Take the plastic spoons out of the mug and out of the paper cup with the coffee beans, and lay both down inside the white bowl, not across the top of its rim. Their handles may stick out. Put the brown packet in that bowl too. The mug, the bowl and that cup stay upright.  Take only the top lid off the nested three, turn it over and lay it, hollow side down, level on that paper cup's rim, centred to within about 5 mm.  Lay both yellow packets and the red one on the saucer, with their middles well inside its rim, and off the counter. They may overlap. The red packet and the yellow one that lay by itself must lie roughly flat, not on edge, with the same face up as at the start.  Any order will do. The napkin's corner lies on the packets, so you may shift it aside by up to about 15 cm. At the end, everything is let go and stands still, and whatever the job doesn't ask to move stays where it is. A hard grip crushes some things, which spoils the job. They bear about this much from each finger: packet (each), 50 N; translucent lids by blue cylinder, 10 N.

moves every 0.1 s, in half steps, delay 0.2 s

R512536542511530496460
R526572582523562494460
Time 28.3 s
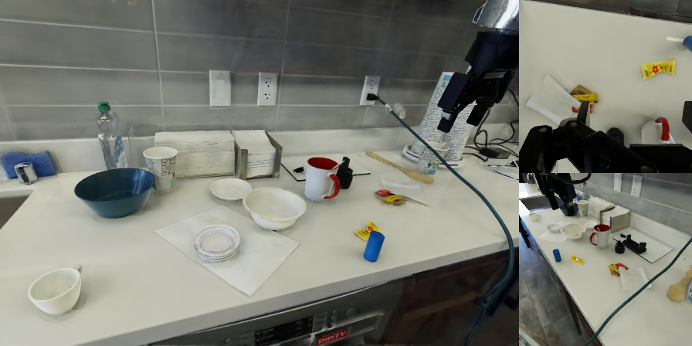C526 R597533372502599513410508457088e649451257

R540604617532588489460
R548624634534598488460
R546630641534602488460
R541624638533600491460
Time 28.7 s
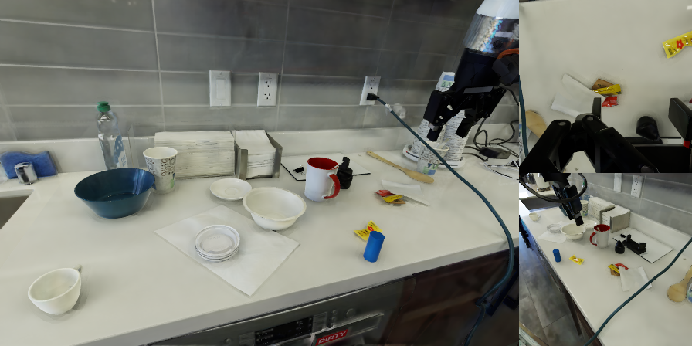C526 R601541382510597523402513486063e641448262

R525594608523574494460
R518584608524570496460
R510558590521554499469
R516562600525560498478
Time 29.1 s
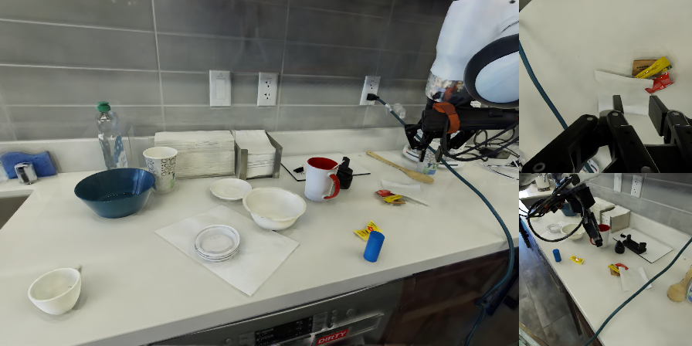C526 R608558398528592529407518533027e626443281

R512552585521550499487
R519570599524562496500
R517556579518550496500
R524574600521566495500
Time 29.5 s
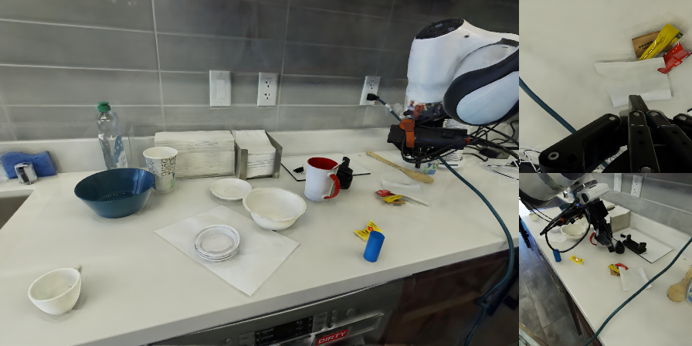C526 R610567409538588530421514559000e623443300

R530590619527582493500
R538608639533596491500
R524592612525572493500
R510568579515544495500
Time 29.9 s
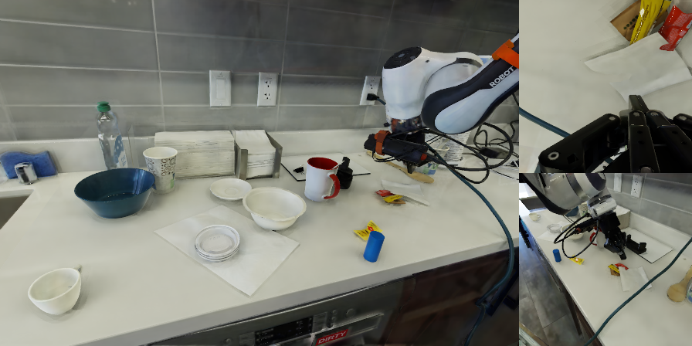C526 R615576421549583525445507584000e624448320

R503534546507520495500
R502502525504510494500
R503486514504506494500
R505482509504504494500
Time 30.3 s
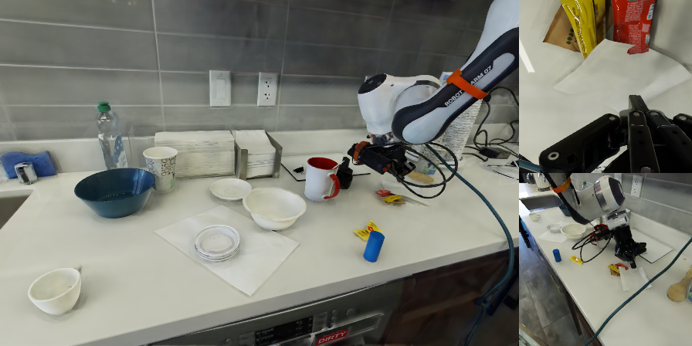C526 R617588431555582518466501594000e625458338

R504488505
R504494501
R506498498
R506500498
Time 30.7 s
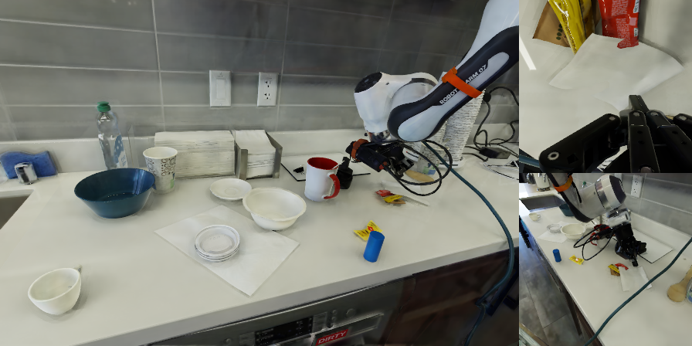C526 R617586433557580519468500595000e624459339

hold
hold
hold
hold
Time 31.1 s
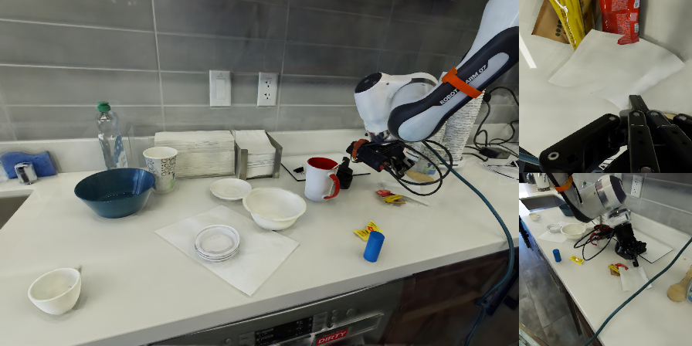C526 R617586433557580519469500595000e624459339

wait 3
R522520503
R548538509
R557550512
R554562515
R532560514500500506500
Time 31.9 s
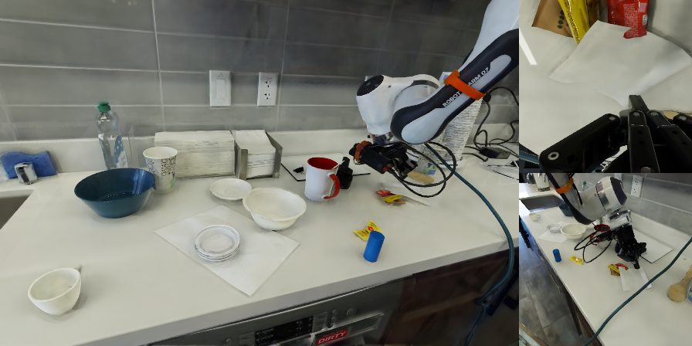C526 R621587433559578519468501595000e624459339

R515552514500498506500
R500540513500498506500
R494530513501498508500
R492526513503500508500
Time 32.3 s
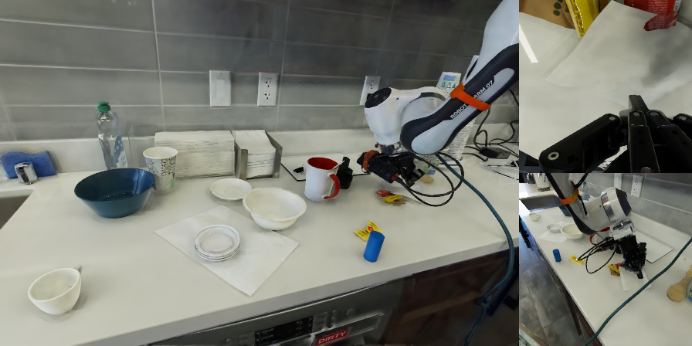C526 R628594433560578518468502595000e626461342

R494524515503500508500
R494526515502500506500
R494526515500500506500
R501526521500500506500
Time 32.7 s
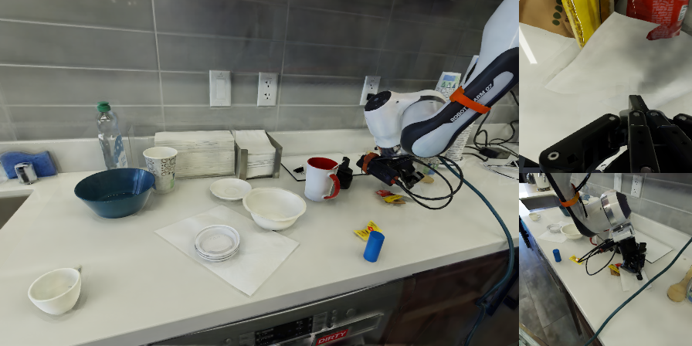C526 R628596433559578519468502595000e626462343

R508524529502500506500
R521520542502500506500
R531520553502498506500
R538518561501498508500
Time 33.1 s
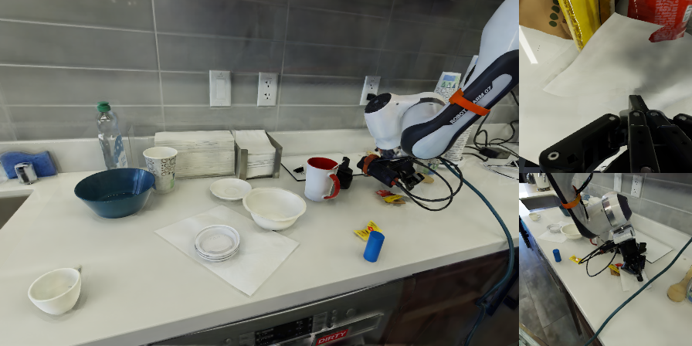C526 R629597434560578518469502595000e626463344

R543520563498498507500
R544520565498496507500
R544520565498496507500
R526520550498496507500
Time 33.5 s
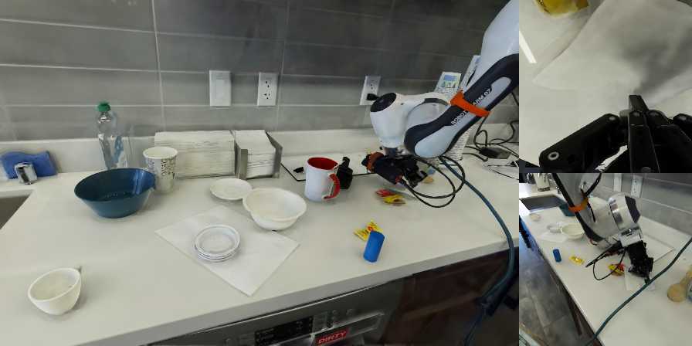C526 R636597440560578519470501595000e628464346

R512520536498496507500
R500518525498496507500
R494518519498496505500
R495516516498494505500
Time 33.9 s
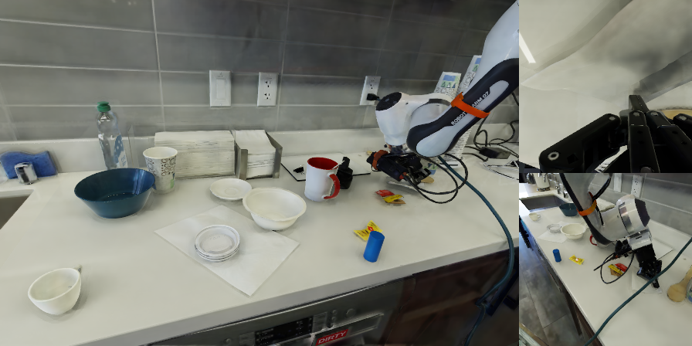C526 R641597445559578518470500595000e630467348

R495516516498496505500
R496514514498496505500
R499514509
R499514504
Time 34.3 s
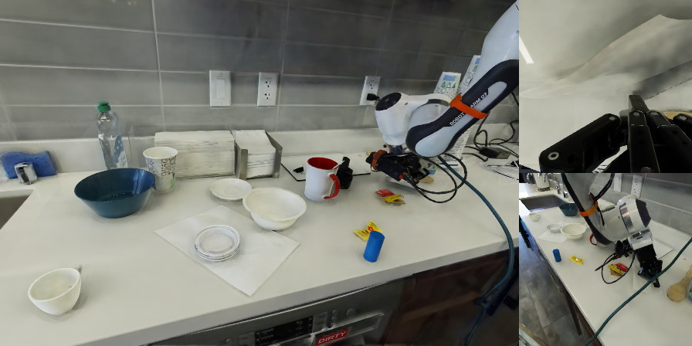C526 R640597446559579519469501595000e630467349

R497512499
R496512495
R495512493
R495512493
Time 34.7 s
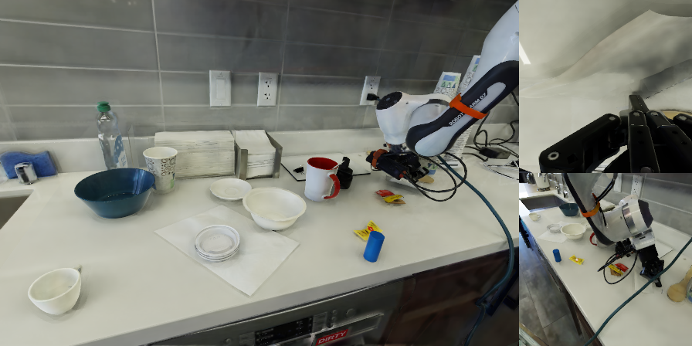C526 R641598448558579520467500595000e630468349

R481476488
R464440483
R429436442494498513540
R403436402489494518540
R389444363487490524540
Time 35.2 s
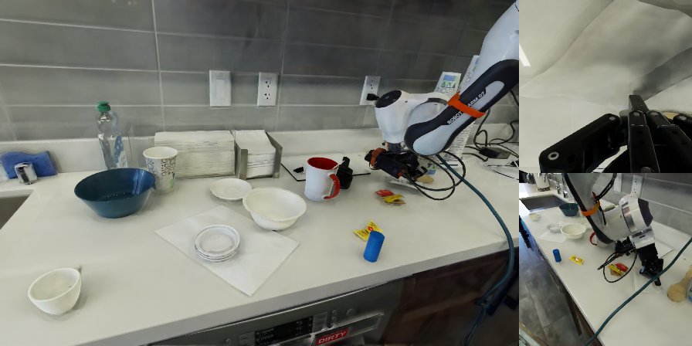C526 R638597448556581519467500594002e630467348

R385452339486486526540
R390460329486486526538
R396464327484486527530
R399468325484486527521
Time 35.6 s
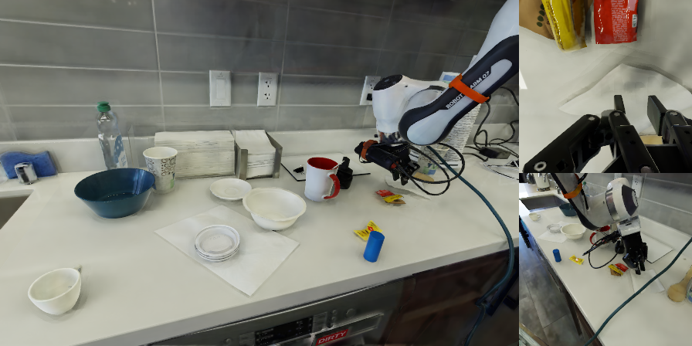C526 R619592435543589517461501592033e628459340

R401472329484486527513
R403474330486486526500
R405476334488486525500
R405478336487486524500
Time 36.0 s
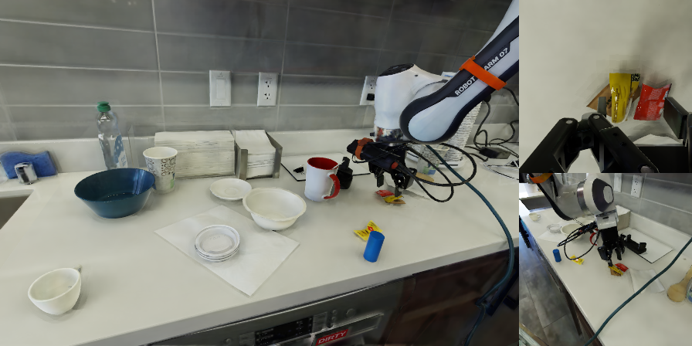C526 R599591414526596511453502588059e625452328

R405480336487486524500
R405480336487486524500
R406482338487486524500
R446484381492492513500
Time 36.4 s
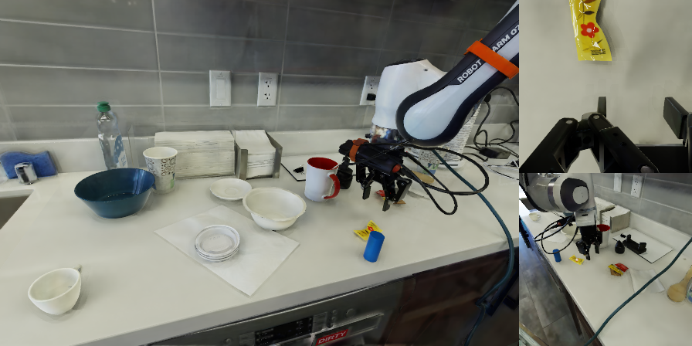C526 R580590393508600504446501584059e621447317

R485486425499496504500
R514488461
R524490477
R521492480
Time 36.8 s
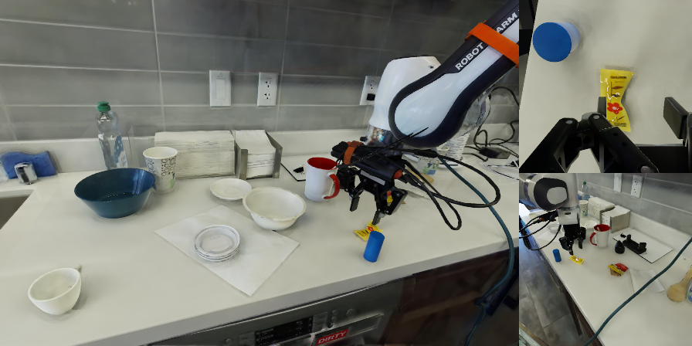C526 R568589378499600499442500581059e618445308

R521492480
R518492483
R513492487
R507494489
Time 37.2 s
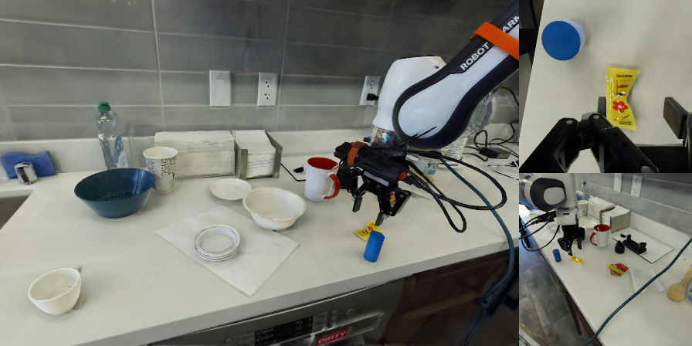C526 R569589377499600500442500581059e618444306

R500498494
R498500494
hold
hold
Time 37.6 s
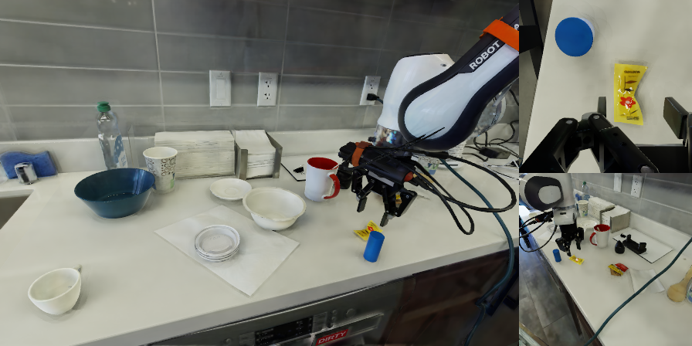C526 R571588375500600501442499582059e618444303

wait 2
R497522503
R494544506496502499500
R494554506
R491558510
R486550513
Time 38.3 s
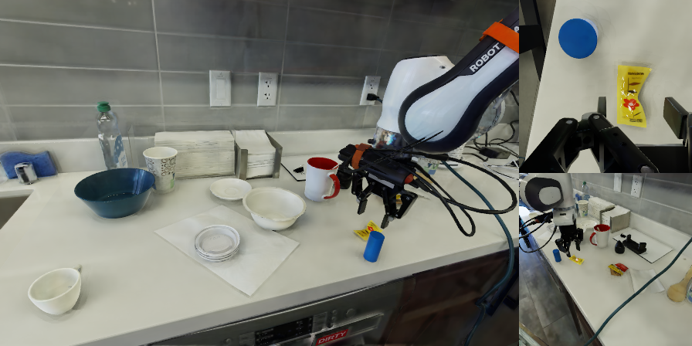C526 R571590374501600500442501581059e618444304

R486542513501504504500
R486534513502504506500
R486530513504504505500
R486522513504502505500
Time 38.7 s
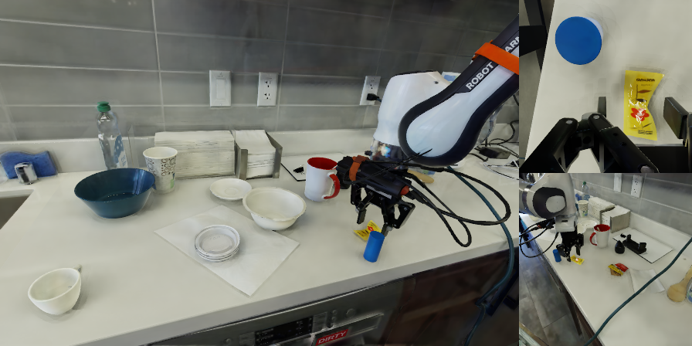C526 R572596374502600498442503582059e618445311

R486518513
R485512512
R486510513
R486510513
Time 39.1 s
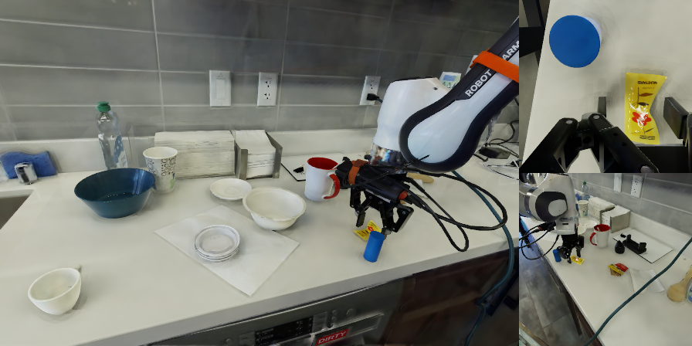C526 R572598374502600498443503582059e618446314

R486510513
R488510508
R492508507
R495504504
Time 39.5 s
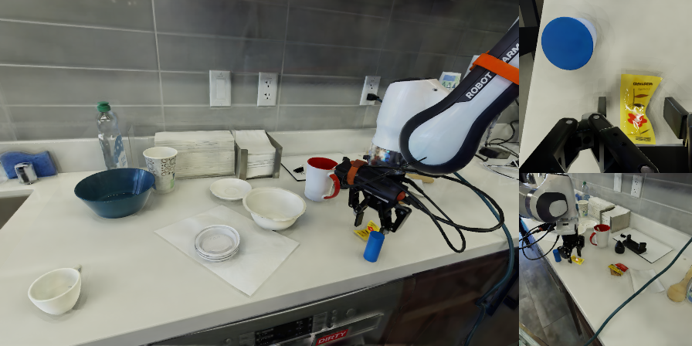C526 R571598375501600499443501582059e618447315

hold
hold
R503498501
R504498501
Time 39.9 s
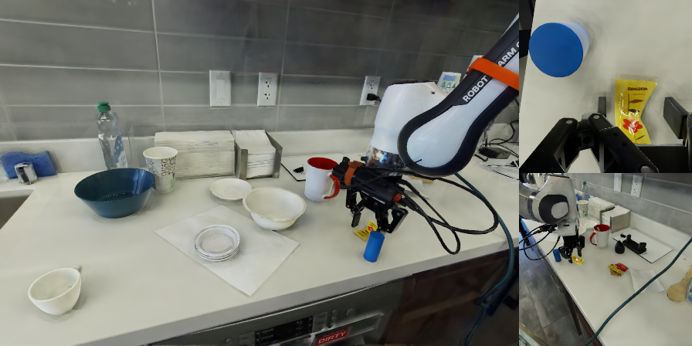C526 R570599375500600499443501582059e618447317

R504498499
R504498499
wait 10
R502498499500500500460
R502498499500500500460
R502498499500500500460
R501500497500500500460
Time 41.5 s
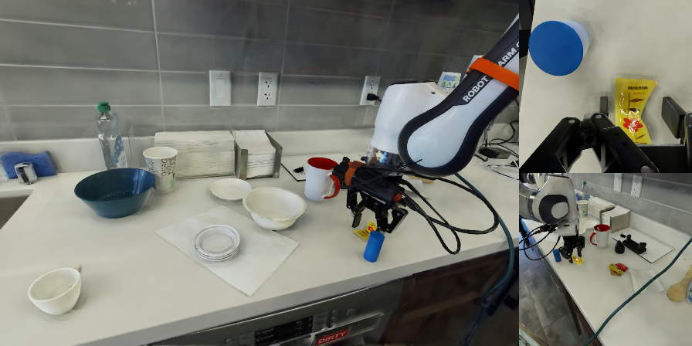C526 R570599375500600499443500582051e618447317

R501496496497500499463
R499496498498500501465
R499496498498500501465
R499496498498500501465
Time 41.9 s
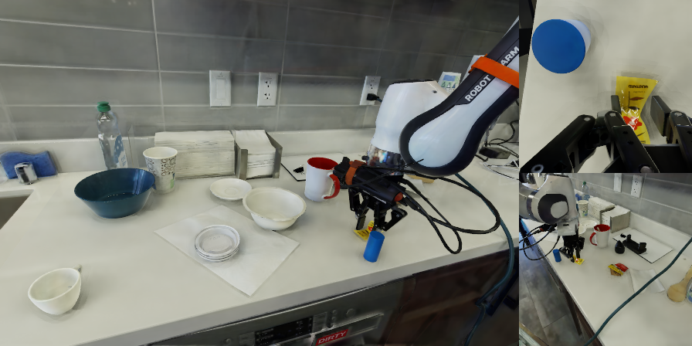C526 R570599375500600500443500582035e618447316

hold
hold
hold
hold
hold
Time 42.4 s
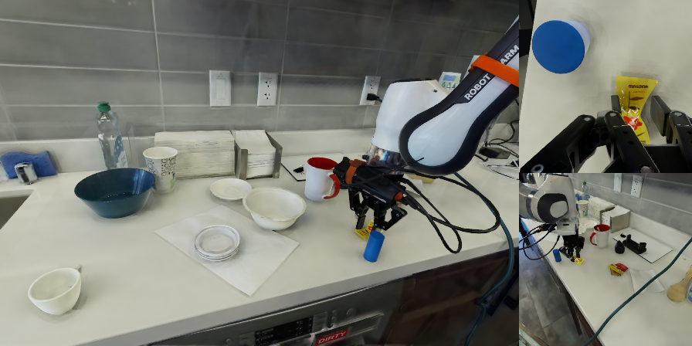C526 R570598375500600500443500582035e618447315

hold
hold
hold
hold
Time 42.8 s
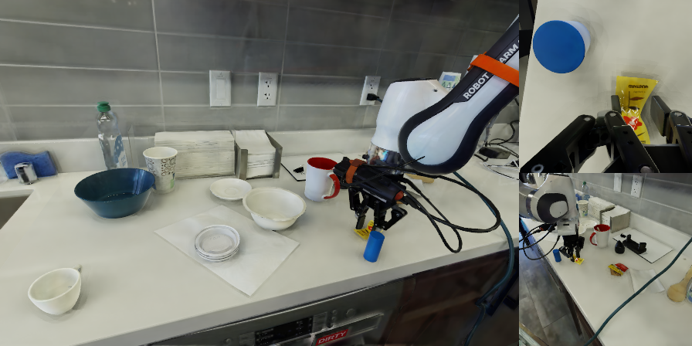C526 R570598375499600499443500582035e618447315

hold
hold
hold
R474456511500490500490
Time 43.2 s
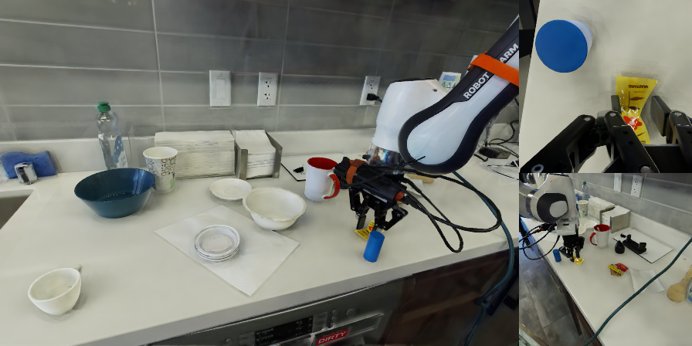C526 R570598375500600499443501582035e618446314

R450412521500480500490
R413392541502464499490
R387390554504452499490
R364424560502442499490
R349460565498436501490
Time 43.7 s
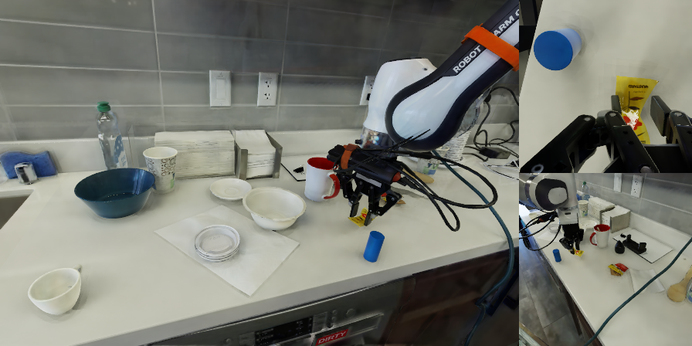C526 R563588378500600499434501575035e617445310

R343492573496434501490
R335514580494432502490
R333526585492432501490
R330530588492432501490
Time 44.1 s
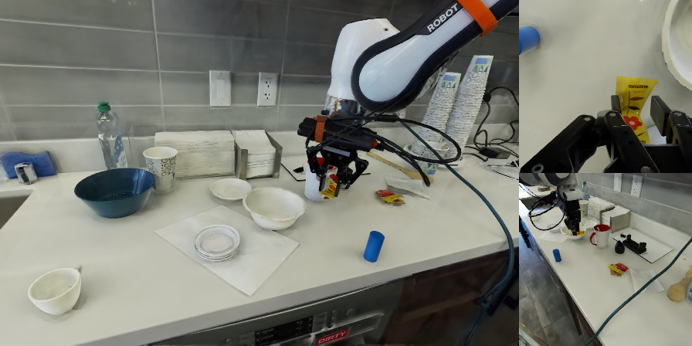C526 R543576385501600503413500550035e615447314

R328530591494432500490
R327530594494432500490
R329544593496434499490
R332558594497434499490
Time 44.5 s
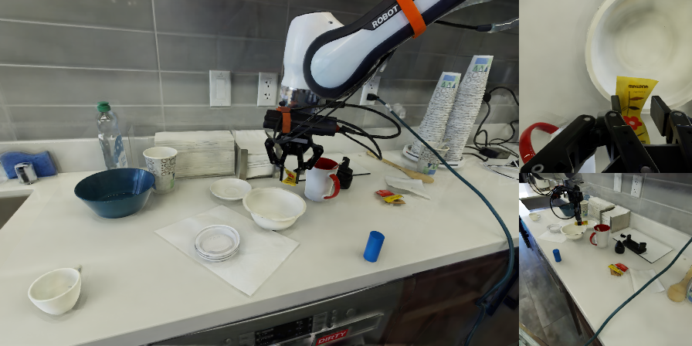C526 R519574394500600501401500516035e608457331

R342592593497438499490
R351622590497442497490
R396640572499462496490
R436646554499480496490
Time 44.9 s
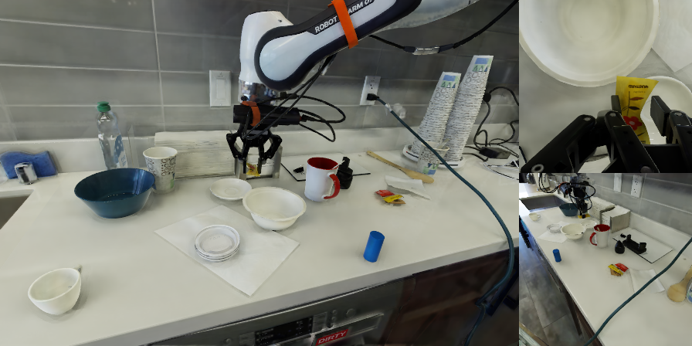C526 R496576403499600500402499481035e596472343

R471616540501492497490
R490578533
R495546529506500498514
R496530527508500497512
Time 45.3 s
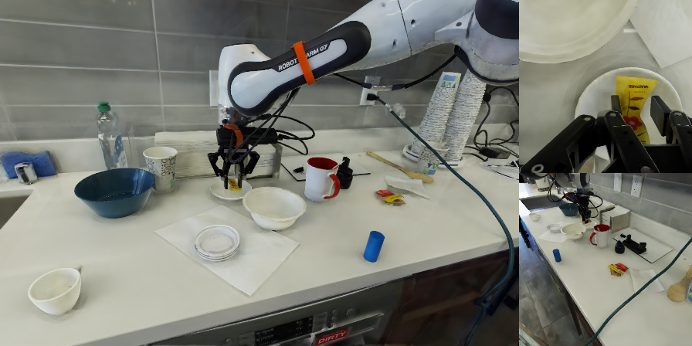C526 R487591407499600497405498469035e586489350

R496530520507500495512
R498534513505500496505
R498530507
R499520504
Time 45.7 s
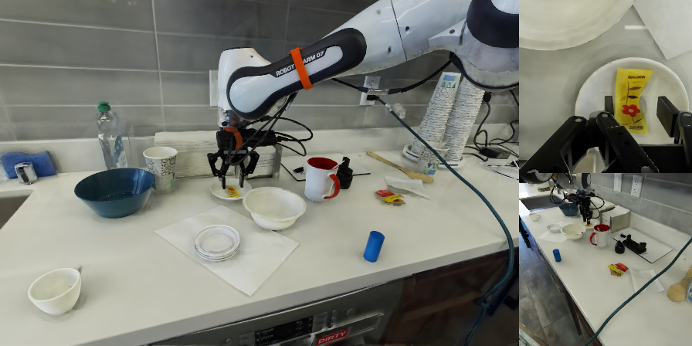C526 R486592410500600499405499468047e585491350

R499506504
R499498504
R499494503
R499494498
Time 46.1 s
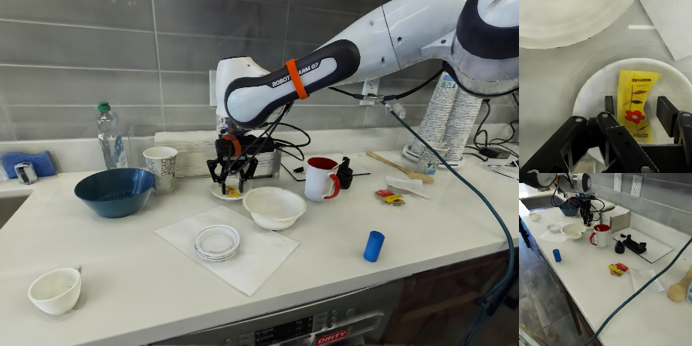C526 R486596410501600499405501468046e583494351

R501498497
R501498496
R501498496
R501498496
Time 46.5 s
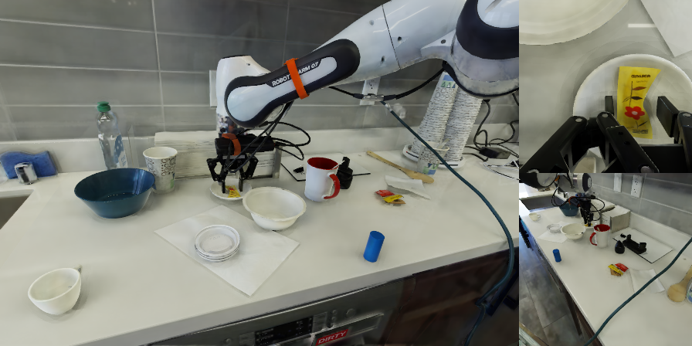C526 R486596411501600500405500469046e583494351

R501498497
R503498497
R503498497
R503498497
R503498497
R504498499
R504498499
R504498499
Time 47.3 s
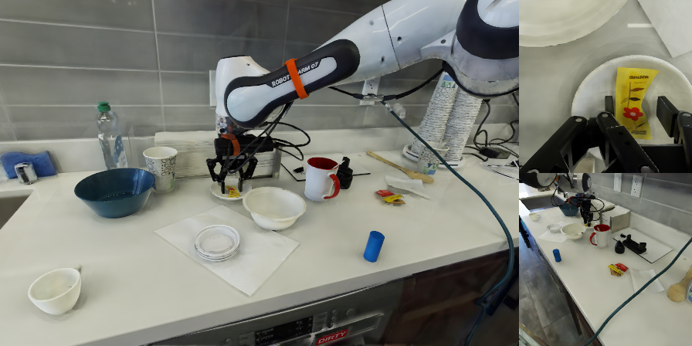C526 R486596411500600500405500469046e583494350

R504498501
hold
hold
hold
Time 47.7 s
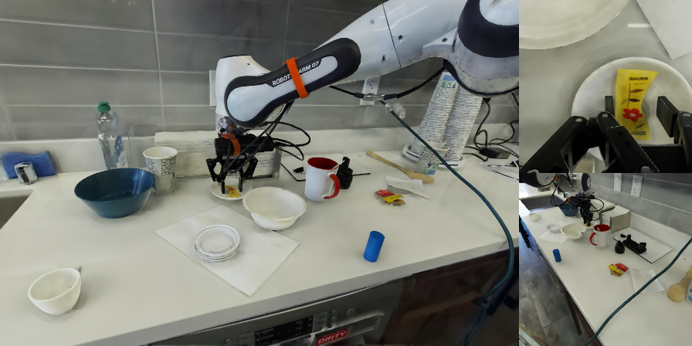C526 R486595410501600500405500469046e584493350

hold
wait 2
R497468499
R497436499
R537402498498514501506
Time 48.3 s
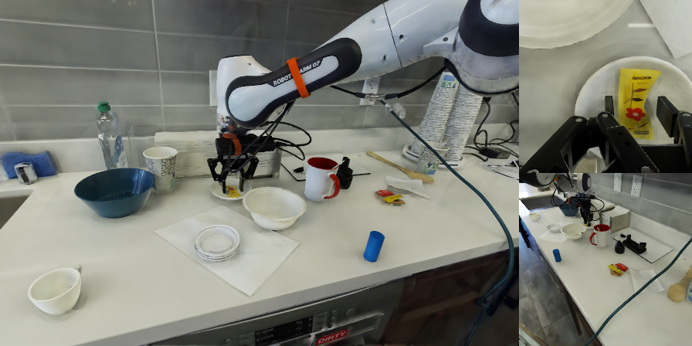C526 R486595411501600500405500469046e584492350

R578382494497528499506
R621372490495538498500
R645370486494544496500
R653374479494546496500
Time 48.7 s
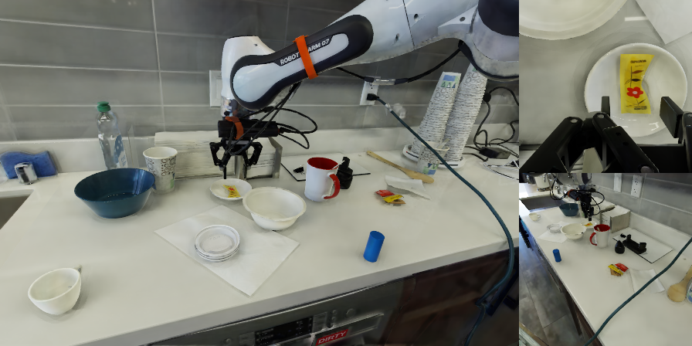C526 R489583413498600501403498477052e588485348

R654378474495546493500
R661398470496550495500
R667416468496554495500
R676448469496558495500
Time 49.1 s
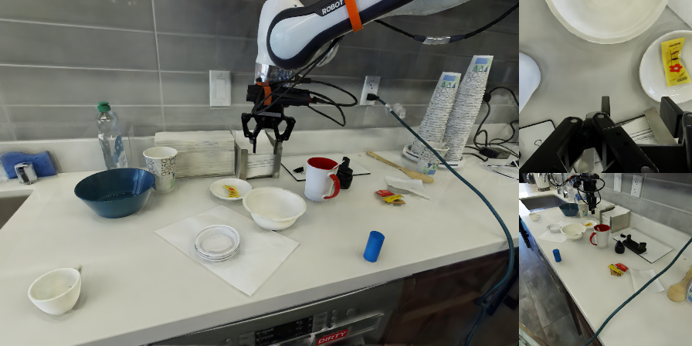C526 R510565415498600501400498500052e602467341

R681472473497560497500
R679490478499562498500
R673500480500562500500
R661522482503560501500
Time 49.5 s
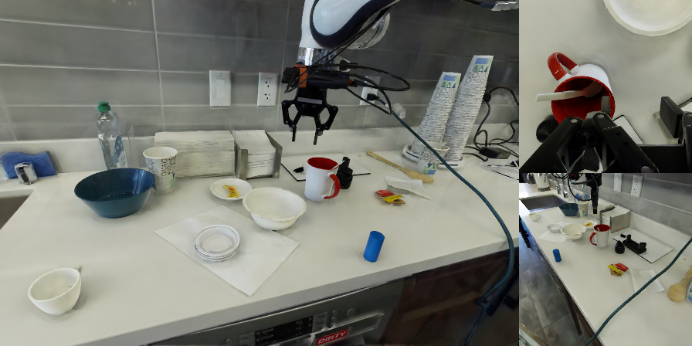C526 R536557413501600499405501530052e612454329

R651540484503558501500
R636568485503554501500
R626586486503550501500
R617596489501548504500
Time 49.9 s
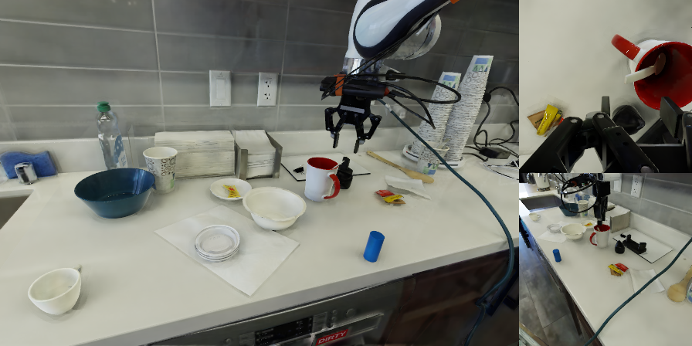C526 R564561413501600499419502559052e619448319

R612600493501546504500
R611600498501546504500
R609600503501546504500
R566572507501530502500
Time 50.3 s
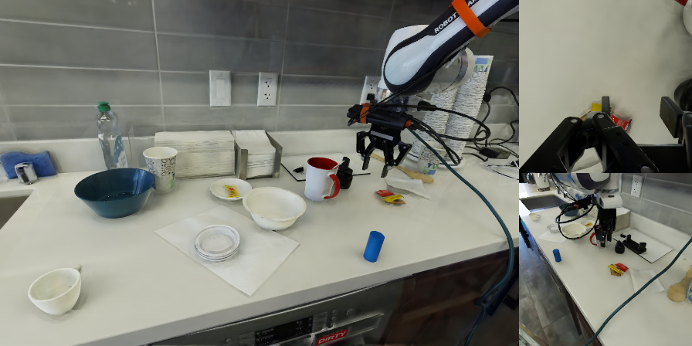C526 R586577411501600499438502578052e623447318

R524544513501516502500
R489516517
R475502519
R475500519
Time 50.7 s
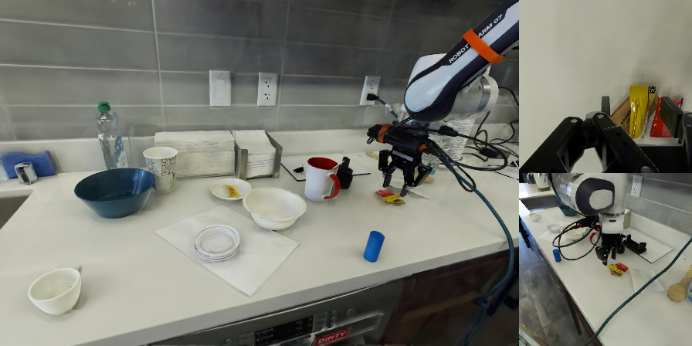C526 R600587409500600499453501588052e625448321

R475500519
R477500519
R482502517
R491504511
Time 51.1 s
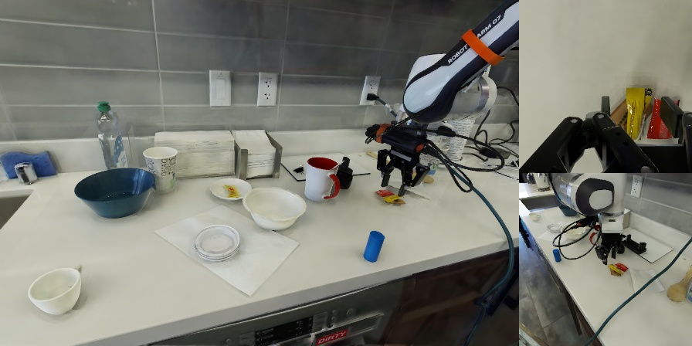C526 R599587410500600500453500588052e625448322

R498504505
R503504501
R504500499
R505498496
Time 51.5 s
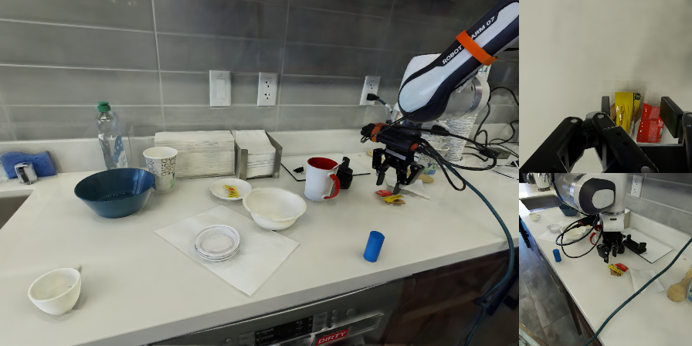C526 R597588412500600500452500588052e625449323

R505496496
R505496496
R505496496
R505496496
R505496496
R505496496
R503496497
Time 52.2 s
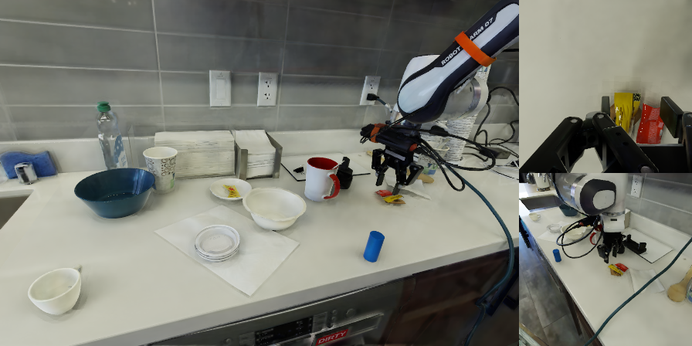C526 R597588412500600500452500588052e625449324

R503496497
R501496497
R501496497
R501496497
hold
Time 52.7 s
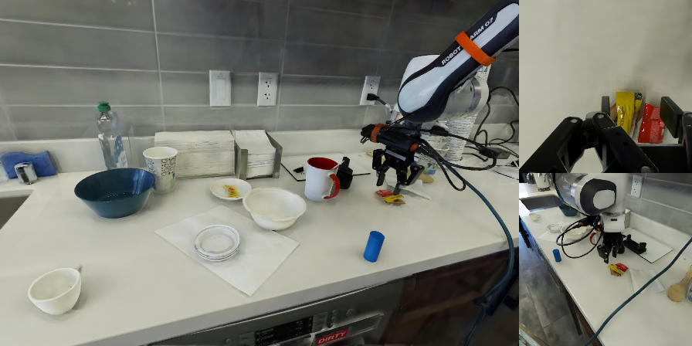C526 R597588412500600499452501588052e625449324

hold
hold
hold
hold
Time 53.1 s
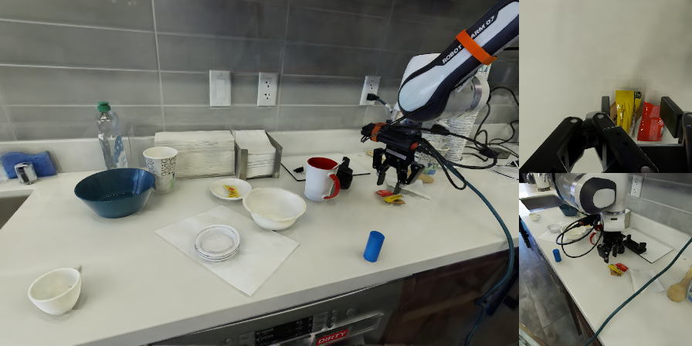C526 R597587412500600499452501588052e625449323

R500522500500504500500
R501542502500508500500
R499552504500510500500
R495558510503510501500
R489552512503508503500
R487546513505504502500
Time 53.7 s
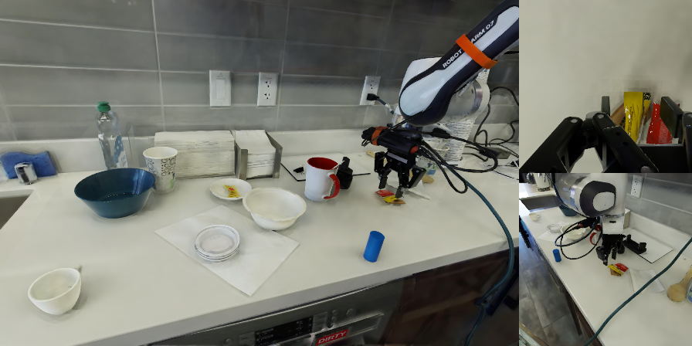C526 R598590410501600498455503589052e625450325

R487538513
R487534511
R487528511
R487524513
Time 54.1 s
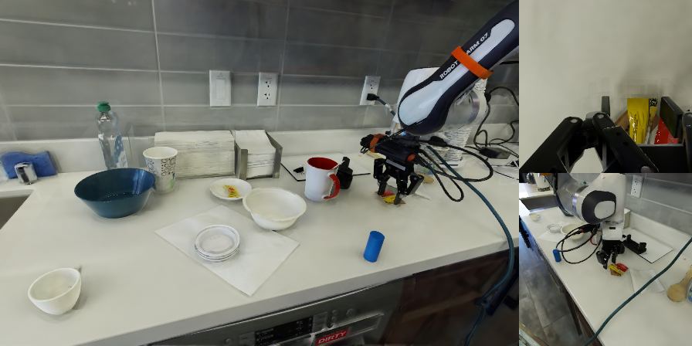C526 R599595410501600497456503590052e625451328

R487520513
R487518513
R487516513
R487516513
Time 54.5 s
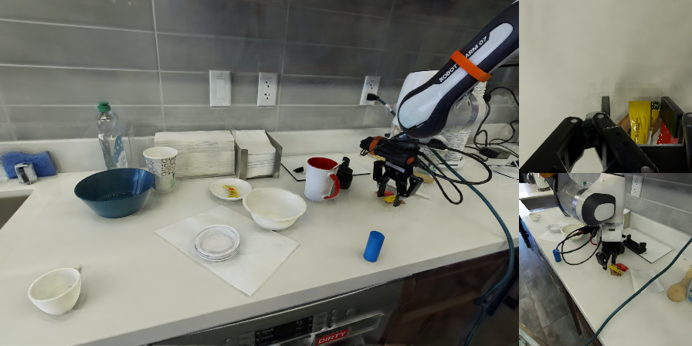C526 R599596410501600497456503590052e625452329

R489516510
R494512506
R498506505
R499500504
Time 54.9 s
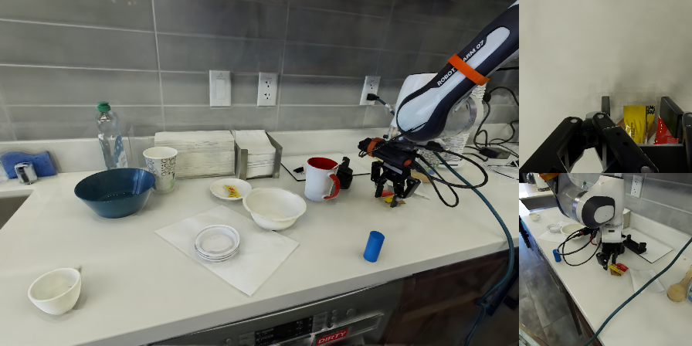C526 R597598411500600499457501590052e625452330

R499496504
R499496504
R499496503
hold
hold
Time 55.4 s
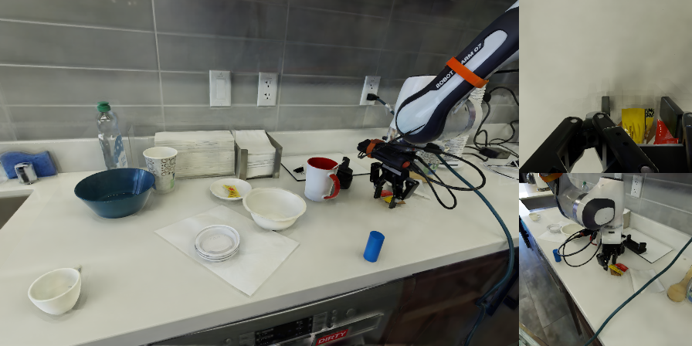C526 R597598411500600500457500590052e625453331

hold
R502498499498500501460
R501498497498500501460
R501500497498500501460
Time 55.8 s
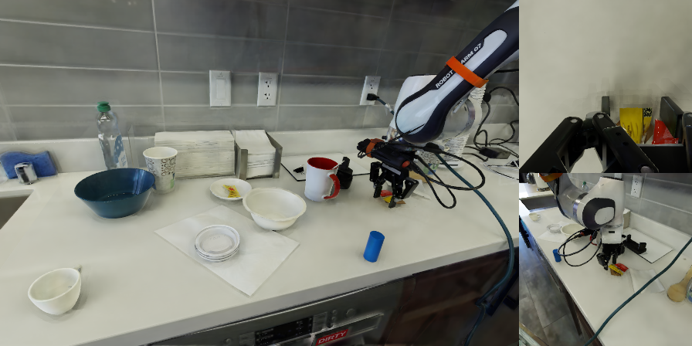C526 R597598411500600500457500590051e625453331

R501500497498500501460
R501500497498500501469
R501500497498500501472
R501500497498500501474
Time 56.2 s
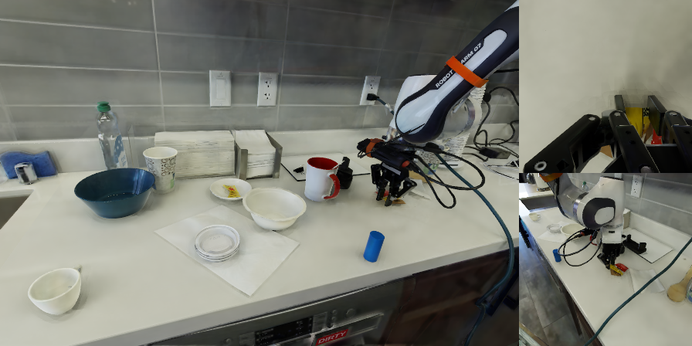C526 R597598412500600500457500590028e625453331

R501500497498500501474
R501500497498500501474
hold
hold
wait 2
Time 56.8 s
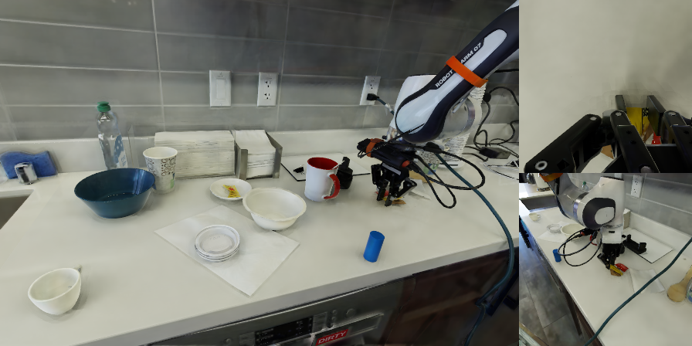C526 R597598411500600500457500590027e625453331

hold
hold
hold
hold
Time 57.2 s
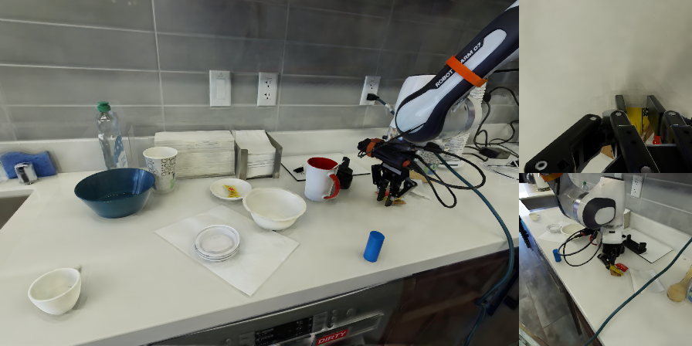C526 R597598411500600499457500590027e625453331

R482448498500494500490
R467394497500488500490
R454344497502484499490
R450312496504482499490
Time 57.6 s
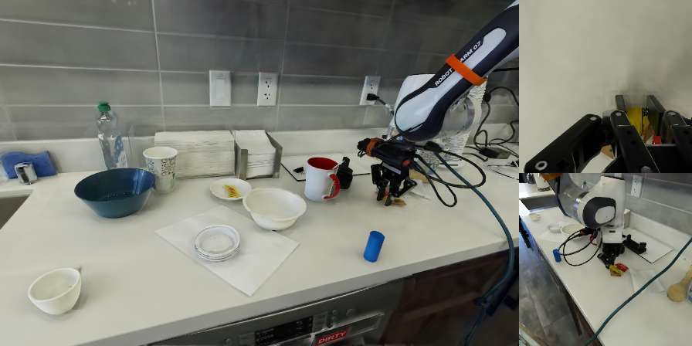C526 R596597411499600498456501590027e624452329

R435314489504476499490
R418330484504468499490
R382384482504456499490
R354434481502446499490
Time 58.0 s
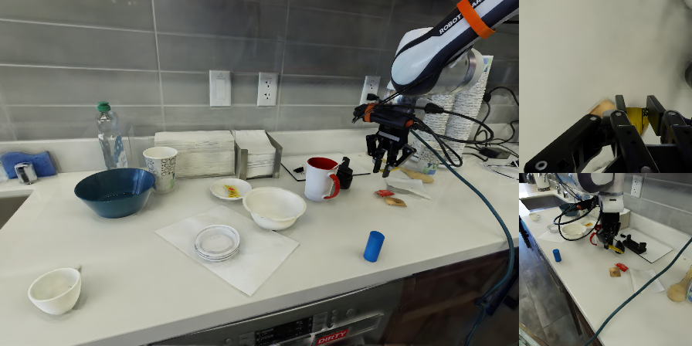C526 R587572412499600498446501584027e623447317

R333474483502440499490
R327498488500436500490
R325508497499436498490
R326510505501434497490
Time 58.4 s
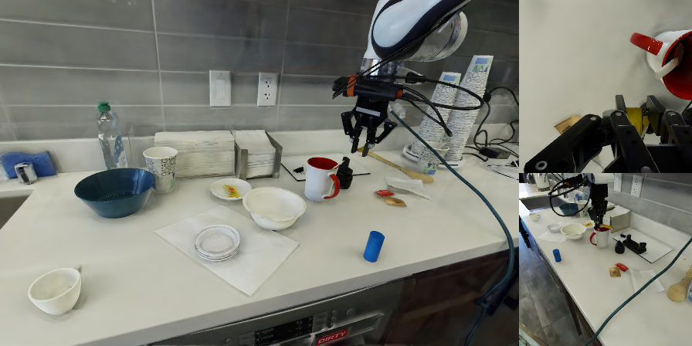C526 R565560407499600499425500566027e619446312

R324512510501434497490
R322510513501434497490
R321510513501436497490
R319510514501436497490
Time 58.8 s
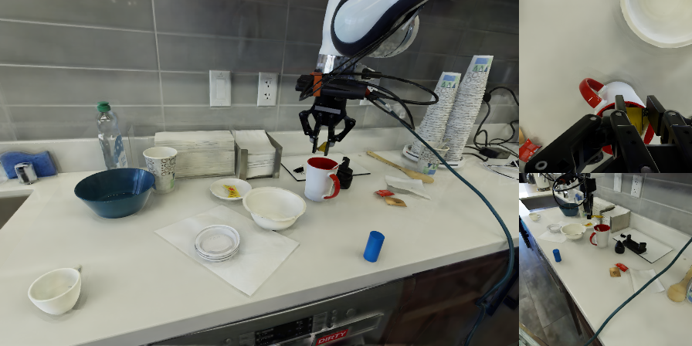C526 R538559403499600499407499537027e613450320

R319524514501436497490
R319540514501436497490
R334582515502444499490
R349616516502450499490
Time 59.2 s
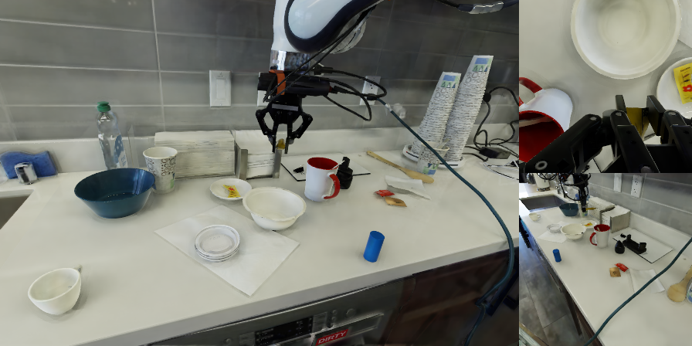C526 R513560401499600499400500504027e604458331

R366646517504456499490
R378662519504460499490
R410646522506472498490
R439624525506484500490
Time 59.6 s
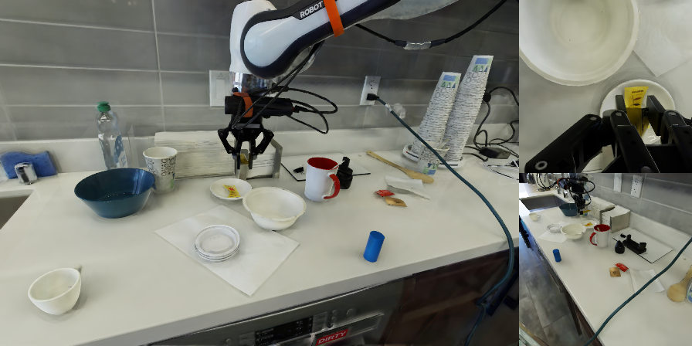C526 R492574399500600497403499478027e592472341

R461578528509492501490
R474540528511496502490
R479514524511498502514
R479504520511498502512
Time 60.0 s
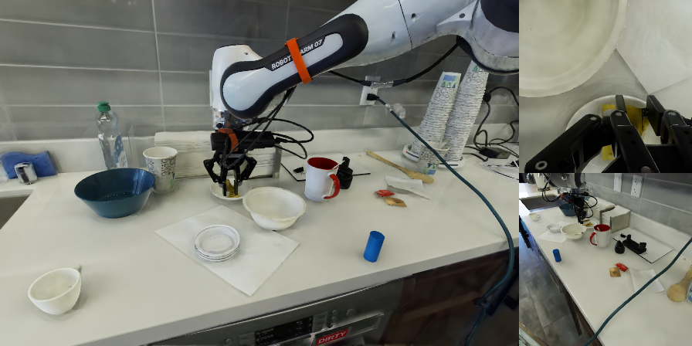C526 R485591399501600494405500469027e583486346

R482504517511498502512
R485508512511498501505
R488510508509500501500
R491510505506500500500
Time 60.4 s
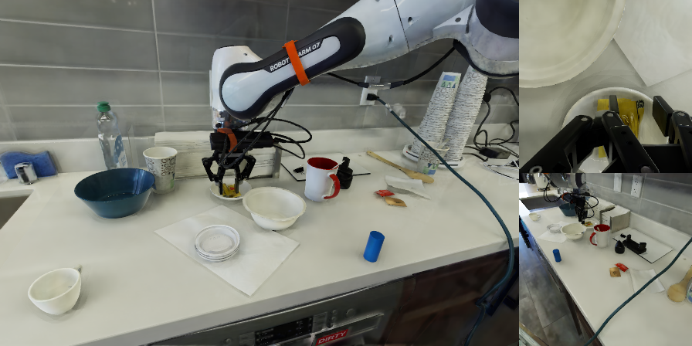C526 R484591401501600496405499469039e583487346

R496508506
R499504504
hold
hold
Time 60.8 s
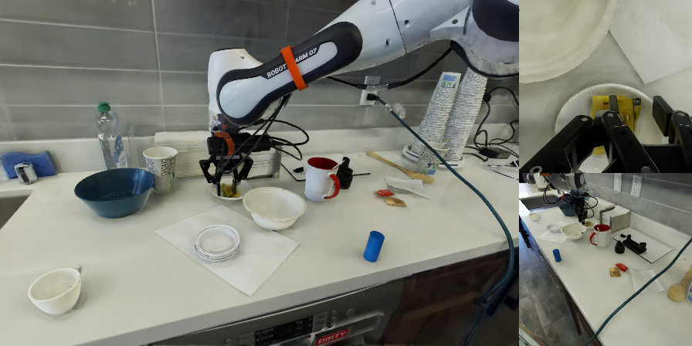C526 R483592402501600499406500467039e581487345

hold
hold
hold
hold
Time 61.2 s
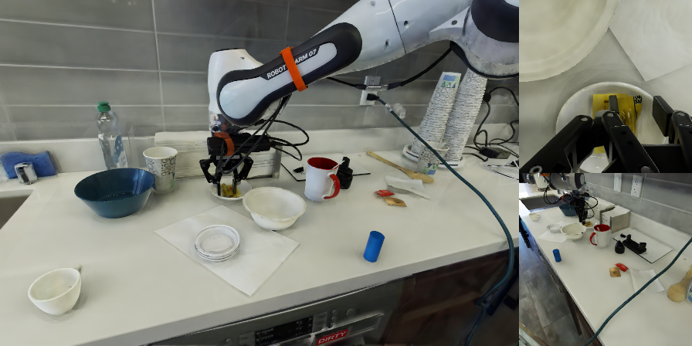C526 R483592402500600500405500468039e581487345

hold
R501468497
R501436497
R545408501500506500540
R596390501497512499540
R644382495494518496537
R674382489494520494528
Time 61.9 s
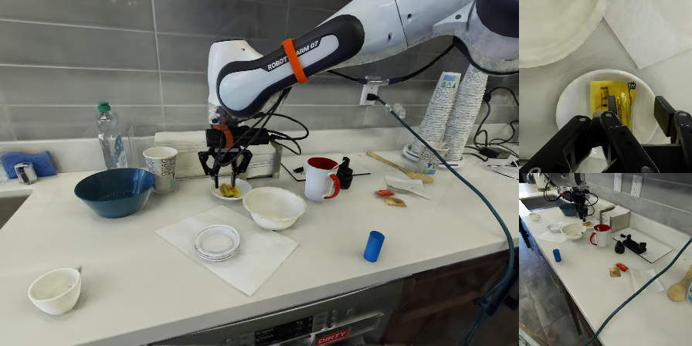C526 R482586405498600502405499470046e583485344

R688388480494520494520
R691394470494520494512
R696414466496520495500
R698430468496518495500
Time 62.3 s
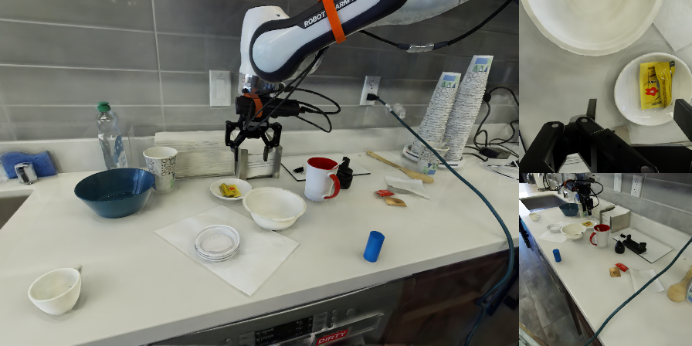C526 R501570410498600501402498481077e595470340

R703458468497518497500
R702478473497520499500
R702492477498520501500
R698498480500522500500
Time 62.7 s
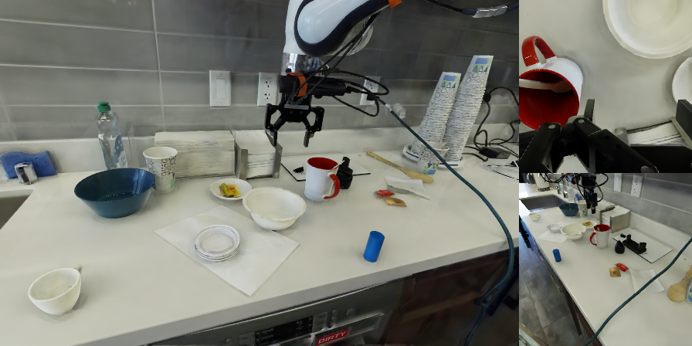C526 R527560410500600500400500493079e608456330

R695496481500522500500
R690494481501522502500
R686494480501520502500
R684496481501520504500
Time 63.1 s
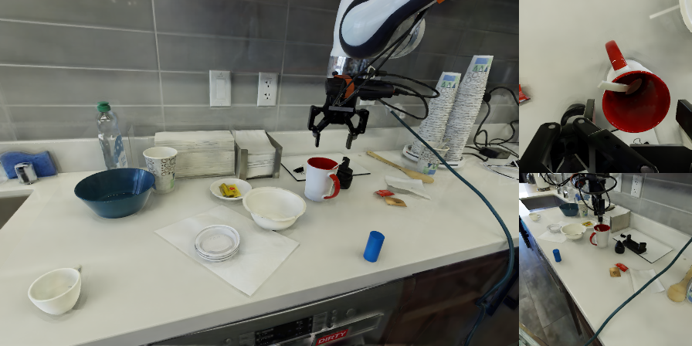C526 R555560412502600499400502506079e617449321

R671524481501520504500
R660552481501518504500
R635592481501514504500
R612622480501512504500
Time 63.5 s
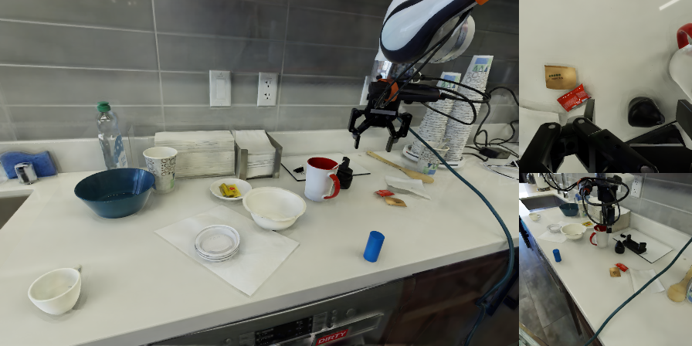C526 R582562414502600499402502518079e622446314

R598640483499510504500
R591650488499510503500
R563610493
R539566495
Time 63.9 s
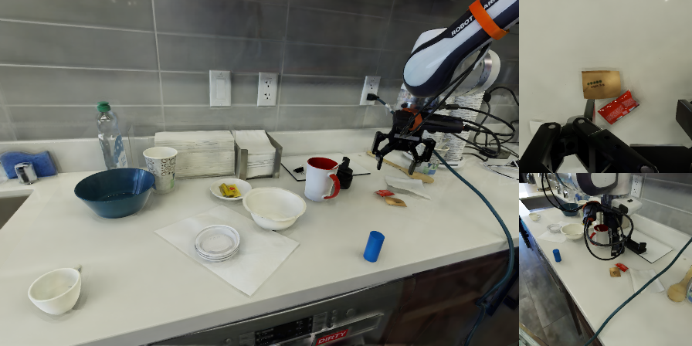C526 R600578413501600500404501527079e625447317

R514524497
R504500499
R504492499
R503492497
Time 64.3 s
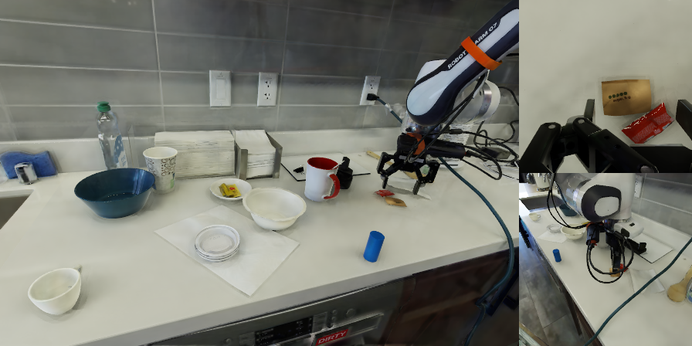C526 R606590412500600499405501530079e626450324

R505494496
R504494494
R504494494
R504496494
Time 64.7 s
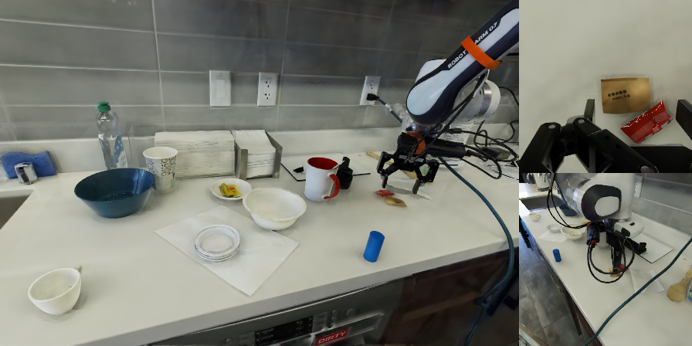C526 R606590413500600499404500529079e626450324

R504498492
R502500493
R500502494
hold
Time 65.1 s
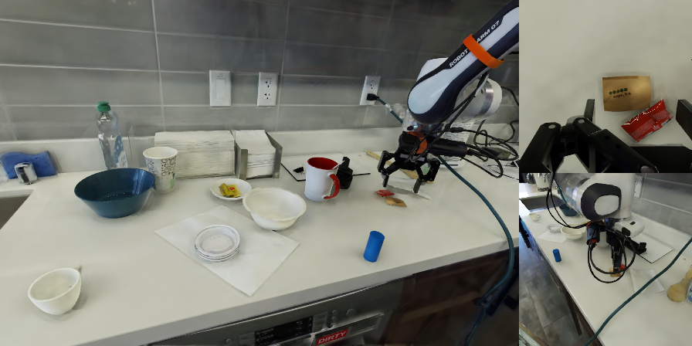C526 R606589412500600500404500528079e626449323

hold
hold
hold
hold
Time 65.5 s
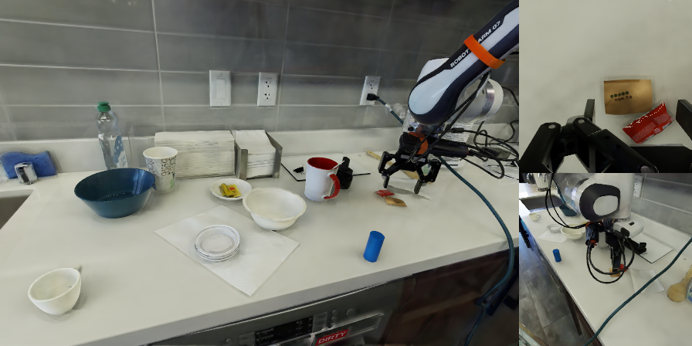C526 R606589412500600499404501528079e626449323

R501520502500494500500
R501542502500488500500
R500552500500488500500
R501558502500490500500
R499552504500492500500
R500544506
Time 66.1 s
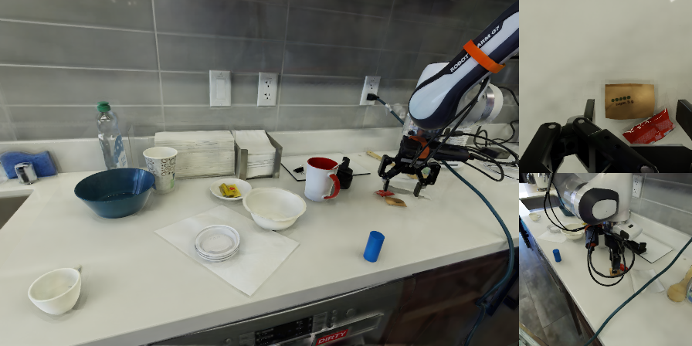C526 R606592411500600500403501524079e626450324

R502536506
R502534506
R505528507
R505522507
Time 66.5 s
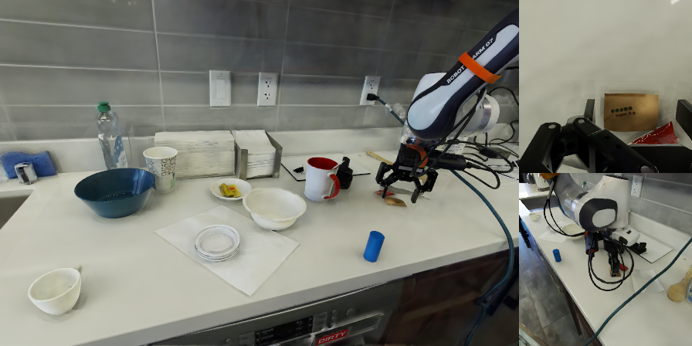C526 R606597410500600500402500522079e626451328

R503518508
R503516508
R503514508
R503514508
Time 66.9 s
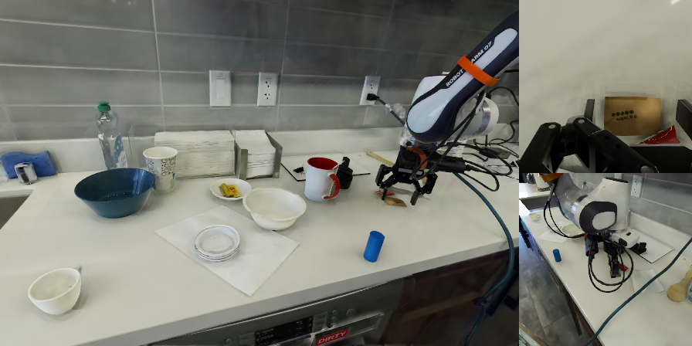C526 R606598410500600500402500522079e626452329

R503514508
R500510506
R498506507
R496502508
R496498506
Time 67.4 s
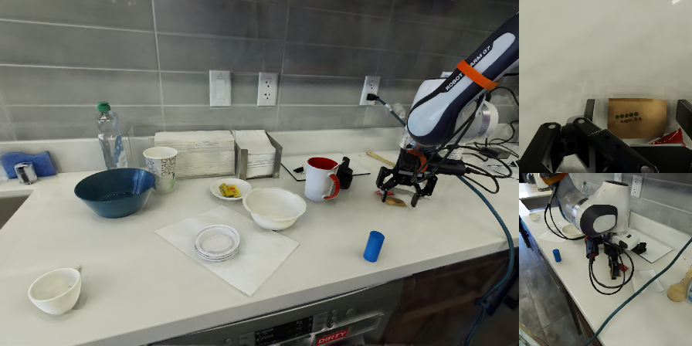C526 R607600410500600500402500521079e626452330

R497498503
hold
hold
hold
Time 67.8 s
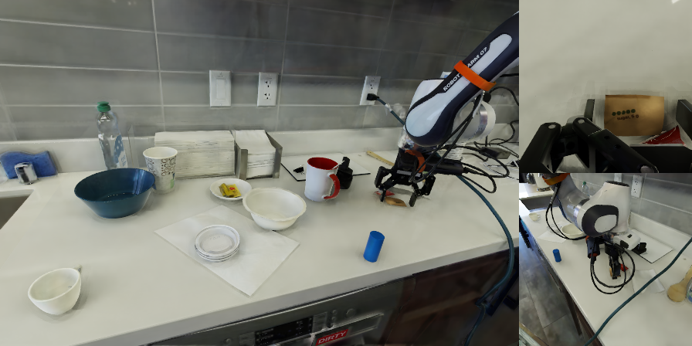C526 R606600411500600500402500521079e626453331

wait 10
R501498497498502501460
R501498497498502501460
R501498497500502500460
R499498498500502500460
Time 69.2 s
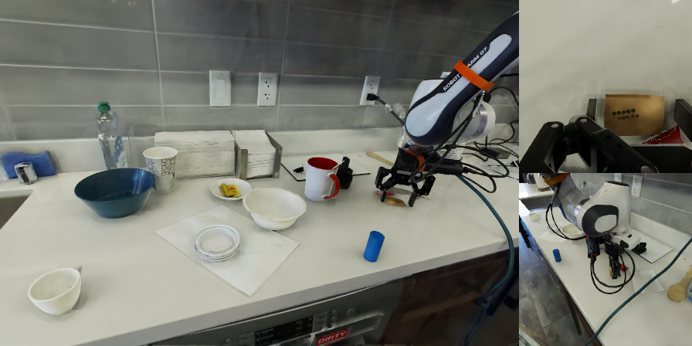C526 R606600411500600500402500521071e626453331

R501500497500502500460
R502502495498502501460
R502502495498502501460
R502502495498502501460
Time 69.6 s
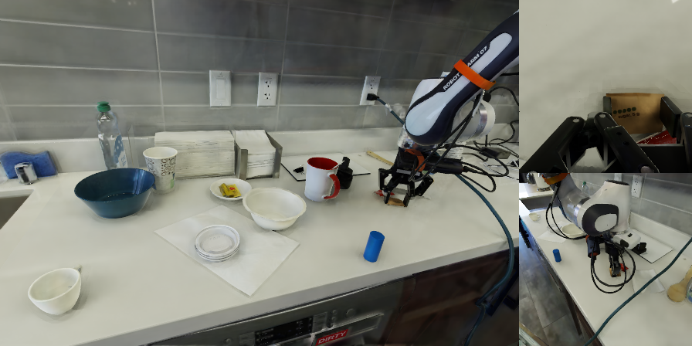C526 R606599412500600500402500521050e626453330

R502502495498502501460
R502502495
R502502495
R502502495
R502502495
R502502495
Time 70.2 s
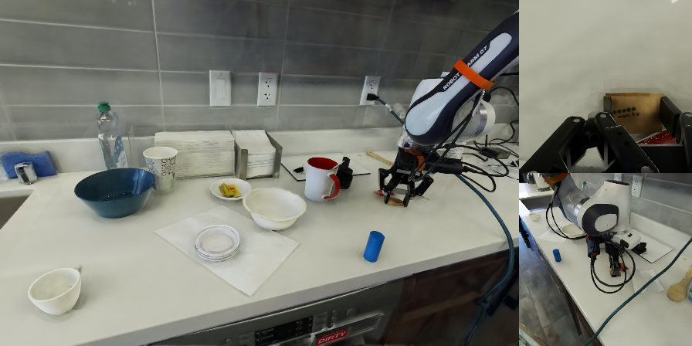C526 R606599412500600500402500521049e626453330

R501502496
R501502496
R501502496
R501502496
R501502496
R501502496
R501502496
R484452491500498500490
R465402485500496500490
R438360479502492499490
R417330480504488501490
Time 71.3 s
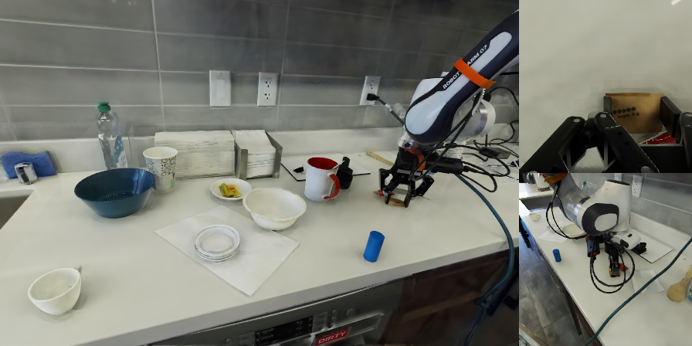C526 R606598410500600498402501522049e626452329

R383352468506484500490
R360388457507482502490
R341432449506480500490
R334462447504482501490
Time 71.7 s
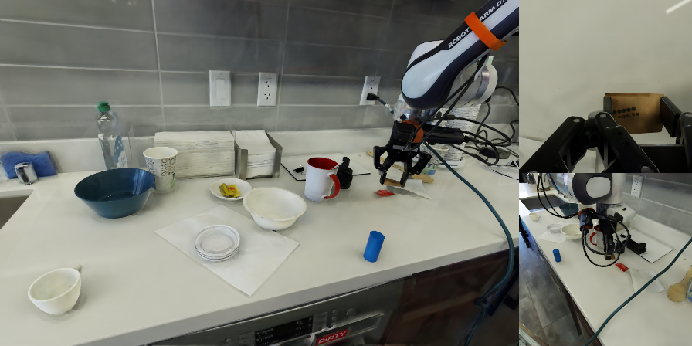C526 R594579407500600497401501517049e624447316

R332478448504484501490
R332480454503484501490
R329480459503484501490
R327482465503484501490
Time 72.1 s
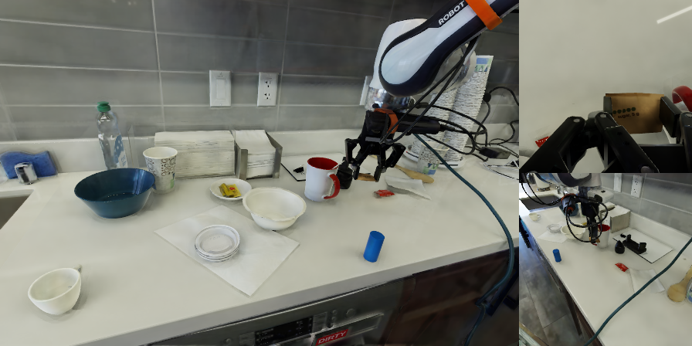C526 R569574397501600498400501507049e620445310

R324490468504482501490
R324498470504482501490
R331530471504484501490
R339562475502486499490
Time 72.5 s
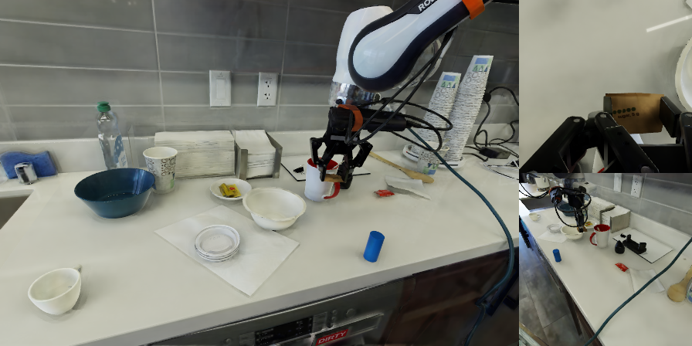C526 R545571388500600498400500497049e615447312

R354600481502486499490
R362626486501488502490
R394626501502492506490
R427614515505496507490
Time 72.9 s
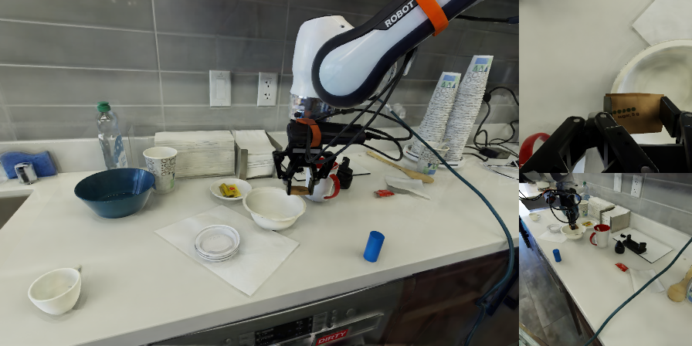C526 R526579380503600498401503489049e607452321

R453574523506500506490
R464536525506500506490
R465506523509500507514
R467494520509500507512
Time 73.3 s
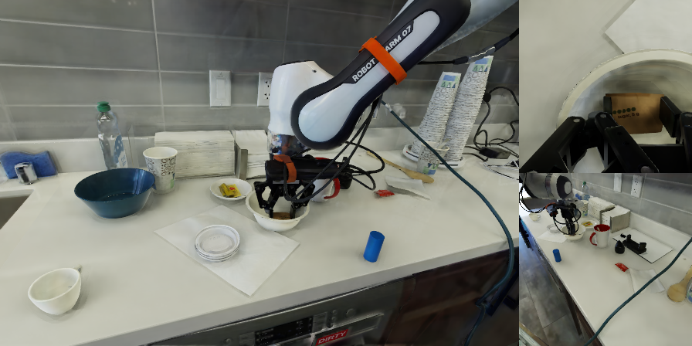C526 R519596378503600496401503487049e599460331

R470492517509500507512
R473494514509500507505
R478496510508500506500
R485500505
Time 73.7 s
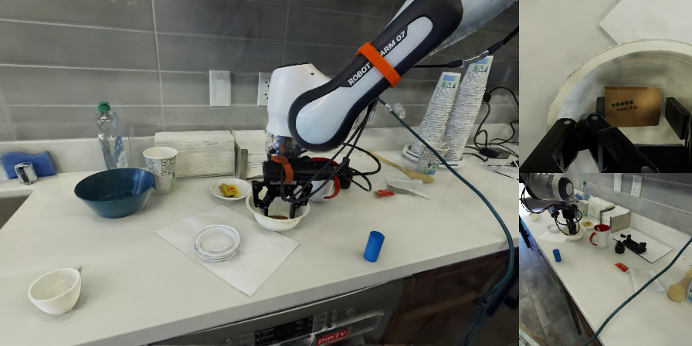C526 R517596380502600497401502487061e598461333

R492502503
hold
hold
hold
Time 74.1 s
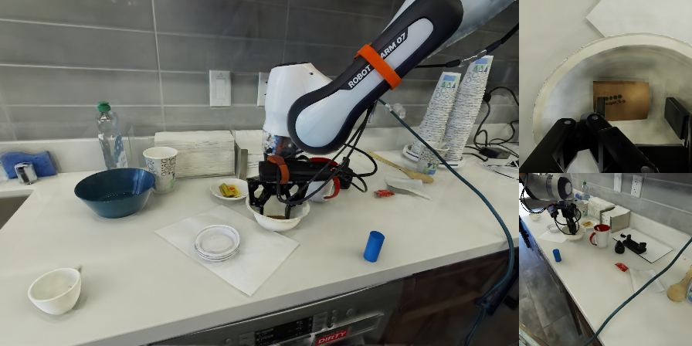C526 R514595381500600500401500487061e598461332

hold
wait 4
R500466500
R500434500
R535398515497514499495
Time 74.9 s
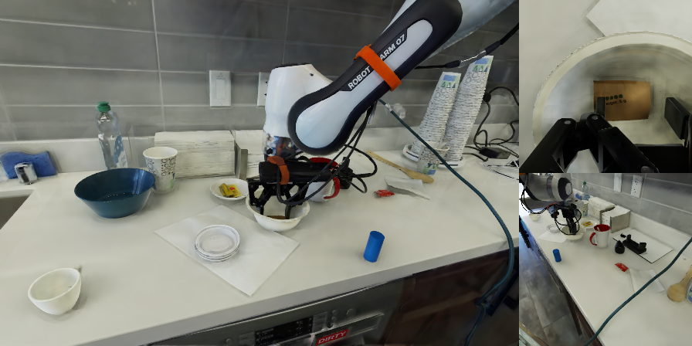C526 R514596381500600500401500487061e598461332

R576368524497526497495
R611352534497538497500
R631346535497542497500
R643354529495544498500
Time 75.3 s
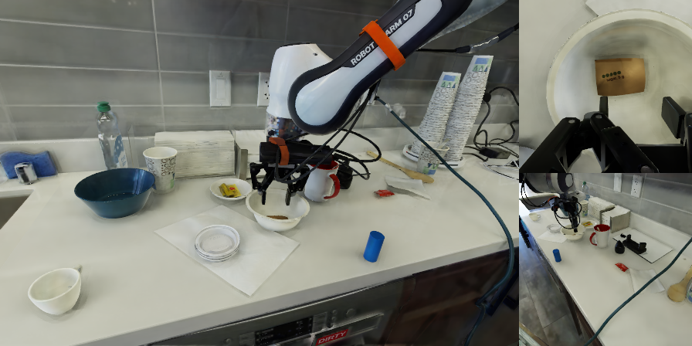C526 R516585386499600501400499495055e601457328

R648364523494546496500
R657394526494552496500
R665424530495560498500
R671458536493564498500
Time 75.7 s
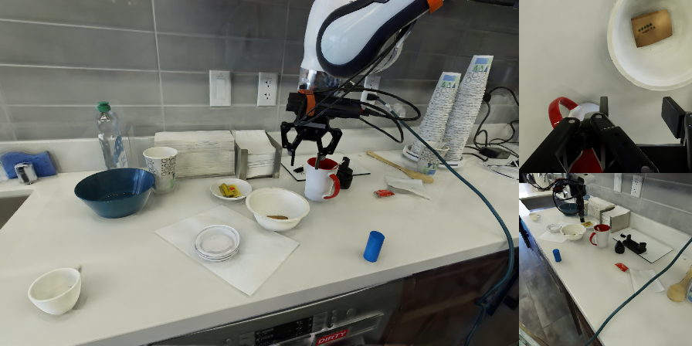C526 R534564397499600502402499518055e611449318

R674482537494568500500
R667512537494566500500
R660532536494566502500
R643564533494562502500
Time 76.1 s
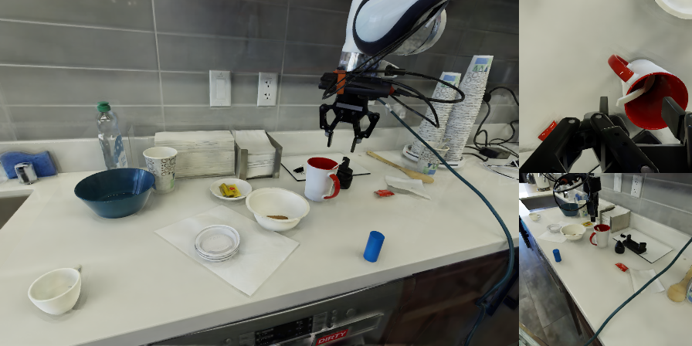C526 R558557408501600502413499549055e618446313

R628588534497558503500
R614610537498554505500
R609624541497552503500
R608628543497550503500
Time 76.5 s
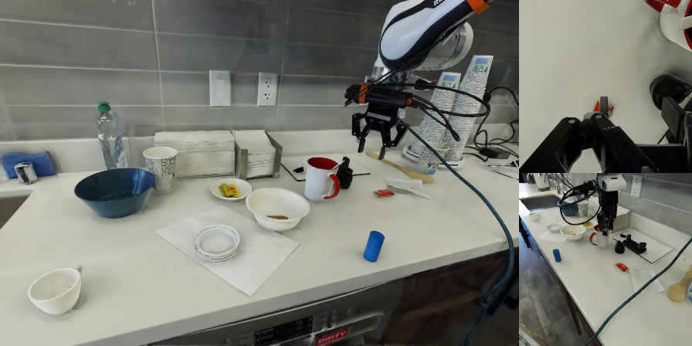C526 R582566415501600501432500573055e621447316

R609628547499550503500
R575590533499536503500
R540550518498520501500
R507516508498510501500
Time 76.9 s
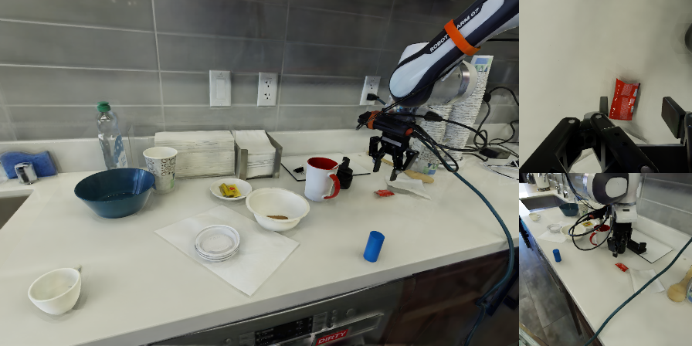C526 R599584422501600500453500588055e622451327

R493496505
R492490501
R492494496
R495496493
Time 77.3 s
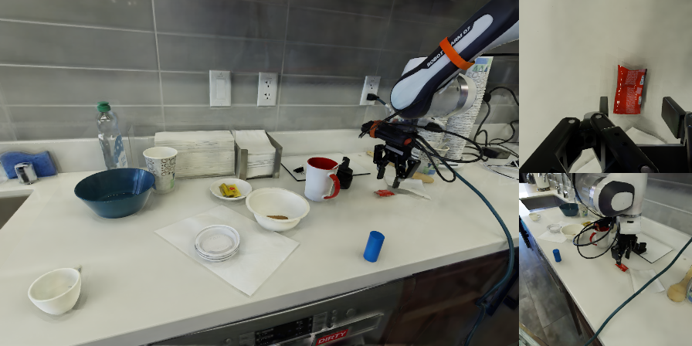C526 R603589425500600500458500591055e623454331

R497496492
R500498494
R502498493
R502498493
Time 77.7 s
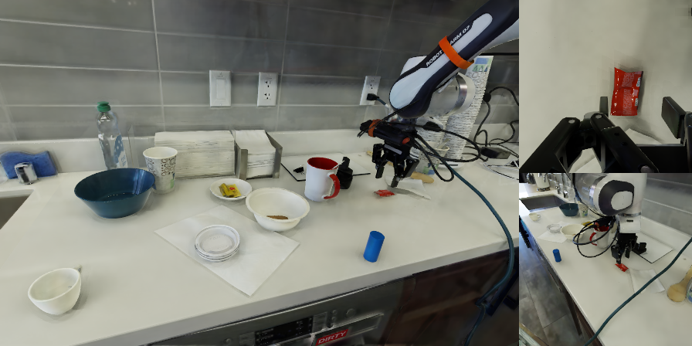C526 R602589425500600500459500591055e623454331

R502498493
R502496495
R501496496
R501496497
R501496497
hold
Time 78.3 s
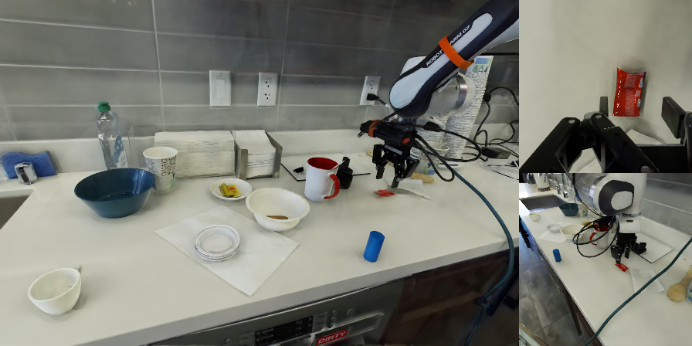C526 R602589424500600499459501591055e623453331

hold
hold
R501522502501504502500
R499542504501508502500
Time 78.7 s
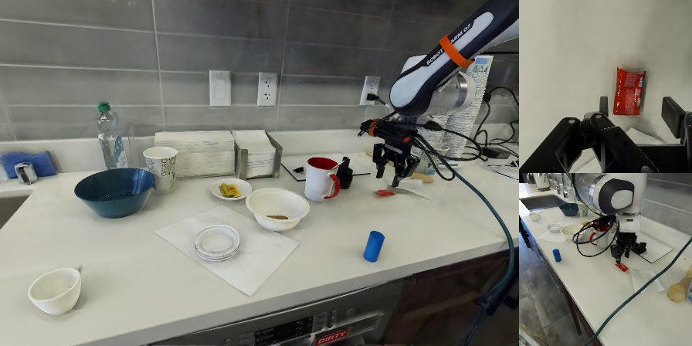C526 R602588424500600499459501591055e623453331

R499552504501510502500
R499558509503508501500
R498554513504506501500
R498548513504504501500
R500540513
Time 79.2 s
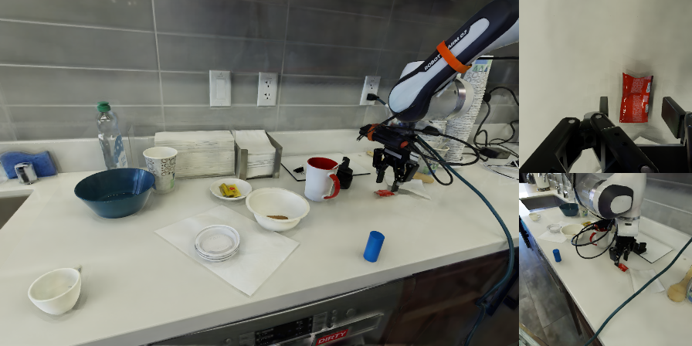C526 R602592423500600497462503593055e623454333

R500536513506500500500
R499530515507500502500
R499524515506500500500
R499520515506500500500
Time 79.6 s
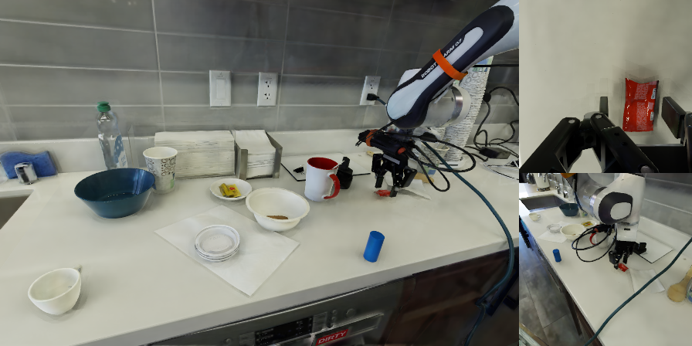C526 R602596422500600497463503593055e622456335

R499518515506500500500
R499518515506500500500
R499518515506500500500
R499516511
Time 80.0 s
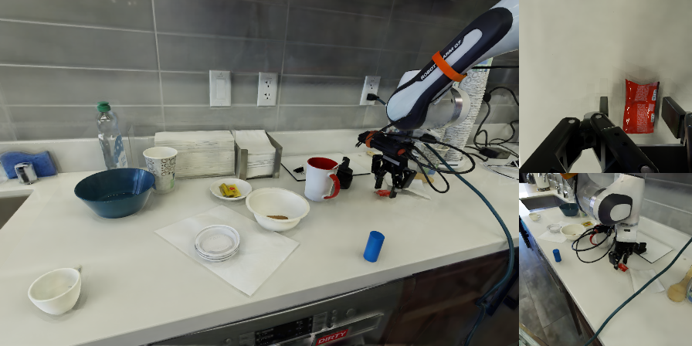C526 R602597422500600497463503593055e622456335

R500512506
R499506503
hold
hold
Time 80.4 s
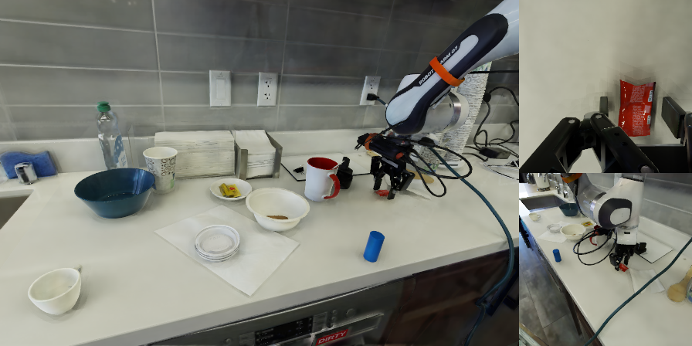C526 R602599424500600499464500593055e622457337

hold
R503496501
R503496501
hold
hold
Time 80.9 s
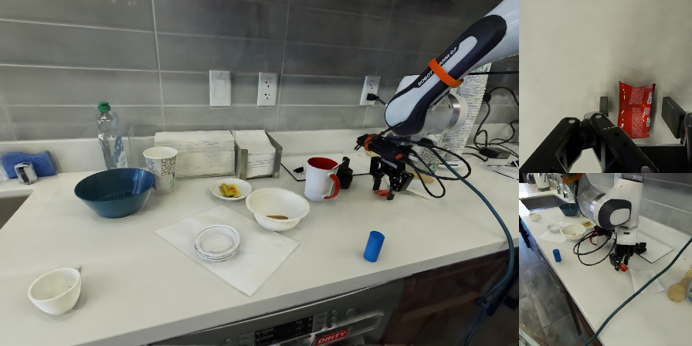C526 R602599424500600500463500593055e622457337

hold
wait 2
R500498500500500500460
R502498499500500500460
R501498497500500500460
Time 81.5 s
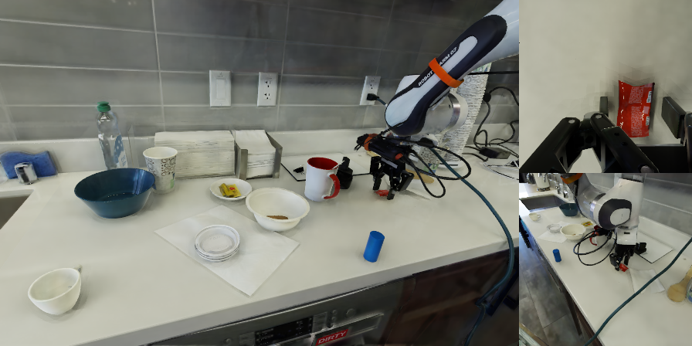C526 R602599424500600500463500593054e622457337

R501498497500500500460
R501498497500500500466
R501500497498500501471
R501500497498500501471
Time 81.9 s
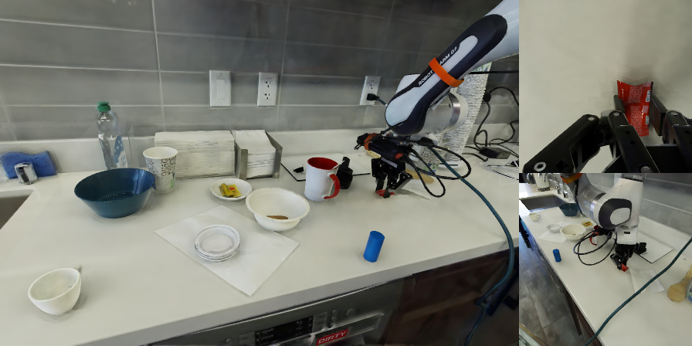C526 R602599424500600500463500593029e622457337

R501500497498500501471
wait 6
R499500496
hold
hold
hold
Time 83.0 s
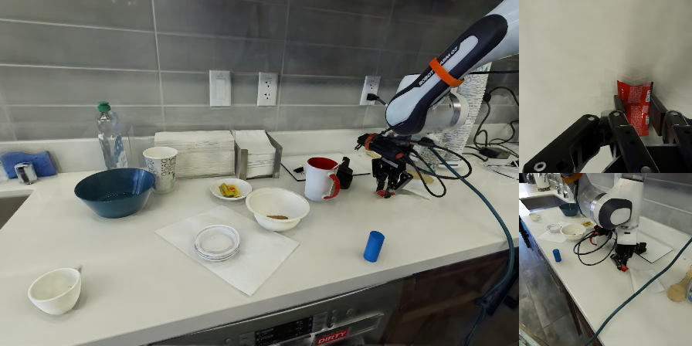C526 R602599424500600500464500593029e622457336

hold
R478446499500492500490
R461392497500486500490
R444344496501480502490
R437316494503476501490
R408338490503464501490
R380370484502452499490
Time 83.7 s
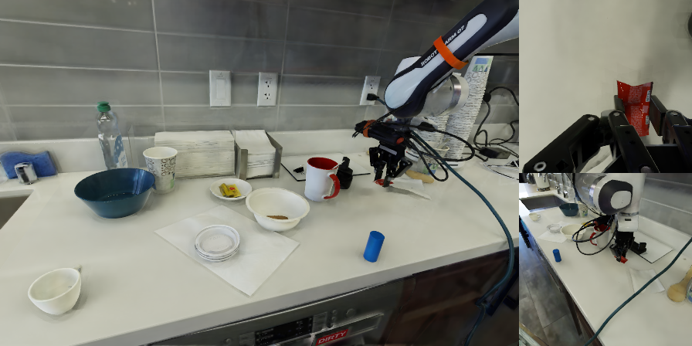C526 R597586424500600498458501591029e622453331

R348428483500440500490
R328474485500434500490
R319502491500430500490
R317516498500428500490
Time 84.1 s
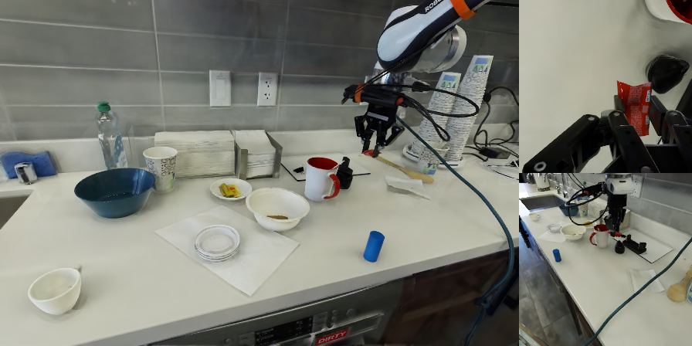C526 R579564421500600500437500577029e620449321

R318520506499426498490
R320520511501426497490
R317520515501426497490
R315520515501426497490
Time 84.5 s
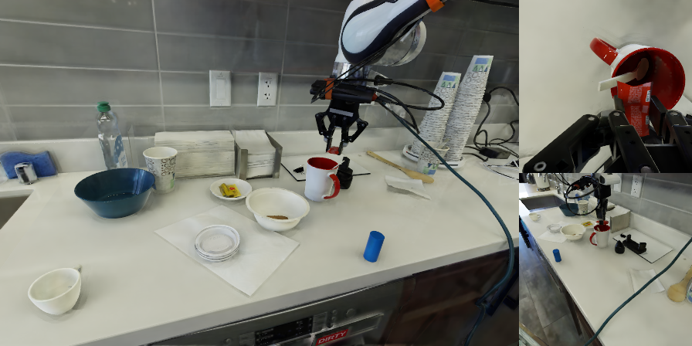C526 R551563416499600499413499549029e613451324

R313524516501426497490
R309530517501428497490
R318564518501432497490
R327596520501436497490
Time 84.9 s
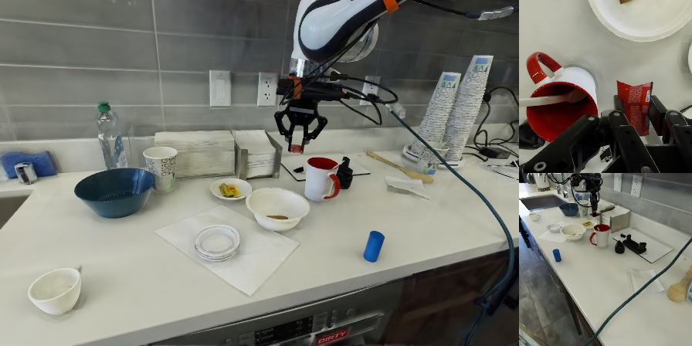C526 R524563413499600499401499513029e604458332

R342634521501442497490
R355658521501446497490
R398650523504464499490
R435634527504480499490
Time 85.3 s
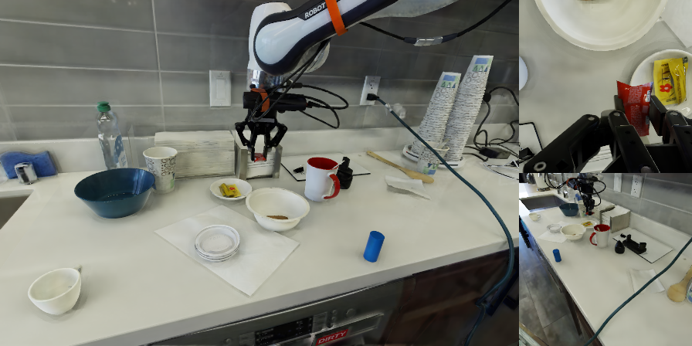C526 R501572411499600498402499481029e592471340

R464590529504492501490
R477552531507496502490
R481526530510496503514
R481516524510496503512
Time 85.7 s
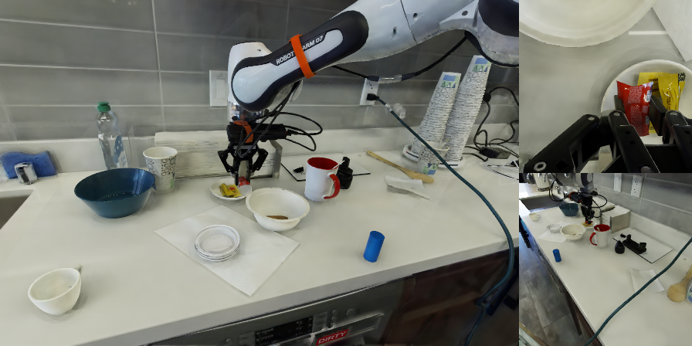C526 R493589411501600496405500470029e584485346

R484518520509498501512
R484522516509498501505
R487522513508498499500
R490520508
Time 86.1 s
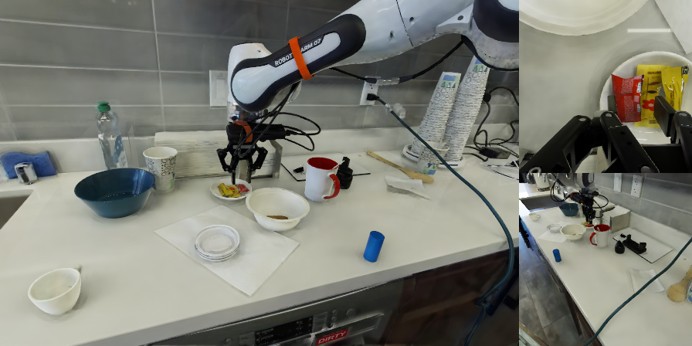C526 R492589413500600497405499469041e584486346

R493512505
R497502503
R499496504
R503494503
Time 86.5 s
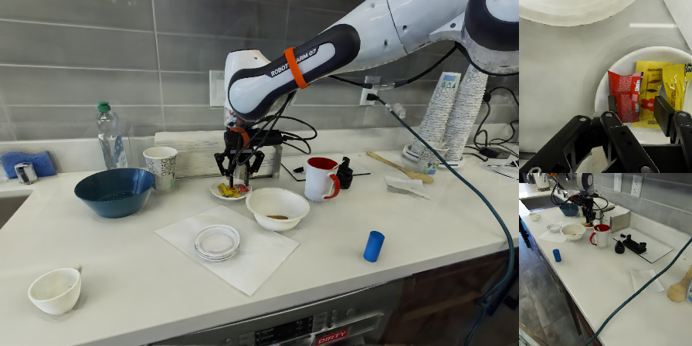C526 R490592414500600500405500468041e582488346

R502496499
R503498497
R502500495
R502500495
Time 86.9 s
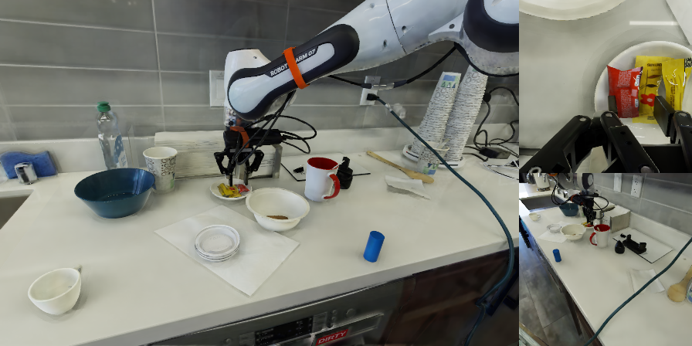C526 R490592415500600500405500468041e582488346

R502500495
R502500495
R502500495
R504500494
R505500496
R505500496
R503500497
R503498497
R503498497
R503498497
R504498499
R504496499
R502496499
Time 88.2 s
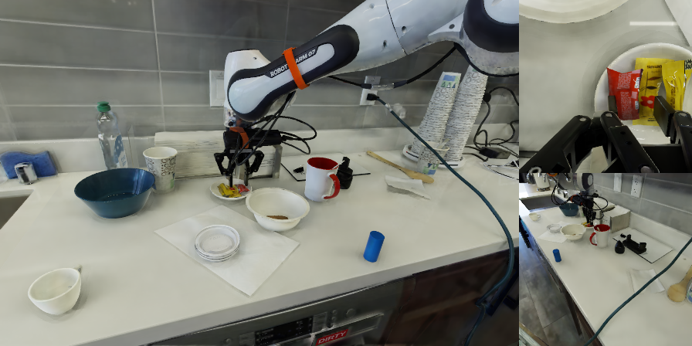C526 R490592414500600500405500469041e582488346

R502496499
R502496499
R502496499
hold
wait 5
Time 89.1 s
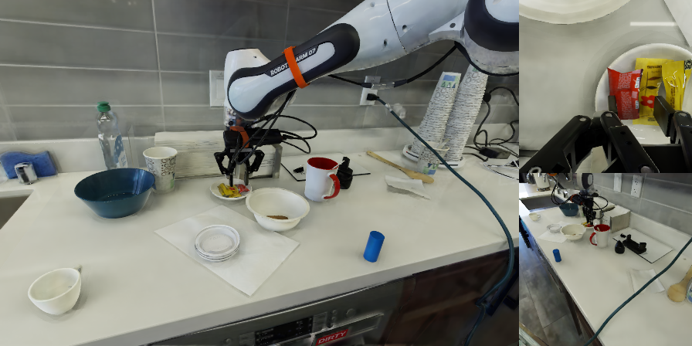C526 R490592414501600500405501469041e582488346

R502470499
R500436500
R554420496496488499500
R606416493493476498500
R652422488490466497500
R680430482488460496500
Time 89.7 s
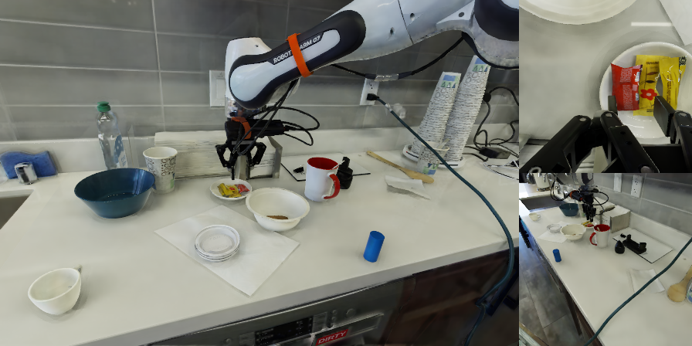C526 R493585415501600500406501467041e585483345

R688432475488458496500
R686432470488458496500
R681432465489458498500
R677430466489456498500
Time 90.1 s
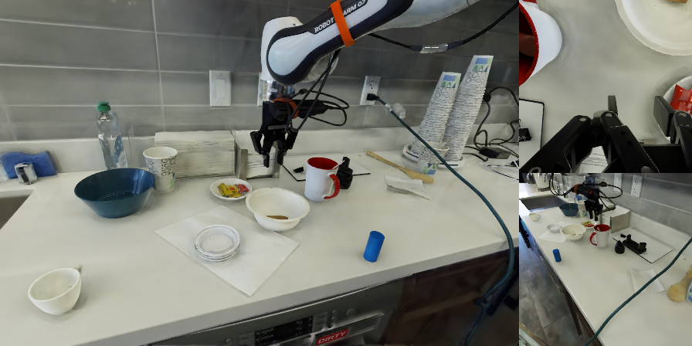C526 R518574416505600496413503451041e599469342

R675430467489456499500
R672428472489456499500
R615448477492468503500
R560466484497480503500
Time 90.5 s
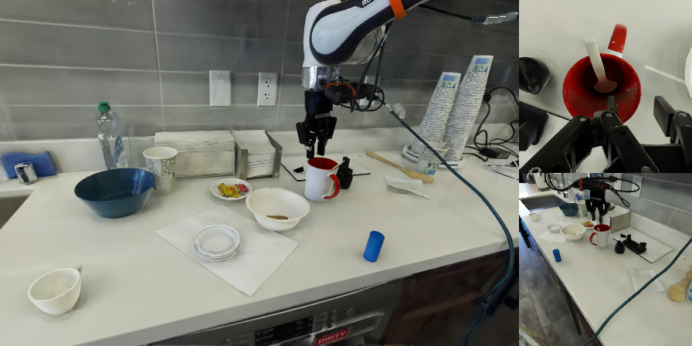C526 R546565413511599491425502434041e610457332

R511484488500488506500
R487494494498492507500
R481496500499494509500
R481494507499496509500
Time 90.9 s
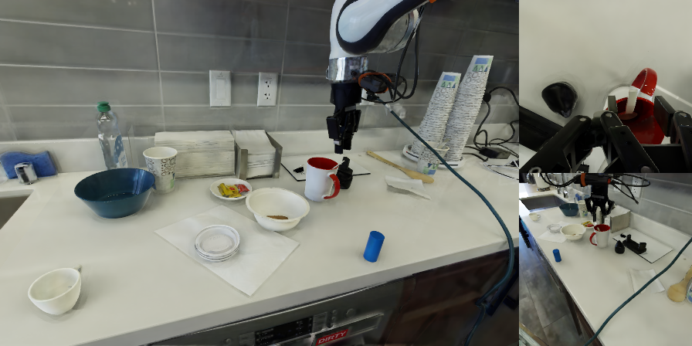C526 R559560410513599490431502428041e616451325

R484494510501496508500
R487494513502498506500
R490496514
R494498513
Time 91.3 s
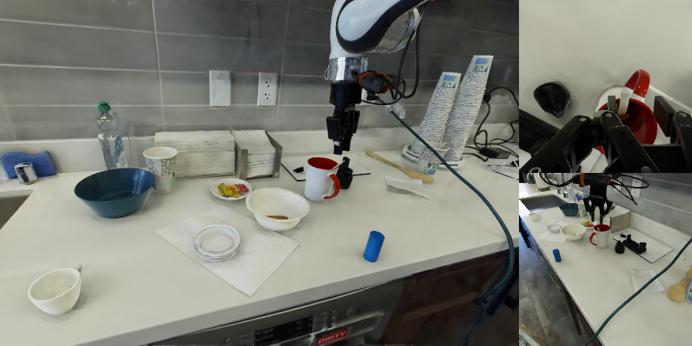C526 R557560409511599489433500426041e616451324

R497500510
R498502505
R497504503
R496504501
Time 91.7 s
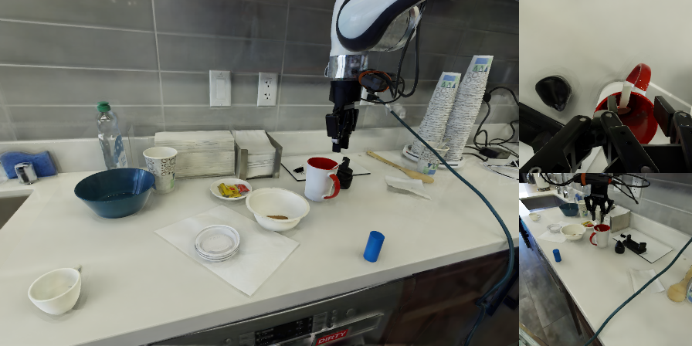C526 R557559410510599490433499426041e616451324

R496504499
R498504501
hold
hold
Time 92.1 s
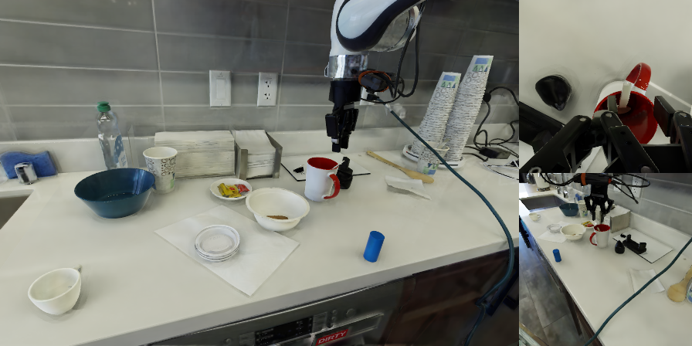C526 R557559410510599490433500426041e615451324

hold
hold
hold
hold
hold
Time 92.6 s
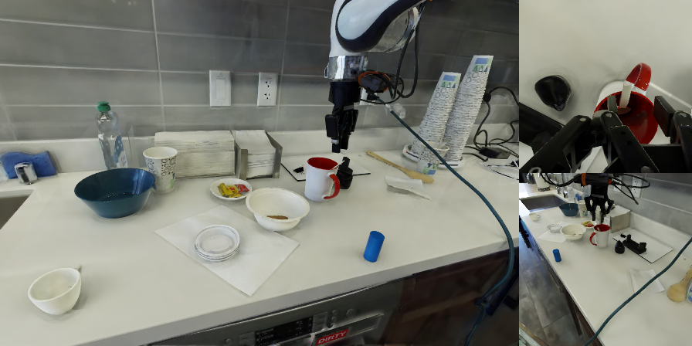C526 R557559410510599490433499426041e615451325

R507516495502492499490
R516534492502484499490
R519546489501482497492
R523552488501484497500
R522548490501488497500
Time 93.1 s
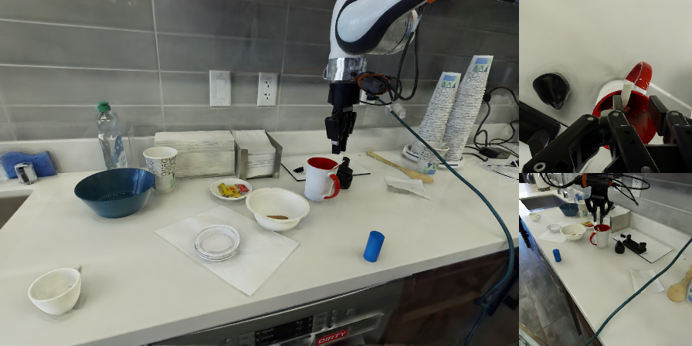C526 R556561410509599490435499424031e615451325

R521544493501492497500
R520530495503494497500
R516518497503496497500
R514508497503496497500
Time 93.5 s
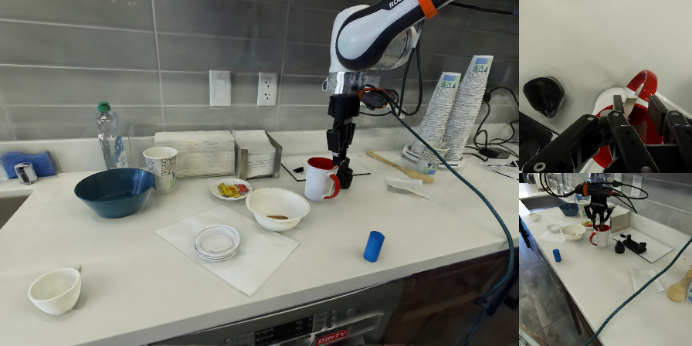C526 R558568409509599490438498421030e615452327

R514502497503496497500
R514500497503496497470
R514500497503496497470
R513500495503496497474
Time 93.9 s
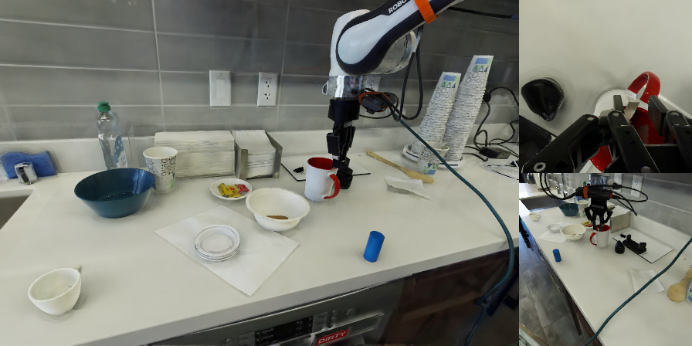C526 R558570409509599490438498421029e615452327

R511498496501498497483
R509496495501498497491
R507496495501500497493
R507496495500500500494
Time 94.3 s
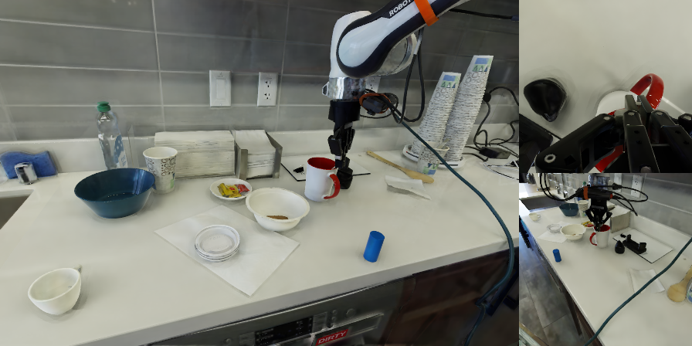C526 R559570409511599491440499420007e615452327

R505496496500500500494
R503498497
hold
hold
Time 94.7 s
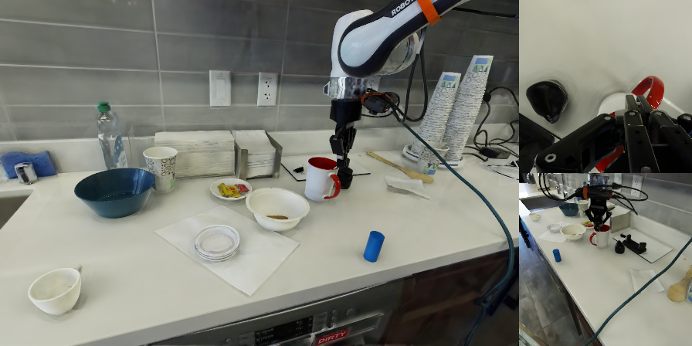C526 R560570409511599492440500420007e615452326

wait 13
R502464499
R506424498
R520392491507500508494
R533368480512500515494
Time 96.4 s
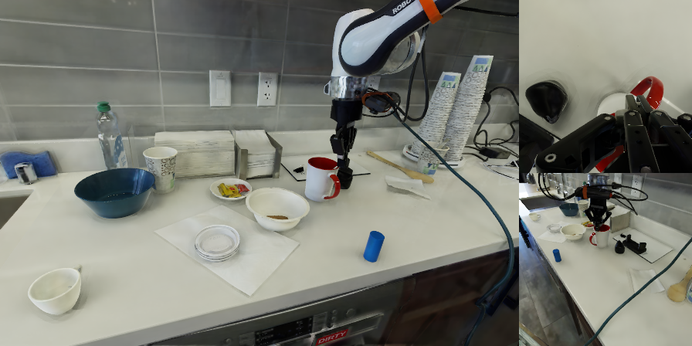C526 R560569409510599492440500420007e616451325

R548360468518500521494
R559362456524500526494
R516410429525502523494
R469458405524504521494
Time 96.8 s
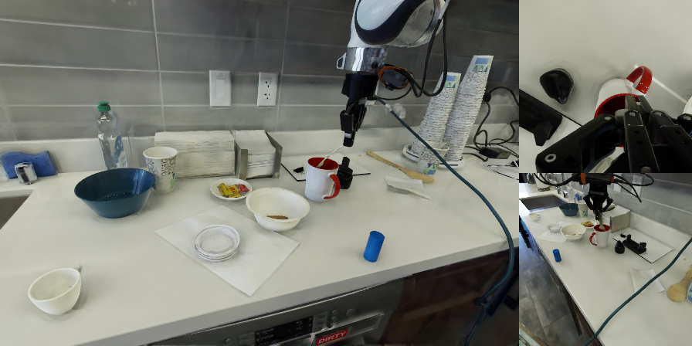C526 R562552409500600497440497420007e619446313

R431512386522504520494
R410544381521502518494
R410566387519504517494
R415574396519506517494
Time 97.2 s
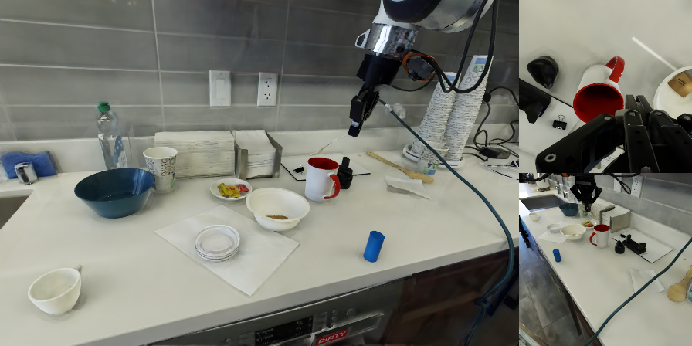C526 R556546397487599507440498420007e621443295

R421582405516508516494
R423588412516508516494
R423596419514508516494
R418606422512506517494
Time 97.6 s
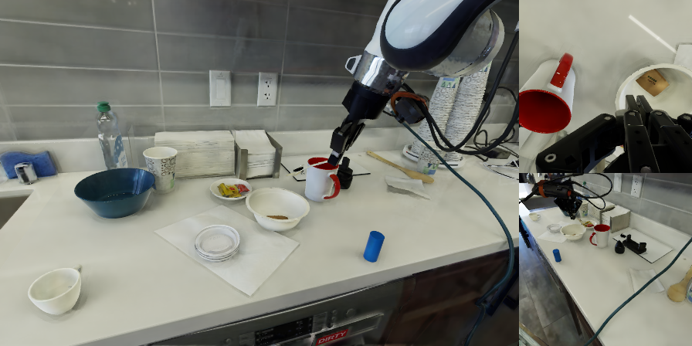C526 R543559381479597516439500421007e620442289

R437594448506506513494
R456578471501504508494
R471562495498502505494
R479554507
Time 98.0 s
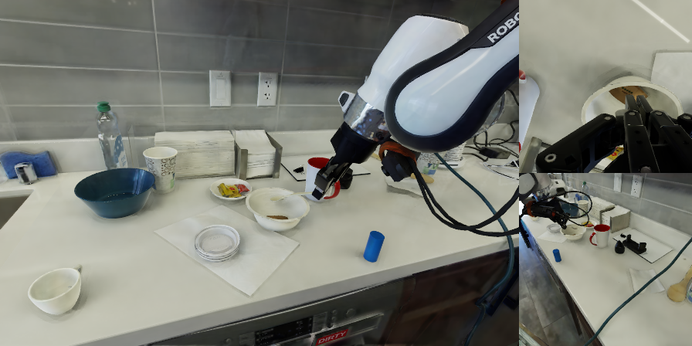C526 R535573370474594523438502422007e616443294

R479536507
R478522503498502505494
R478506503
R479498505
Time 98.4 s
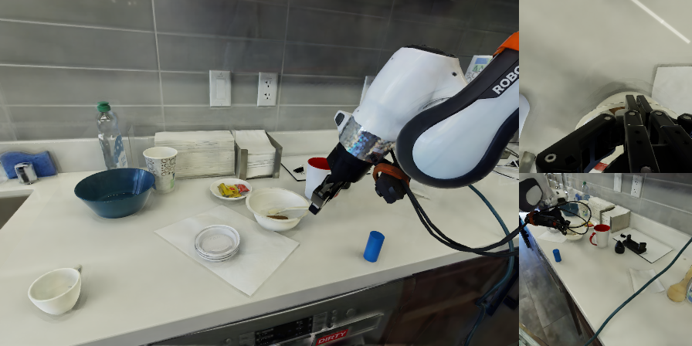C526 R535581370474594523437502422007e614444303

R479494507499502503520
R481494507499502503520
R483496506499502503519
R488500502498500501510
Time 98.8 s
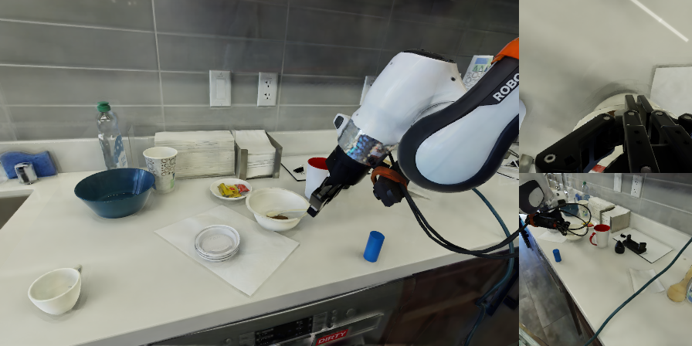C526 R534582370473593523437501422012e614445305

R494502500
hold
hold
hold
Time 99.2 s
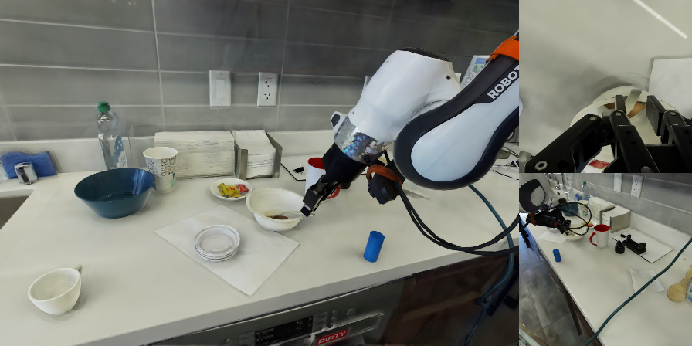C526 R532581370472593523437500423027e614445306

hold
hold
hold
hold
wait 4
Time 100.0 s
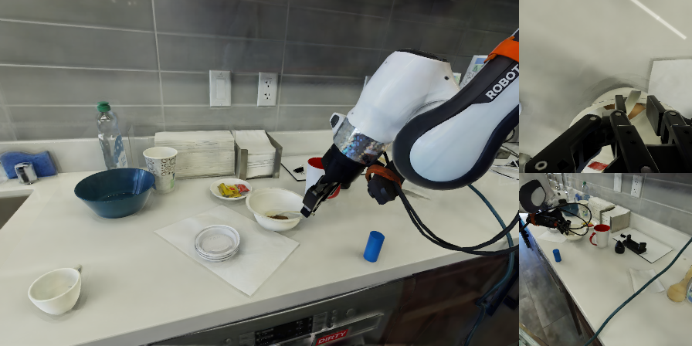C526 R532582370472593522437499423027e614445307

hold
R506464498
R509432495
R549416525502518499517e525482383
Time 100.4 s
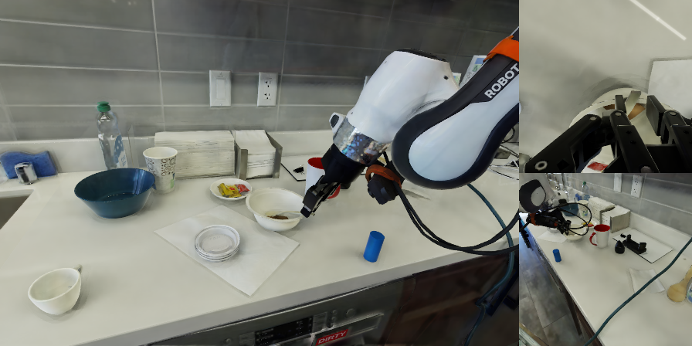C526 R532582370472594522437499423027e614445306

R588410554502536499517
R626418583504550499515
R650432598501558497506
R660444601499562498500
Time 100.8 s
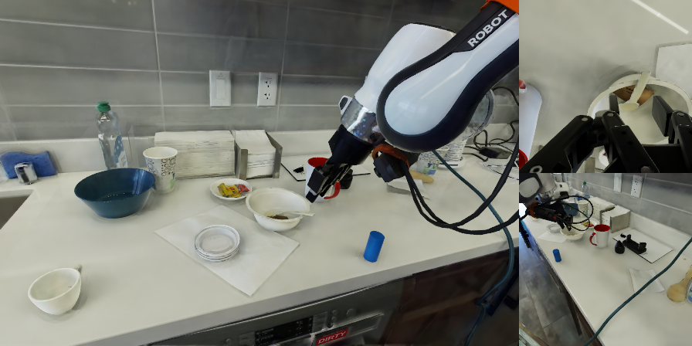C526 R537572375474594523429497429041e616443296

R662450601497566499500
R659454599497568499500
R655454601497568497500
R652462604497568497500
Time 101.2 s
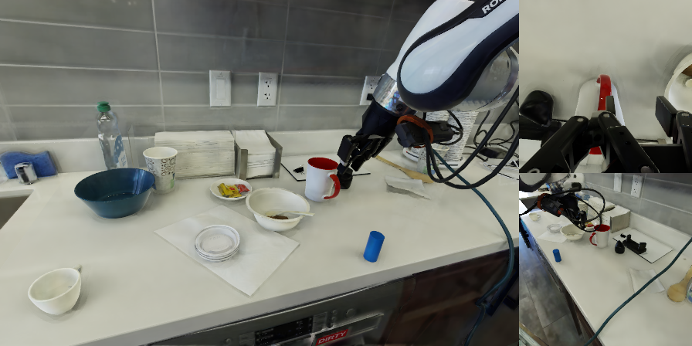C526 R558563391481594529412496453044e619443287

R652468608497568497500
R652478610497568497500
R651486613495568498500
R646494617496570499500
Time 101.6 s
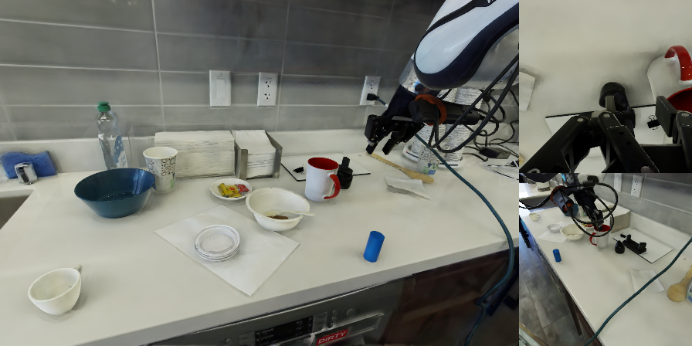C526 R581556406491594532401496484044e619443287

R643498620494570500500
R639502621494568502500
R638502624495568504500
R637502626495568504500
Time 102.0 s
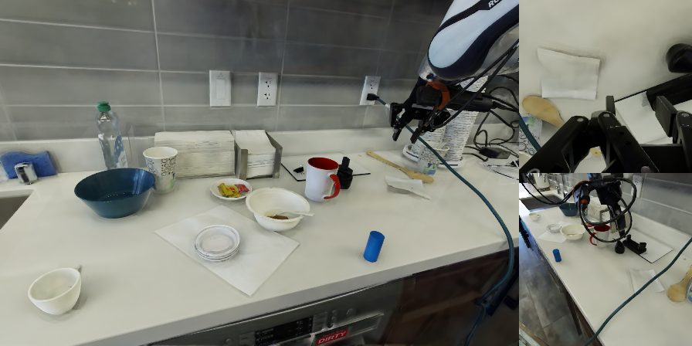C526 R604552421504595532402498518044e620443295

R637502628495568504500
R640504629495568504500
R643504633495568504500
R646510634495570504500
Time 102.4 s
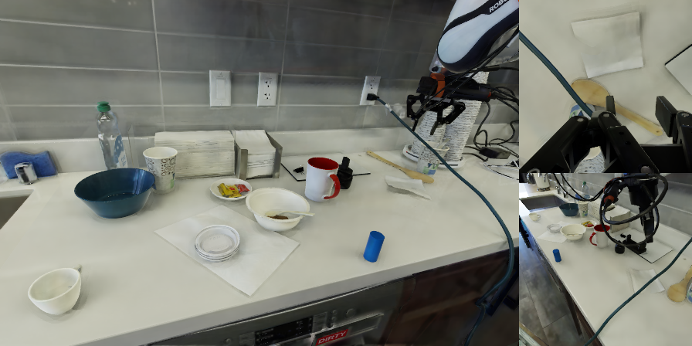C526 R625550437513595527413498549044e627445309

R646516636497570503500
R644536636497570503500e562588650
R642554635497568503500e554604655
R637572635496566501500
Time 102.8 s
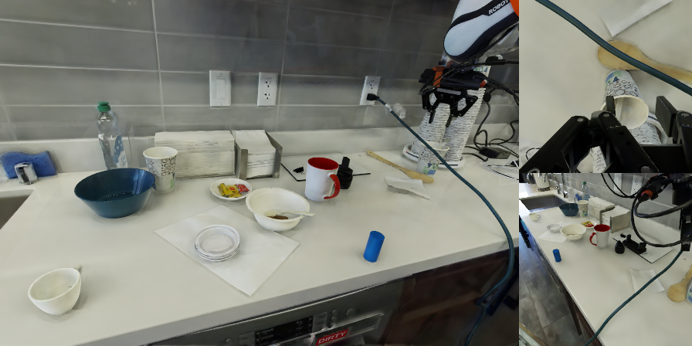C526 R647547452520596519434499575044e637451325

R637584635496566499500
R600570605497548499500
R562554576499530496500
R531536546501516496500
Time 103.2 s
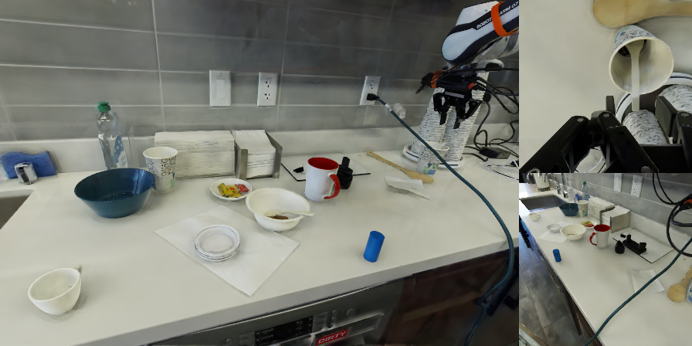C526 R667553467522597510460500592044e643463342

R515520526501510496500
R512514515501508496500
R516514509501508496500
R515518507501506496500
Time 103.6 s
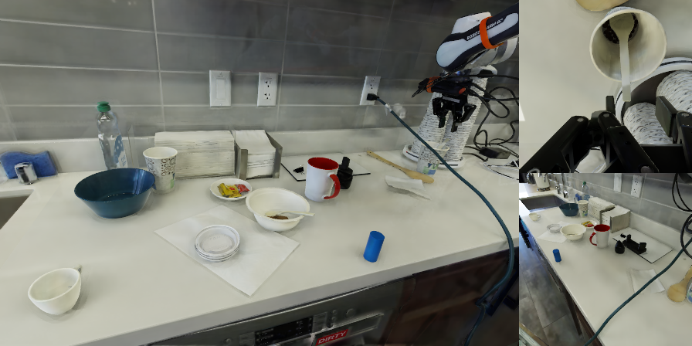C526 R670557474523597508467500594044e645471350

R512518504
R505514502
R501506502
hold
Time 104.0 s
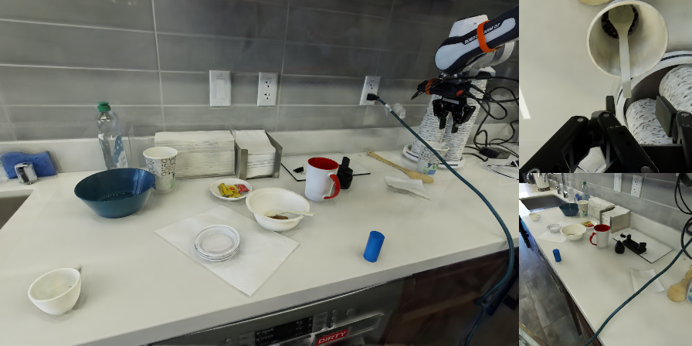C526 R672558475525597507470501595044e645473352

R498496501
R498496501
hold
hold
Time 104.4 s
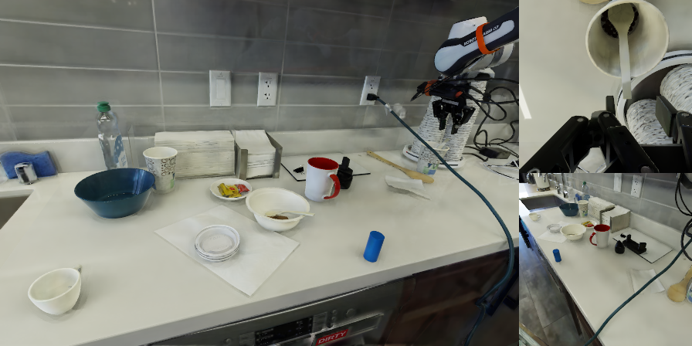C526 R673559475525597507470501595044e645473352

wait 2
R503522497500492500486
R509544495501486502486
R513560495501486502489
R518568496501490502500
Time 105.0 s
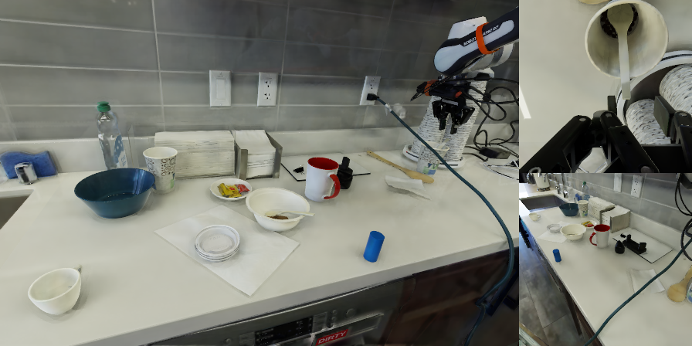C526 R672560475525597508469500595037e646473352

R516552499500492500500
R511532501
R506514500
R504506501
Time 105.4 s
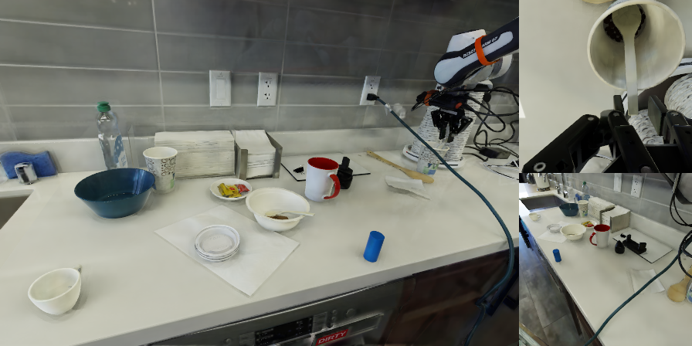C526 R674567475525597508467501594030e647475353

R504504501501496502471
R504504499501496502471
R504504499501498502474
R501504497499500503483
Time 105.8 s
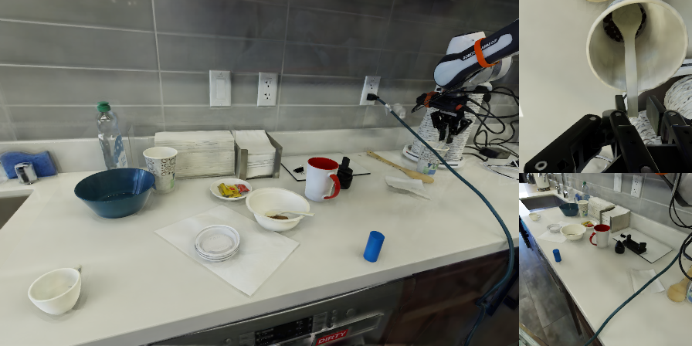C526 R674568475525596509465500594023e647475353

R497502497499500503491
R495502498499500503493
R495502498499500503493
R495502498499500503493
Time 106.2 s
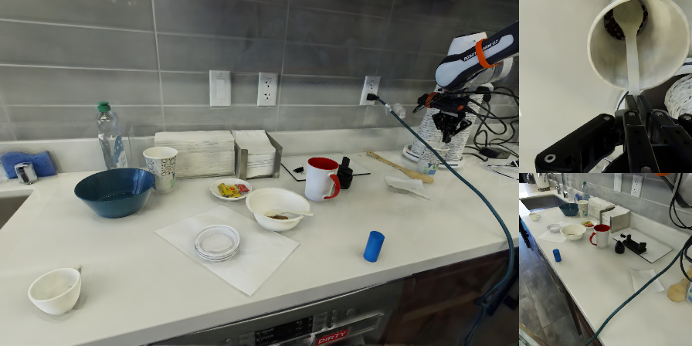C526 R675568475525596509464500593007e647475353

R495502498
R495502498
R495502498
R495502498
R495502498
R496502499
R497502499
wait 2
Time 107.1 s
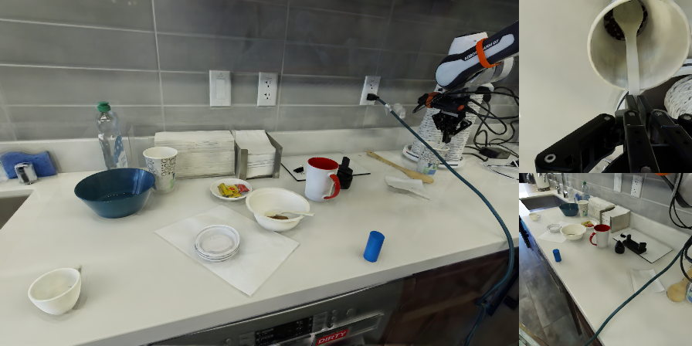C526 R675568475524597509464500593007e648475353

R502472499
R504442501
R511422496505500502493
R522406490512500504493
R533406478520500508493
R538412468527500512493
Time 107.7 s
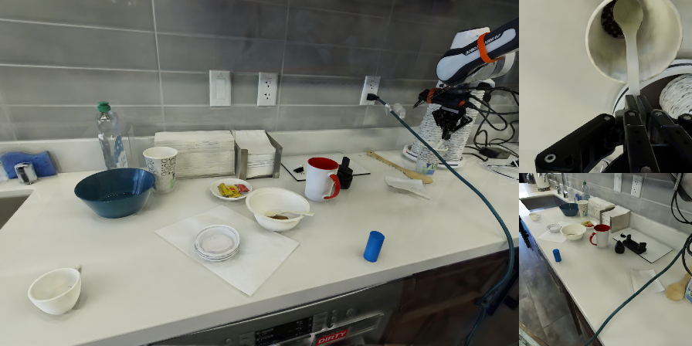C526 R674564476521597510464498593007e648473351

R538422464532498512493
R536428458532498514493
R532432457532498512493
R529434456534500512493
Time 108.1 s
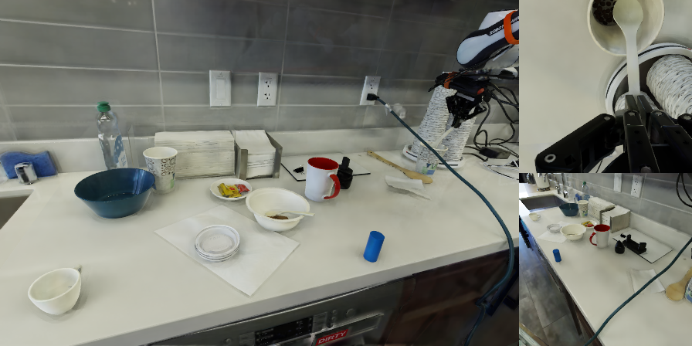C526 R678553474513597522465484592007e650466344

R528436459534500512493
R528436459534500512493
R485416444520500508493
R440398430508502504493
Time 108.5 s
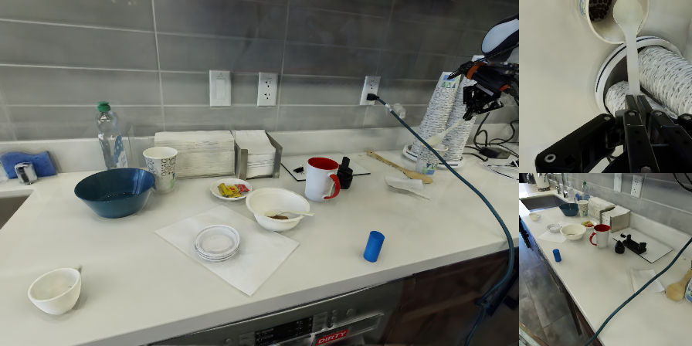C526 R681545471503593537467466588007e651458334

R391396417496504501493
R360406402490506501493
R351440388484510503493
R352470384484512503493
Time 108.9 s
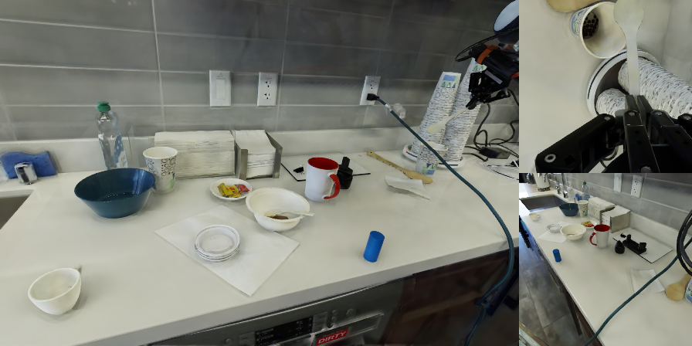C526 R672534464496591541468460586007e646452324

R356494383482512504493
R359504386484514503493
R362504387484514503493
R362502389484514503493
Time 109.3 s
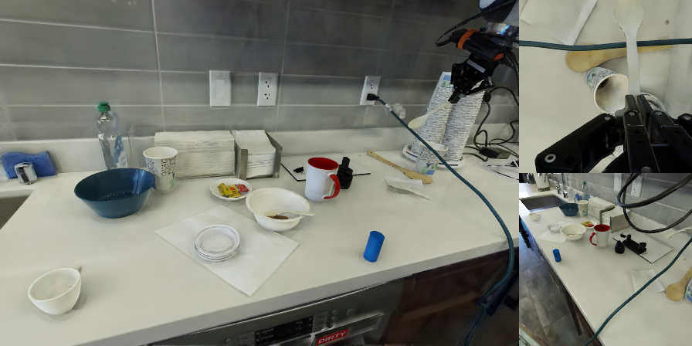C526 R646530450492594533471466589007e634445312

R363498391484514503493
R362496395486514503493
R361494398486514503493e457494419
R362496400486514503493e466498425
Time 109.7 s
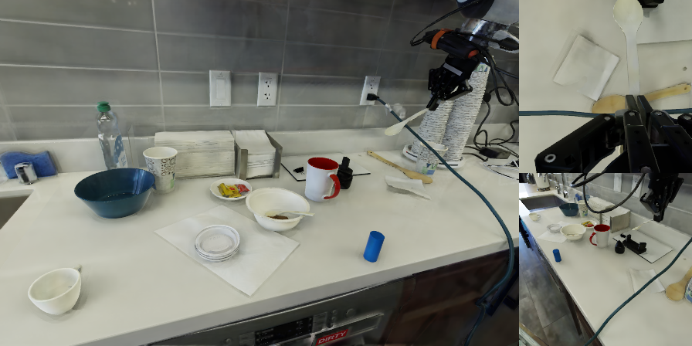C526 R621534435489596524475474593007e624443303

R360496402487514505494
R362496406487514506494
R365506409487514506494
R366518413487514505494
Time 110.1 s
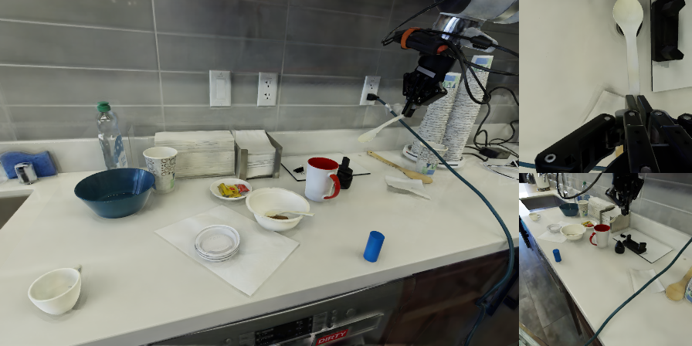C526 R597536421486598516478482596007e619443295

R372542417489512504494
R376562422489512504494
R380578429491512505494
R380586442492512507494
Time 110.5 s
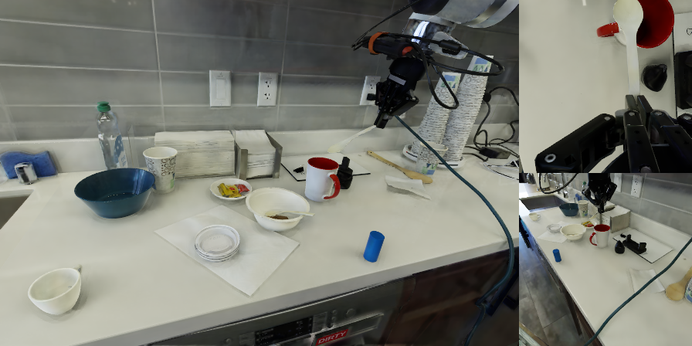C526 R574542406483598507482490598007e616443291

R376592448493512509494
R371596451493512509494
R365596453491512511494
R362598455491512511494
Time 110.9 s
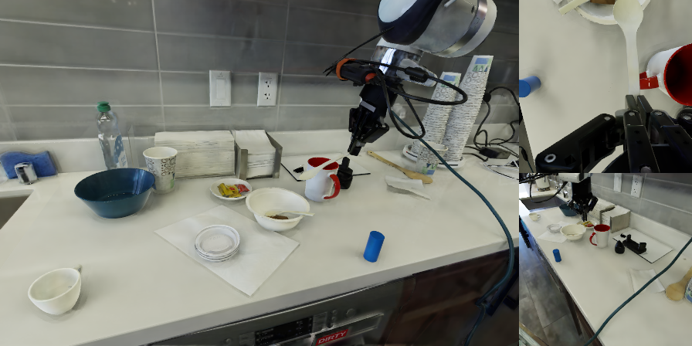C526 R556556392481598501484496599007e615443294

R399582478494510508494
R437568501498508507494
R469556519502506506494
R484550529503506503494
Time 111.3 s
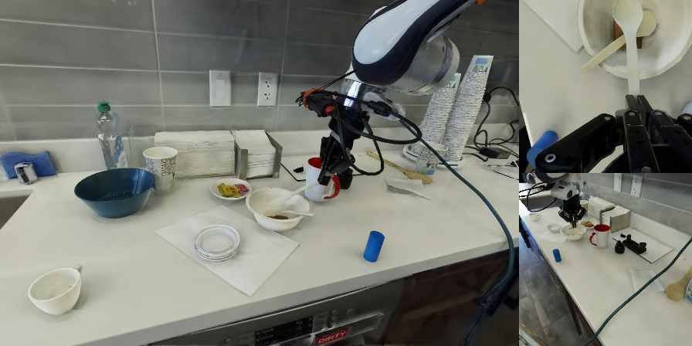C526 R539571382478597496487501599007e616445306

R488532527505506502494
R488514525505504502494
R487500524507504502494
R488492525507504502494
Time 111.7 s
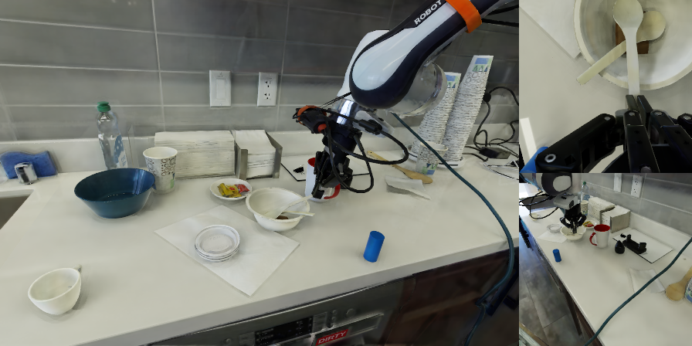C526 R538579382477597494488503599007e618447316

R490490527509504501520
R490490527509504501520
R491492522506504500518
R493494515504502499510
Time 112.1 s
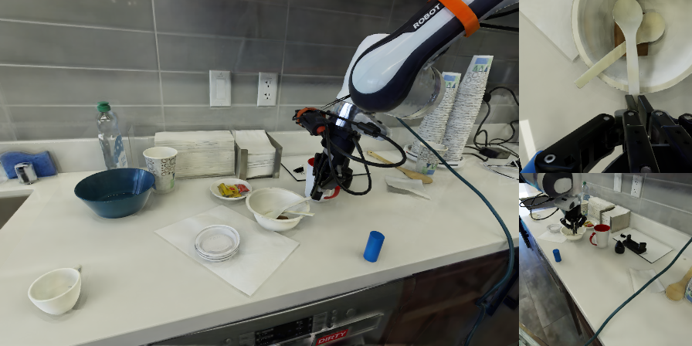C526 R537579383476597495488502599013e619448318

R494496508
R497500503
hold
hold
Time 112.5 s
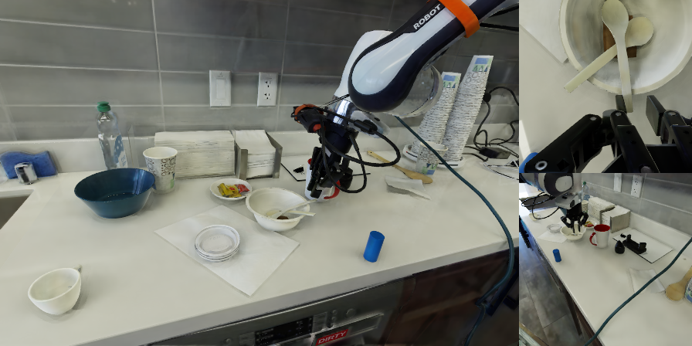C526 R536578385476597498490499599027e618448318

hold
hold
hold
hold
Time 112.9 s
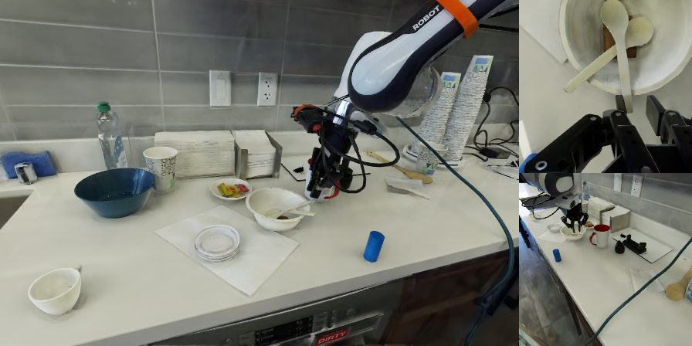C526 R536579385476597498490500599027e618448318

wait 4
R504464501
R506432500
R472442467493494523485
R439462434490486544485
R415492407489480559488
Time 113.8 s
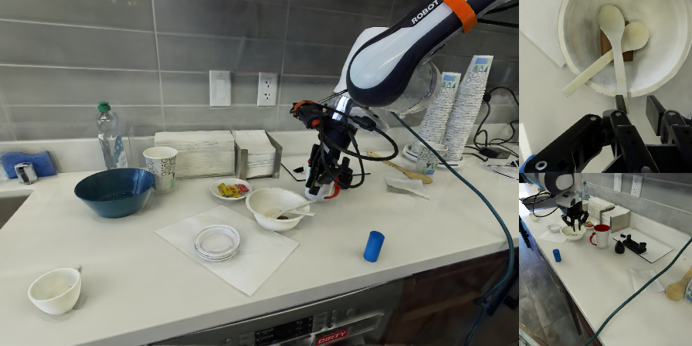C526 R534575386474596497491500600025e618447317

R407516397489478565500
R407528401490480569500
R402532405489480572500
R395532409488480576500e543572661
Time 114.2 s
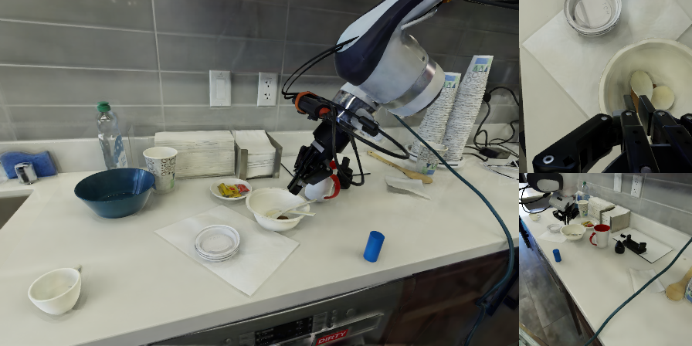C526 R520572372447584486481504598011e617447315

R388530414485480579500e549604692
R414520447489488559500
R442510478492494539500
R466500499495500521500
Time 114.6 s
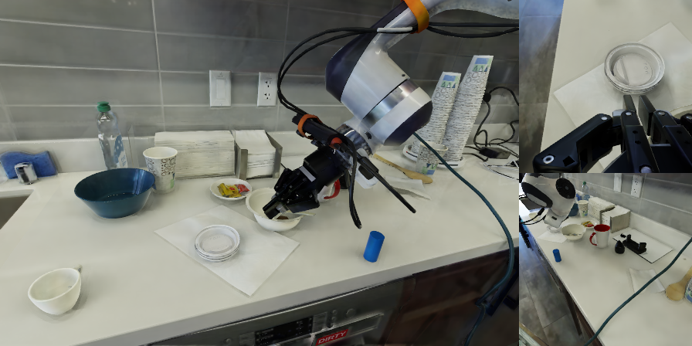C526 R506576357425561475469502595011e620453330

R482494508499502511500
R491492510502504506500
R498494507
R501496504
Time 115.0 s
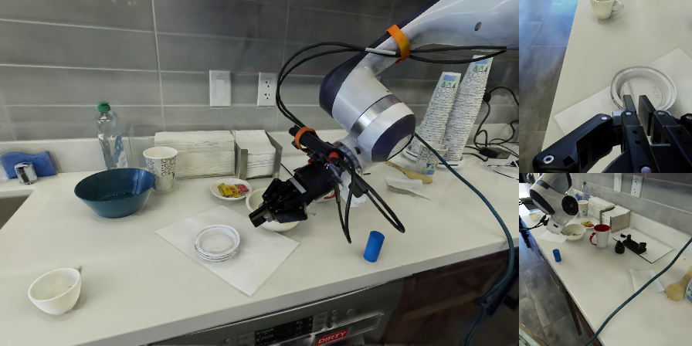C526 R500578355419550470467502594011e623461342

hold
hold
R504500501
R504500499
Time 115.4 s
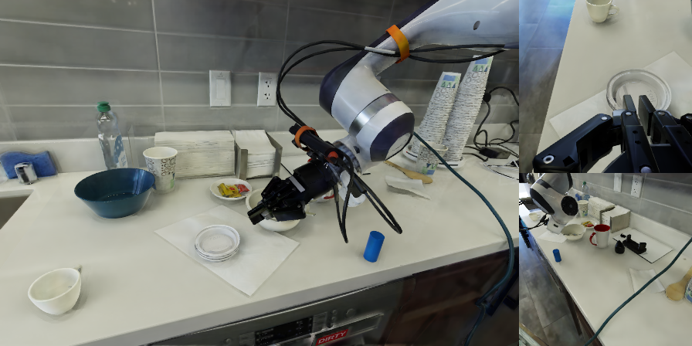C526 R500577355417549472468501595011e623461342

R504502499
R503502497
R505502496
R503502497
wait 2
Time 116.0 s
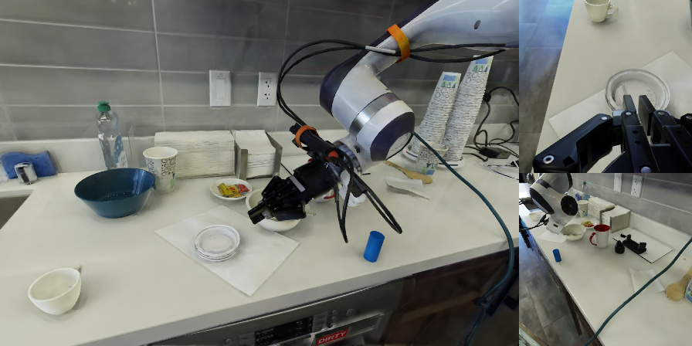C526 R500577355417549472468500595011e624461342

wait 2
R480510484
R459522468
R439534453
R424540446
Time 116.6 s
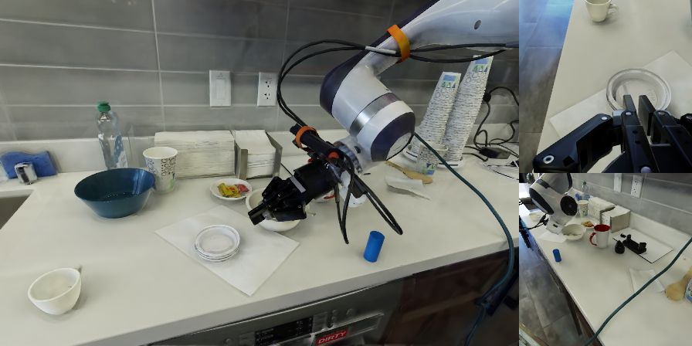C526 R500577355418550473469500595011e623462343

R426542456
R435542470
R451542485e459552540
R461538497e466546535
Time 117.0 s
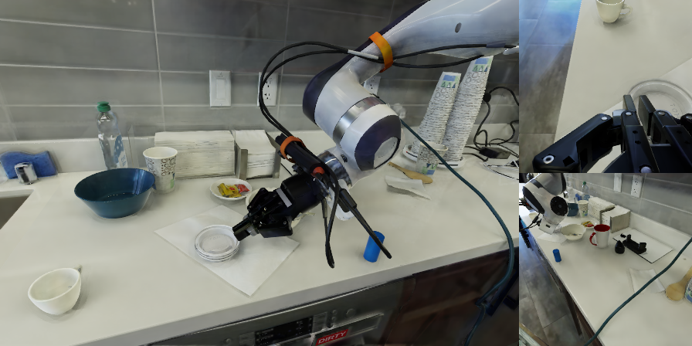C526 R492581346418551472467499595011e618465345

R468536500
R470534500
R475528500
R480524503
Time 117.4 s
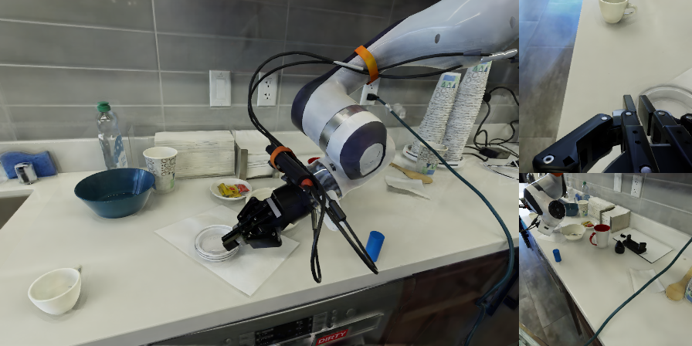C526 R488584343418550472468500595011e614469349

R484520503
R485518505
R487518505
R487518505
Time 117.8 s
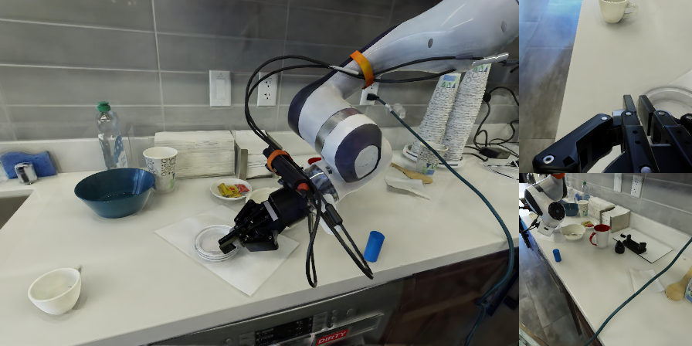C526 R487585343418550472468500595011e613471350

R489516504
R492512501
R494506502
hold
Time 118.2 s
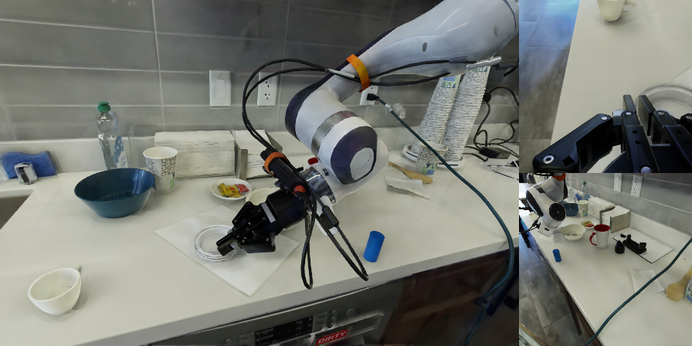C526 R486587343418550472468500595011e612472351

hold
R502496499
R504496499
R504496499
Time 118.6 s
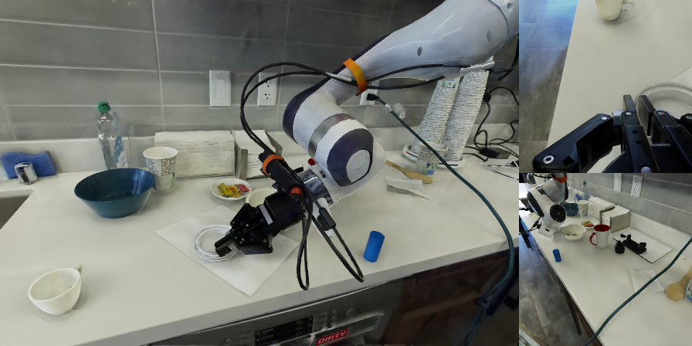C526 R485588344418549472468501595011e611474352

R504496499
R504496499
R504496499
R504496499
R504496499
R504496499
R504496499
R504496499
R503498497
R503500497
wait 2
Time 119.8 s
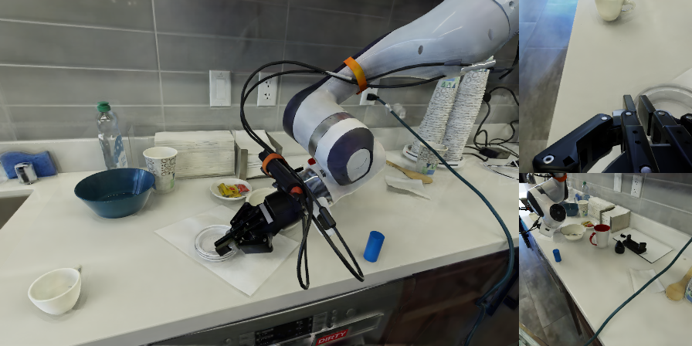C526 R485587344418550472468500595011e611473351

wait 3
R501502502
R500504500500500500500
R500508500
R499510498
R499514498
R499516498
R498516501
R496514501
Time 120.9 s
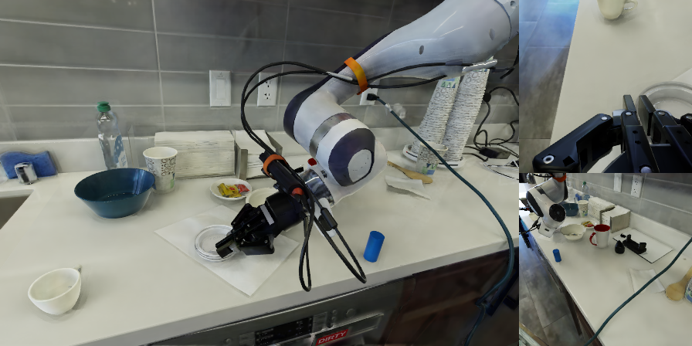C526 R486588343418550472468501595011e611473351

R496512499
R496512499
R495512498
R493510498
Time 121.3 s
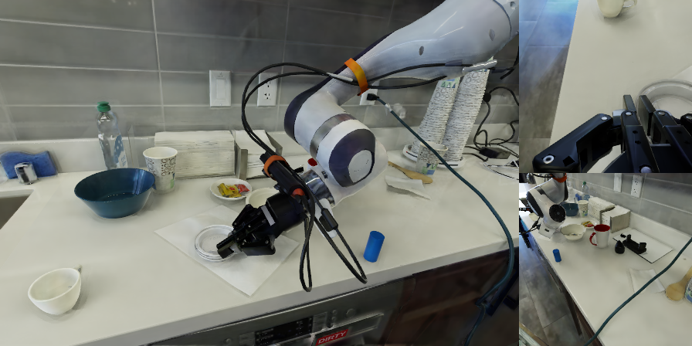C526 R486588343418550472468501595011e611473351

R493508498
R491506499
R492502503
R493500505
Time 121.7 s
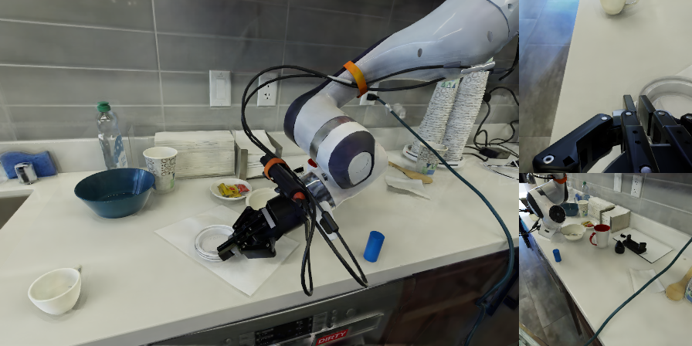C526 R486590343418550472468500595011e611473352

R495500504
hold
hold
hold
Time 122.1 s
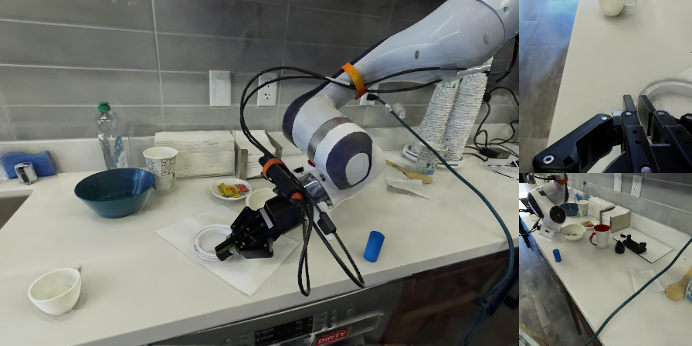C526 R485590343418550472468500595011e610474352

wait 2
R502500499
R502498499
R502498499499500498492
R502498499499500498492
R502498499499500498494
hold
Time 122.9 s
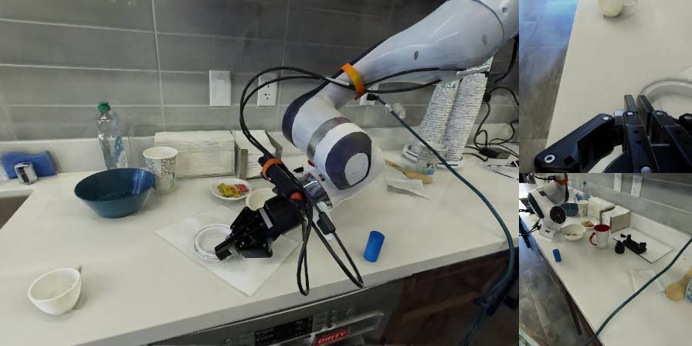C526 R485590343418550472468500595006e610475352

hold
hold
hold
hold
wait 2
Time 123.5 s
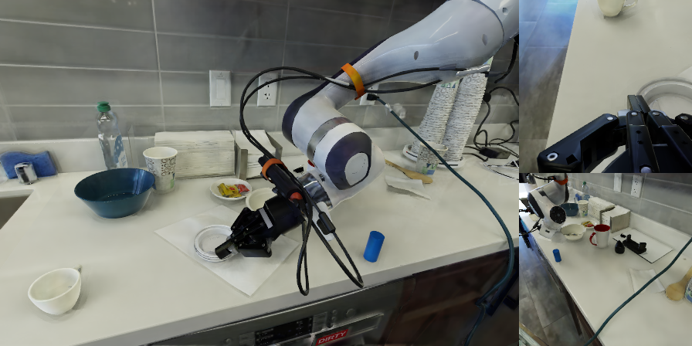C526 R485590343418550472468500595003e610475352

hold
hold
hold
hold
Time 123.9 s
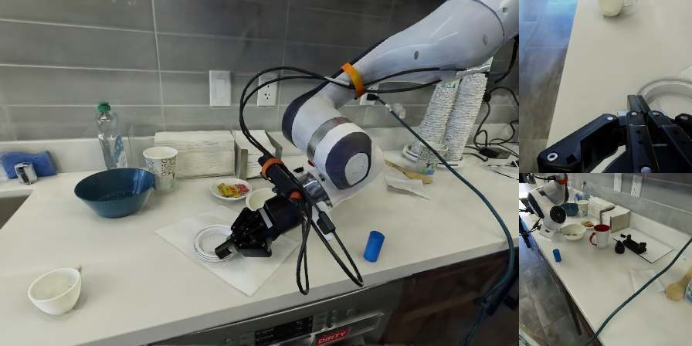C526 R485590343418550472468501595003e610475352

R502498499502500499514
R502498499502500499505
hold
R501498497500500500495
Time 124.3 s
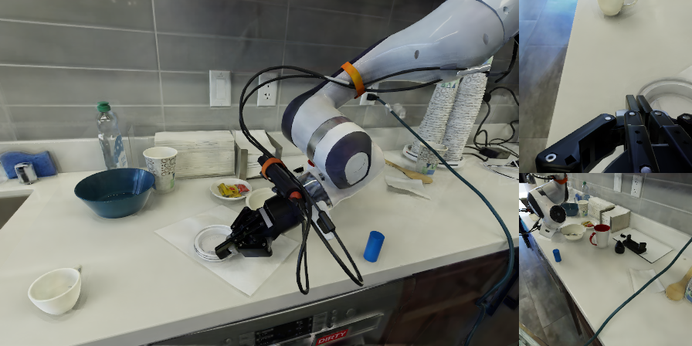C526 R485590343418550472468501595010e610474352

hold
hold
hold
hold
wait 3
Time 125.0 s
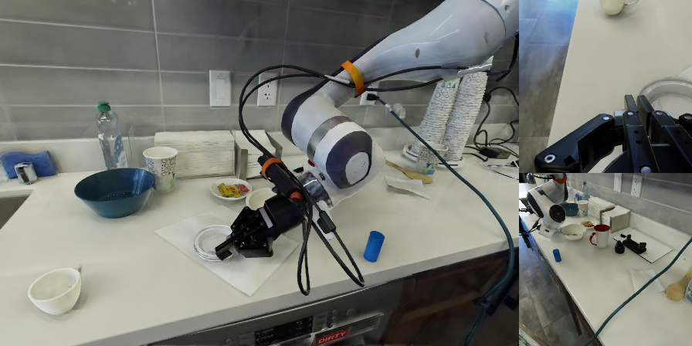C526 R485590343418551472468500595009e610474352

R501498502501500502494
R501498502501500502494
hold
hold
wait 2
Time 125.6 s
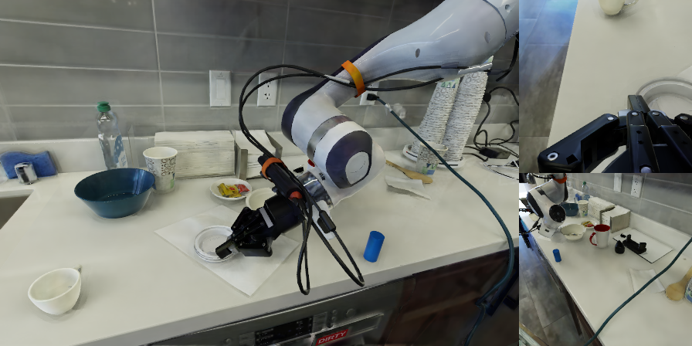C526 R485589343418551472468500595002e610474352

hold
hold
hold
hold
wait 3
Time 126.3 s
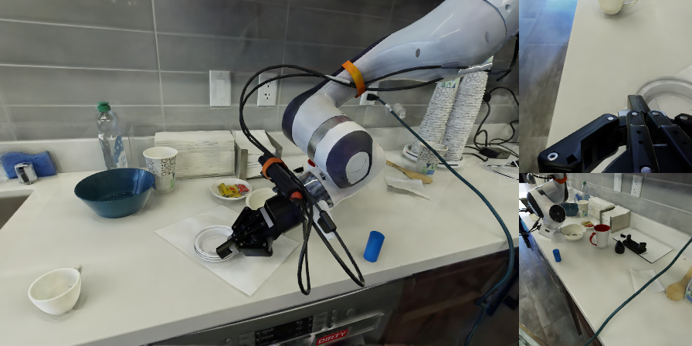C526 R486590343418551473468500595002e610474352

hold
R497500499498500501514
R497500499498500501506
hold
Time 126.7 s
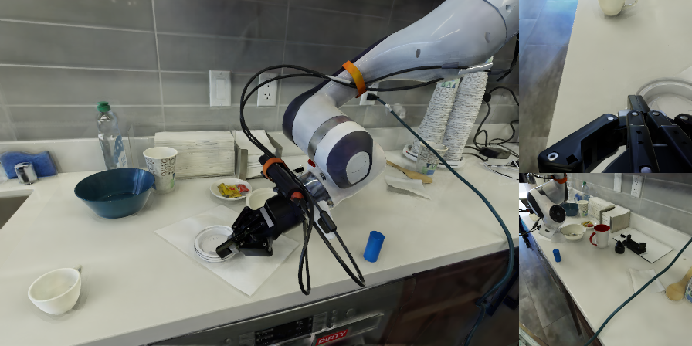C526 R485589343418550472468500595004e610474352

R500502500499500498495
hold
hold
hold
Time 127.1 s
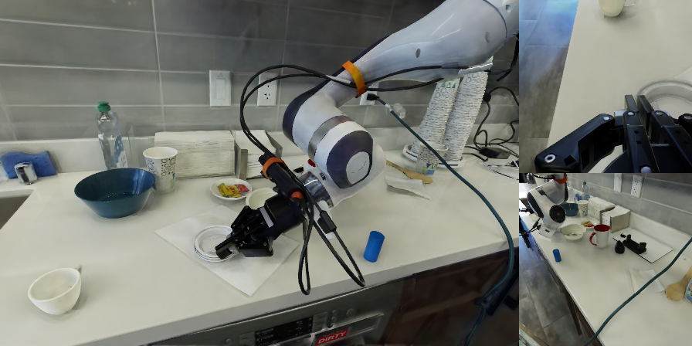C526 R485589343418550472468500595008e610474352

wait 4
R500502500500500500494
R500502500500500500494
hold
hold
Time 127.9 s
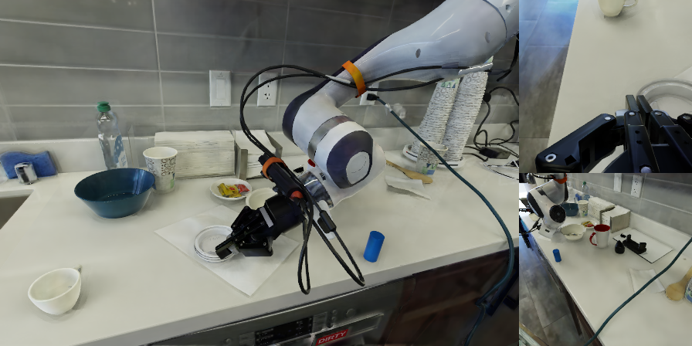C526 R485589343418550472468500595004e610474352

hold
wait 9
R500502500500500500514
R500502500500500500506
hold
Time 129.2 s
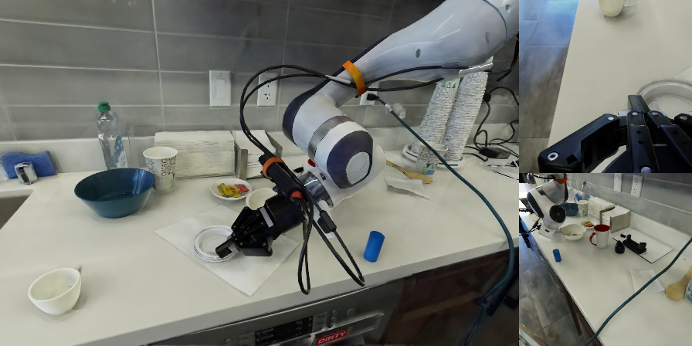C526 R485589343418550472468500595004e610474352

R500502500500500500495
hold
hold
hold
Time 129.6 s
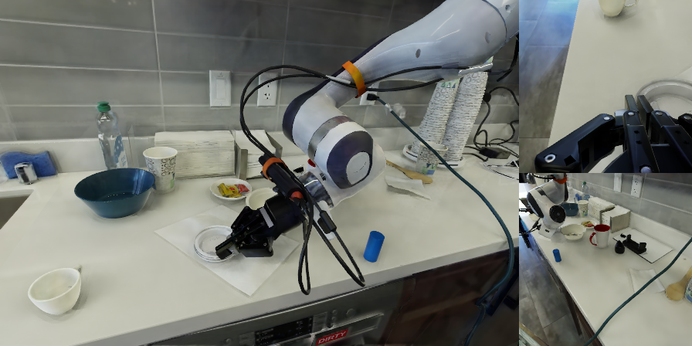C526 R485589343418550472468500595008e610474352

hold
hold
hold
hold
R499500503500500500494
R499500503500500500494
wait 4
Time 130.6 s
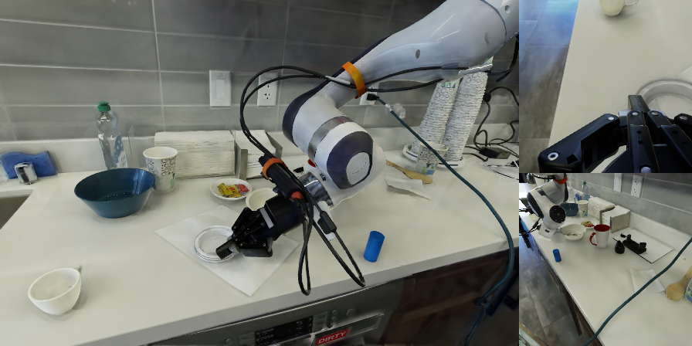C526 R485589343418550472468500595002e610474352

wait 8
R499500498500500500514
R499500498500500500506
hold
R500500500500500500495
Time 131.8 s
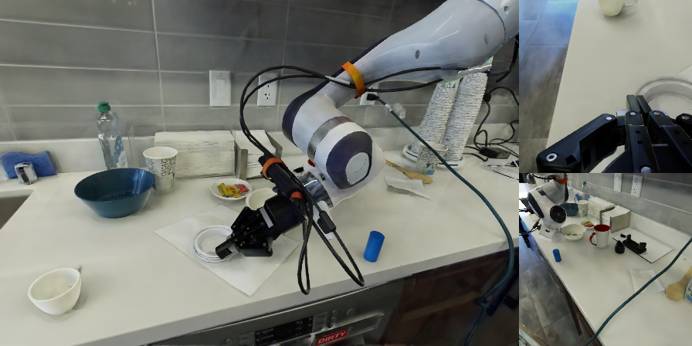C526 R485589343418550472468500595009e610474352

hold
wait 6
R500498500500500500494
R500498500500500500494
hold
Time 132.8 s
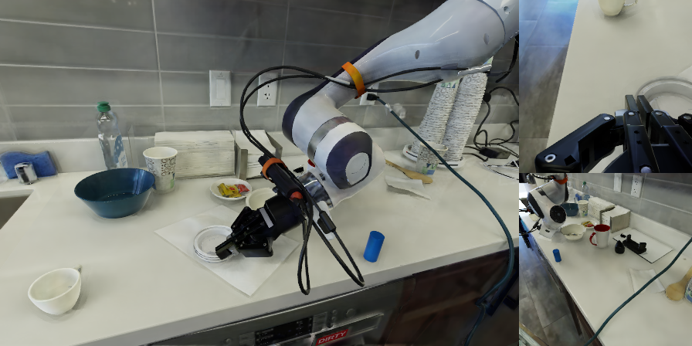C526 R485590343418550472468500595007e610474352

hold
hold
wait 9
R500500500500500500514
R500500500500500500505
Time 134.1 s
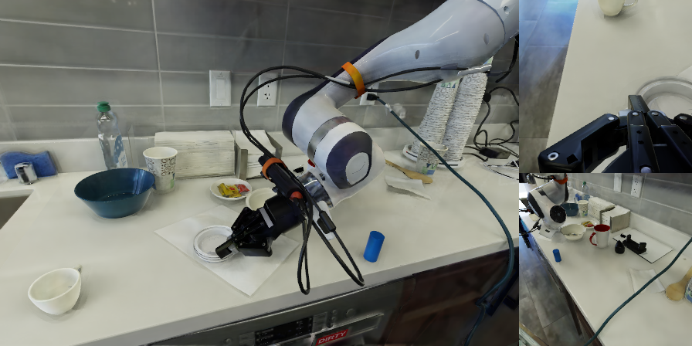C526 R485590343418550472468500595002e610474352

hold
R500500500500500500495
hold
hold
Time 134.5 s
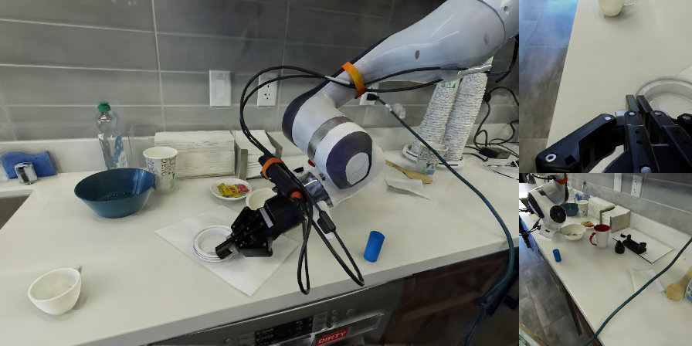C526 R485590343418550472468500595006e610474352

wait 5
R500500500500500500494
R500500500500500500494
hold
hold
hold
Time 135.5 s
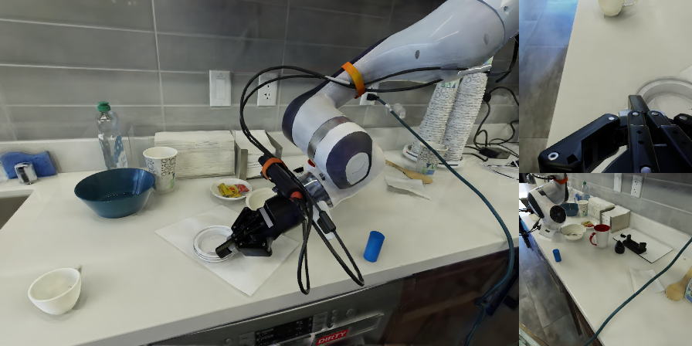C526 R485590343418550472468500595001e611474352

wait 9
R501488497
R501476497
R501464497
R503454497
R508440497
R513432495
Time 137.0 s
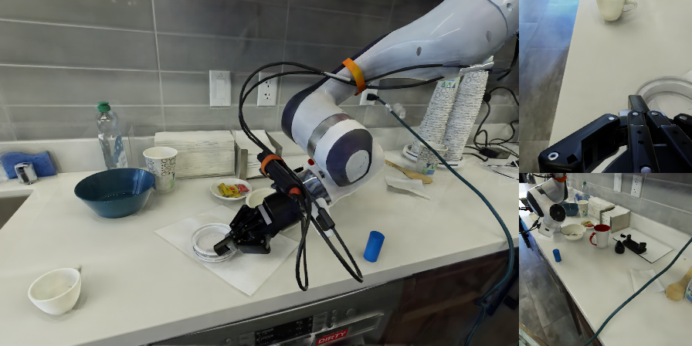C526 R484587343418549472468501595001e611473351

R517448494
R520468495e512458462
R519488493
R517496494
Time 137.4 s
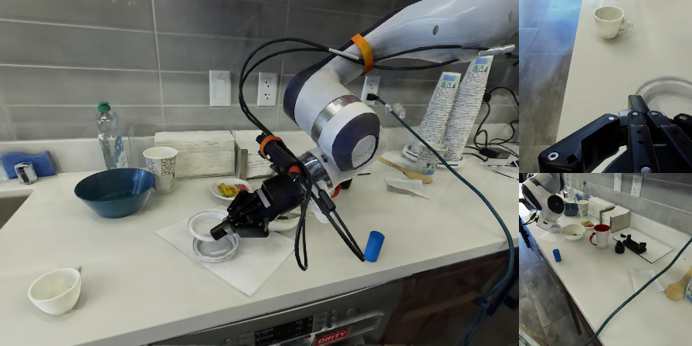C526 R483578344417549472468501595001e613468348

R513498494
R511498494
R509496495
R506494498
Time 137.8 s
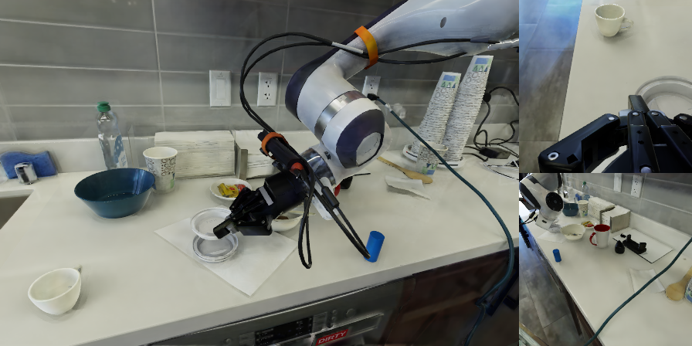C526 R484578343418551473468500595001e613466346

R502494499
R500496500
hold
hold
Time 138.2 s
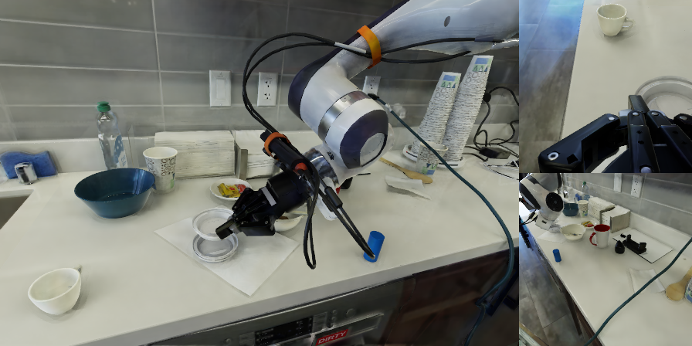C526 R485578343418550472468500595001e614465345

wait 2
R539482514529480509499
R580462530556462521499
R618446546580448530499
R642440555591442532499
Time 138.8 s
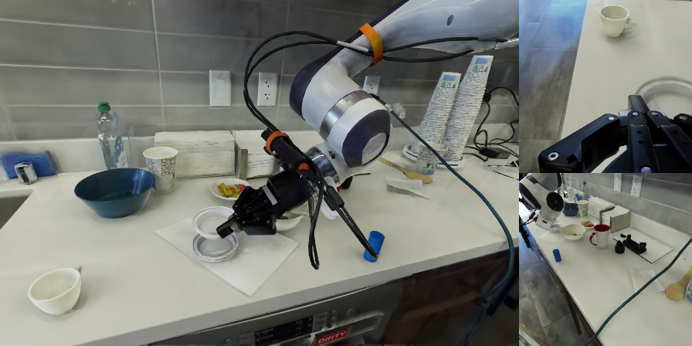C526 R487576343418550471463494593001e616463343

R650448554600438533499e529402338
R649458552604436532499e490412324
R641476553609434532499
R632490558611434534499
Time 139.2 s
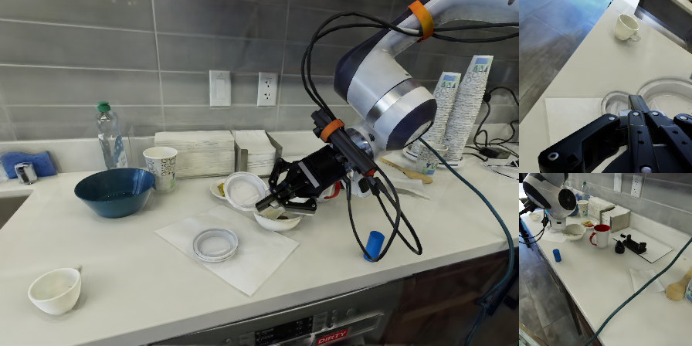C526 R505567352417546467446450568001e625453330

R619500563612434537499
R609502570610432542499
R603502577607430548499
R600500582607430552499
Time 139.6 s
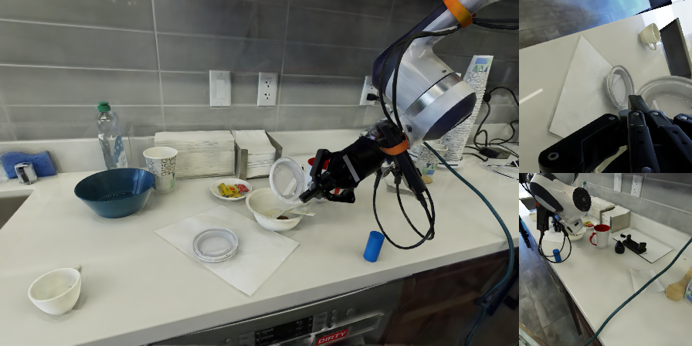C526 R527567359421550465443419514001e625446316

R592502589606428556499
R583504594605428559499
R573512600602428562499e605552595
R566522604601428565499e612566603
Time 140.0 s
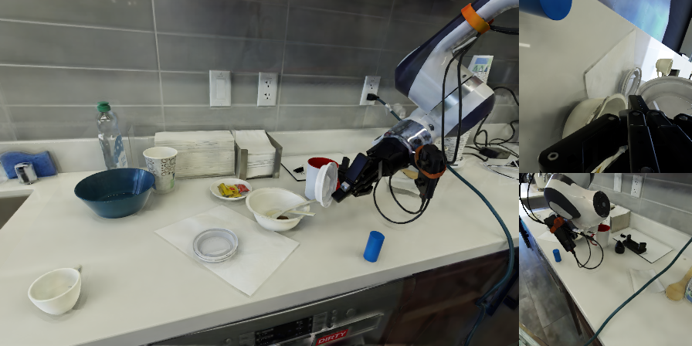C526 R546571368425555463464419453001e630447319

R561534608601426567499
R555546610599426567499
R545554605592434564499
R536560600582440560499
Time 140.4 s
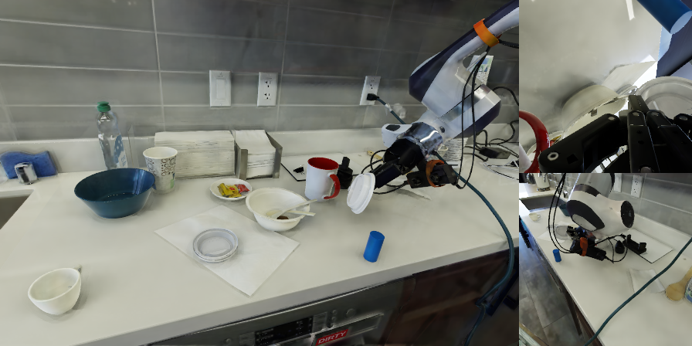C526 R561575378427556461507448415001e642453328

R522560583564456550499
R510558573548470541499
R494550557532482531499
R486544545522490522499
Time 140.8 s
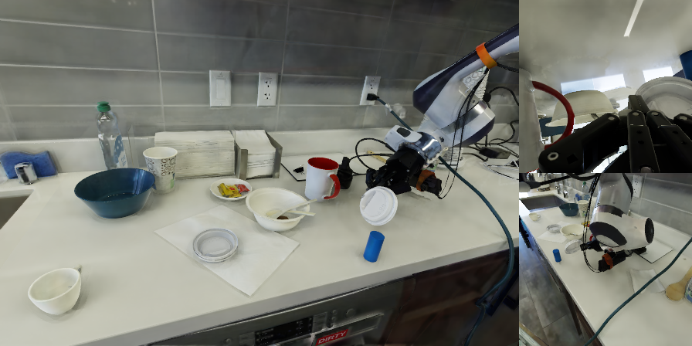C526 R570584387427554458540485410001e654463338

R480532539517496518499
R479524537515498512499
R479518537514500510499
R481518536514500510499
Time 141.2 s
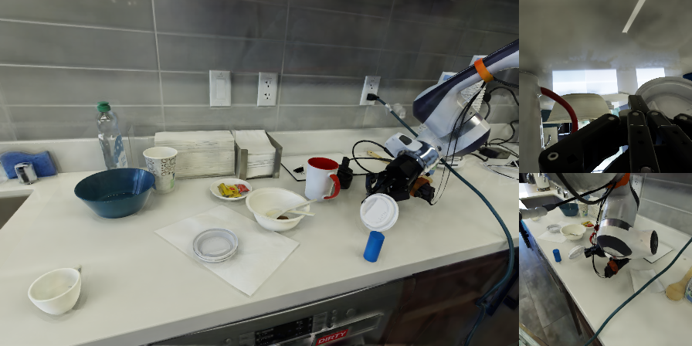C526 R572588389425551457546493412001e659469343

R483518536513500508518
R482518534513500508518
R484516529511500509516
R488512521507500508507
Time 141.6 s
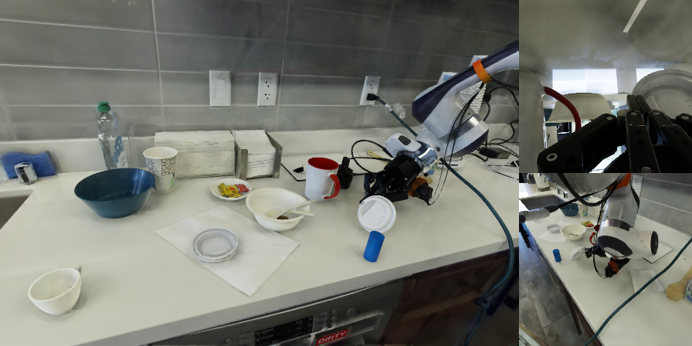C526 R571588391425551458546495412008e659470344

R493506511504500505500
R498502507
hold
R502496499
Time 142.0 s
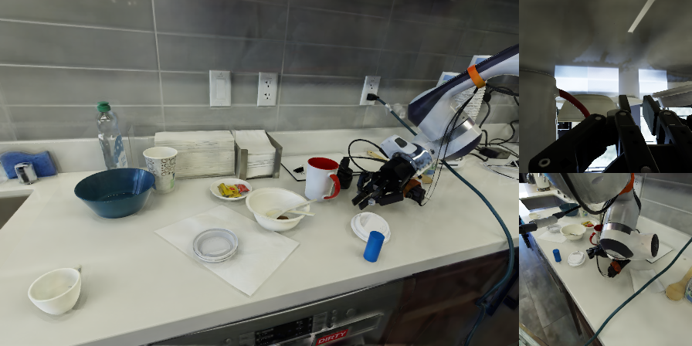C526 R569590394423550459547500412020e660473346

R501496497
R501496496
R501496496
R501496496
R501496496
R501496496
R503496497
R503496497
R502496495
R501498496
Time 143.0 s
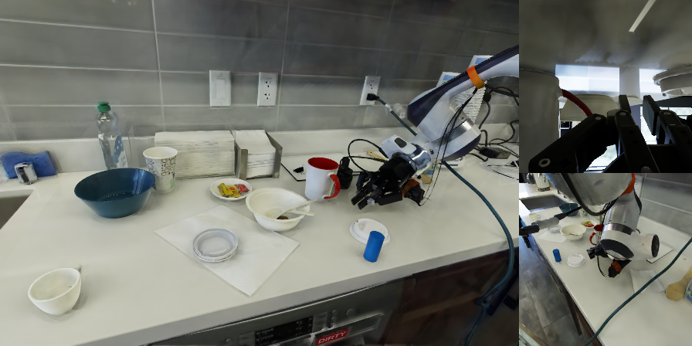C526 R569590394423550460547501412020e660473346

R500498494
R499498496
hold
hold
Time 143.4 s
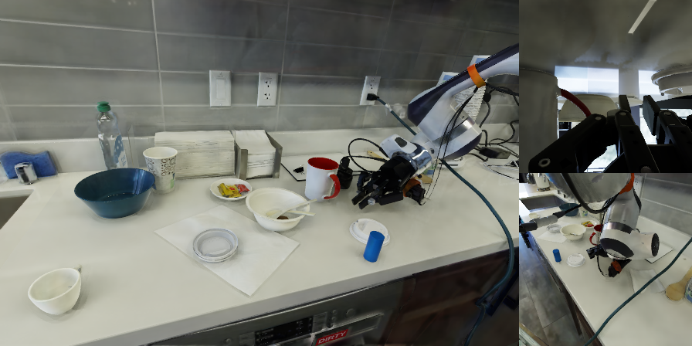C526 R569590394424550459547501412020e660472346

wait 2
R524484513
R546470524
R543462513490530482540
R532460493480558467540
R517470469473578452540
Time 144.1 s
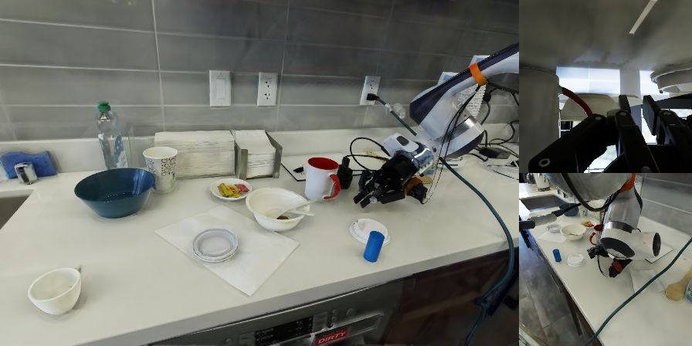C526 R571589395423551461545499411021e659470344

R511490447470586438540
R516504435469588428540
R521512433468588424538
R527510438467590423529
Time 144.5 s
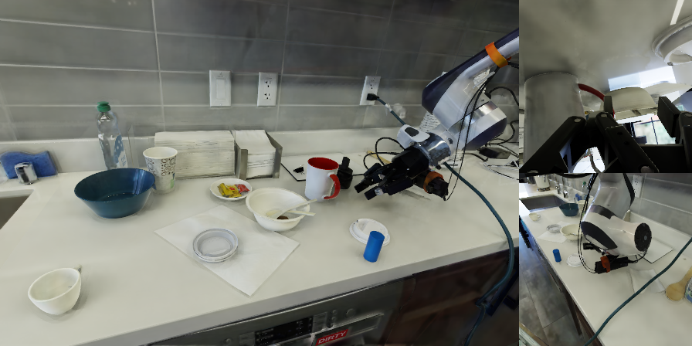C526 R570583395421559483506480402052e651458331

R532508445469592422521
R529502454469594424512
R522496459472594425500e311504314
R517492463473596429500e327530318
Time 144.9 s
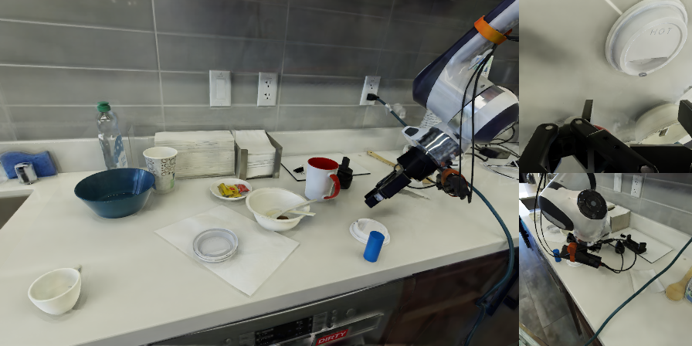C526 R571586385441581500454467417084e624446311

R511490464473598429500e334556327
R508492463471604428500e336578337
R507494458468610426500e337598353
R503494465473588441500e369586389
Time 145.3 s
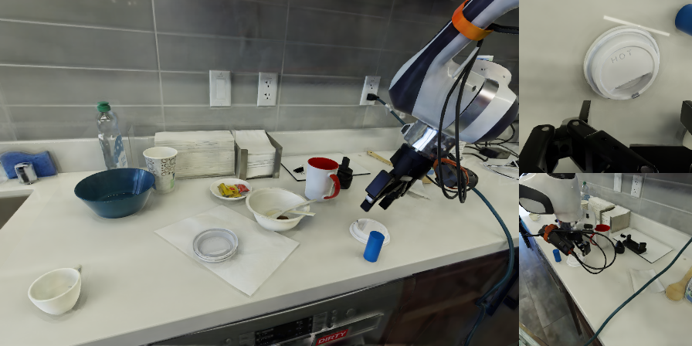C526 R572586379470595506417477449085e602447289

R504494480482564453500e400570420
R504492494491540467500
R502492506496518482500
R496492508495506493500
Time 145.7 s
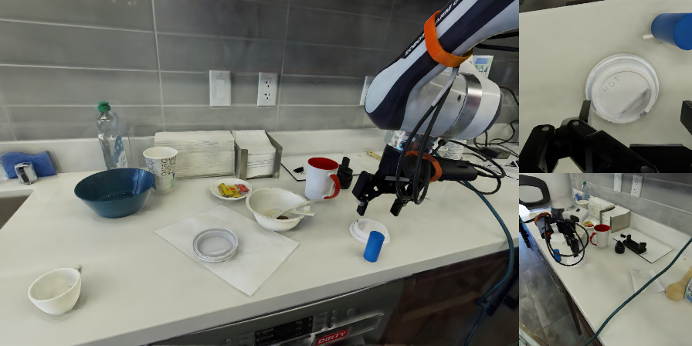C526 R573586374495600502401495485085e587455275

R487492506493500498500
R482492504494498500500
R480494505494498502500
R482496502
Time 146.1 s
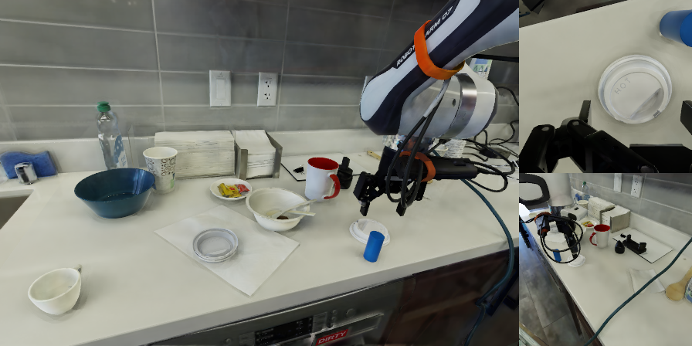C526 R575586374501600502400501491085e583459271

R487500498
R490502497
R494502496
R497502497
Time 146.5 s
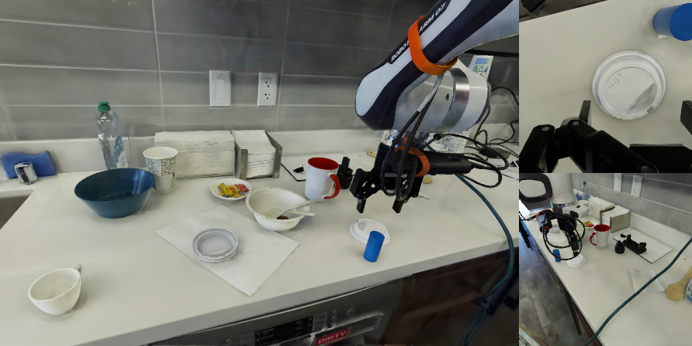C526 R573585375501600500400501491085e582459273

hold
hold
hold
hold
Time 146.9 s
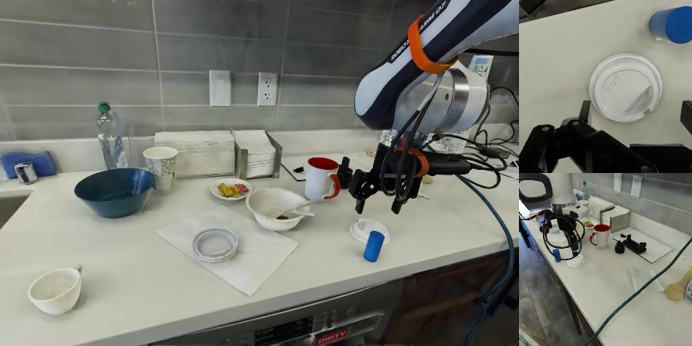C526 R572585374500600499400500490085e583458273

R503498503
R503498503
R503498503
R503498503
R503498503
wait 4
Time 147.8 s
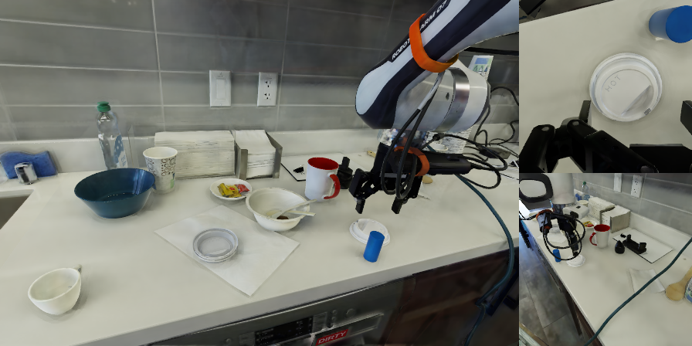C526 R573585374500600499400500491085e583458274

R501534504
R504568505
R503578503
R500572500
R494544500
R490522501500498506500
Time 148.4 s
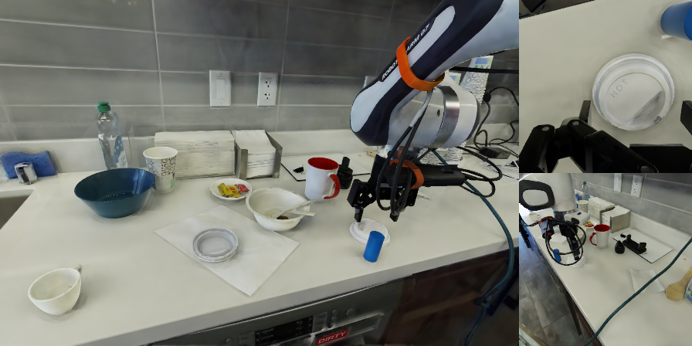C526 R574592375503600500400503491085e581459278

R486510503500496506500
R484506503500496506500
R486506503500498506500
R488504502
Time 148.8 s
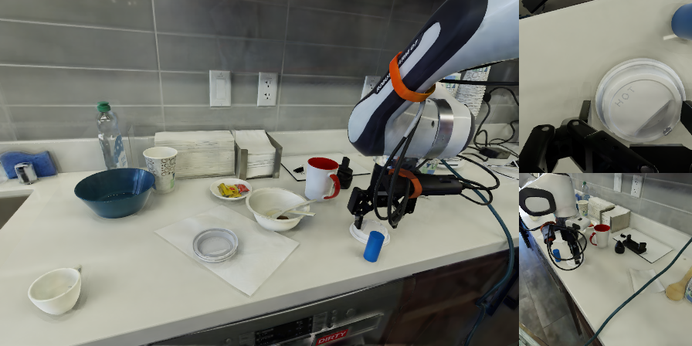C526 R575596375503600500400503491085e580459282

R492504501
R494502502
hold
hold
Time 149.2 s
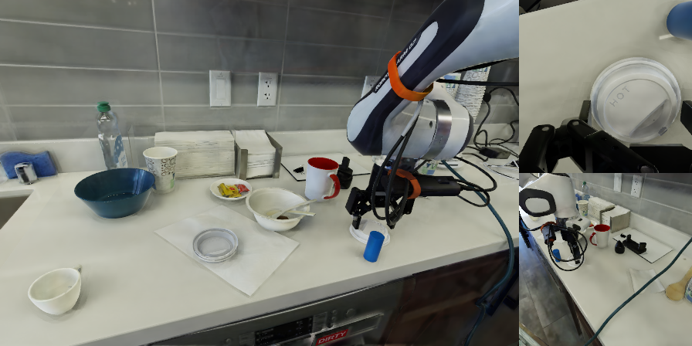C526 R573596375501600500400501490085e580459282

hold
hold
hold
R502500499500500500487
R502500499500500500487
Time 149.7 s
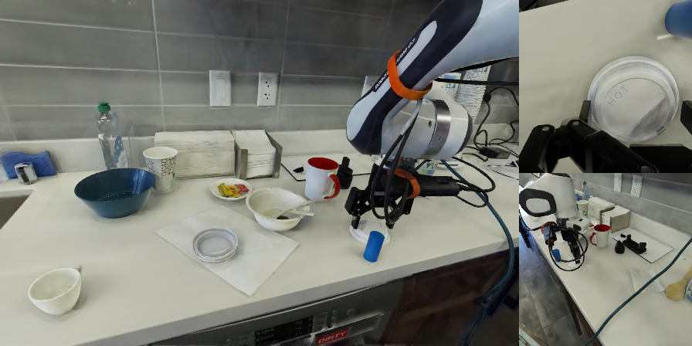C526 R573597375500600500400500490085e580459283

R502500499500500500490
hold
hold
hold
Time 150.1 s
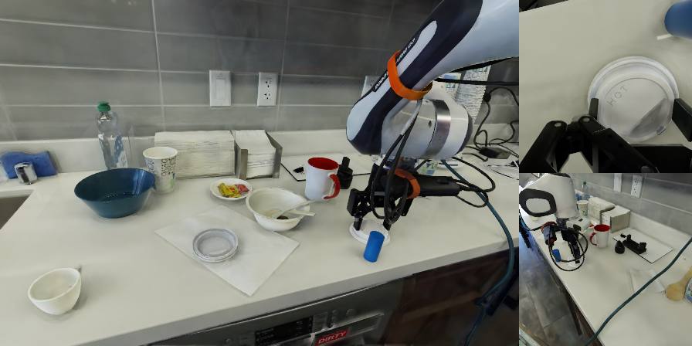C526 R573597375500600500400500490072e580459283

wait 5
R502504499
R502510499
R501514497
R501518497
R499514498
R499510498
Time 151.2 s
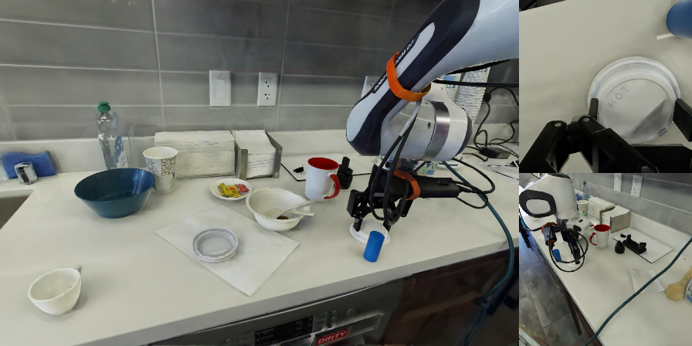C526 R573597375500600500400500490072e580459283

R499508498
R501508497
R501508497
R501508497
R501508496
R501508496
R501484496
R501460496
R522412497
R543376489
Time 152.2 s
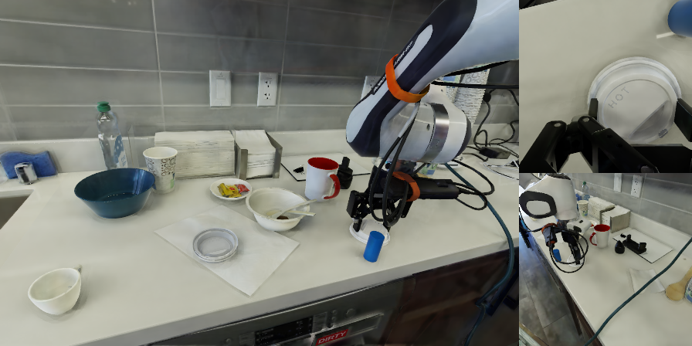C526 R573597376499600501400499490073e580459283

R560352484
R570344482496502495500
R580342492497502492500
R587342500501502489500
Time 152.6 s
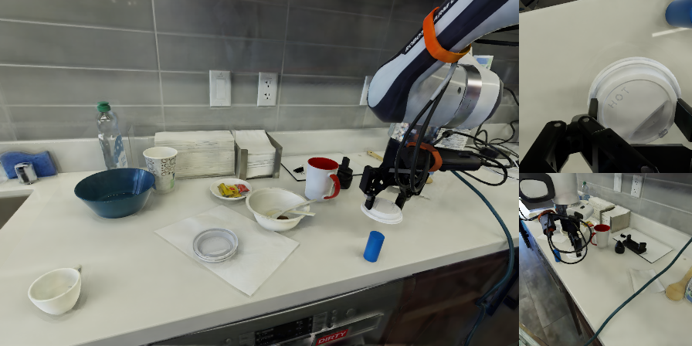C526 R578581378496600501401496489073e587455275

R593360531501498489500
R597378560501498489500e506490517
R597414591497496492500e524466581
R597444615494496496500
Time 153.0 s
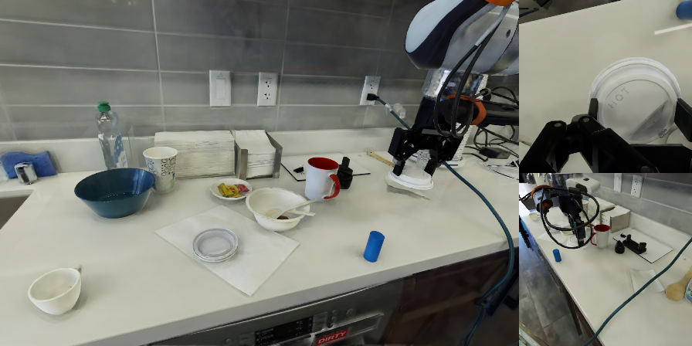C526 R591560382498600502401498489073e590456268

R590468632489494499500
R586480646491494503500
R579484657493494505500
R575484662496494506500
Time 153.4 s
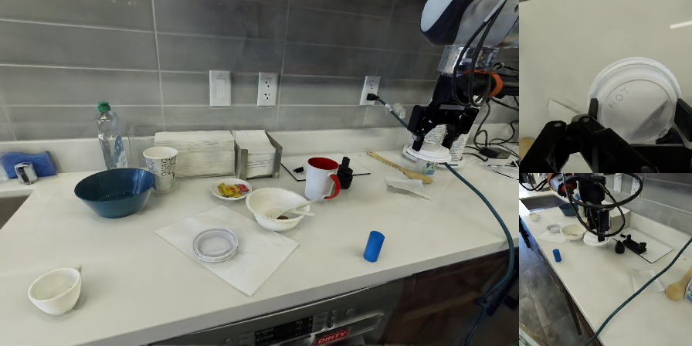C526 R607551397502600503401503488073e594451281

R571482664496494506500e747472669
R561478659498496507500e800500657
R537482627499500511500e762516621
R541488632501502515500e742550626
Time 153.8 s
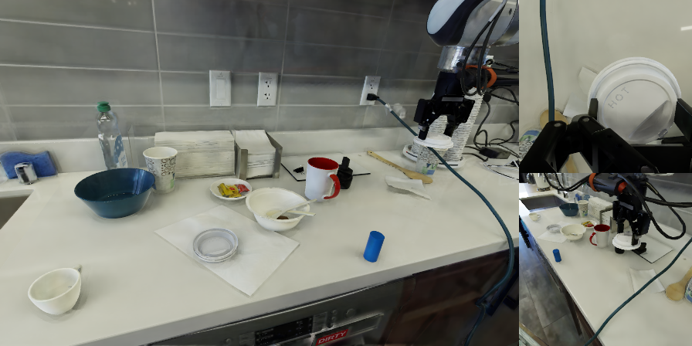C526 R621550418506600500402506483073e613446304

R554488638498502513500
R568488642494502508500
R573494644491504505500
R574502642490506501500
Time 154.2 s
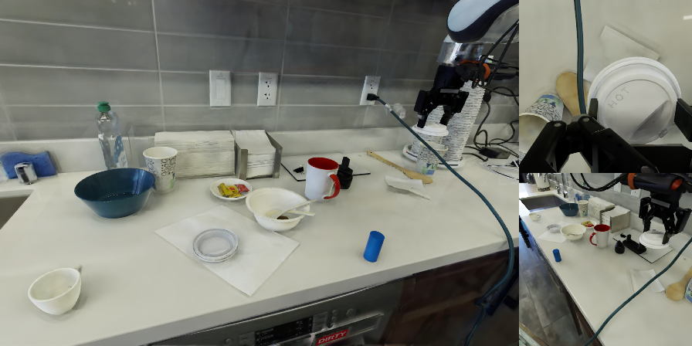C526 R630547438502600504402502480073e644450320

R575504639491506499500e535614638
R553502598490506497500e510584602
R530500557492504496500
R514492523494502494500
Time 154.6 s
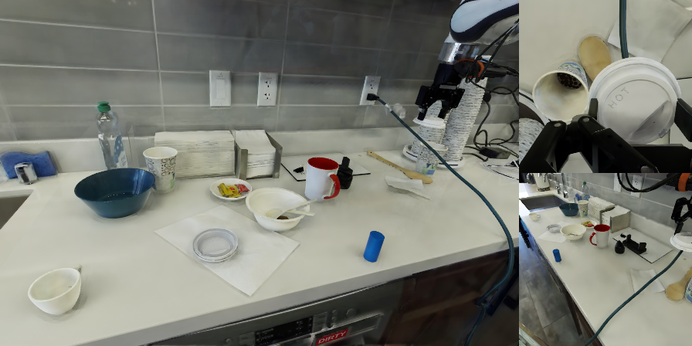C526 R641548458498600503402499480073e658463336

R510486505493502492500
R511484496494500489500
R511486494494500489500
R508492493495500491500
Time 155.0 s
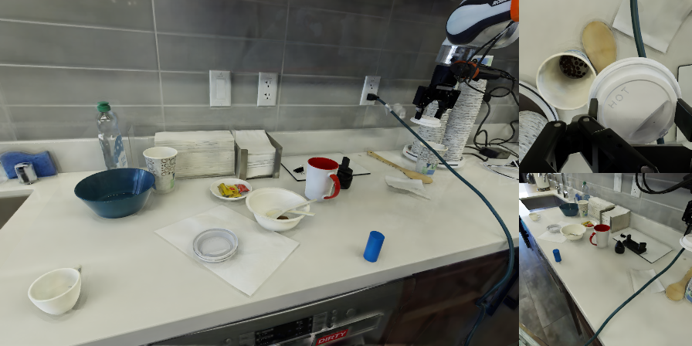C526 R643548464495600502402496481073e659469343

R506498494495502493500
R506500494
R505500496
hold
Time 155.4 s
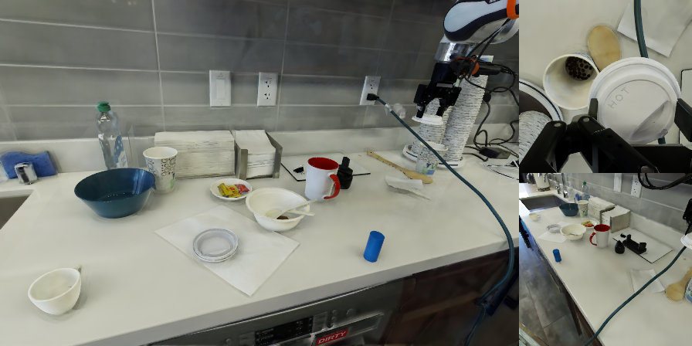C526 R644547463499600500402499480073e657469344

hold
hold
hold
hold
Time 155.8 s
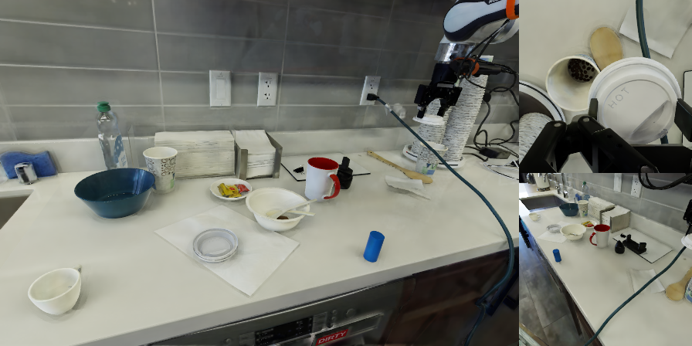C526 R644547463500600500402500481073e657469344

R532506512
R567514528
R590534539
R594558546
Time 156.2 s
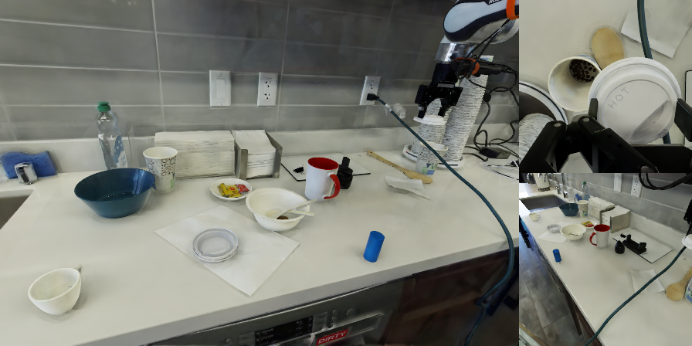C526 R646547463501600500402501482073e657470344

R571592539500496506500
R545616533500494506500
R518608528502494506500
R503590528506494504500
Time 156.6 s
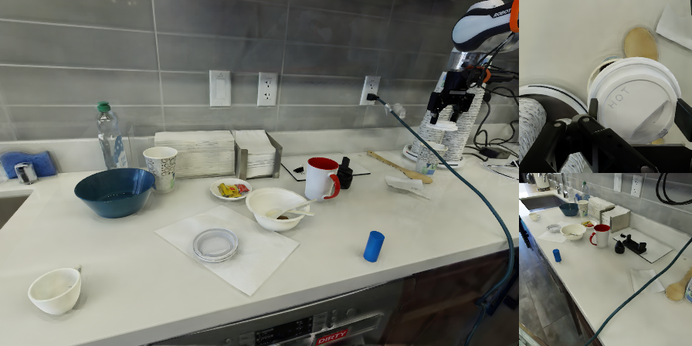C526 R660554466502600498401502484073e660475347

R496554525506494504500
R495528521508494504500e497510510
R494510519507494502500e493502505
R495504516507494502500
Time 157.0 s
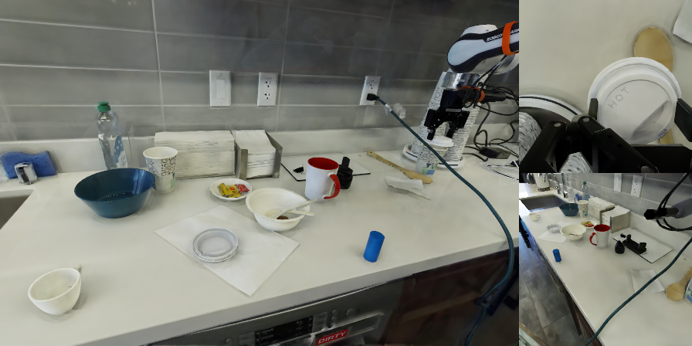C526 R662567468501600497401501484073e663481351

R494506513506494504500
R496508512506496504500
R496512508504496505500
R496516506504496505500
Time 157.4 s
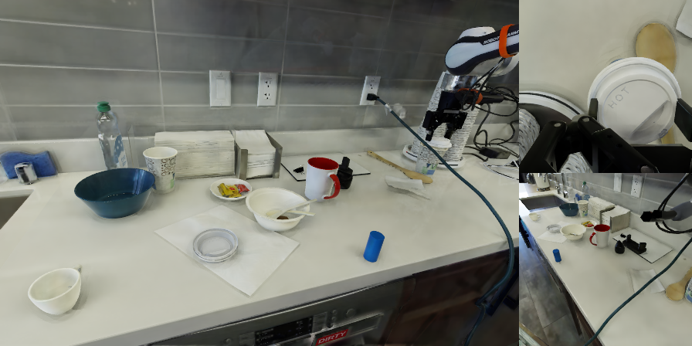C526 R662568469502600498401502483073e662481351

R494514506504496505500
R491514505504498505500
R489512506502498506500
R489512504502498506500
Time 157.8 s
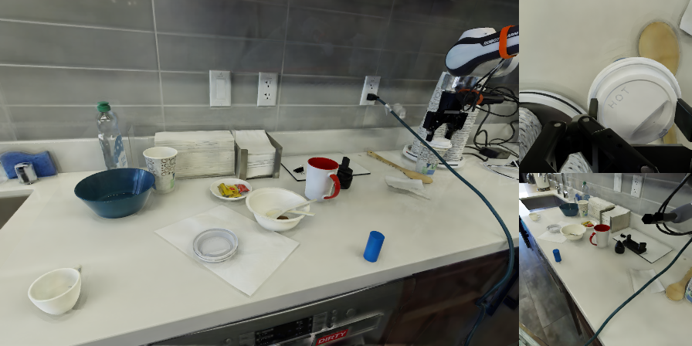C526 R663568469502600499402502483073e662481351

R489512504502498506500
R491512503502498506500
R493510505
R495508504
R496506501
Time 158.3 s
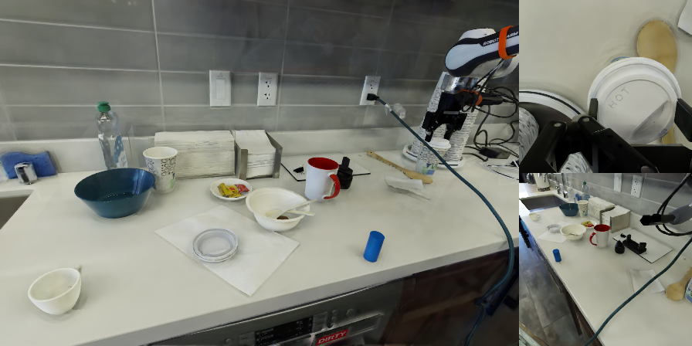C526 R662569470501600499402501483073e662481351

hold
hold
hold
hold
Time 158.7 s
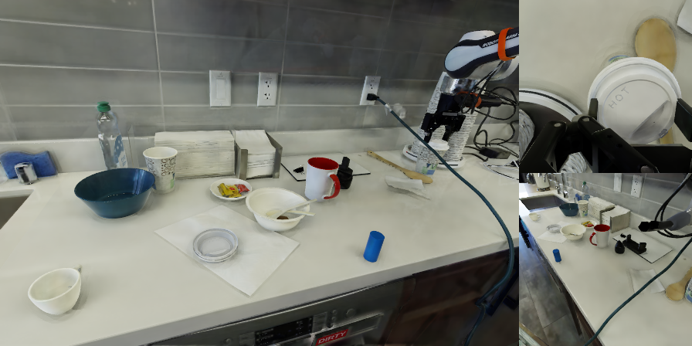C526 R661570470500600500402500482073e663482351

hold
R502498499500500500514
R502498499500500500514
R502498499500500500511
hold
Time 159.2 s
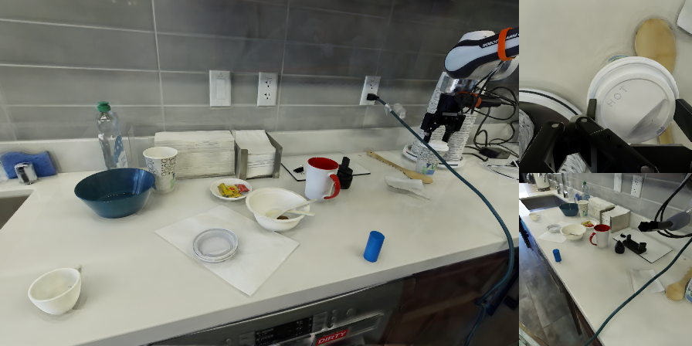C526 R661570470500600500402500482080e663482351

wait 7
R500472500
R498446501
R497424497
R495410491
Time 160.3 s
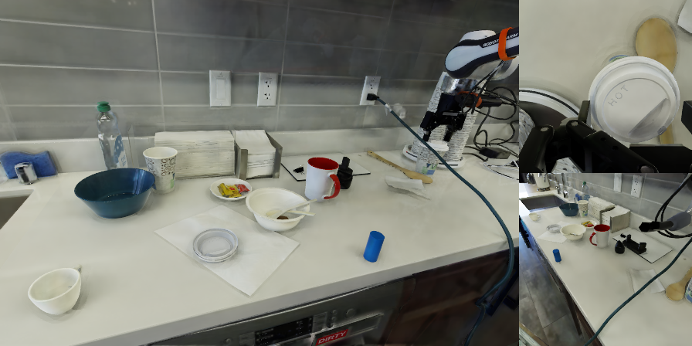C526 R662569470500600501402500482087e663481351

R465410472
R437418458
R410430447493500498500
R395440435492502496500
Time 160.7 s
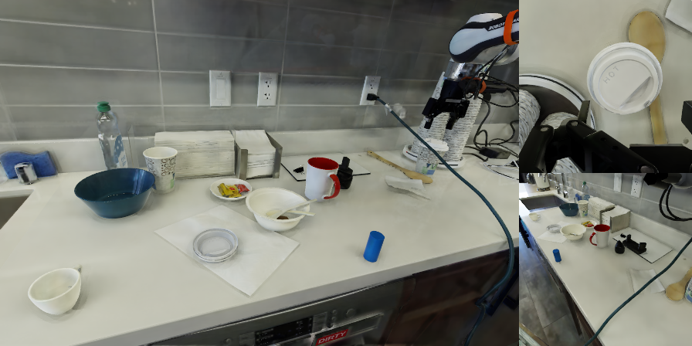C526 R659557471499600503402499481087e661478349

R427462441492504494500e464440462
R463480449494504494500e473456471
R496494463494506494500
R510500473495506493500
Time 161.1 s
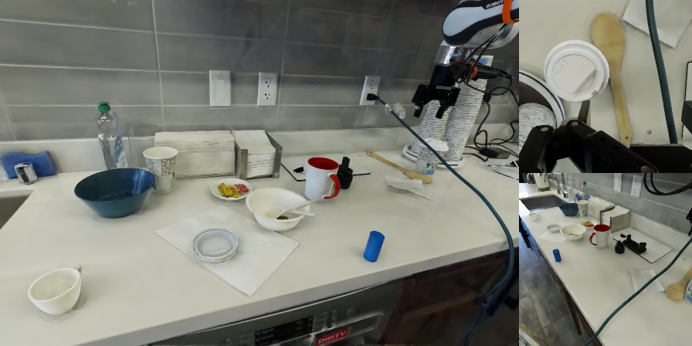C526 R644549467497600502402498479087e657471346

R511502482496506495500
R507502485496506495500
R504498488497506497500
R501496491
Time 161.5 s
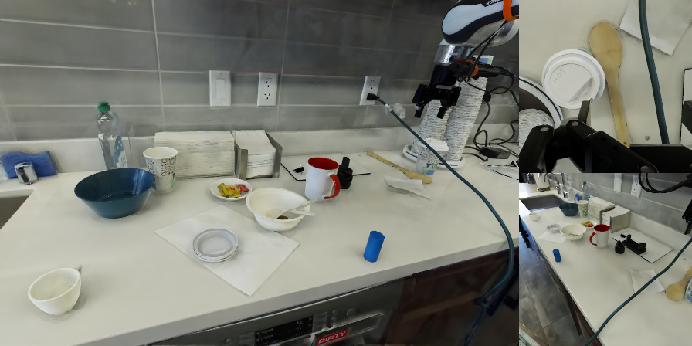C526 R644549464499600501402499479087e655469344

R500494494
R499496496
hold
hold
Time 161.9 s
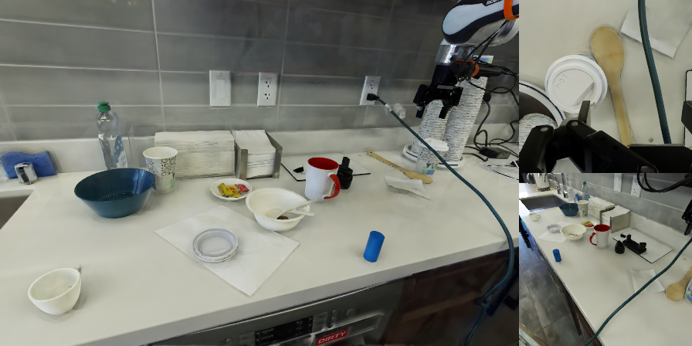C526 R645548463500600500402500482087e655468344

hold
hold
hold
R497502503
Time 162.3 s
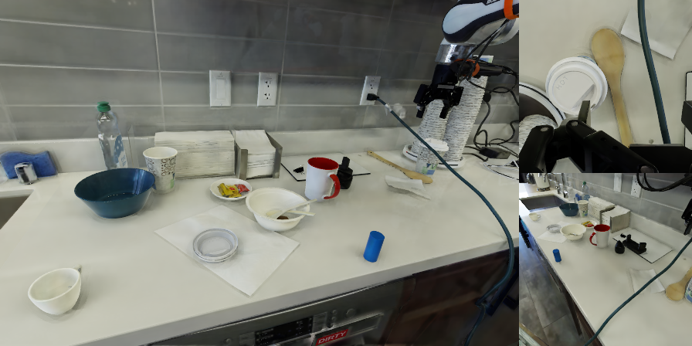C526 R645548463500600500402500482087e655468343

R499500503
R499500504
hold
hold
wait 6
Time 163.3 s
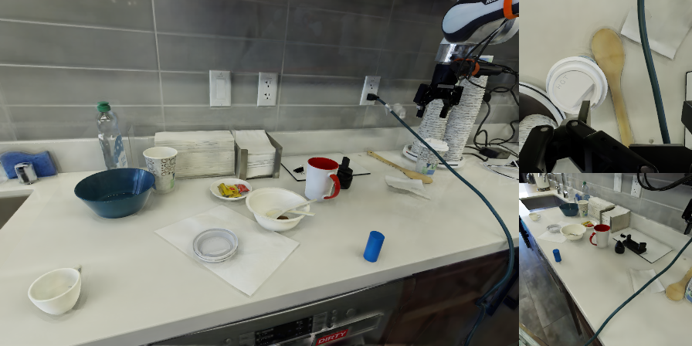C526 R645548463501600500402500482087e655468344

done
